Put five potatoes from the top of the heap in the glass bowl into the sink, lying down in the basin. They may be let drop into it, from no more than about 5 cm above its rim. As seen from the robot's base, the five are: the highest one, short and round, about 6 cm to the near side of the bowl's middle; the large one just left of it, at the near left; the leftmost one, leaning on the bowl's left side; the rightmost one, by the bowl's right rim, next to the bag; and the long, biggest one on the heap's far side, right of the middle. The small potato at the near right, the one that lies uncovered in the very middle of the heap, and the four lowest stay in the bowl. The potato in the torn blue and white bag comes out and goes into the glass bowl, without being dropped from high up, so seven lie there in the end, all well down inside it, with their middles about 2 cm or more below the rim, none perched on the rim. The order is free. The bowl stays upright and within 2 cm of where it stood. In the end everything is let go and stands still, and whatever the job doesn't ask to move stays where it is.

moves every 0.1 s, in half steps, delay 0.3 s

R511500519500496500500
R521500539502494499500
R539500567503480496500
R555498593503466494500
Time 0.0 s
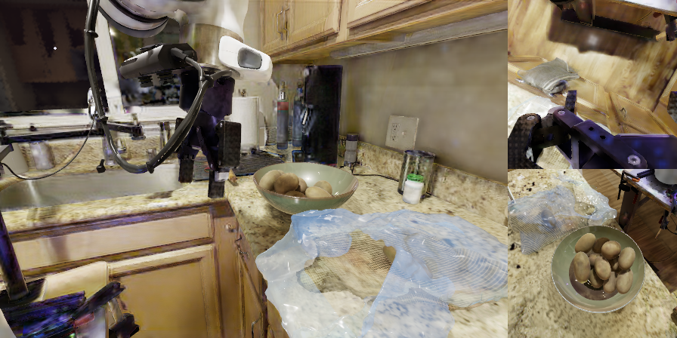C519 R478541335487598482434505575087e391435287

R570500615505448493500
R579502628506434490500
R589504634505426488500
R592506635505422488500
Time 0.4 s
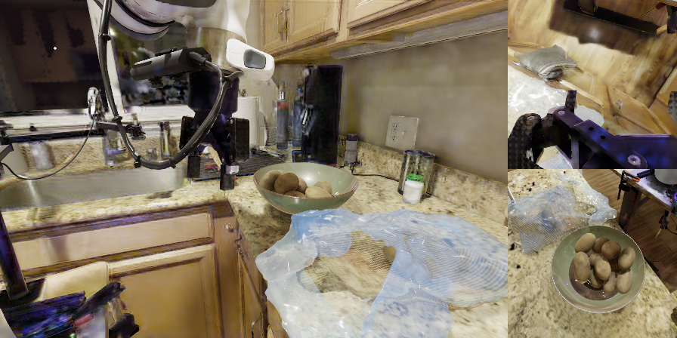C519 R483541347494598484423505563087e398433291

R594508635505420488500
R595510637506420485500
R595512637506420485500
R594512638506420485500
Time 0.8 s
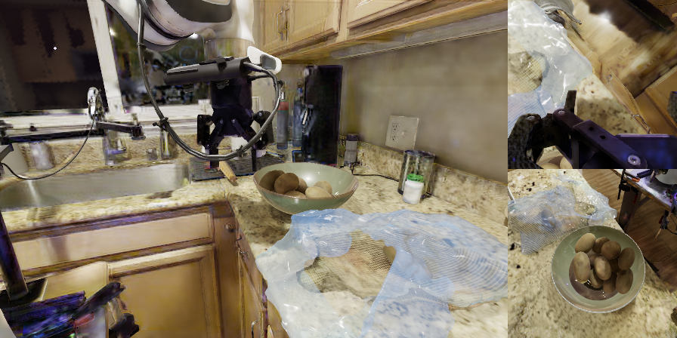C519 R493541364504599487407508535087e407432297

R591514637506420485500
R591516637506422485500
R583516623504430486500
R577516611503440489500
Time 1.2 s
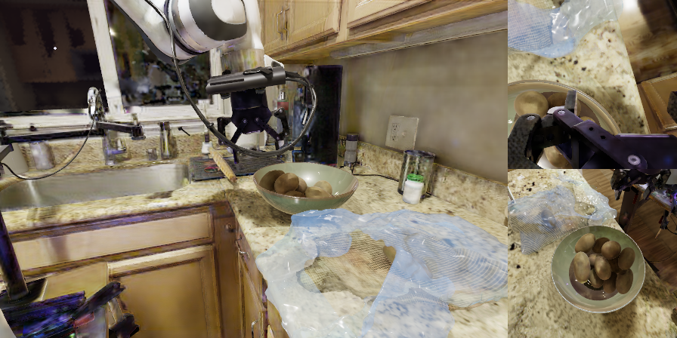C519 R505544385516599497402516492087e419433308

R564514593501456490500
R556510577502468492500
R540506553502480495500
R530500534502488495500
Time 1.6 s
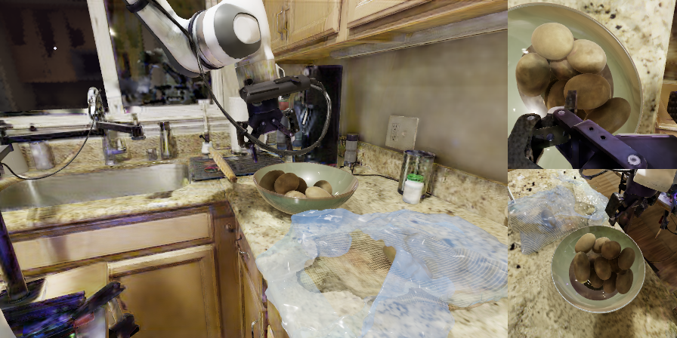C519 R514547400520598504408520466087e427435316

R520496521500492496500
R515492515500494496500
R513490511500494496500
R512492509
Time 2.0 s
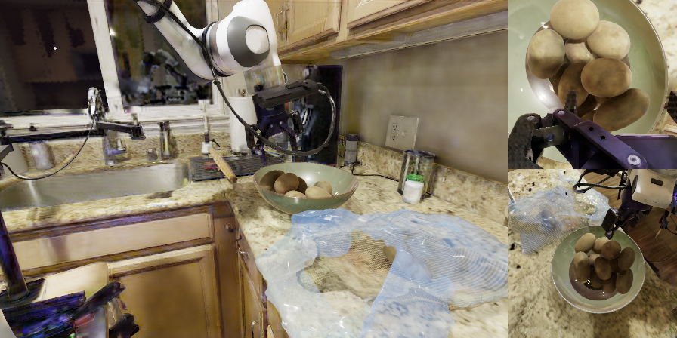C519 R516548404520598506410521462087e431436319

R511494508
R507498505
R505500504
hold
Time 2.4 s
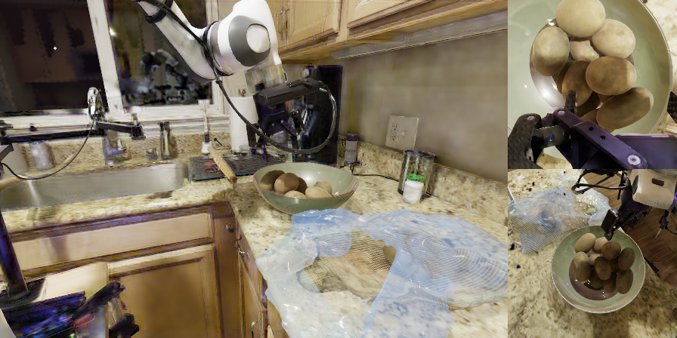C519 R517547405522597506411522460087e431437319

hold
hold
hold
hold
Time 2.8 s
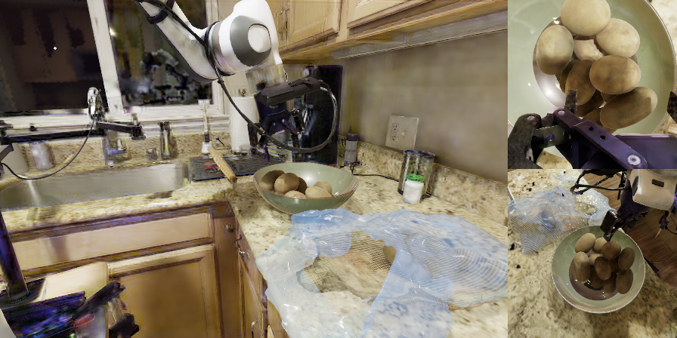C519 R518547405522597506412523459087e432437320

R502518499501504502500
R504536500501506502500
R508560502503510501500
R512576500504514503500
R515584499504516503500
R516584496501516502500
R517574493501512502500
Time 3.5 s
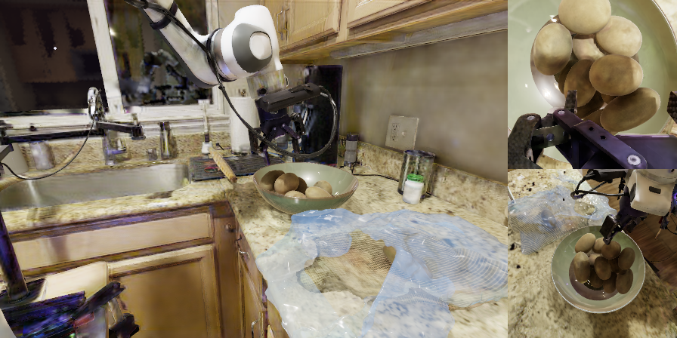C519 R519554407521597507410522462087e435439323

R518562495502508499500
R516548496502506499500
R516538496502506499500
R513528495500506500500
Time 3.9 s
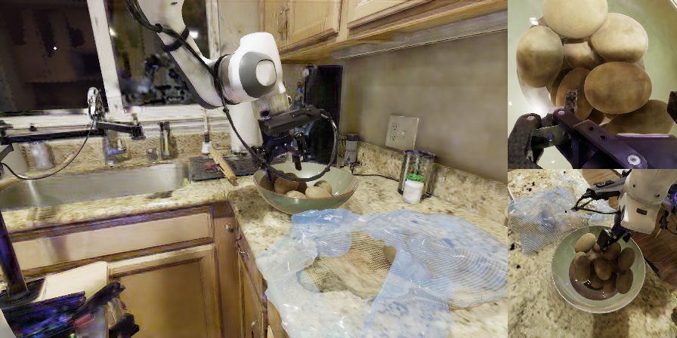C519 R520565407520598506409521464087e439442327

R513520495500506500500
R513510495499506498500
R511504496501506497500
R511500494501506497500
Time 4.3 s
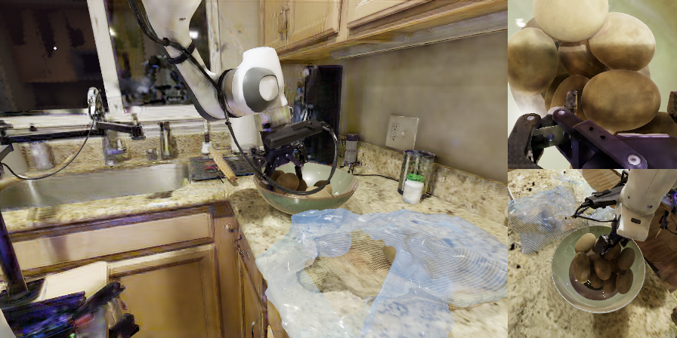C519 R521570407520598506409521465087e442444329

R508500493502506499500
R507500492
R507500492
R505500493
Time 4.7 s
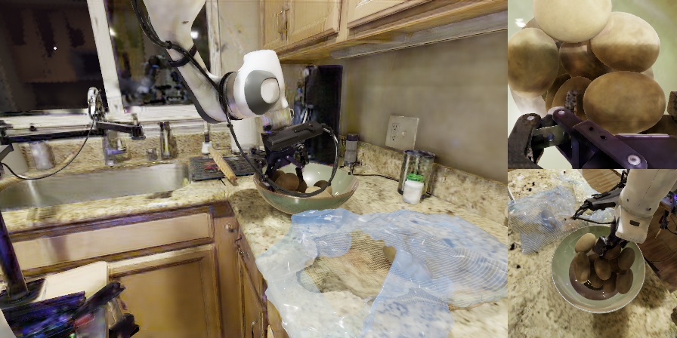C519 R521570408521598507409522465087e442444329

R502500495
hold
hold
hold
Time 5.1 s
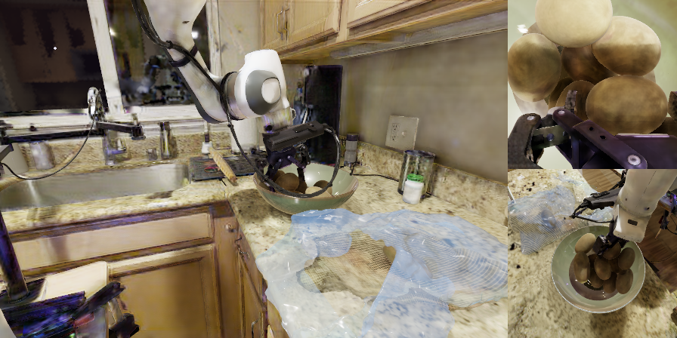C519 R522570407521598506408522467087e443444329

hold
R497502499500500500460
R497502499500500500460
R497502499500500500460
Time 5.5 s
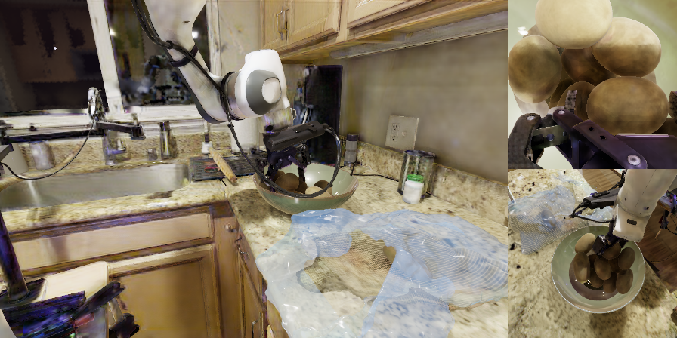C519 R523570407521598506408522467086e443444329

R497500499500500500460
R497500499500500500460
R497498499500500500460
R497484499
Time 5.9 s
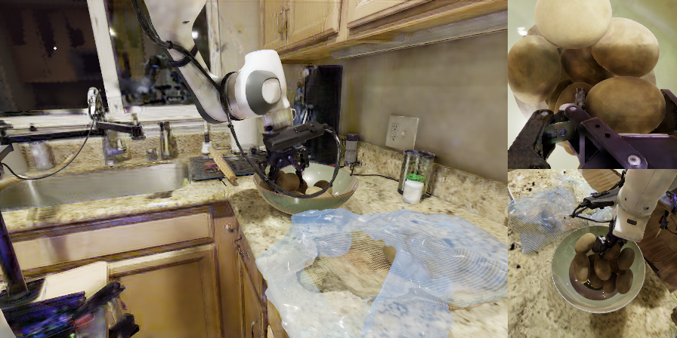C519 R522570407521598506408522468073e442444329

R495470498
R492442498498502501490
R487414498496504502490
R474380503491518512490
R462356509486532521490
R438356536481546531490
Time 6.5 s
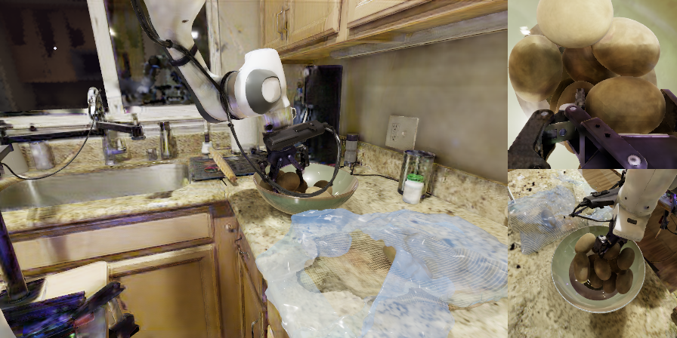C519 R523566406522597506408522469073e441443328

R417368561479554537490
R396404589479560541490
R387436605478562544490
R383472616477562545490
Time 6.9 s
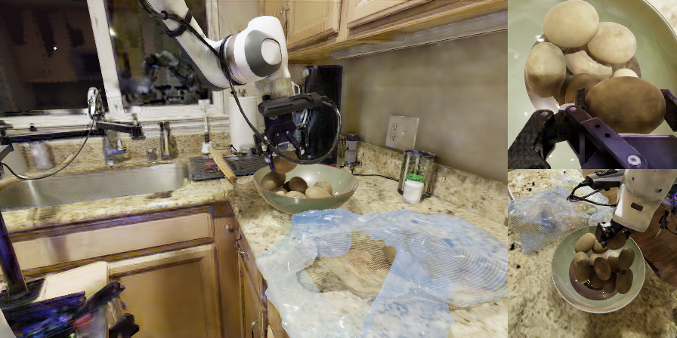C519 R516547409510599493401509489073e438442328

R386494621475562546490
R387508623476562547490
R387512623476562547490
R385512620476562547490
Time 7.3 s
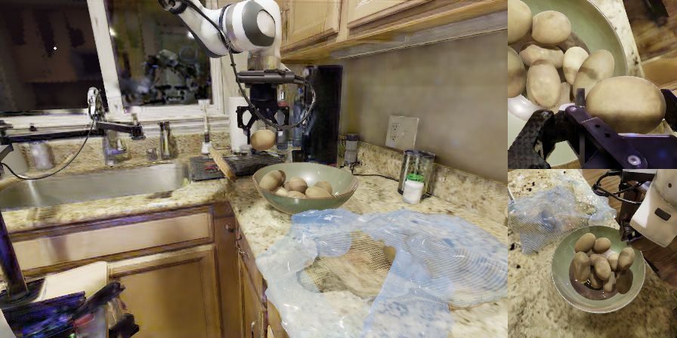C519 R499542422488598483403492521073e441448337

R383510619476562547490
R379510616476562547490
R377510613476560547490
R375512609476560547490
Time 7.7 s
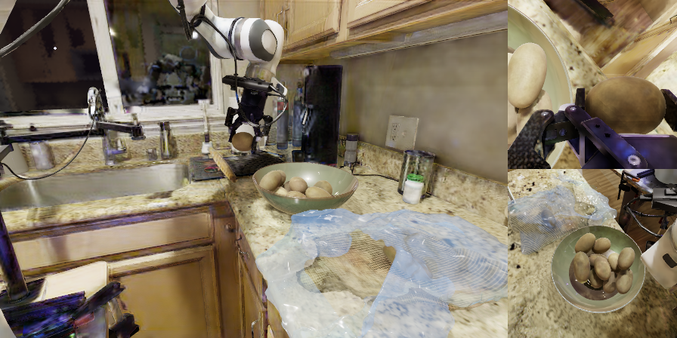C519 R485546435466592480416480550073e447460348

R372512604478560546490
R372514600478558546490
R369514594478558546490
R369516594479560546490
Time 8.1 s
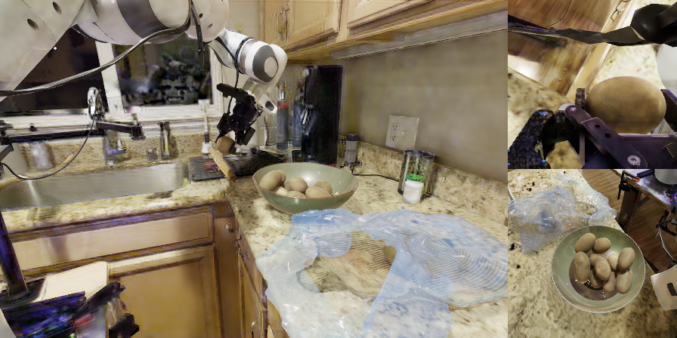C519 R467553451440579486446473580073e452474358

R369520594478562544490
R367528586478562544490
R365532578477562545490
R365536569477562545490
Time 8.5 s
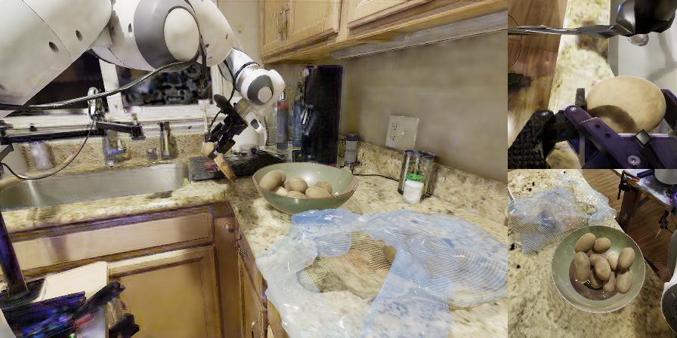C519 R452559462425566498475475594073e453480361

R366540564477562545490
R375544555477558542490
R383546548481556540490
R402542538485542531490
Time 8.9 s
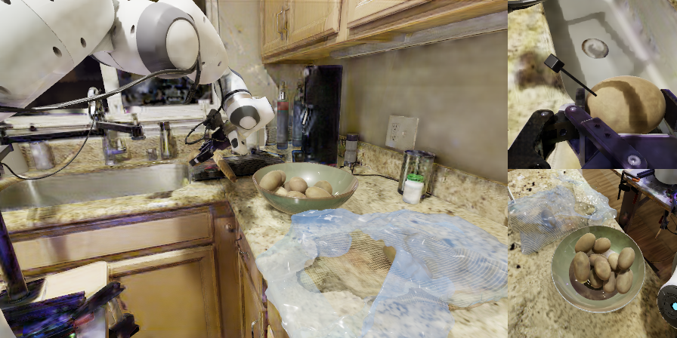C519 R433570475416550519515487598073e451482363

R416536530490530524490
R436522526495518516490
R453510526499510514490
R467494523501506511490
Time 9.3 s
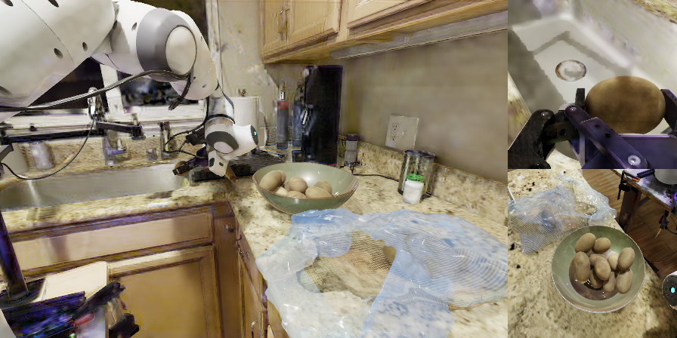C519 R421580479415542533535498594073e450482364

R478482521503504510490
R482474521505504509490
R485470522505504509490
R484470520505504509490
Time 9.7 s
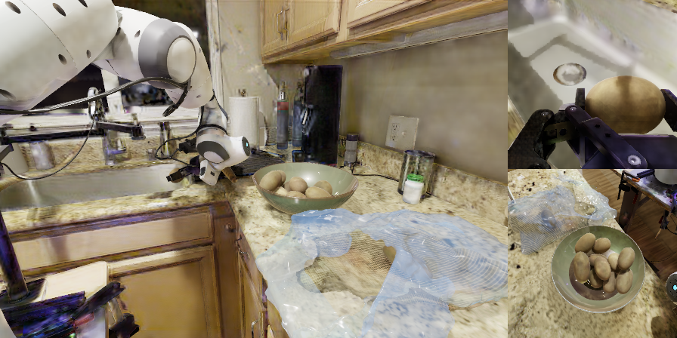C519 R417585479416541534538501593073e449484365

R484470520504502507490
R486474517506500506490
R491482512
R494488506
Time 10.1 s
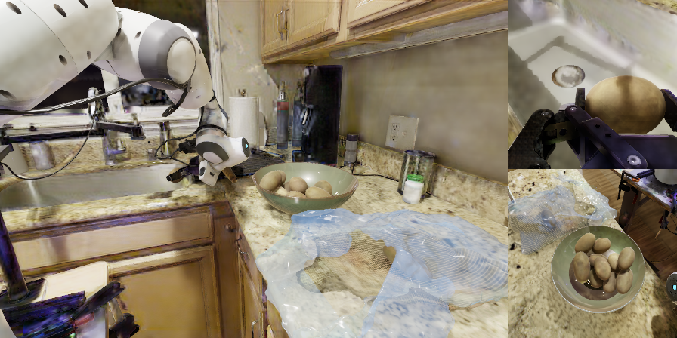C519 R416583481415539536540501592073e449485365

R497494499
R500498496
R500498496
R502500495
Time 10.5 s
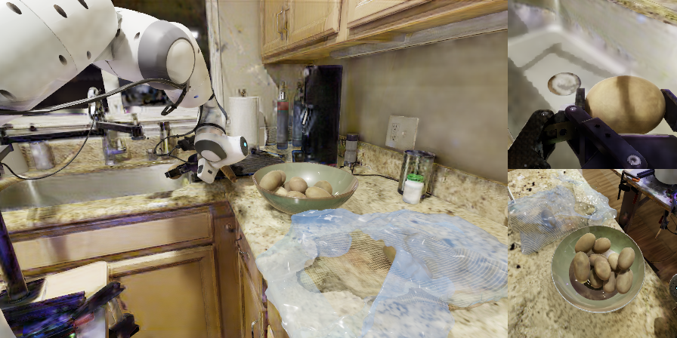C519 R415582483415538537540500592073e448484366

R503502496
R504502495
R504502498
hold
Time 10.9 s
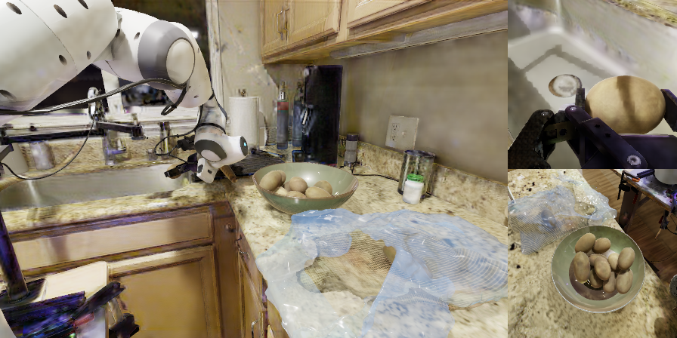C519 R415581482415537536539500592073e448485366

hold
hold
hold
R500502500500502500515
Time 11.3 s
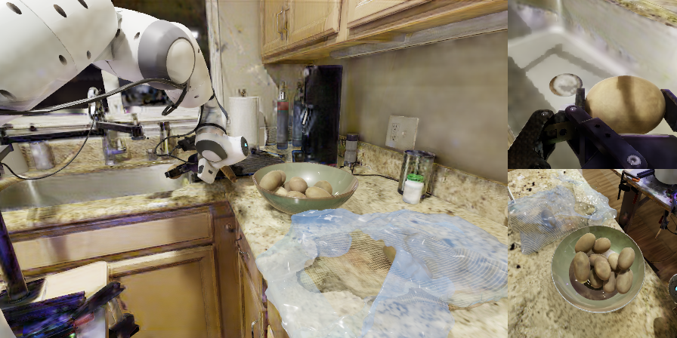C519 R415581482415537536539500592073e448485366

R500502500500502500515
R500502500499500498515
R499504498499500498509
R499504498
R499504498
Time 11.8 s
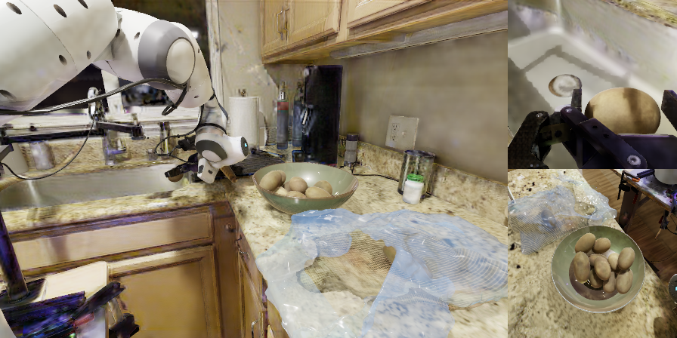C519 R415581482415537537539500592087e448485366

R499504498
R499504498
R499504498
R499504498
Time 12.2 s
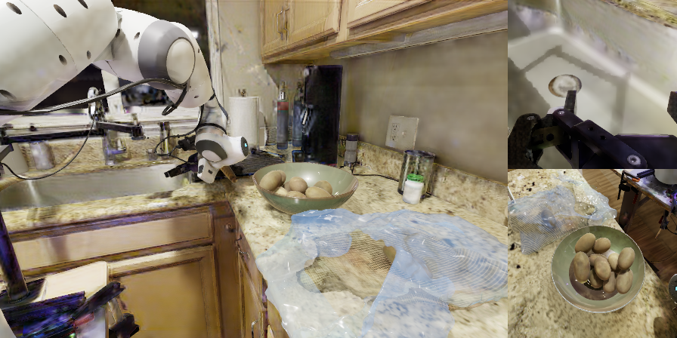C519 R415581482415537537539500592088e448484366

R499504498
R499504498
R499504498
R501504497
R501504497
R514488492499498498492
R527472487500498496492
R552450478505490488495
R571426468509482484500
R597406452516470475500
R615396439520462471500
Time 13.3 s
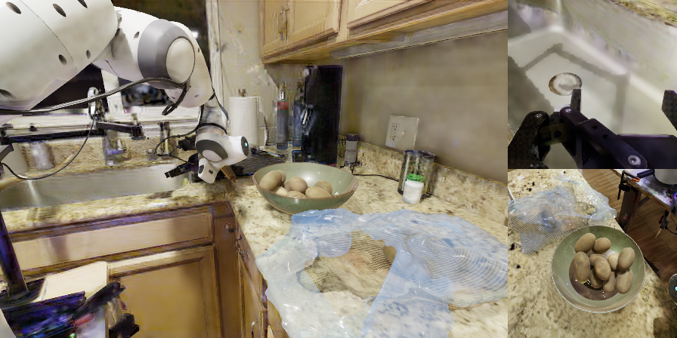C519 R418580482415540535537497593080e449482364

R633398427524456464500
R641404421526452461500
R645416411528450460500
R643424408527448458500
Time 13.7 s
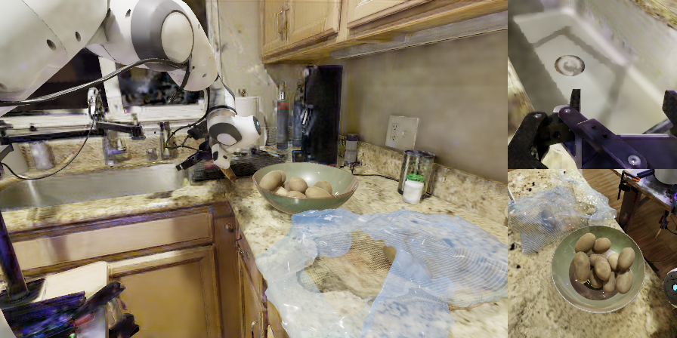C519 R433569476418550527522485596080e450477360

R643434404527448458500
R643440399525448459500
R641446396525448459500
R640450389525446459500
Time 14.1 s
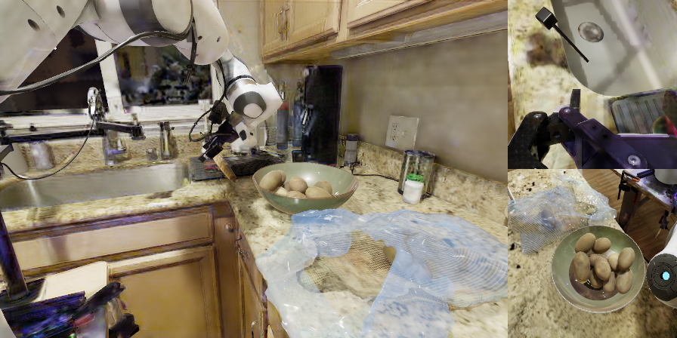C519 R458557462428568515490469594080e452469354

R638456386527446458500
R635460381525446459500
R631466374525446459500
R629474368525446459500
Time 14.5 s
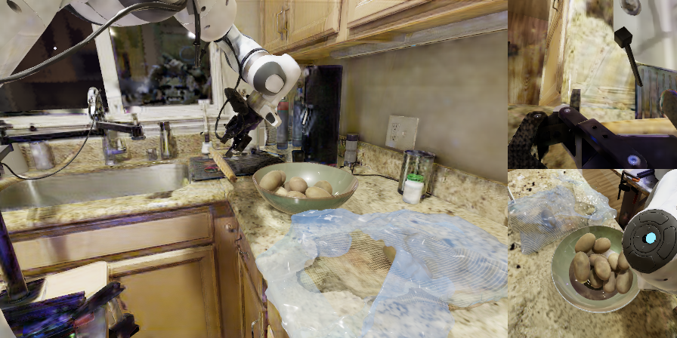C519 R481551448443582508459463583080e453463348

R618484374526450461500
R608494380525454462500
R586502394521460468500
R569508405519466472500
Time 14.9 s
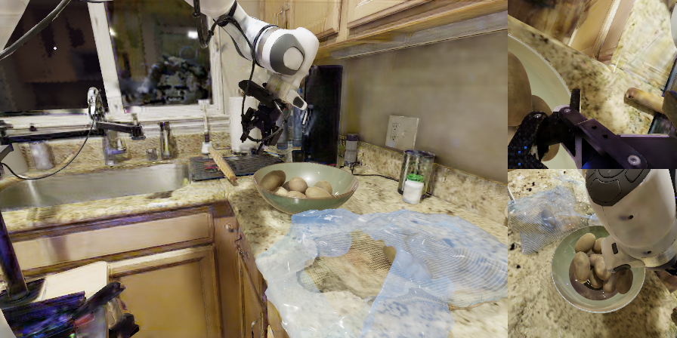C519 R502548431460591507432465565080e452456340

R550512425514474479500
R537514439510482485500
R519508460504488491500
R507504476503492494500
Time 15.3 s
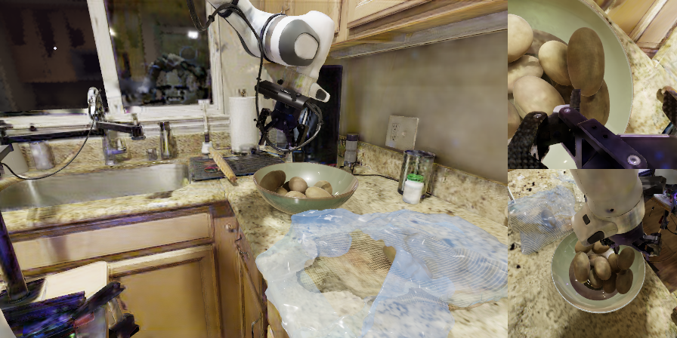C519 R514549420470595510420469552080e451451334

R501500486503494496500
R500498491
R500496491
R501496493
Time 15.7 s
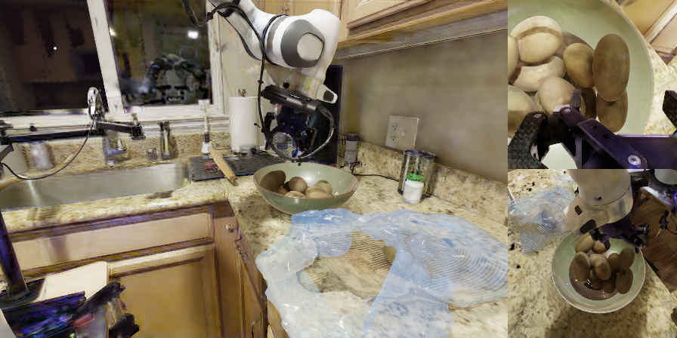C519 R516550416472596510417471548080e450449332

R501496493
R499496494
hold
hold
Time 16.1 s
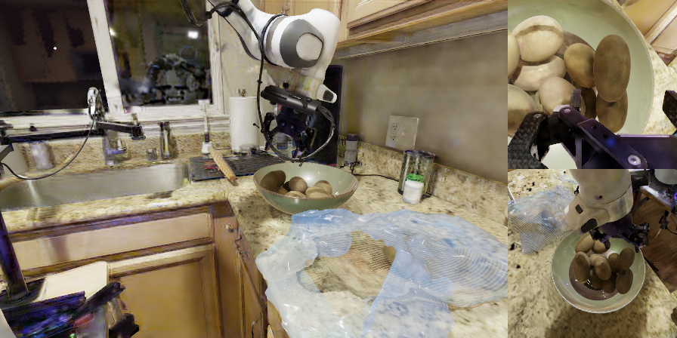C519 R516550415473596511417471547080e450449331

hold
hold
hold
hold
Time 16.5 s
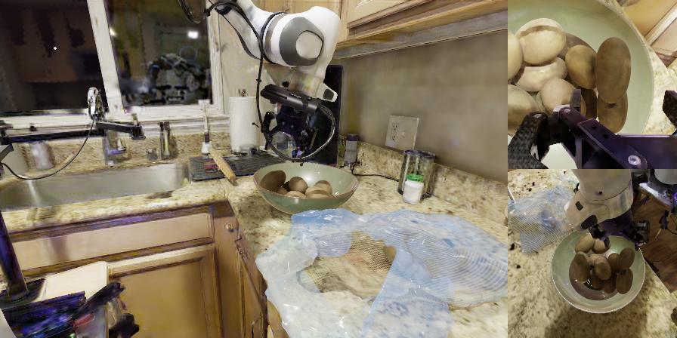C519 R516549415473596511416471547080e449448331

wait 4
R498522505499504498500
R495544507497506495500
R490568510494510494500
R485584510493514492500
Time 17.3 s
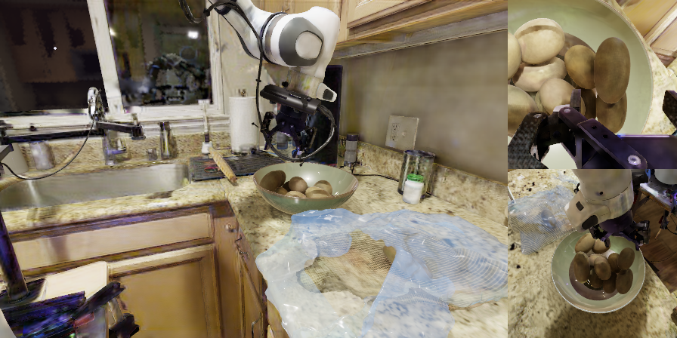C519 R516550415474596511416472547080e449448331

R483586514494512494500
R483582514495508496500
R486566512496506497500
R490554510
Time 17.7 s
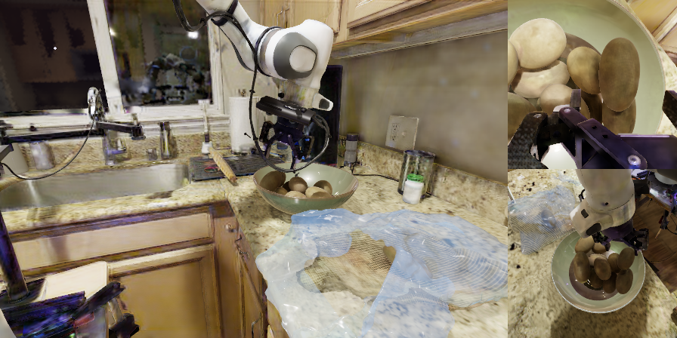C519 R514560416478597511417475551080e450449332

R495540507
R497532506
R498522508
R499516507
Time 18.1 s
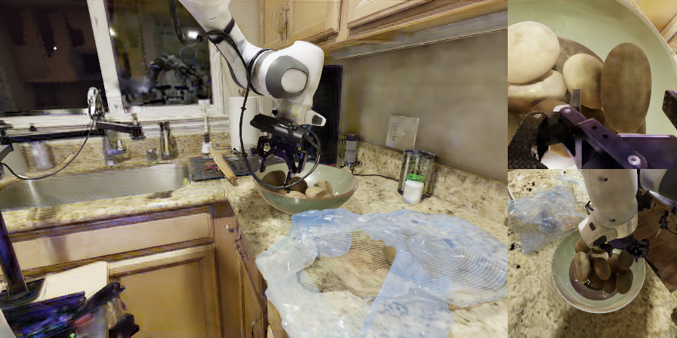C519 R512568416478597511418476551080e450450334

R500510509
R500510509
R500508509
R500508509
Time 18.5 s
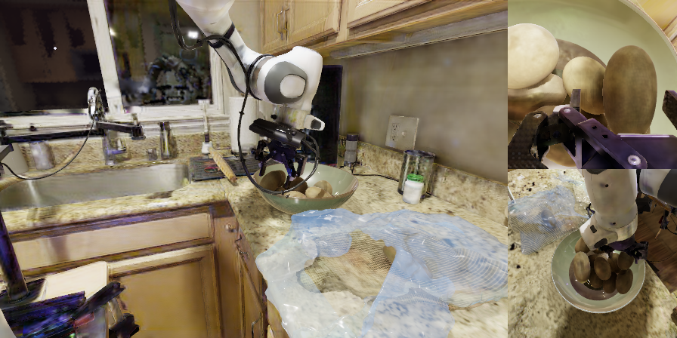C519 R512569416478597511418476551080e451451334

R499508507
R503508505
R505504502
R509502500
R509498500
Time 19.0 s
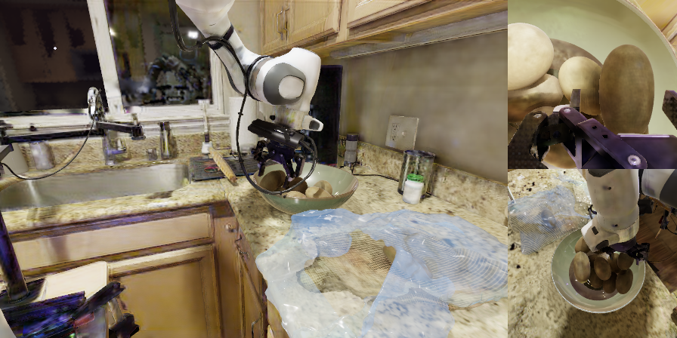C519 R511570417478597510418476553080e451451334

R505498502
hold
hold
hold
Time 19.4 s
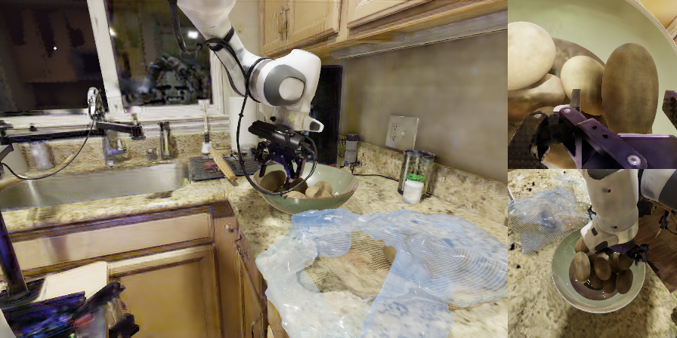C519 R512570417479597510418477553080e451452335

hold
R498498496
R498498496
R498498496
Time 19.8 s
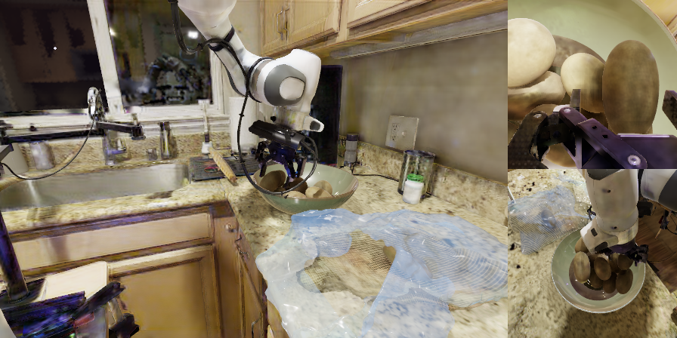C519 R512570418479597510418477553080e451452335

R498498496
R498498496
R498498496
R496498497499498503460
R496500497499498503460
R499498498501498502460
R500498500500500500460
R502498499500500500460
R502500499500500500460
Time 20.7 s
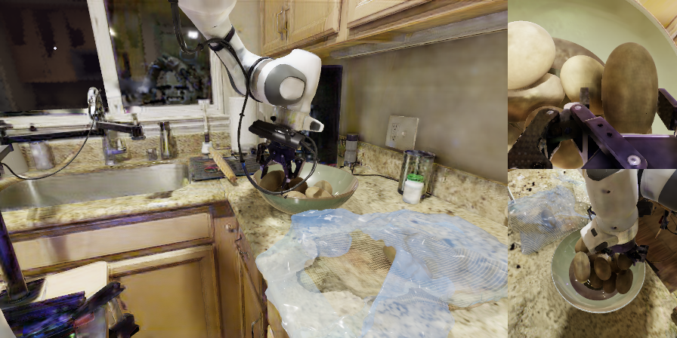C519 R512570417478597510418477553054e451452335

R504484498500500500460
R504468498500500500460
R508438498
R508412498499502503490
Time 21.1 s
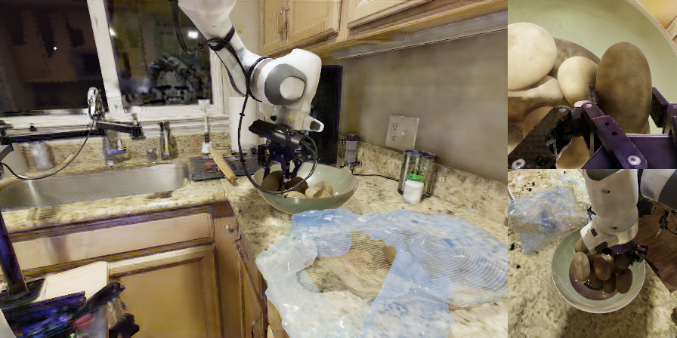C519 R512570417478597509418477553051e451452335

R502376508494512510490
R496352518490520519490
R468360558484530529490
R444380597482536535490
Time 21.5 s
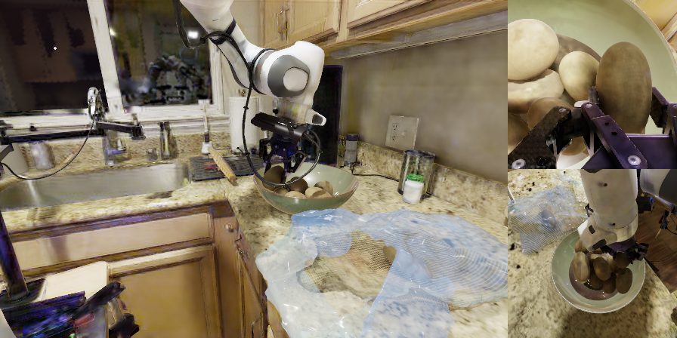C519 R513559418475597508420475555051e450451335

R413430632480542538490
R390476658480542543490
R374516662479542546490
R369536656478544546490
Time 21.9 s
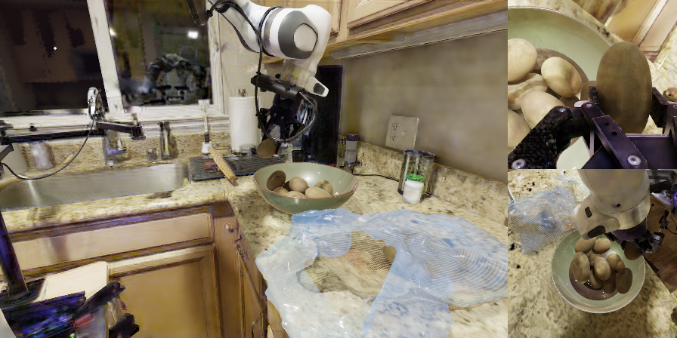C519 R507541424464593503432471568051e451454338

R366544642478544546490
R362542630478544548490
R355540618478544548490
R350538609478546548490
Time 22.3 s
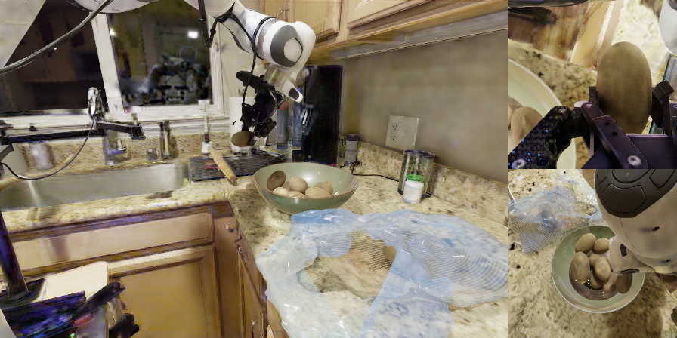C519 R484546447444583501457470585051e454466349

R346540598478546546490
R344544594479548546490
R342552586478548544490
R338560575477548545490
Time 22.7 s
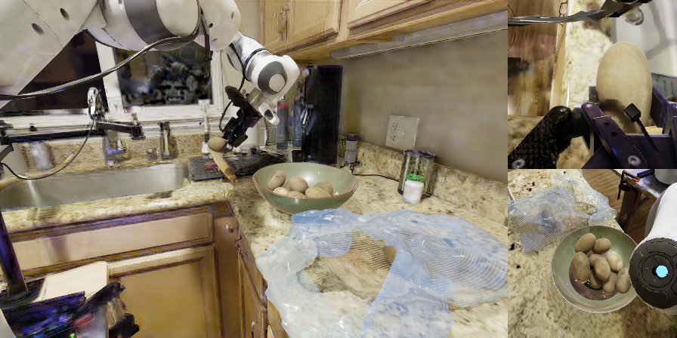C519 R461554460428569504481474595051e454475357

R338566561477550545490
R340572553474550544490
R354572541476546540490
R370572532476542536490
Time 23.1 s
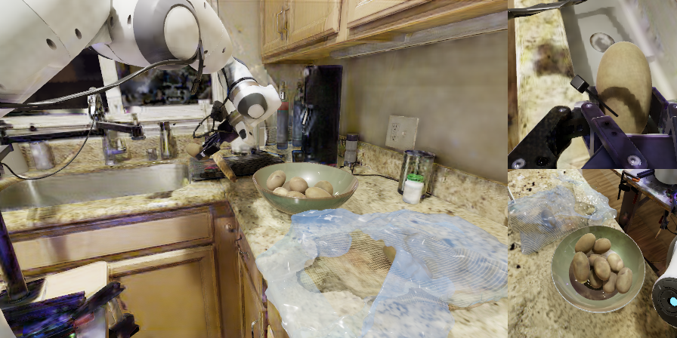C519 R441563470417555511501482598051e452479361

R396564527481534528490
R419558524485528519490
R444544523491522512490
R460534522493518508490
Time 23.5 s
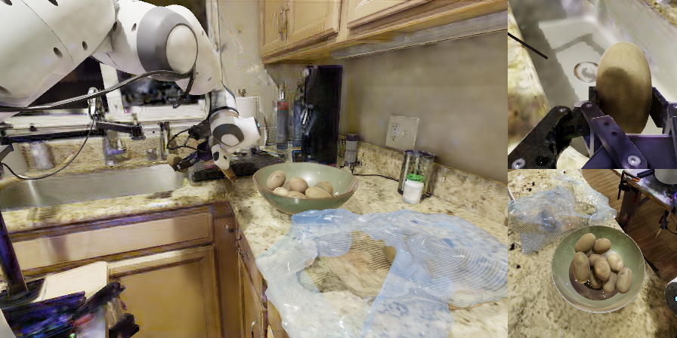C519 R420575474411542520520495598051e450483364

R477516520496514505490
R486506517497512504490
R494498515497510504537
R497496515499510503537
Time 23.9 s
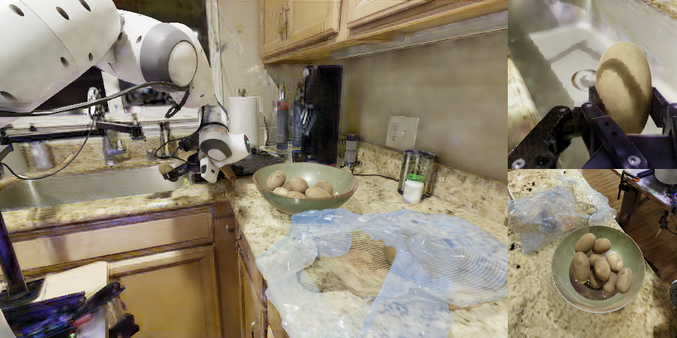C519 R413583475411539523525499597051e449486366

R497496515499510503537
R497496515499510503529
R497496515499510503519
R496496514499510503509
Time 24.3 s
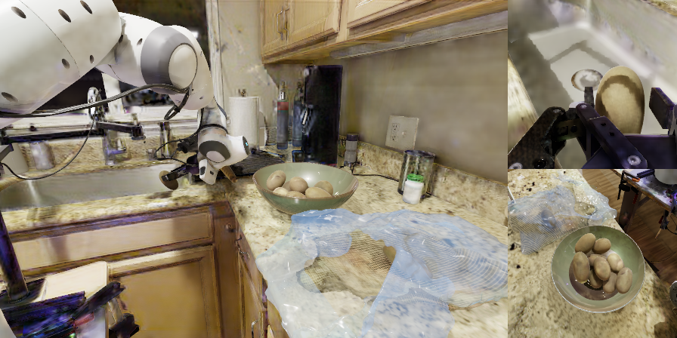C519 R412583475411539523525499597068e449486366

R497498511499508503500
R496500505498506501500
hold
R498502496
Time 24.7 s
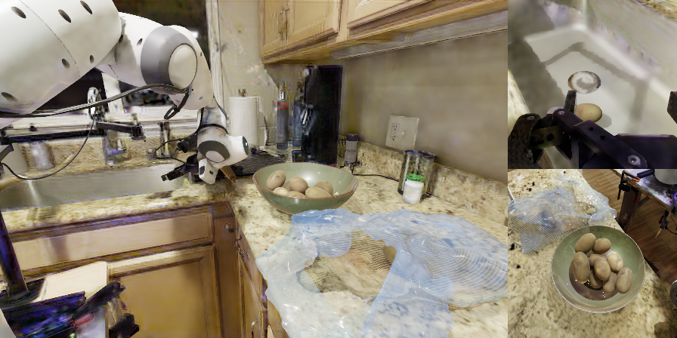C519 R412582478411538526528499596087e449486366

R500500496
R503498496
R503496496
R503496496
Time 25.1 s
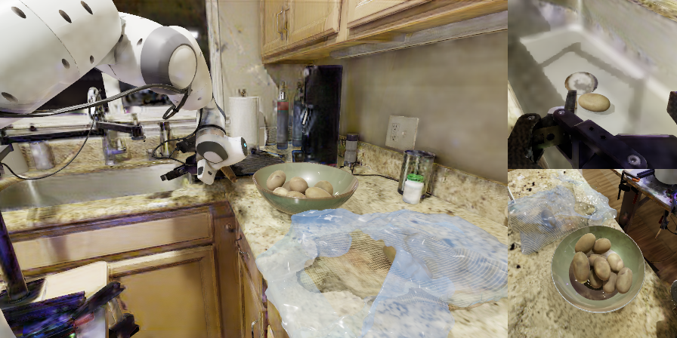C519 R412583478411538527529500596087e449486366

R501496497
R501496497
R499496498
R499496498
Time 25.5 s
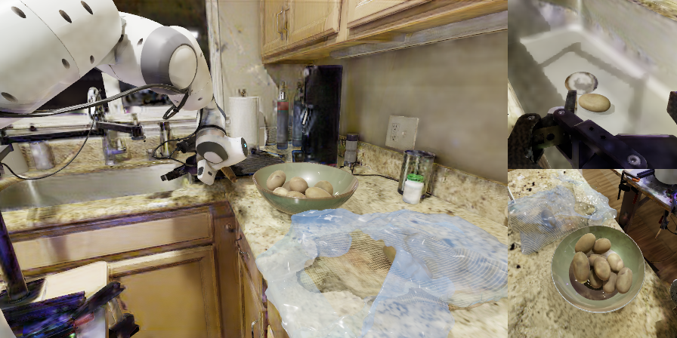C519 R412583478411537528530500595087e449486366

R511482492501498497474
R525466487501496497474
R549448478506490490477
R566434466509482484487
R592424447517470473500
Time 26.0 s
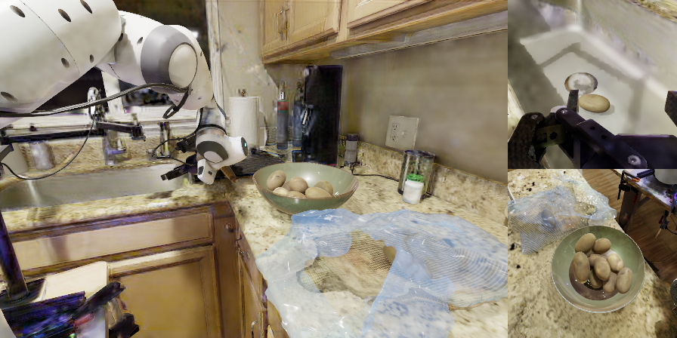C519 R413581478412538528530499595073e450484365

R611420437524460464500
R630422429529454457500
R642424427530450454500
R650432425531448453500
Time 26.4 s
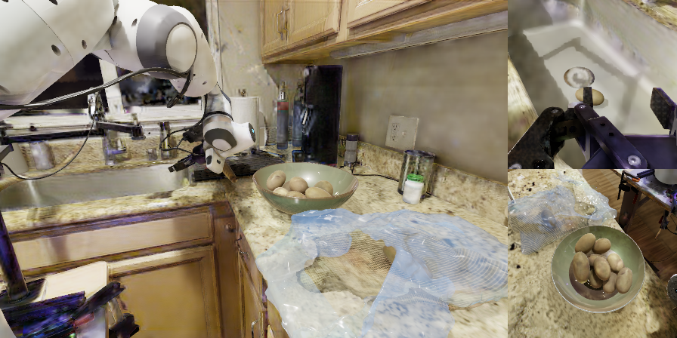C519 R424571474414545524522490597060e451478361

R653440426531446453500
R657452424533446452500
R659458424532446450500
R661466423530446451500
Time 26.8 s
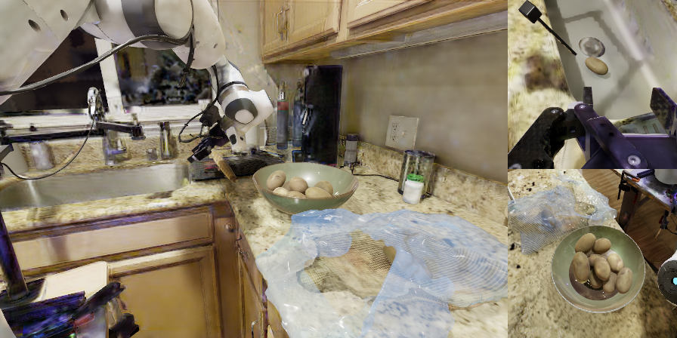C519 R446559464422561515496472596060e452470355

R662468421530446451500
R662472421530446451500
R663476418529446452500
R664486417530446451500
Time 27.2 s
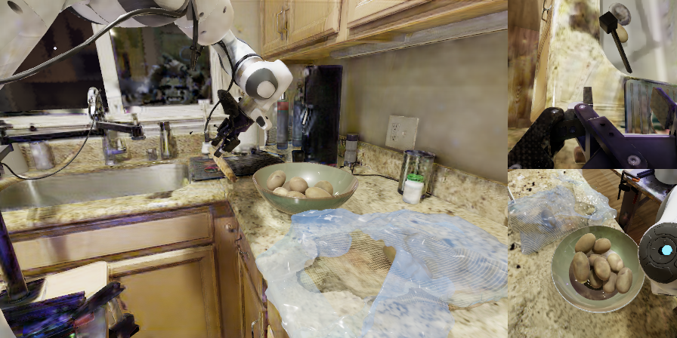C519 R473552453439578510463460584060e453464349

R664494417530446451500
R652506419529450452500
R638514420525454454500
R613520427522460461500
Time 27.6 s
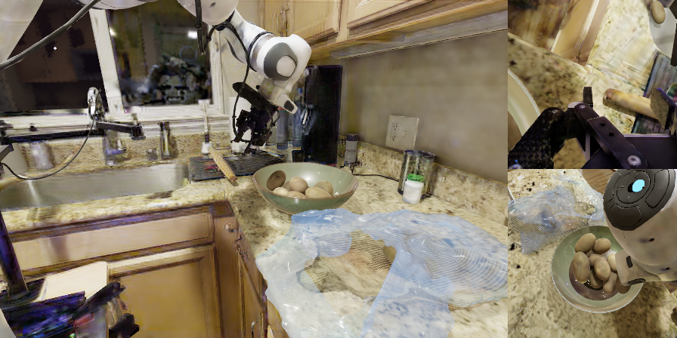C519 R497549442456589512436460565060e454460343

R593524433518464465500
R570526444512472475500
R556526451507478480500
R536518469504484486500
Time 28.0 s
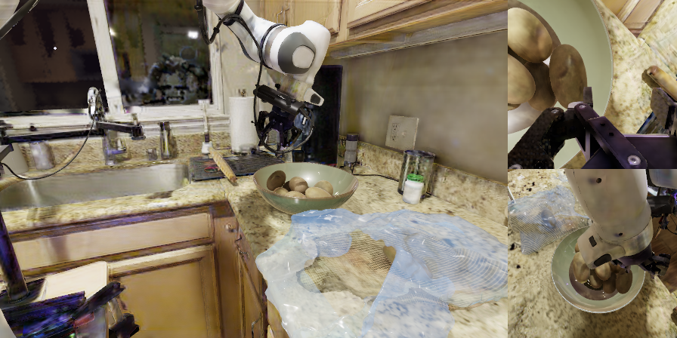C519 R513551433469594517421465550060e455456338

R523512480501488490500
R513504491498490492500
R511502494498490492500
R511500494498492492500
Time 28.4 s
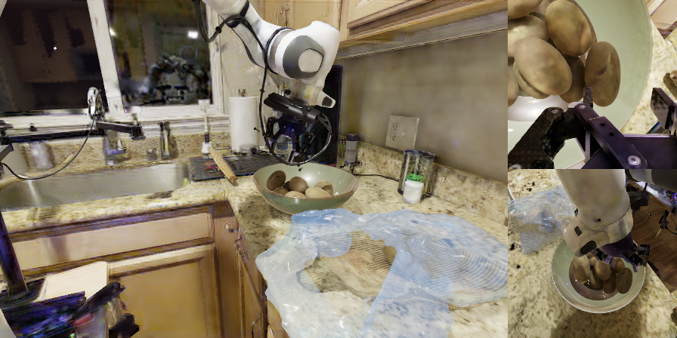C519 R519554428473594519416467544060e455455335

R509502495499492494500
R508502498499494494500
R506502499
R504502500
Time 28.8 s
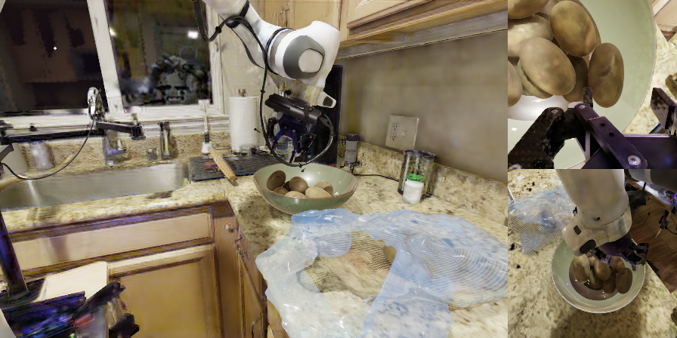C519 R519553427474595518415469543060e455455335

hold
hold
hold
hold
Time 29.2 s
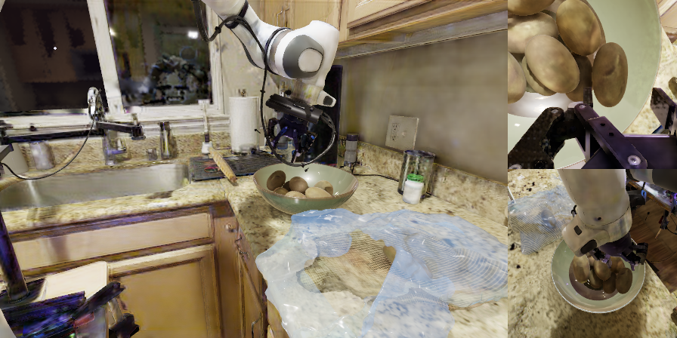C519 R520554427475595517414470541060e455454335

hold
hold
hold
hold
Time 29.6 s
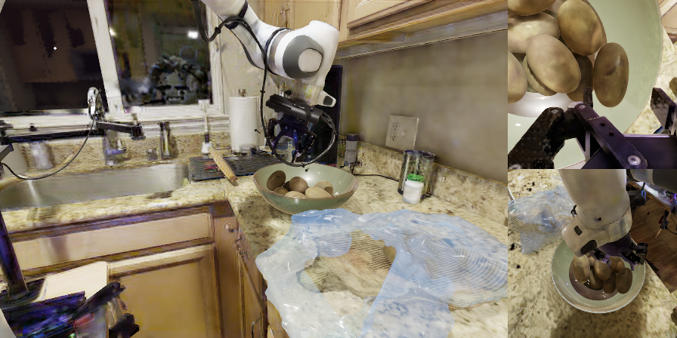C519 R520554427476596517414471541060e455454335

R493520504
R488540507497502499500
R482564510496502497500
R480580513495502496500
R484584516495502496500
R486584517
R492572514
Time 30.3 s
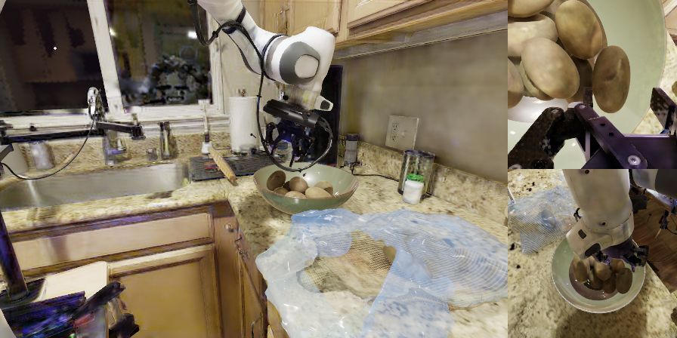C519 R517561428477596516413473541060e455455337

R497560511
R501544511
R503534510
R503524510
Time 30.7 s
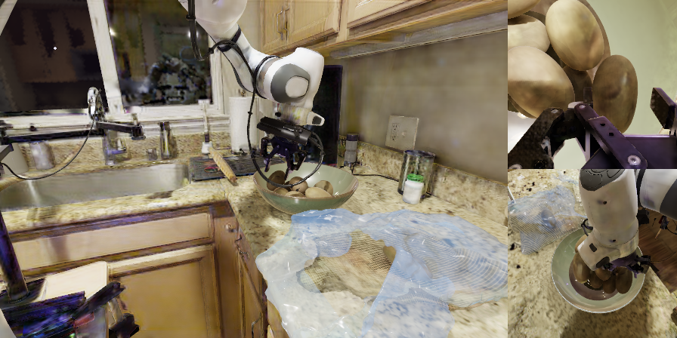C519 R515570429478596515412474541060e455457339

R505518509
R505514509
R505512509
R505512509
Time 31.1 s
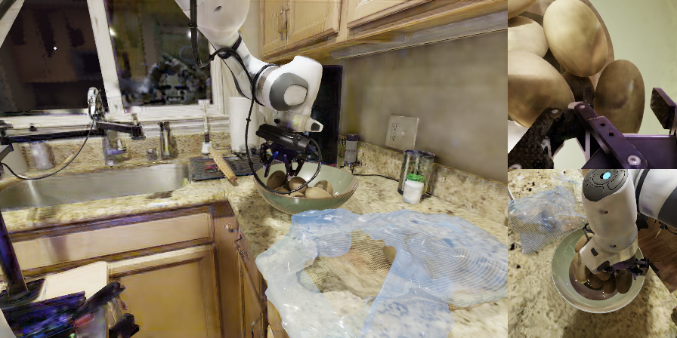C519 R515572429478596515412474541060e456458339

R504512507
R505510509
R505508509
R507504508
R506502506
R505502504
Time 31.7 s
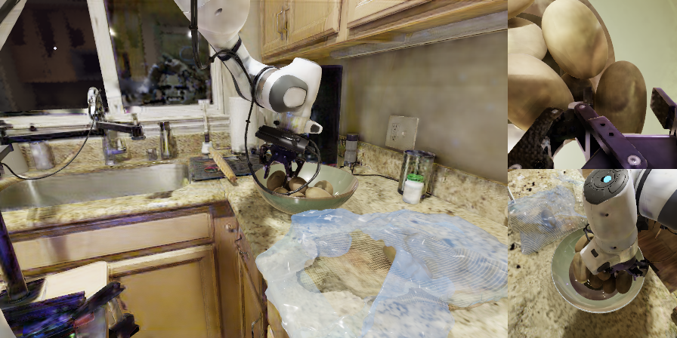C519 R514574429478597515413474542060e456459340

R502502504
hold
hold
hold
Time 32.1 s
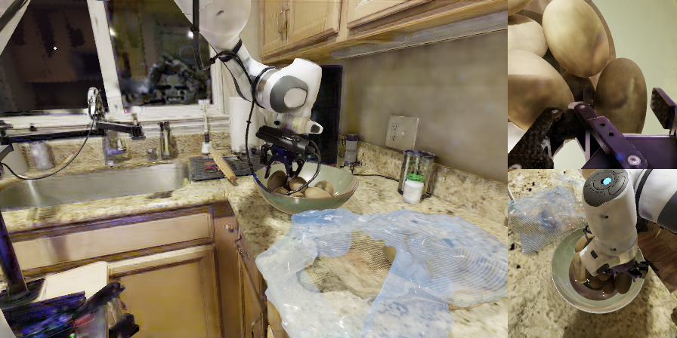C519 R515574430479597515413474543060e456459340

R496502497
R496502497
R496502497
R496502497
R496502497
R496502497501500502460
R496502497501500502460
R496502497501500502460
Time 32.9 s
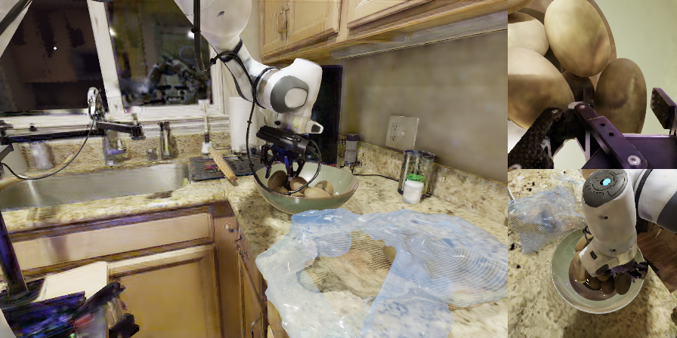C519 R516574431479597515413474543060e456459340

R496500497501500502460
R496500497501500502460
R496500497501500502460
hold
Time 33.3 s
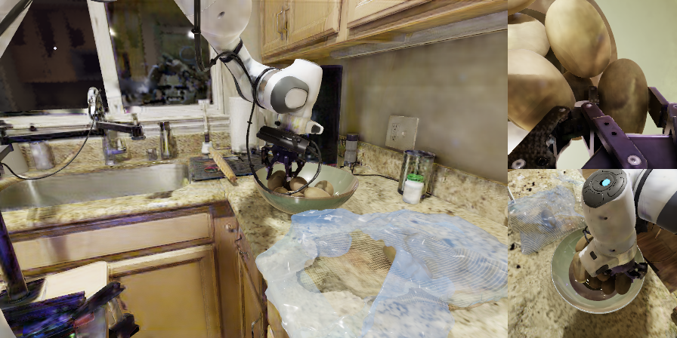C519 R516574430479597515413474543051e457459340

hold
hold
hold
hold
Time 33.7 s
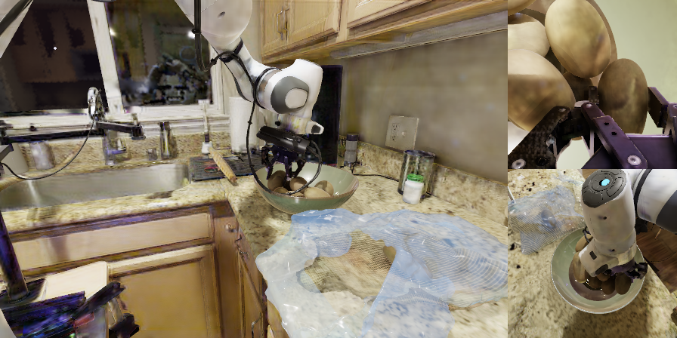C519 R516574430478596515413474542051e457460340

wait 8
R499484498
R501466497
R504436495
R506406494
R510364501
R513330511
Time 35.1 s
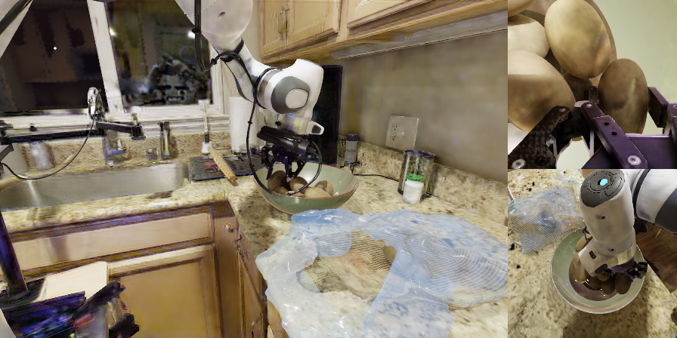C519 R515574430477596515414473542051e456459340

R486320542497512504490
R459326570491522512490
R420372600482536526490
R396418623475544534490
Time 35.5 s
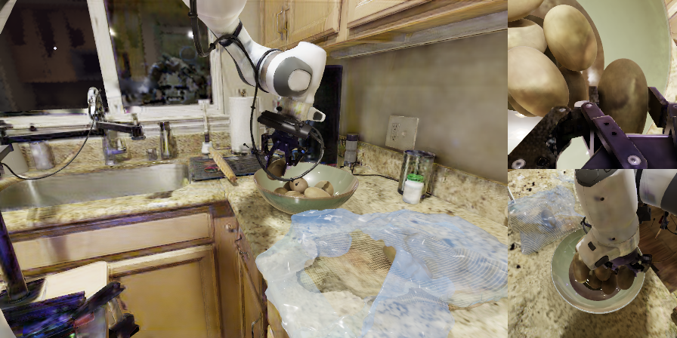C519 R513555430474596514415471543051e454456338

R380468631470552541490
R378502635468554545490
R378524628467556548490
R378528619467556548490
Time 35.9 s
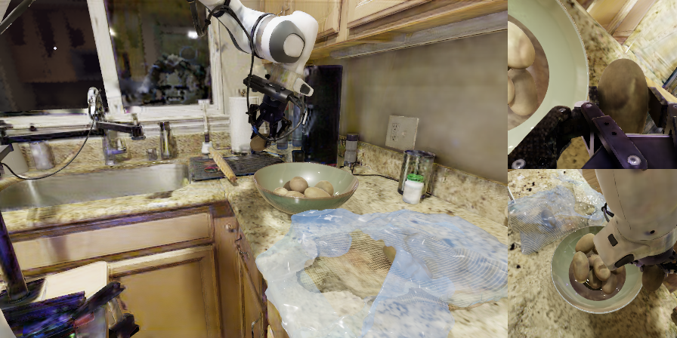C519 R494543444458590509431462562051e453459343

R375530609466558546490
R370528600466558546490
R363530591466556546490
R360532586466556546490
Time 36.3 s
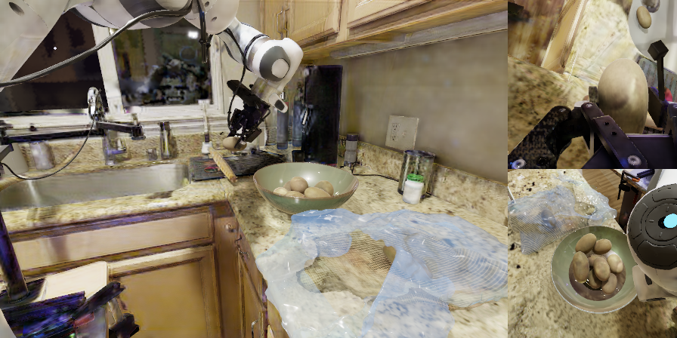C519 R475550457440580508457459581051e454469352

R359542579465558544490
R357552571463558545490
R355560561463558545490
R356566554462558543490
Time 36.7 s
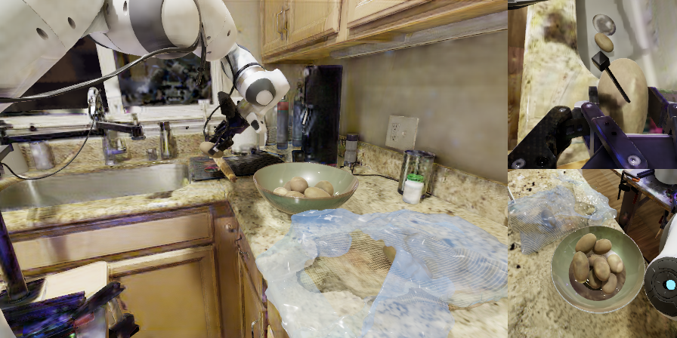C519 R449558470422560515494469595051e454476358

R372570545465554540490
R386570537467548536490
R412562530473536526490
R433556527479528516490
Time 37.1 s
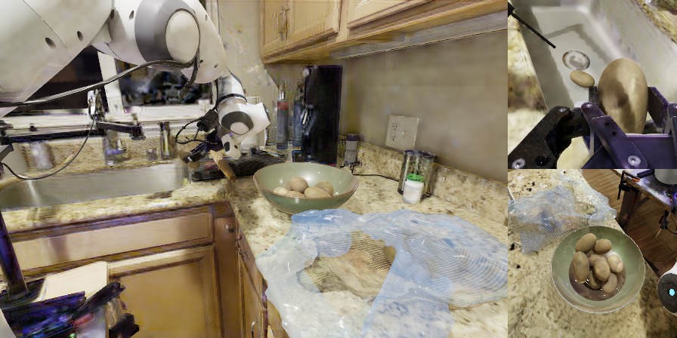C519 R427569477414543528525486596051e452479361

R460542527486518508490
R474532528489512501490
R491516525493508499490
R499504523494508497490
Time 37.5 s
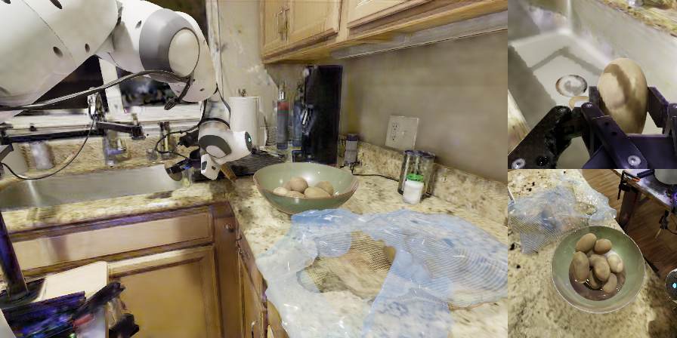C519 R415579478413536534536498593051e451482363

R506498524495506496537
R508494523495506496537
R508494523495506496537
R507494521495506496529
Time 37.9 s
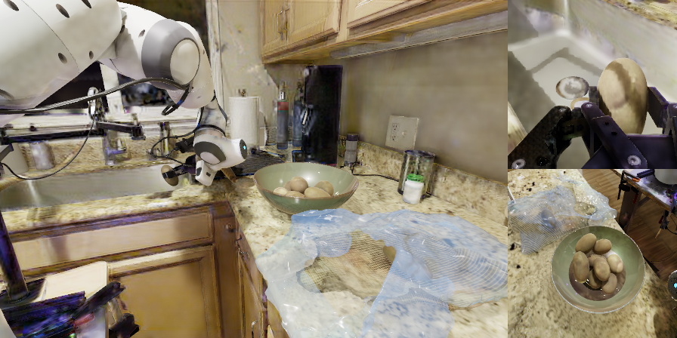C519 R413581479413535535537499593055e451484364

R506496519497504495519
R506498515497504495509
R505500513497502495500
R504498511
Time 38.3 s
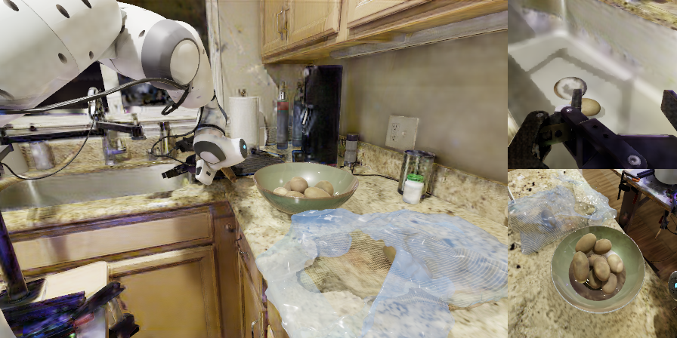C519 R413581480414535536538500592087e451484364

R502500508
R504502503
R505504497
R503506494
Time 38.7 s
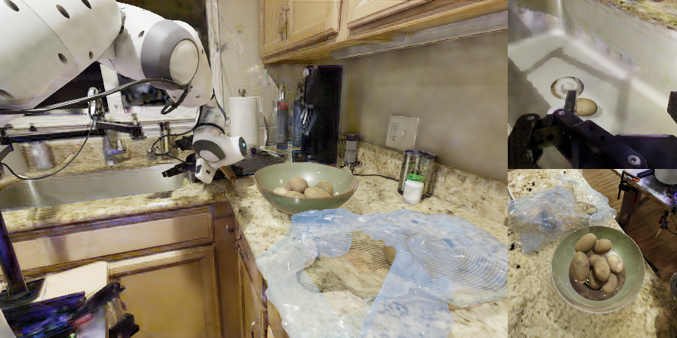C519 R413580482415537537540500592087e450484364

R503504494
R502502495
R499500494
R497500495
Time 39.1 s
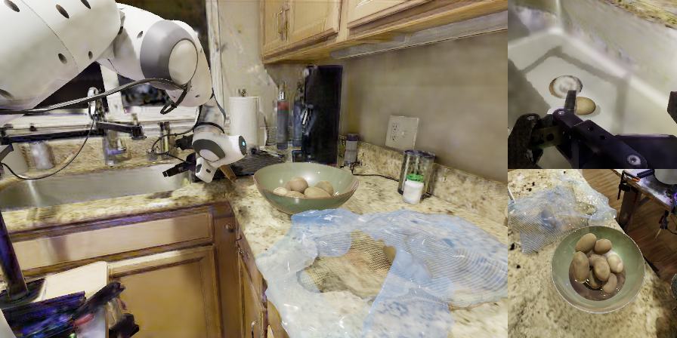C519 R414581482415538537540500592087e450484364

R497500495
R497500495
R498498496
R500498496
hold
R512482493500498500485
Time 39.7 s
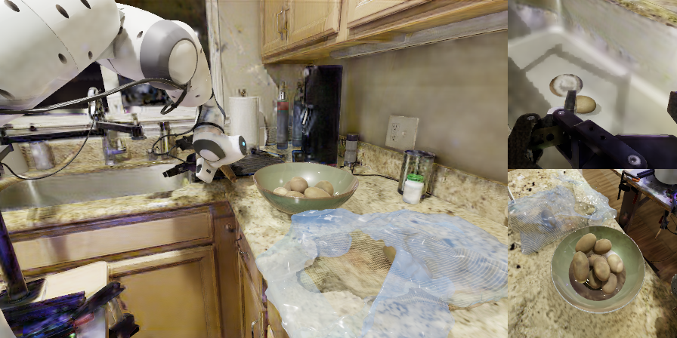C519 R414581482415538536539500592087e450484364

R525466487499498498485
R548446476498492492488
R566430466497486486500
R592418452494478476500
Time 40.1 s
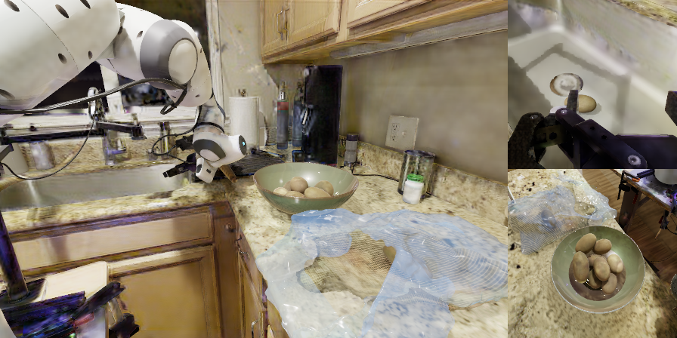C519 R415580482415539536539499592074e450482364

R611410444493472467500
R628414434492468461500
R638420427491464459500
R641432421490464457500
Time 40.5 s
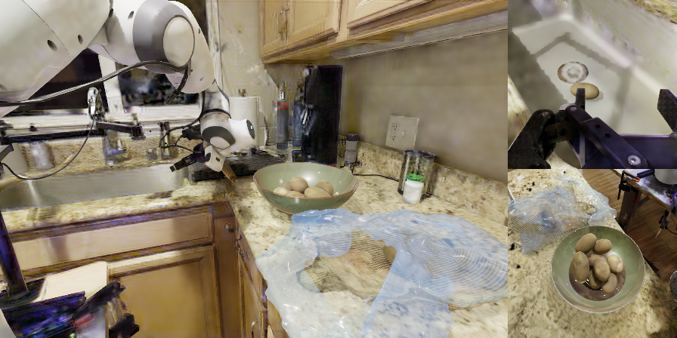C519 R426571476417550527529497596072e450476361

R645444419490462457500
R644454417492462456500
R643460415492460456500
R642468413493458458500
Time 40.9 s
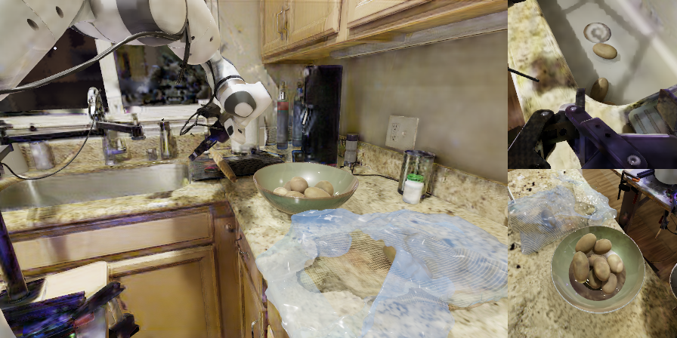C519 R451559463431572507508498600072e449469356

R640470410493456458500
R639476408495456457500
R636480407495454457500
R633484402493454458500
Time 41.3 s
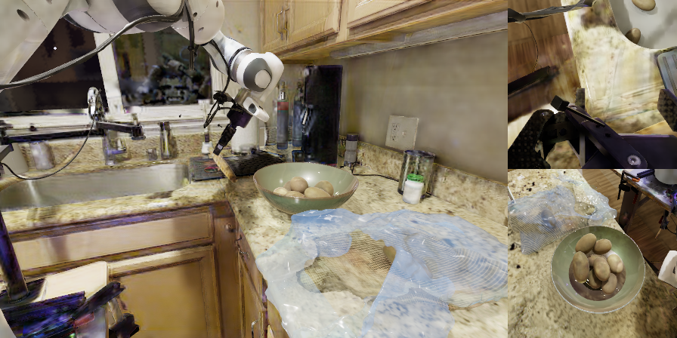C519 R471554450448585493492503600072e449467354

R630486400491454459500
R626492393491452459500
R624498393493452458500
R621508393495452457500
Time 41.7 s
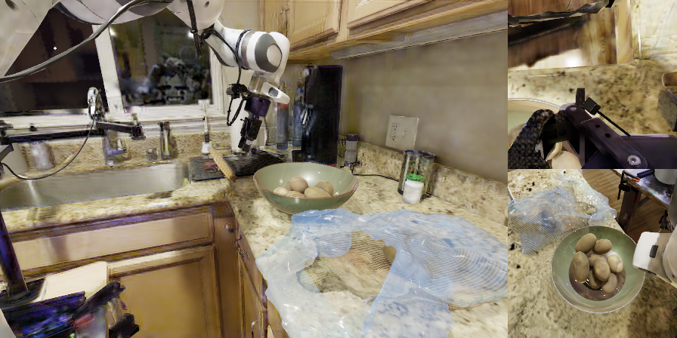C519 R497549434476595479472514595072e448462350

R618512390495452457500
R606520394494454460500
R593524399494456464500
R571528413495460471500
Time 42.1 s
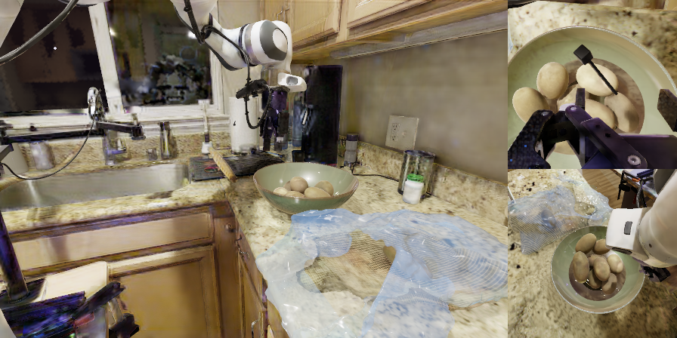C519 R517548420501596473461526588072e446456346

R556532428496464477500
R538532445497472486500
R525532459498478492500
R511526478501482497500
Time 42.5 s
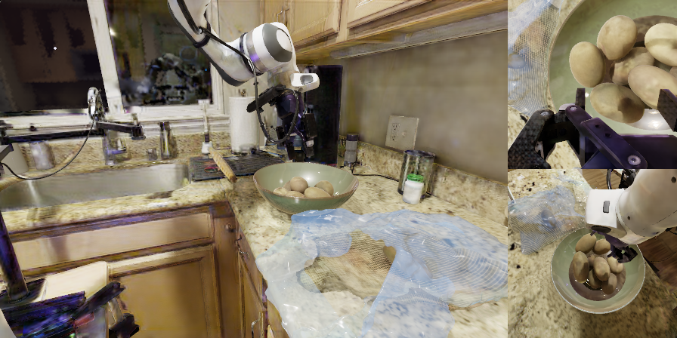C519 R534550406525592470454538580072e444451340

R501520493503486501500
R495514503504488503500
R492510507502488504500
R495510507502488504500
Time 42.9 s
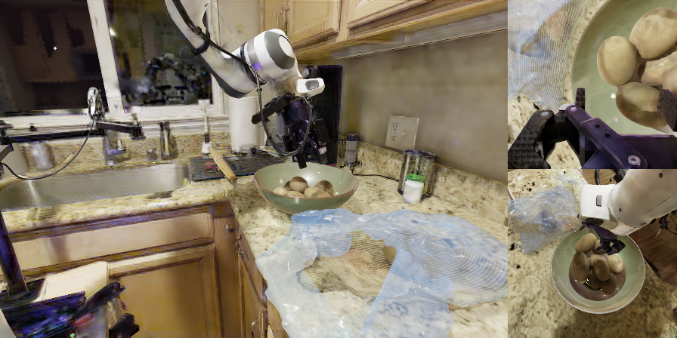C519 R538553400530590470452542577072e443449337

R495510507502488504500
R494510506502492504500
R495508503501494502500
R495504503
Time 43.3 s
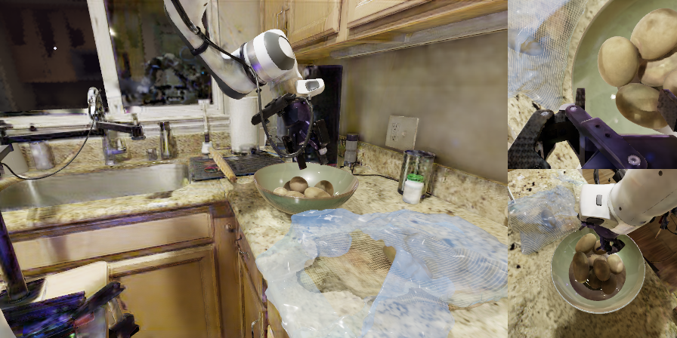C519 R538553400531591471450541576072e443448337

hold
hold
hold
hold
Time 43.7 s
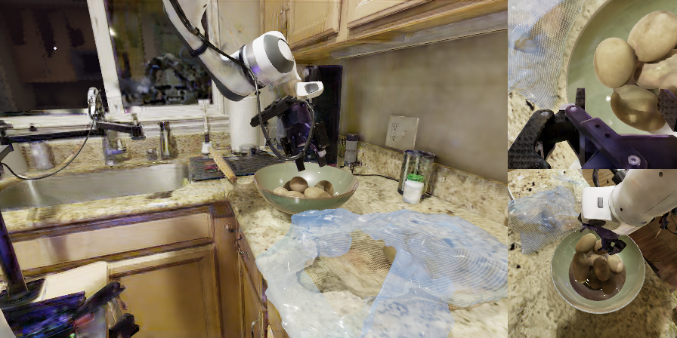C519 R537554401531591473447540575072e443448336

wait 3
R507520492501500502500
R512538484503498501500
R519560481
R524576478504494500500
R526578481
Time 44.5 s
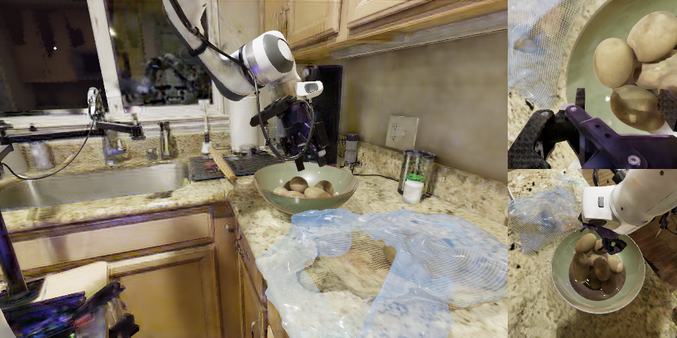C519 R537555400531591473447540575072e443448336

R528576485
R526564490
R524554494
R523540496
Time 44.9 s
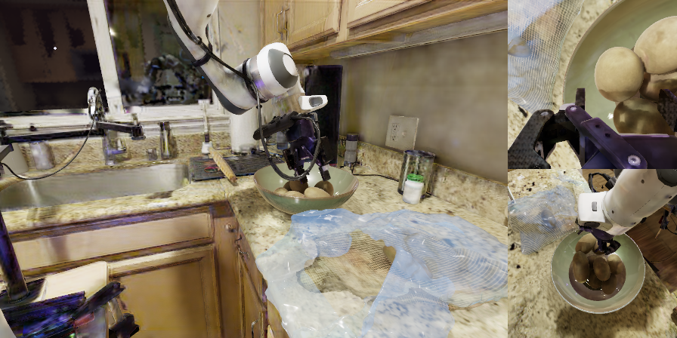C519 R540566396531592476445538574072e446449336

R521532497
R519522501
R517516502
R514512501
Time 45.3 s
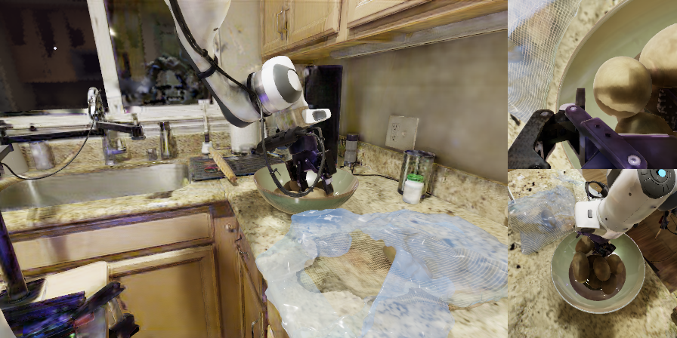C519 R541571395531592476444538574072e448451337

R514512501
R514512501
R513510502
R509508504
R507504508
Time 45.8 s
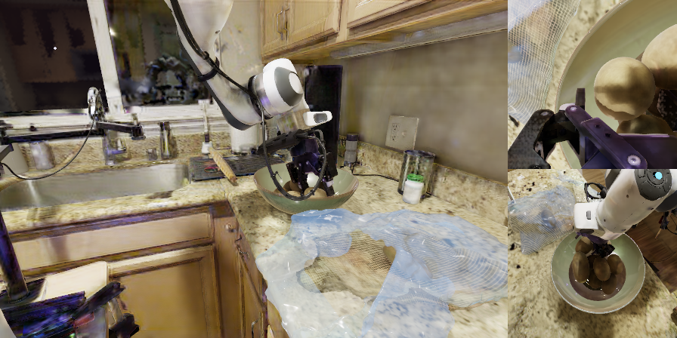C519 R542572395531592477445538574072e448452338

R504500507
R501496506
R500496504
R498496501
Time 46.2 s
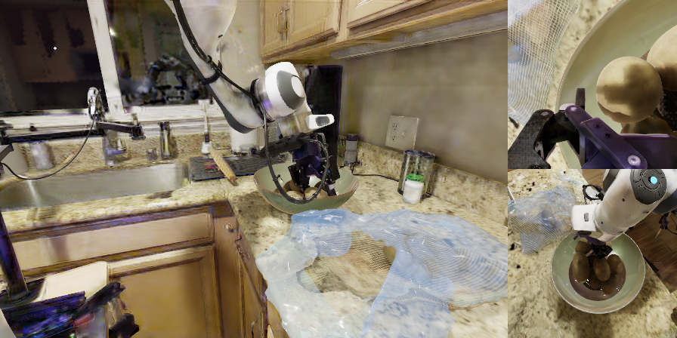C519 R543573395531592476445538574072e449453338

hold
R498500496
R498500496
R498500496
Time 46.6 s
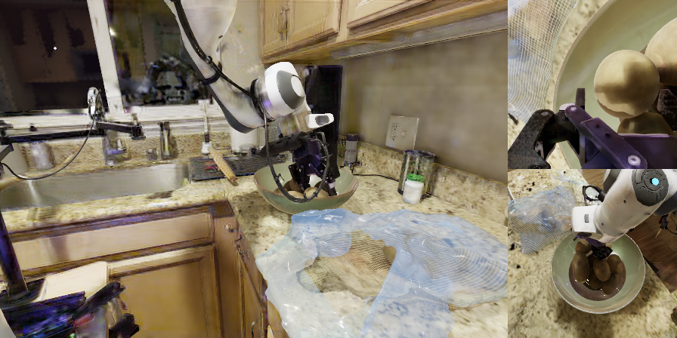C519 R543573396532592476445538574072e449453339

R498500496
R496500497
R496500497
R496500497
R496500497
R496500497498502501460
R497500499500502500460
R498500501500502500460
R498498501500500500460
R498498501500500500460
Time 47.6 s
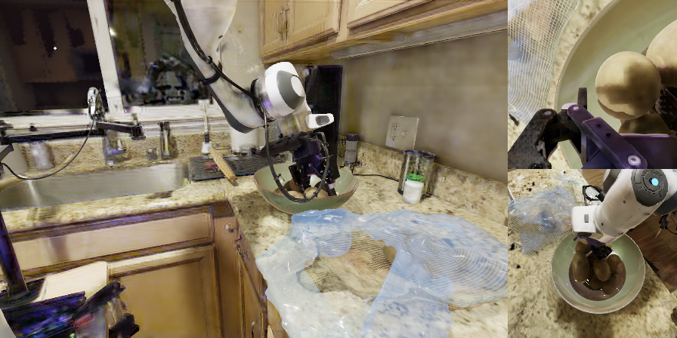C519 R543573395532592476445539574057e449453339

R498498501501500502460
R497482504501500502460
R494466506
R489438508
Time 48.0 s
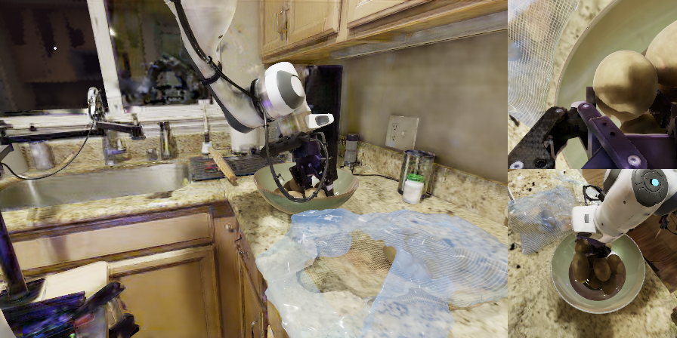C519 R543573395532592476445539574056e449453339

R483412514502502504490
R464380526502508512490
R451358536503512521490
R421358559504516532490
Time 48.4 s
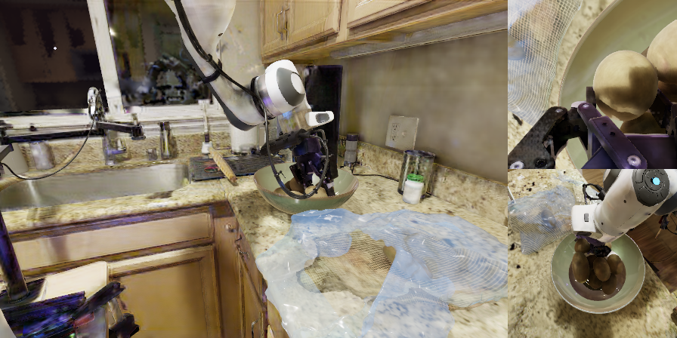C519 R543569395531591474446540574056e448452338

R399370578505518538490
R377406597505520543490
R366438610503522544490
R363472616502524545490
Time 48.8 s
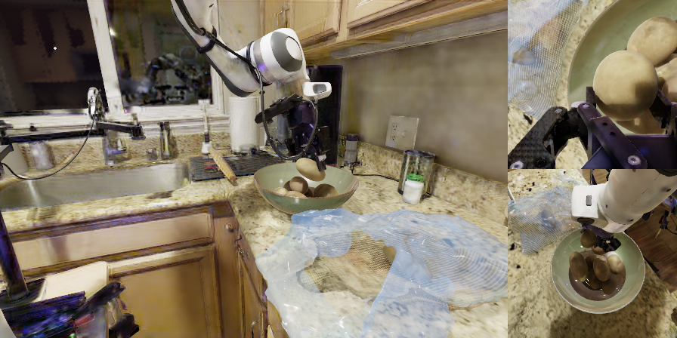C519 R530548403514595472450531581056e444449338

R367496620502526545490
R370516621502528545490
R373524622502530545490
R372528620502530545490
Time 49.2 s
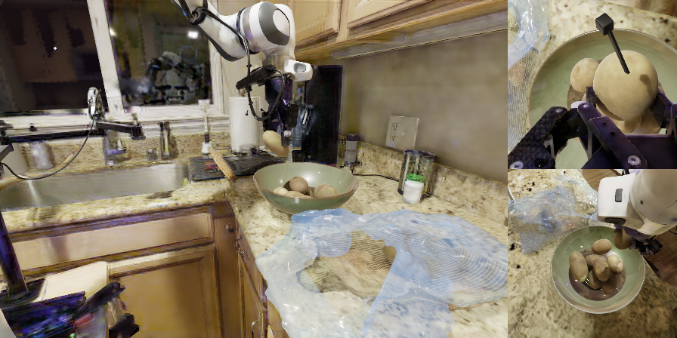C519 R510541416493596472453521586056e444452342

R369528619502530542490
R368530618502530542490
R366532614502530542490
R364534611502532545490
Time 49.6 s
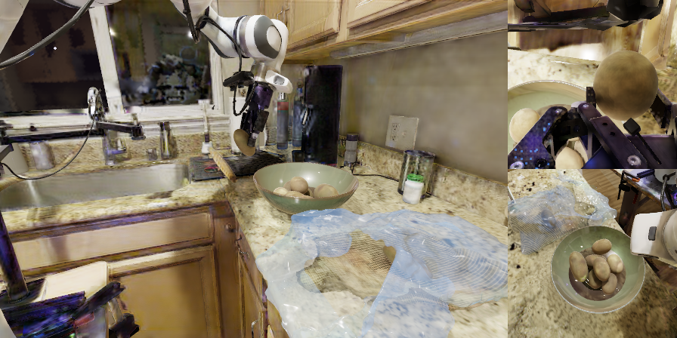C519 R488545432468591475462512592056e447461350

R363538609502532545490
R363544604502532545490
R365548603502532545490
R366556605503534544490
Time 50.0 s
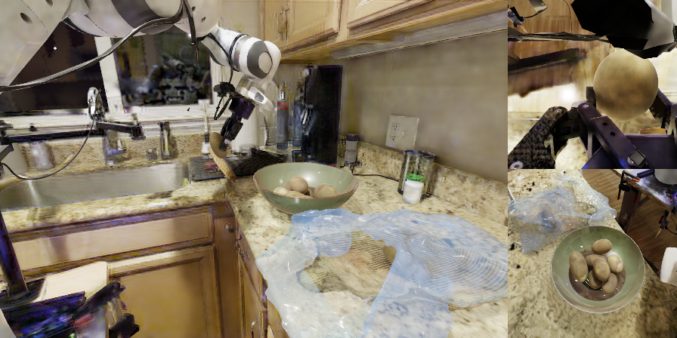C519 R462552449443580482475505597056e449471358

R366562605502536542490
R369570601502536542490
R371578593502536542490
R384580579501534538490
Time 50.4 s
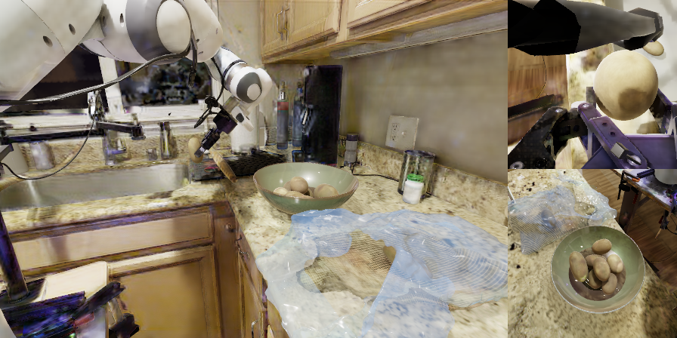C519 R443559461427567489486501599056e449479363

R396582568501532536490
R421572555501526527490
R439564547501522518490
R461548537501516511490
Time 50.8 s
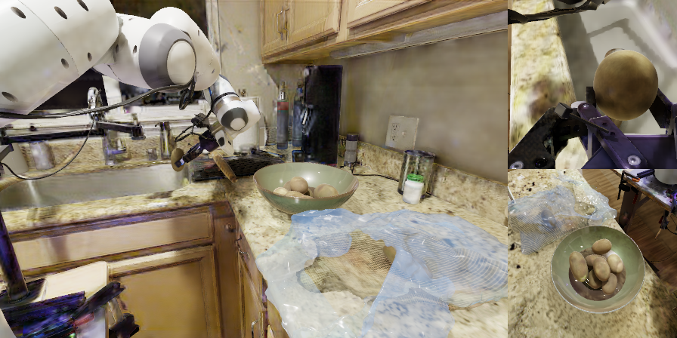C519 R422572472414551499499500600056e448488367

R474536532503512505490
R490518528504510503490
R503506526505510502490
R509500525505508502532
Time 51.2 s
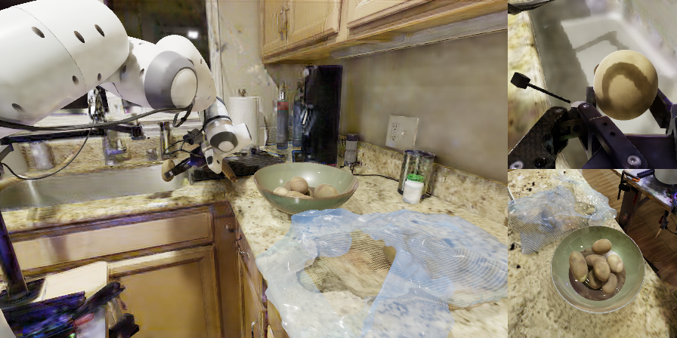C519 R413582475411545503505502600056e448495369

R511498524505508502532
R510498522505508502532
R509500520505508502524
R510502518504508500515
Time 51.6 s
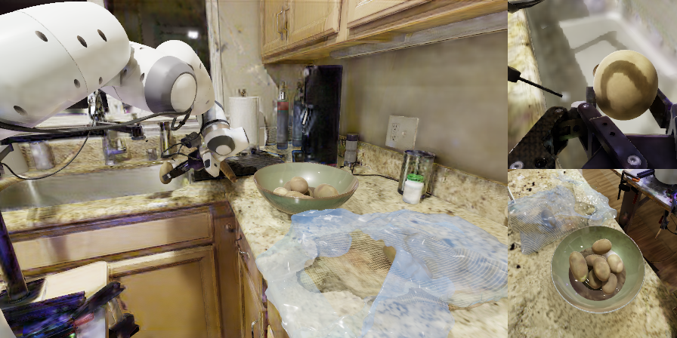C519 R412583476410544504506502600068e447496370

R510502518504508500500
R508502514504506500500
R508502510
R505502504
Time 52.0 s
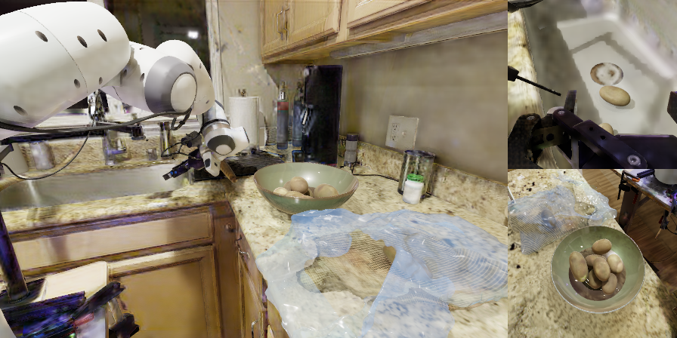C519 R412582477411544506508501600087e447496370

hold
hold
hold
hold
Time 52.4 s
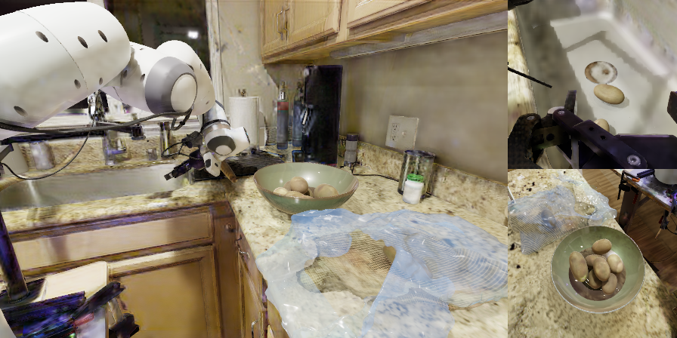C519 R413583478411544508509500600087e447496370

hold
hold
R512484493500498500486
R525470487501496497486
R545450473504488495489
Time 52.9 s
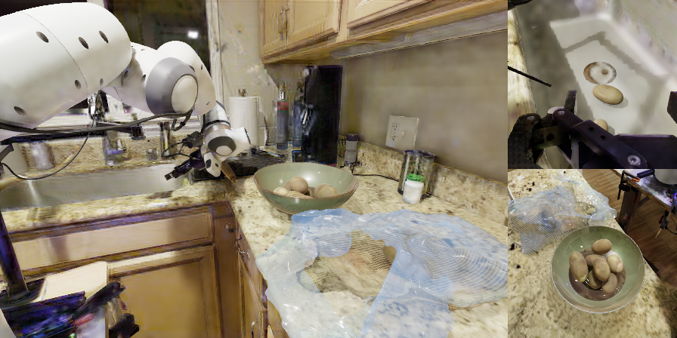C519 R413583478411544508509500600087e448496370

R562432459506480490500
R585416435511464483500
R603412417516454475500
R619414401518446470500
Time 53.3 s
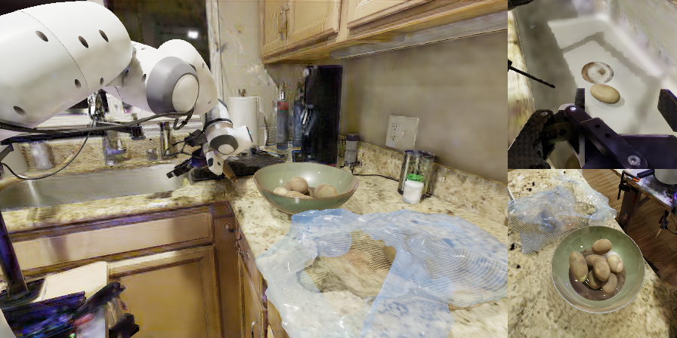C519 R417579478411544508508497600073e449495369

R628420389520444466500
R635432381519442464500
R637438375519440464500
R638446372519440464500
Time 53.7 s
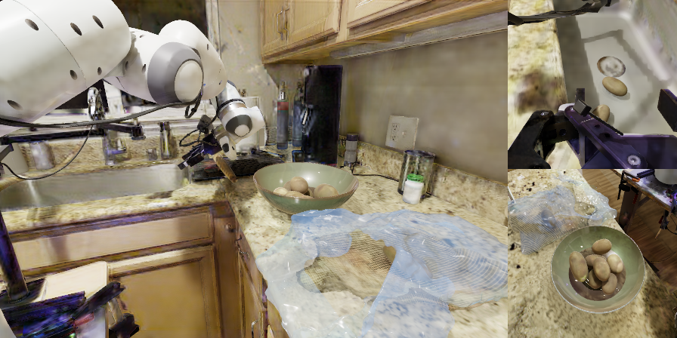C519 R433566468415553495485485598073e452490365

R638450372519440464500
R639454371519440464500
R639454367519440464500
R642458363518440465500
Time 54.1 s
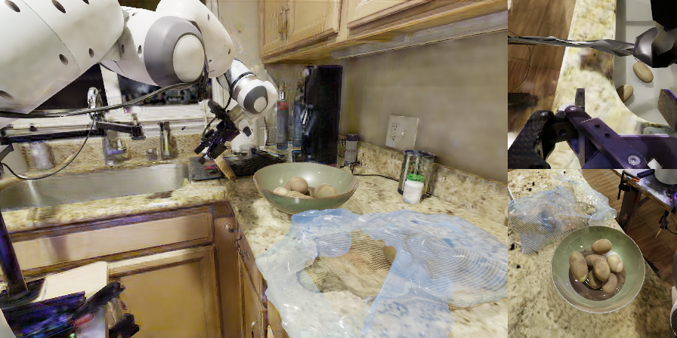C519 R453559453428567482457477587073e454483361

R642460359518440465500
R643464361518440465500
R645470364519442464500
R647478369520442466500
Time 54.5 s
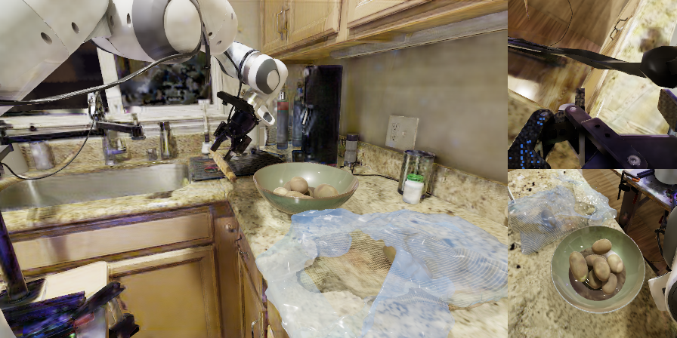C519 R474555438447580474430475567073e455474355

R649482373520442466500
R652488383522442465500
R656492390522442465500
R658496405522442465500
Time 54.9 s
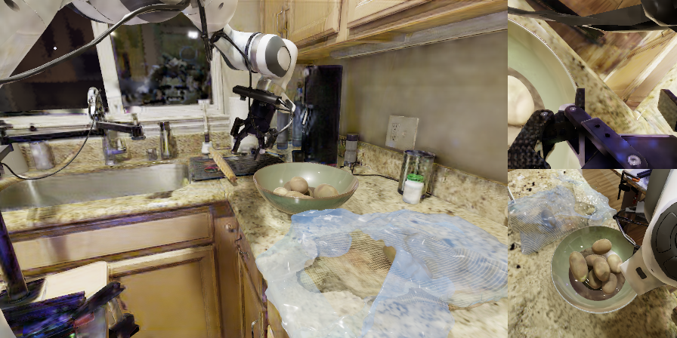C519 R497552424467591473411480542073e454463347

R658502418520442466500
R648506442518446467500
R641512462516450471500
R617512481513458474500
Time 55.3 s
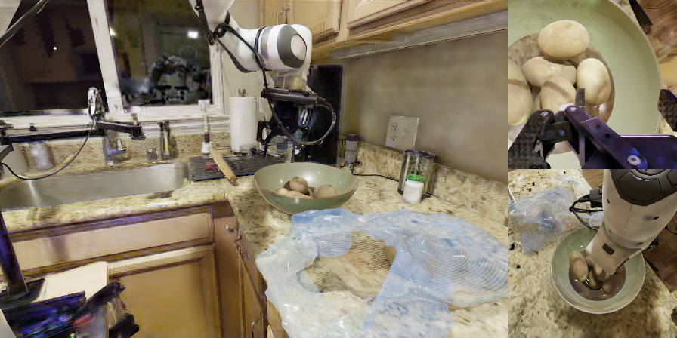C519 R524554413491598482401493510073e455457339

R603512496511464478500
R583512505507474483500
R569512510501480486500
R551506506499488489500
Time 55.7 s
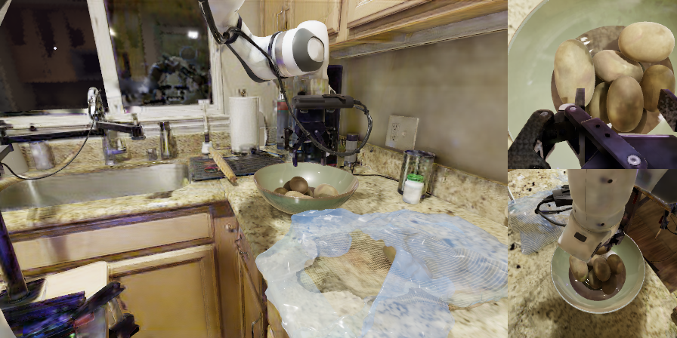C519 R541556411504599491400503491073e457457336

R539500504498492492500
R531494499498494492500
R528492496496496493500
R524490494496496493500
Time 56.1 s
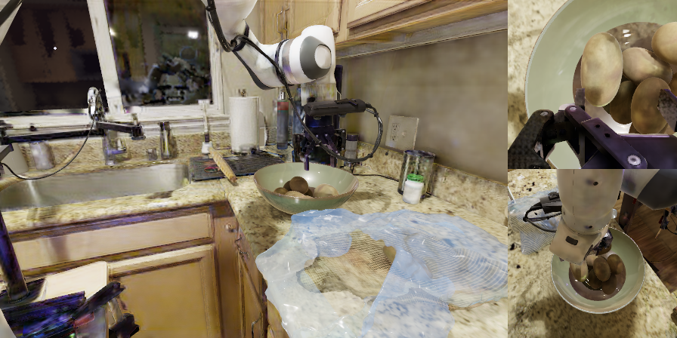C519 R545559412507599493401506486073e459458336

R523492492496498493500
R517494493497498495500
R511496496
R506498499
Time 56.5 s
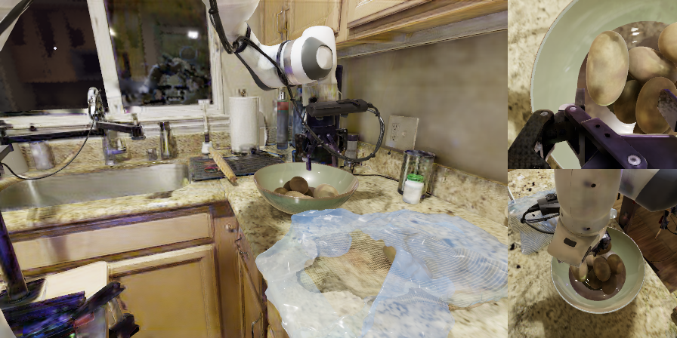C519 R547558413509599492402508484073e459459336

hold
hold
hold
hold
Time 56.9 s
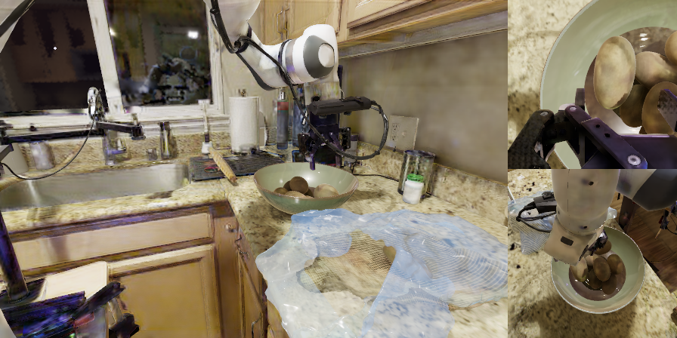C519 R549558412510599492402509484073e460459336

hold
hold
hold
hold
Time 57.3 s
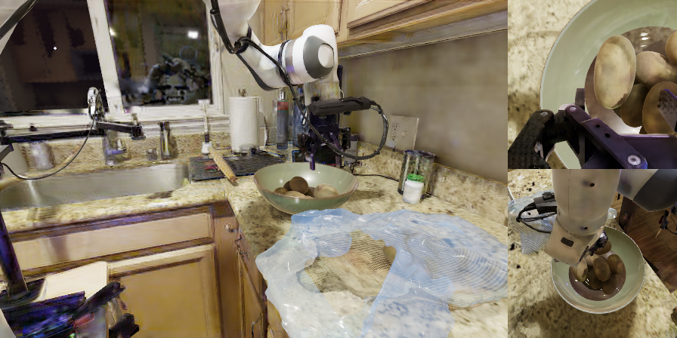C519 R549558412510599492402509484073e460460337

R501520497
R501542497
R503566496501502502500
R503584494503504501500
R505584493
R502578492
R501562493
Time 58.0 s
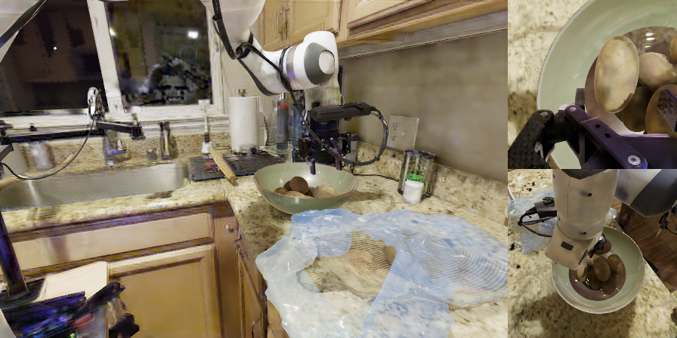C519 R550564412510599492402508484073e461462338

R499548494
R499534494
R496524493
R496514493
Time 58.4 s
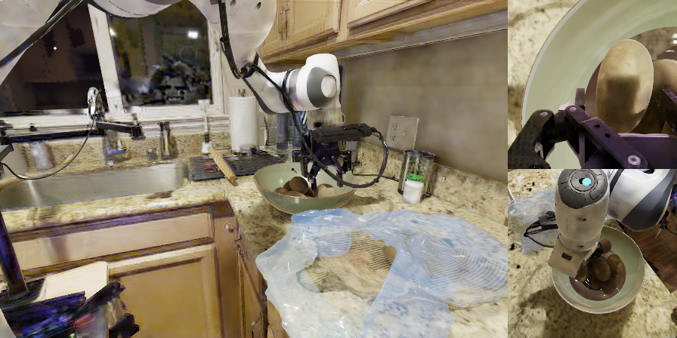C519 R551575411509599492402508484073e464466339

R494508494
R494504494
R494502494
R494502494
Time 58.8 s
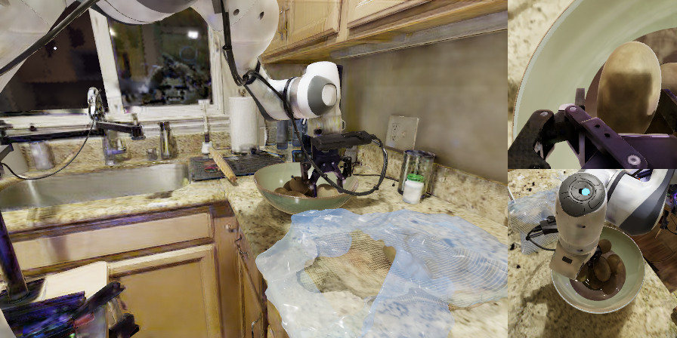C519 R551578411509599492402508484073e465467340

R494500494
R494498494
R493498495
R493498495
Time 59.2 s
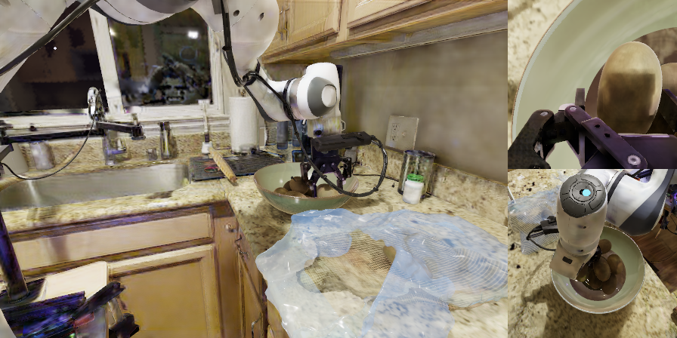C519 R551578411510599492402509485073e465467340

R493498495
R493498495
R493498495
R494500497
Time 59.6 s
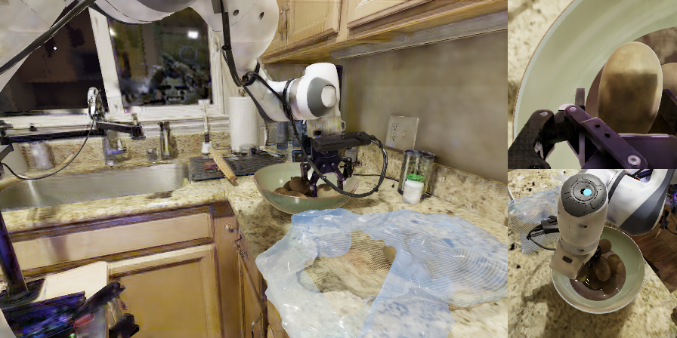C519 R551578411511599493401510486073e465467339

R495500498
hold
hold
hold
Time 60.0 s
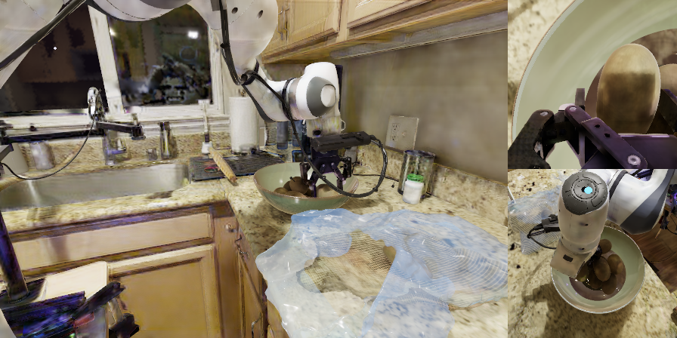C519 R551578410511599493401509486073e464466339

hold
R498502501498500501460
R498502501498500501460
R500502500498500501460
R504500500500500500460
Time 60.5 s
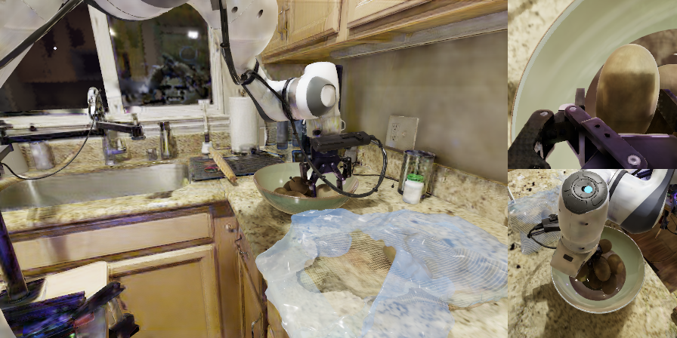C519 R551578410510599493401509486070e464466339

R507500501500500500460
R507500501500500500460
R503484501500500500460
R500468500
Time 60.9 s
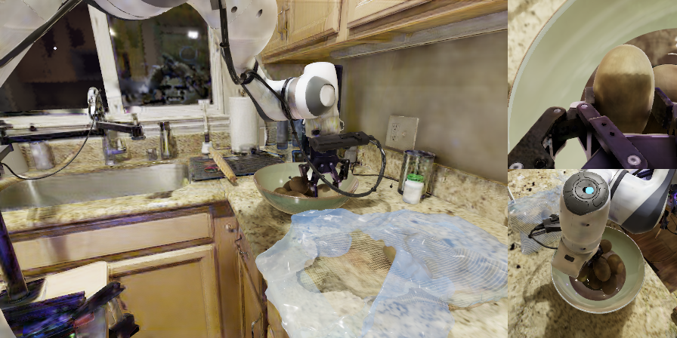C519 R550578410510599492401508485057e464466339

R490438499498502501490
R481408494499504503490
R460372494494518510490
R441346496491532516490
R407342510487546526490
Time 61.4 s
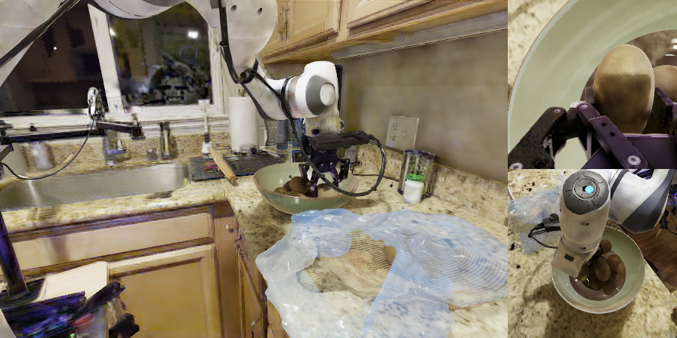C519 R548574409508599490401507486057e462463338

R380346527484556529490
R356378554483560532490
R342408573482562533490
R338442591481562536490
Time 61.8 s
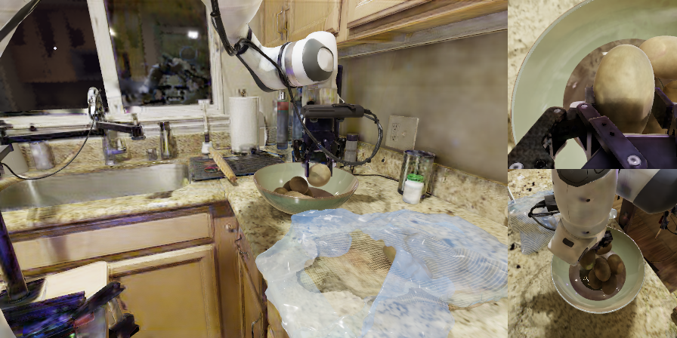C519 R535553407493598481401495509057e458459338

R339466602481564536490
R346488614481564536490
R351500620481564536490
R354510625480564538490
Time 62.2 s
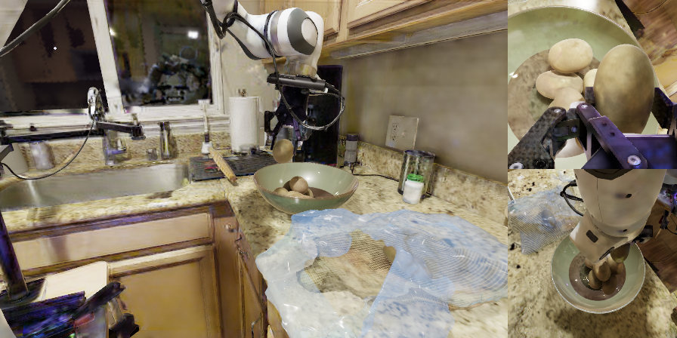C519 R512544415473593475408483537057e456460342

R356512629480566538490
R356516629480566538490
R356518629480564538490
R355520627478564539490
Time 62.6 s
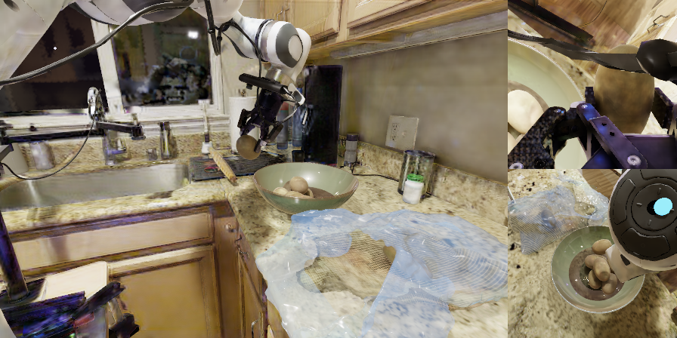C519 R488546430449583478429475566057e456468349

R356524629479564537490
R358532632479566537490
R356540629478568535490
R355546623478568535490
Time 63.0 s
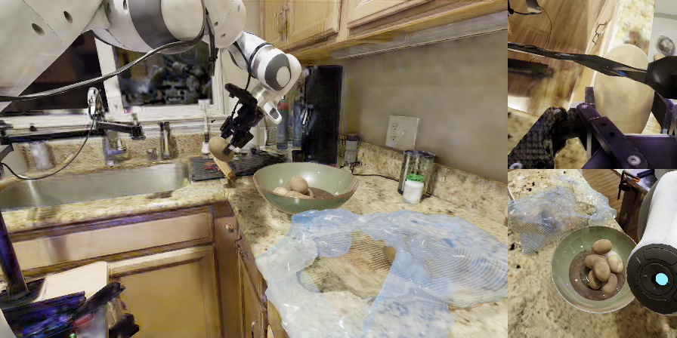C519 R463551448427568489463474589057e457475355

R354552616476568536490
R358560607476568536490
R362566603476568536490
R378572589478564535490
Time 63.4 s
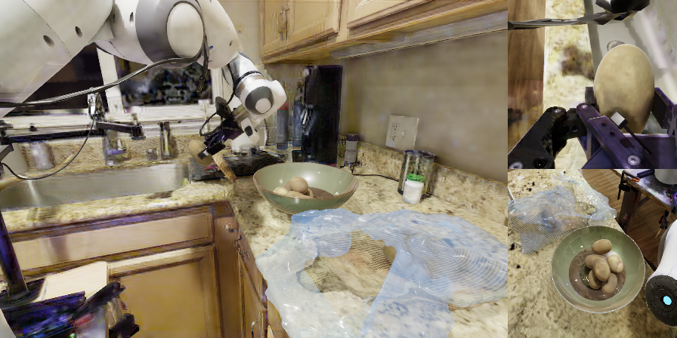C519 R444559463417555505493480598057e455478358

R392574577479558532490
R417568561483546523490
R437562551488536516490
R461548542494524510490
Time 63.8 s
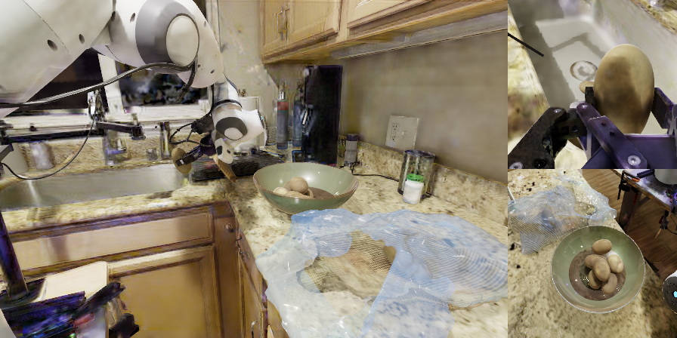C519 R423570476413542525524493597057e452480361

R474536537497516506490
R490518533500512504490
R500508530501510502490
R506500528501510502530
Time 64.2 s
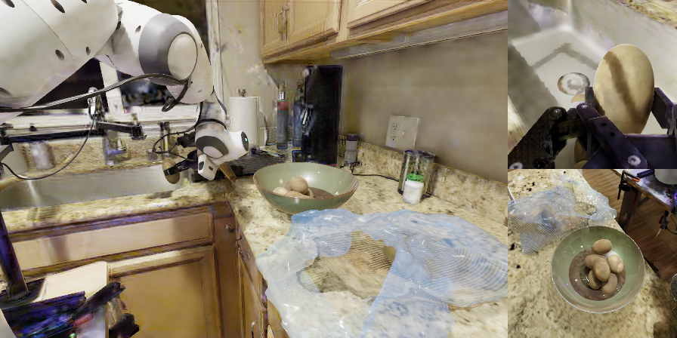C519 R414580479414539532535500594057e450483364

R507496530503508501530
R506496528503508501530
R508496527503508501522
R507500526501508502513
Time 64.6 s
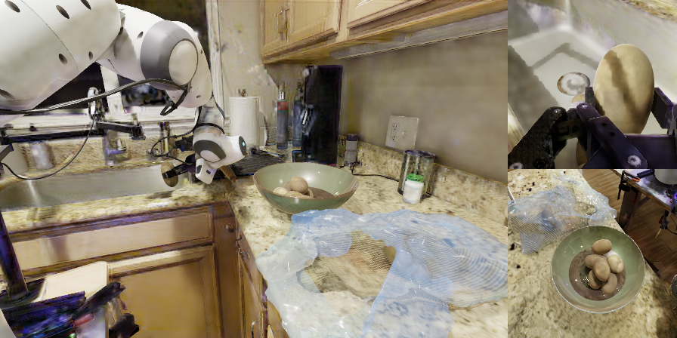C519 R413581480414538533536501593070e450484364

R507504521500506500500
R503508514
R502510508
R502508504
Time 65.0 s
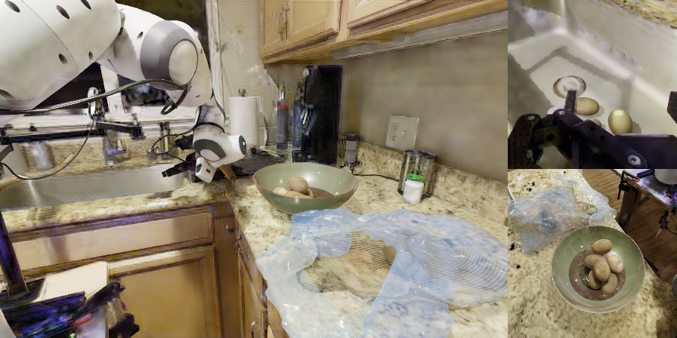C519 R413580482414537536538500592087e450484365

R503506501
hold
hold
hold
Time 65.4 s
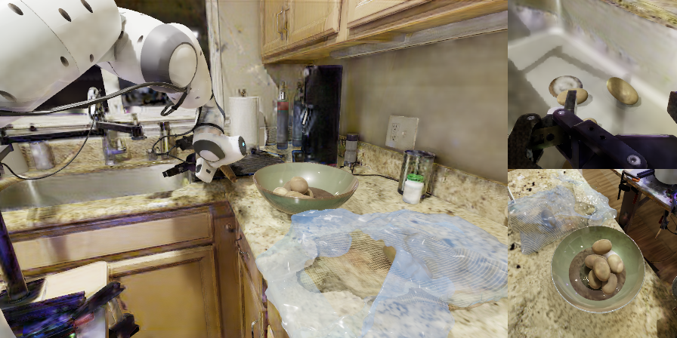C519 R413581483415538536539500592087e449485365

hold
hold
hold
hold
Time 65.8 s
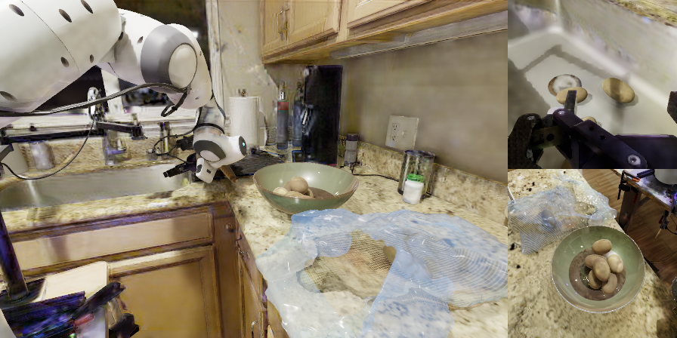C519 R414581483415538536540500592087e449485365

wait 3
R511482492500500500489
R525466487499500498489
R548446476497504495491
R569426464493506492500
R594412442489510488500
R610408422485512485500
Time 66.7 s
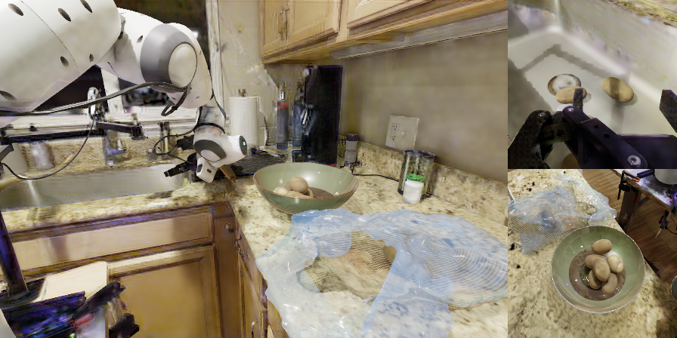C519 R416580484416539537540500591076e449483364

R624412398481514481500
R629420382479516478500
R631432369478516476500
R627440362476516477500
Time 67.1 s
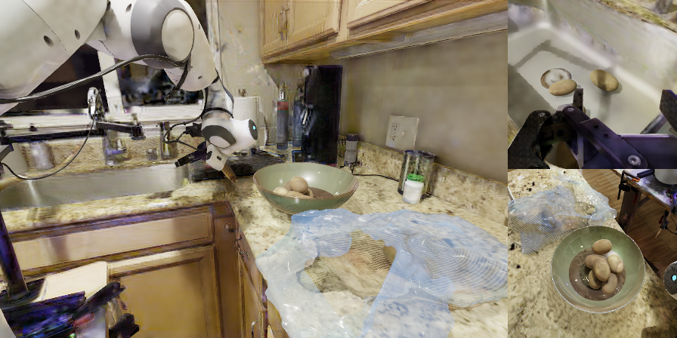C519 R432568481421545542548501588076e450473358

R625450357476516477500
R621458354476516477500
R618464353476516477500
R615466353476516477500
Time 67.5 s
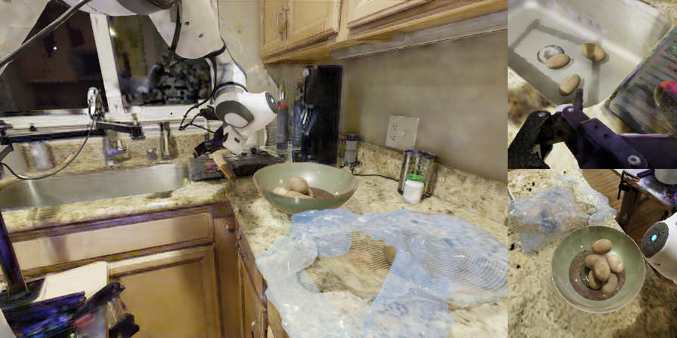C519 R455559467432558545558503582076e449460347

R613470352477516478500
R611472353477516478500
R610478351477516478500
R609480349477516478500
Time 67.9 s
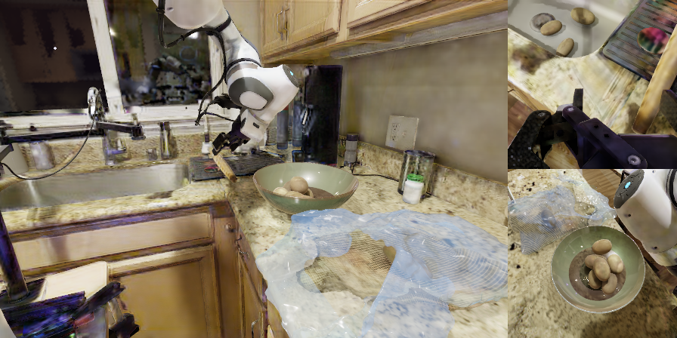C519 R476553450445570546566504575076e446451338

R607484350477518478500
R607486350477518478500
R606490351476518477500
R607492353478518476500
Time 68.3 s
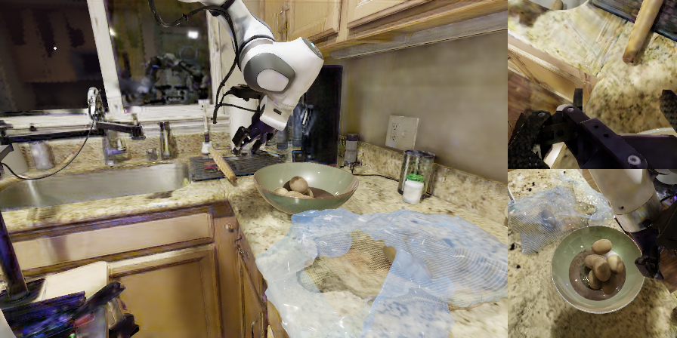C519 R496550431457579543574504567076e444445330

R607498353478518476500
R607500353479518475500
R607504353478518476500
R605506354478518476500
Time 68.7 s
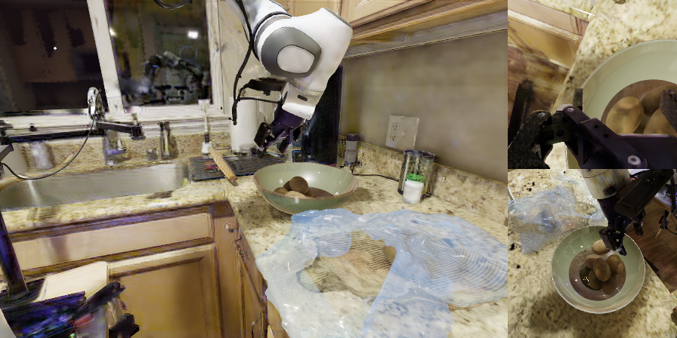C519 R514547411470587538581502558076e443442324

R605510354478518476500
R603514355478518473500
R603520355478518473500
R601526356478516476500
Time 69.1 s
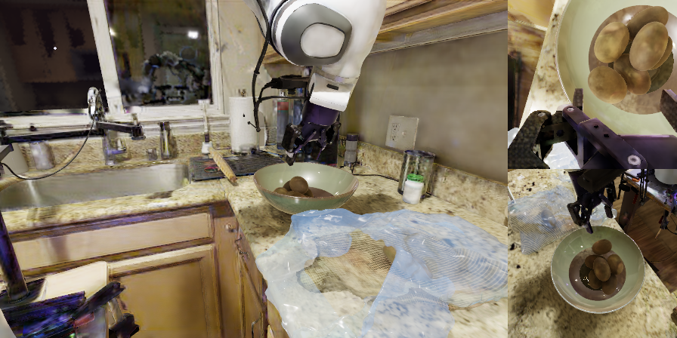C519 R534547388486594531588497548076e443441319

R600536357478516476500
R601546360478516476500
R597564377479516478500
R591578391480514479500
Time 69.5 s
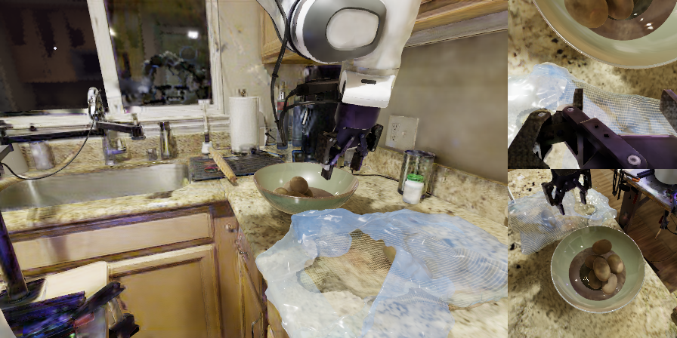C519 R551549367501597523592490538076e445441317

R576586418482510485500
R563590436483508486500
R548580458486504492500
R539570472489502492500
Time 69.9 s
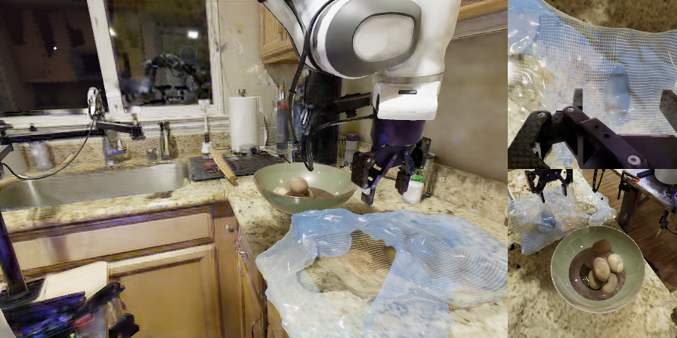C519 R562556352511598515594485531076e449443317

R528546485493498495500
R522528490494496497500
R516514491496496497500
R514508492496496497500
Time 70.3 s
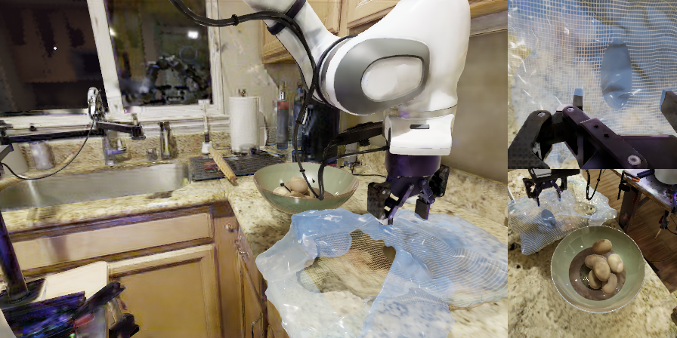C519 R567566347515598511594483528076e454447319

R511508492496496497500
R510510492496496497500
R508510493
R504510498
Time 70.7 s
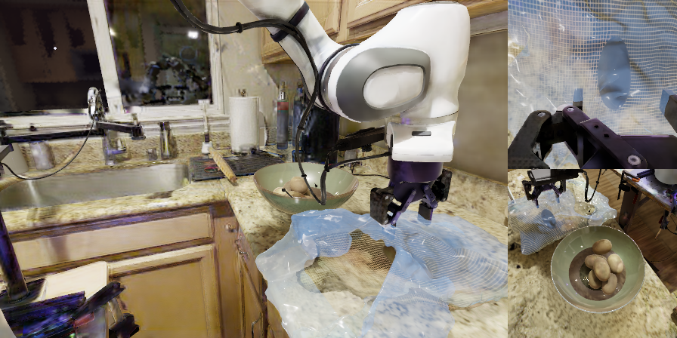C519 R569567347516598510594482528076e456448320

R503506501
R502502504
hold
hold
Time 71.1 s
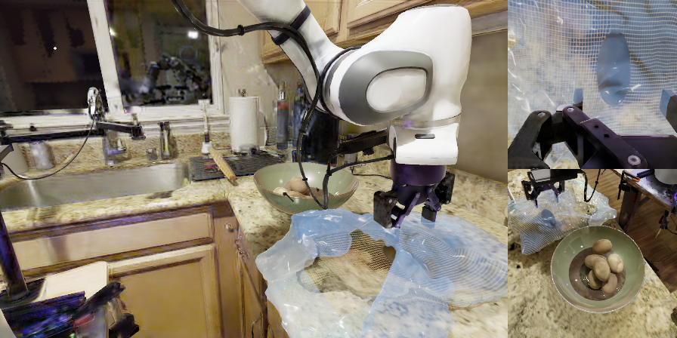C519 R569568346516598509594482530076e456448320

hold
hold
hold
hold
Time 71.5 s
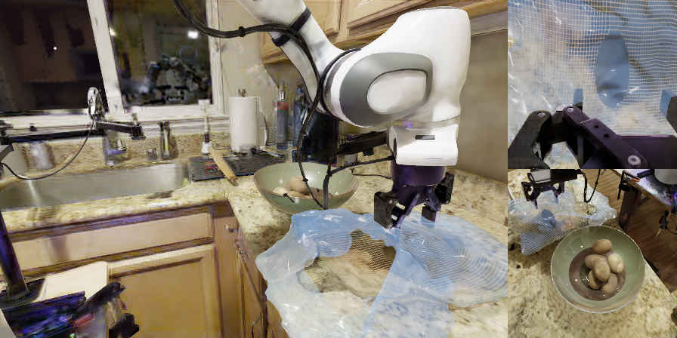C519 R570568346516598509594482530076e457449320

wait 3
R499520503499498503500
R502540508
R506562511497496504500
R513578511496496505500
R517580511
R522576511
R521564509
R519552510
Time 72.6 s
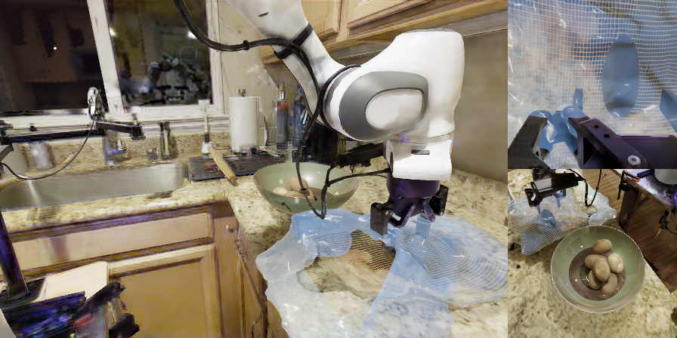C519 R569577347513599507594485531076e461452322

R516536509
R515524510
R512514509
R509506509
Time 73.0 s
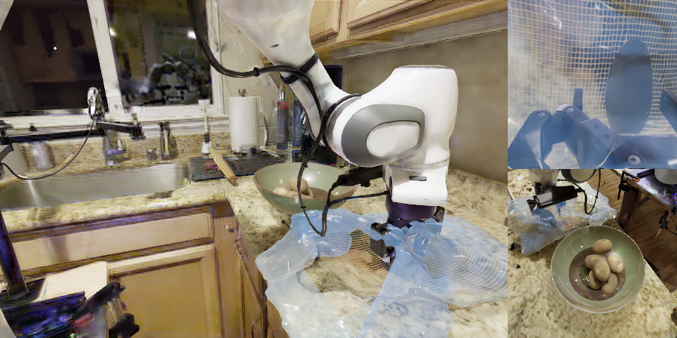C519 R570586347513599505594486532076e465457324

R507502508
R507502508
R505502509
R505502509
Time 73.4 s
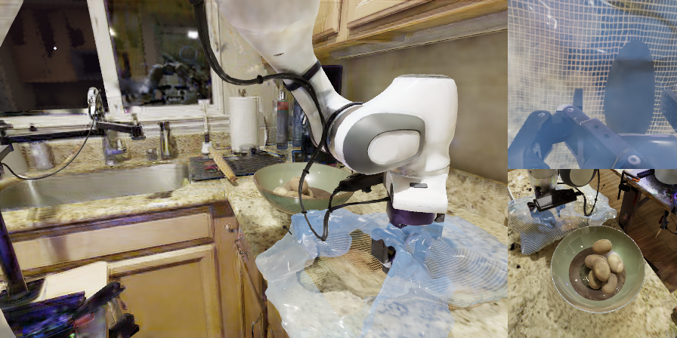C519 R571587348513599505594486532076e466459325

R504502507
R505502504
hold
hold
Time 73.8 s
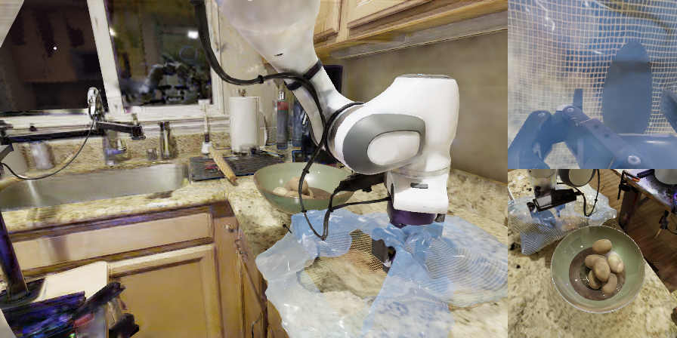C519 R572587348513599507594485532076e467459325

hold
hold
hold
R497500499500500500460
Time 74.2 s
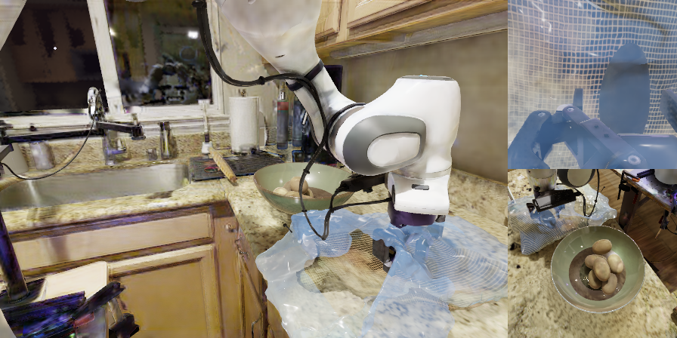C519 R572588349513599507593485532076e467459325

R497500499500500500460
R497500499500500500460
R497500499500500500460
R497498499500500500460
R497498499500500500460
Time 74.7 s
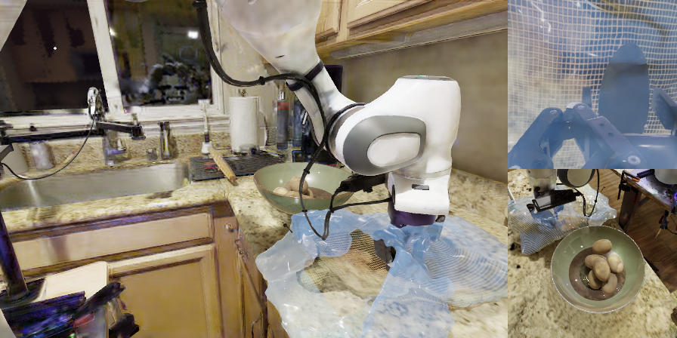C519 R572588349514599507593485532050e467459325

R495484498500500500460
R495470498500500500460
R490446499
R488424500
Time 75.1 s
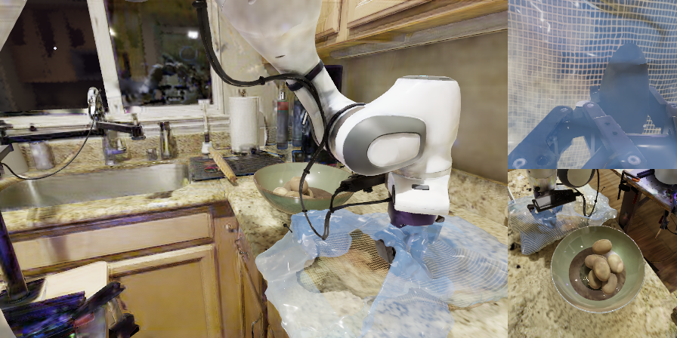C519 R572588349514599507593485532049e467459325

R479400503
R468384504498498501490
R456372515496496500490
R446364523495496498490
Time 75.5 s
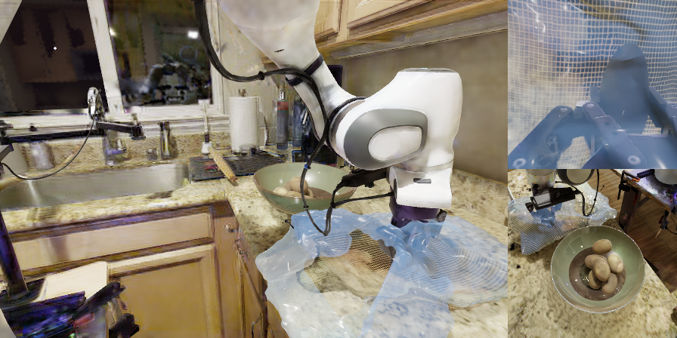C519 R574580350516598509593482532049e464456324

R433364548493496499490
R425366566493496499490
R417382593492496498490
R413396611494496497490
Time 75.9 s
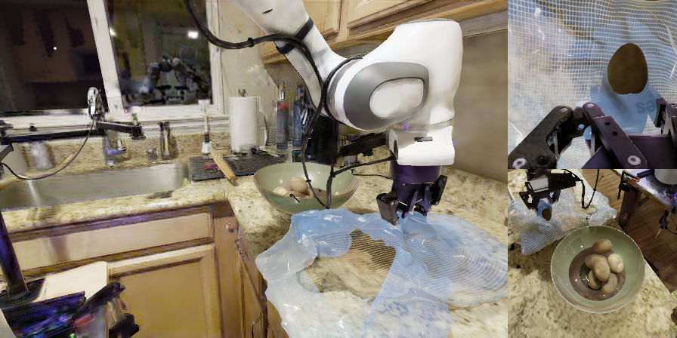C519 R571562357518598510591479536049e456449322

R411428629493496495490
R413454637493496495490
R419490640493496495490
R427514642493496495490
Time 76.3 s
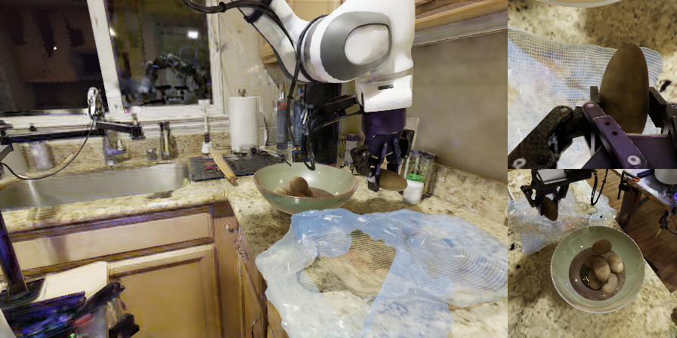C519 R563549374521597511589476540049e448444323

R448542631492496493490
R470562624492496490490
R495584603494498489490
R512596589494498489490
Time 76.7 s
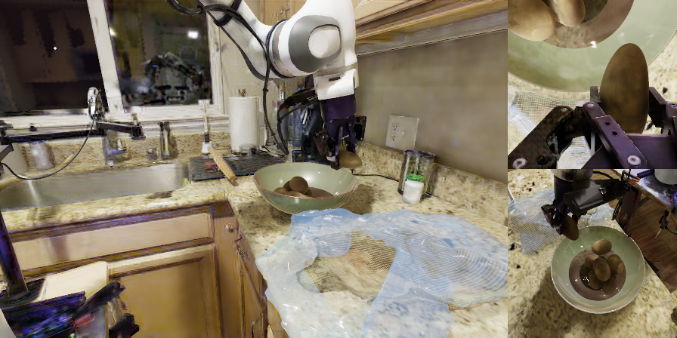C519 R550549397522597511586475544049e445445328

R525598566494500489490
R531594552494500489490
R534580536495502491490
R533570527496502493490
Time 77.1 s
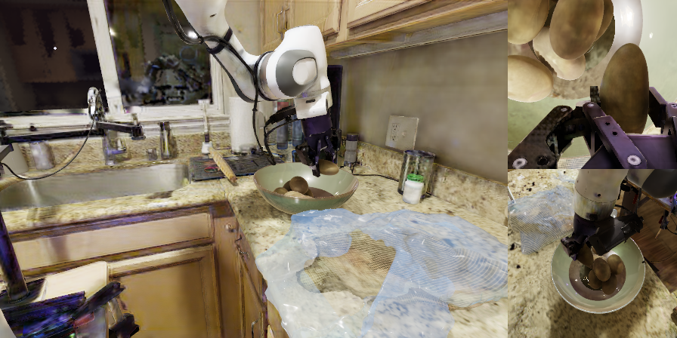C519 R547564412525596511584473547049e448452337

R529552520496502493490
R527540517497502495490
R524526514497502495490
R522518511
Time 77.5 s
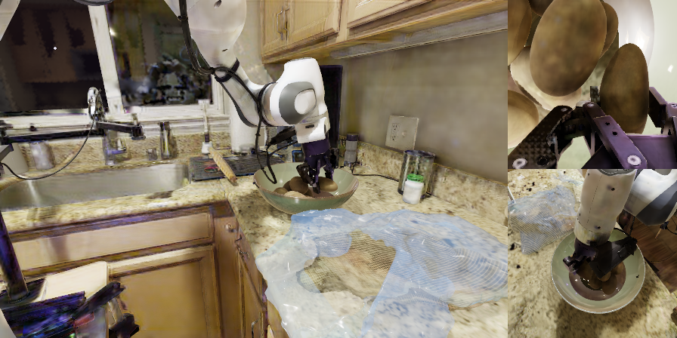C519 R550576415526596510583473548049e452459343

R516508509
R514502508
R512496505
R510494506
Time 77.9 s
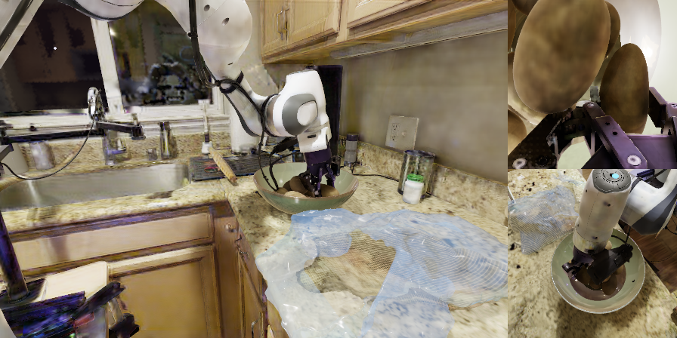C519 R552580416526596509583472548049e454461345

R509492504
R509494504
R509494504
R506496503
R504498503
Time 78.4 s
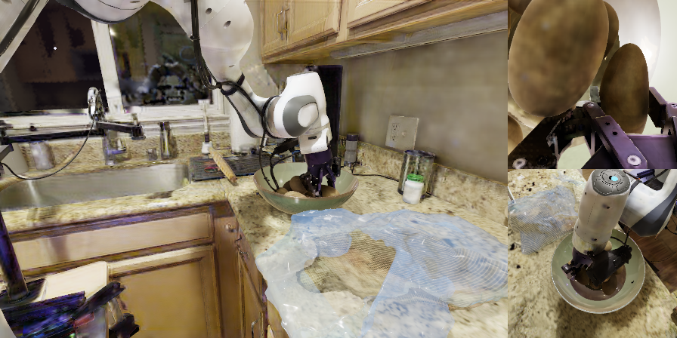C519 R552580417527596509583472548049e455462346

hold
hold
hold
hold
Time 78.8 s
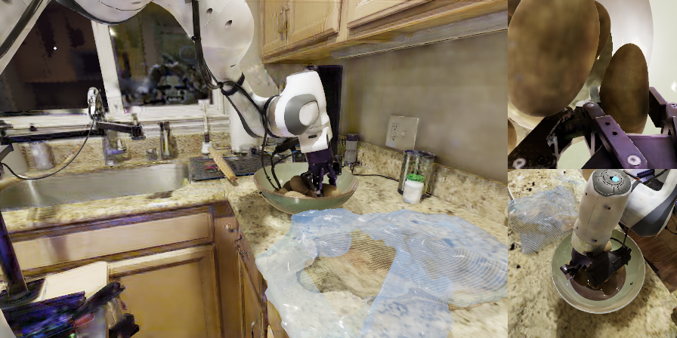C519 R553579417528595509583471548049e455462346

R496500497
hold
hold
R496500497
R496500497
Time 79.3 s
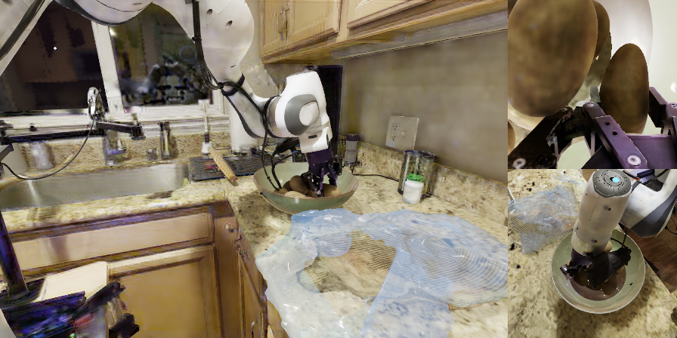C519 R553579417529595509583471548049e455463346

R496500497
R496500497501502502514
R496498497501502502512
R496498497501500502512
R497498499500500500506
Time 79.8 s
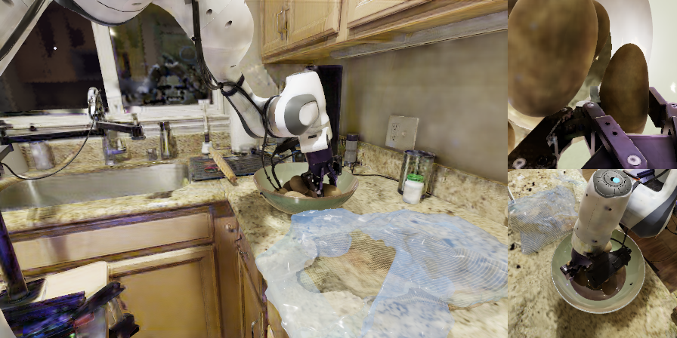C519 R553579417529595509583471548052e455463346

R492486498
R489474497
R480448493
R469424489
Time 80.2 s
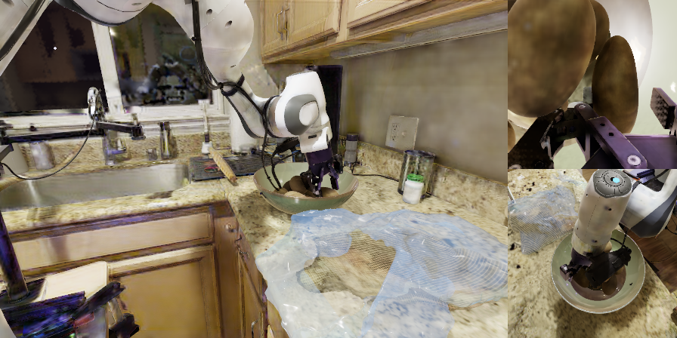C519 R553579417529595509583471547061e454462346

R455396481
R442376473
R433376461497500504527
R427382453497500504527
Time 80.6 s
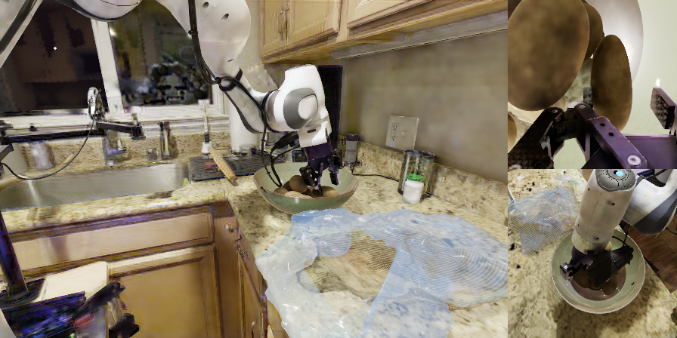C519 R552572418529595509583470547061e451459344

R430408452496500502524
R435430451498500501514
R453460460
R467482468
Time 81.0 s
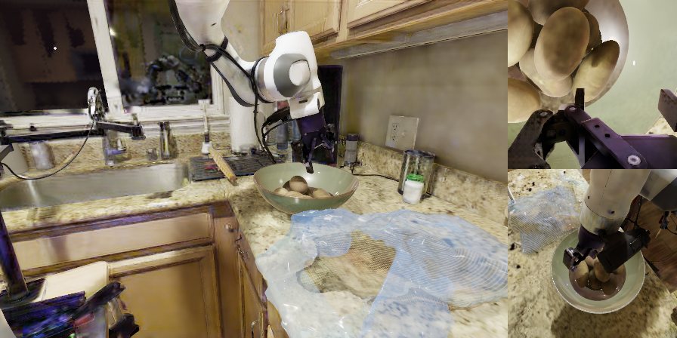C519 R544553416529595509583471547085e444449337

R481496474
R488502479
R493502483
R494498485
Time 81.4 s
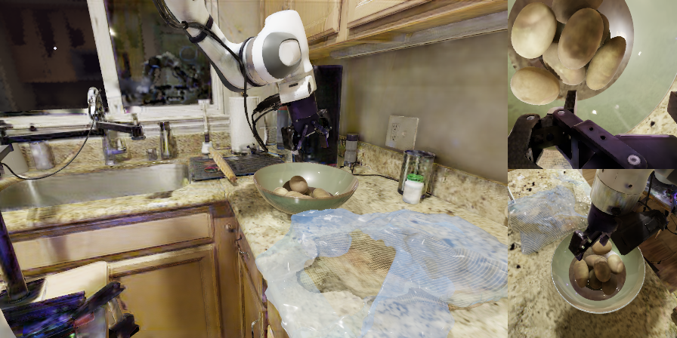C519 R540549413528596509584471547088e440445333

R494496489
R496494493
R496496497
hold
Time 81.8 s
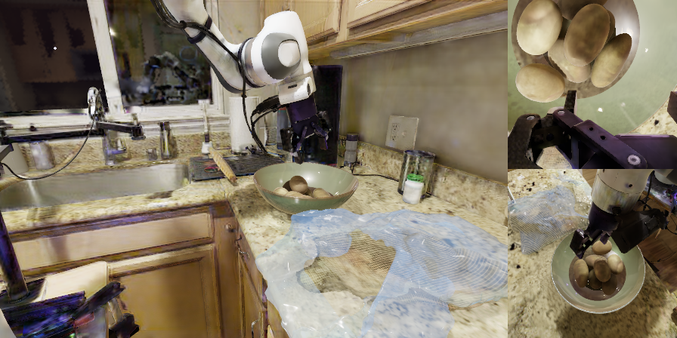C519 R539550412528596508584472547088e440444332

hold
R504502503
R504502503
R504502503
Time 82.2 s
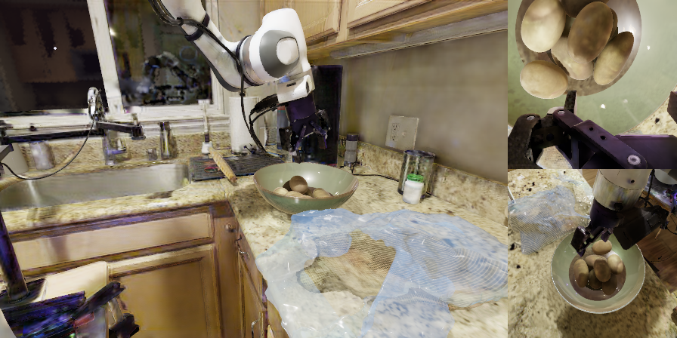C519 R538549411528596508583472547088e439443331

R504502503
R505502504
R505502504
R505502504
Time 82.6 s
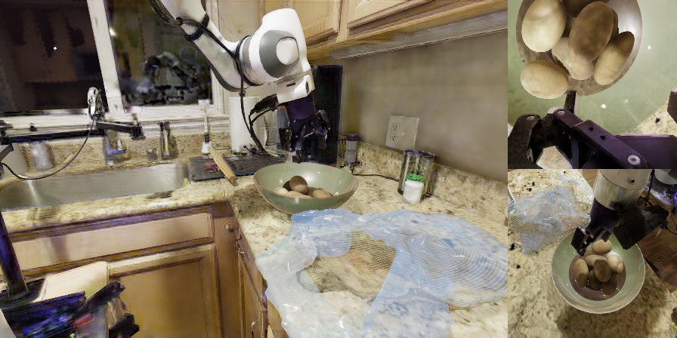C519 R538549411528596508583472547088e439443331

R504502503
R504502503
R504502503
R503502501
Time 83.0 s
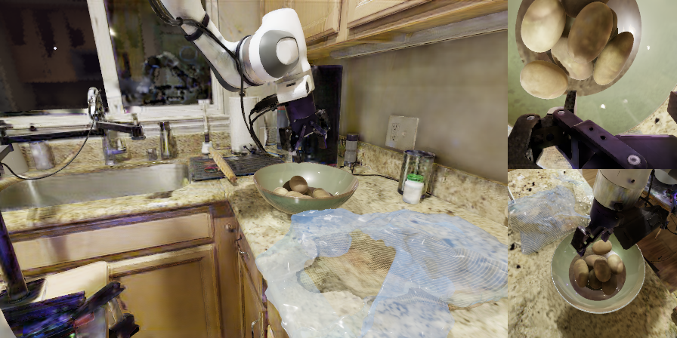C519 R538549411528596509583471547088e439443331

R503502501
R503502501
hold
hold
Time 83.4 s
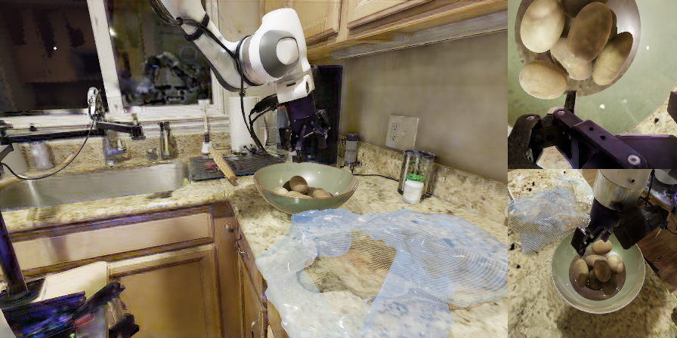C519 R539549411528596509583471547088e439443331

done
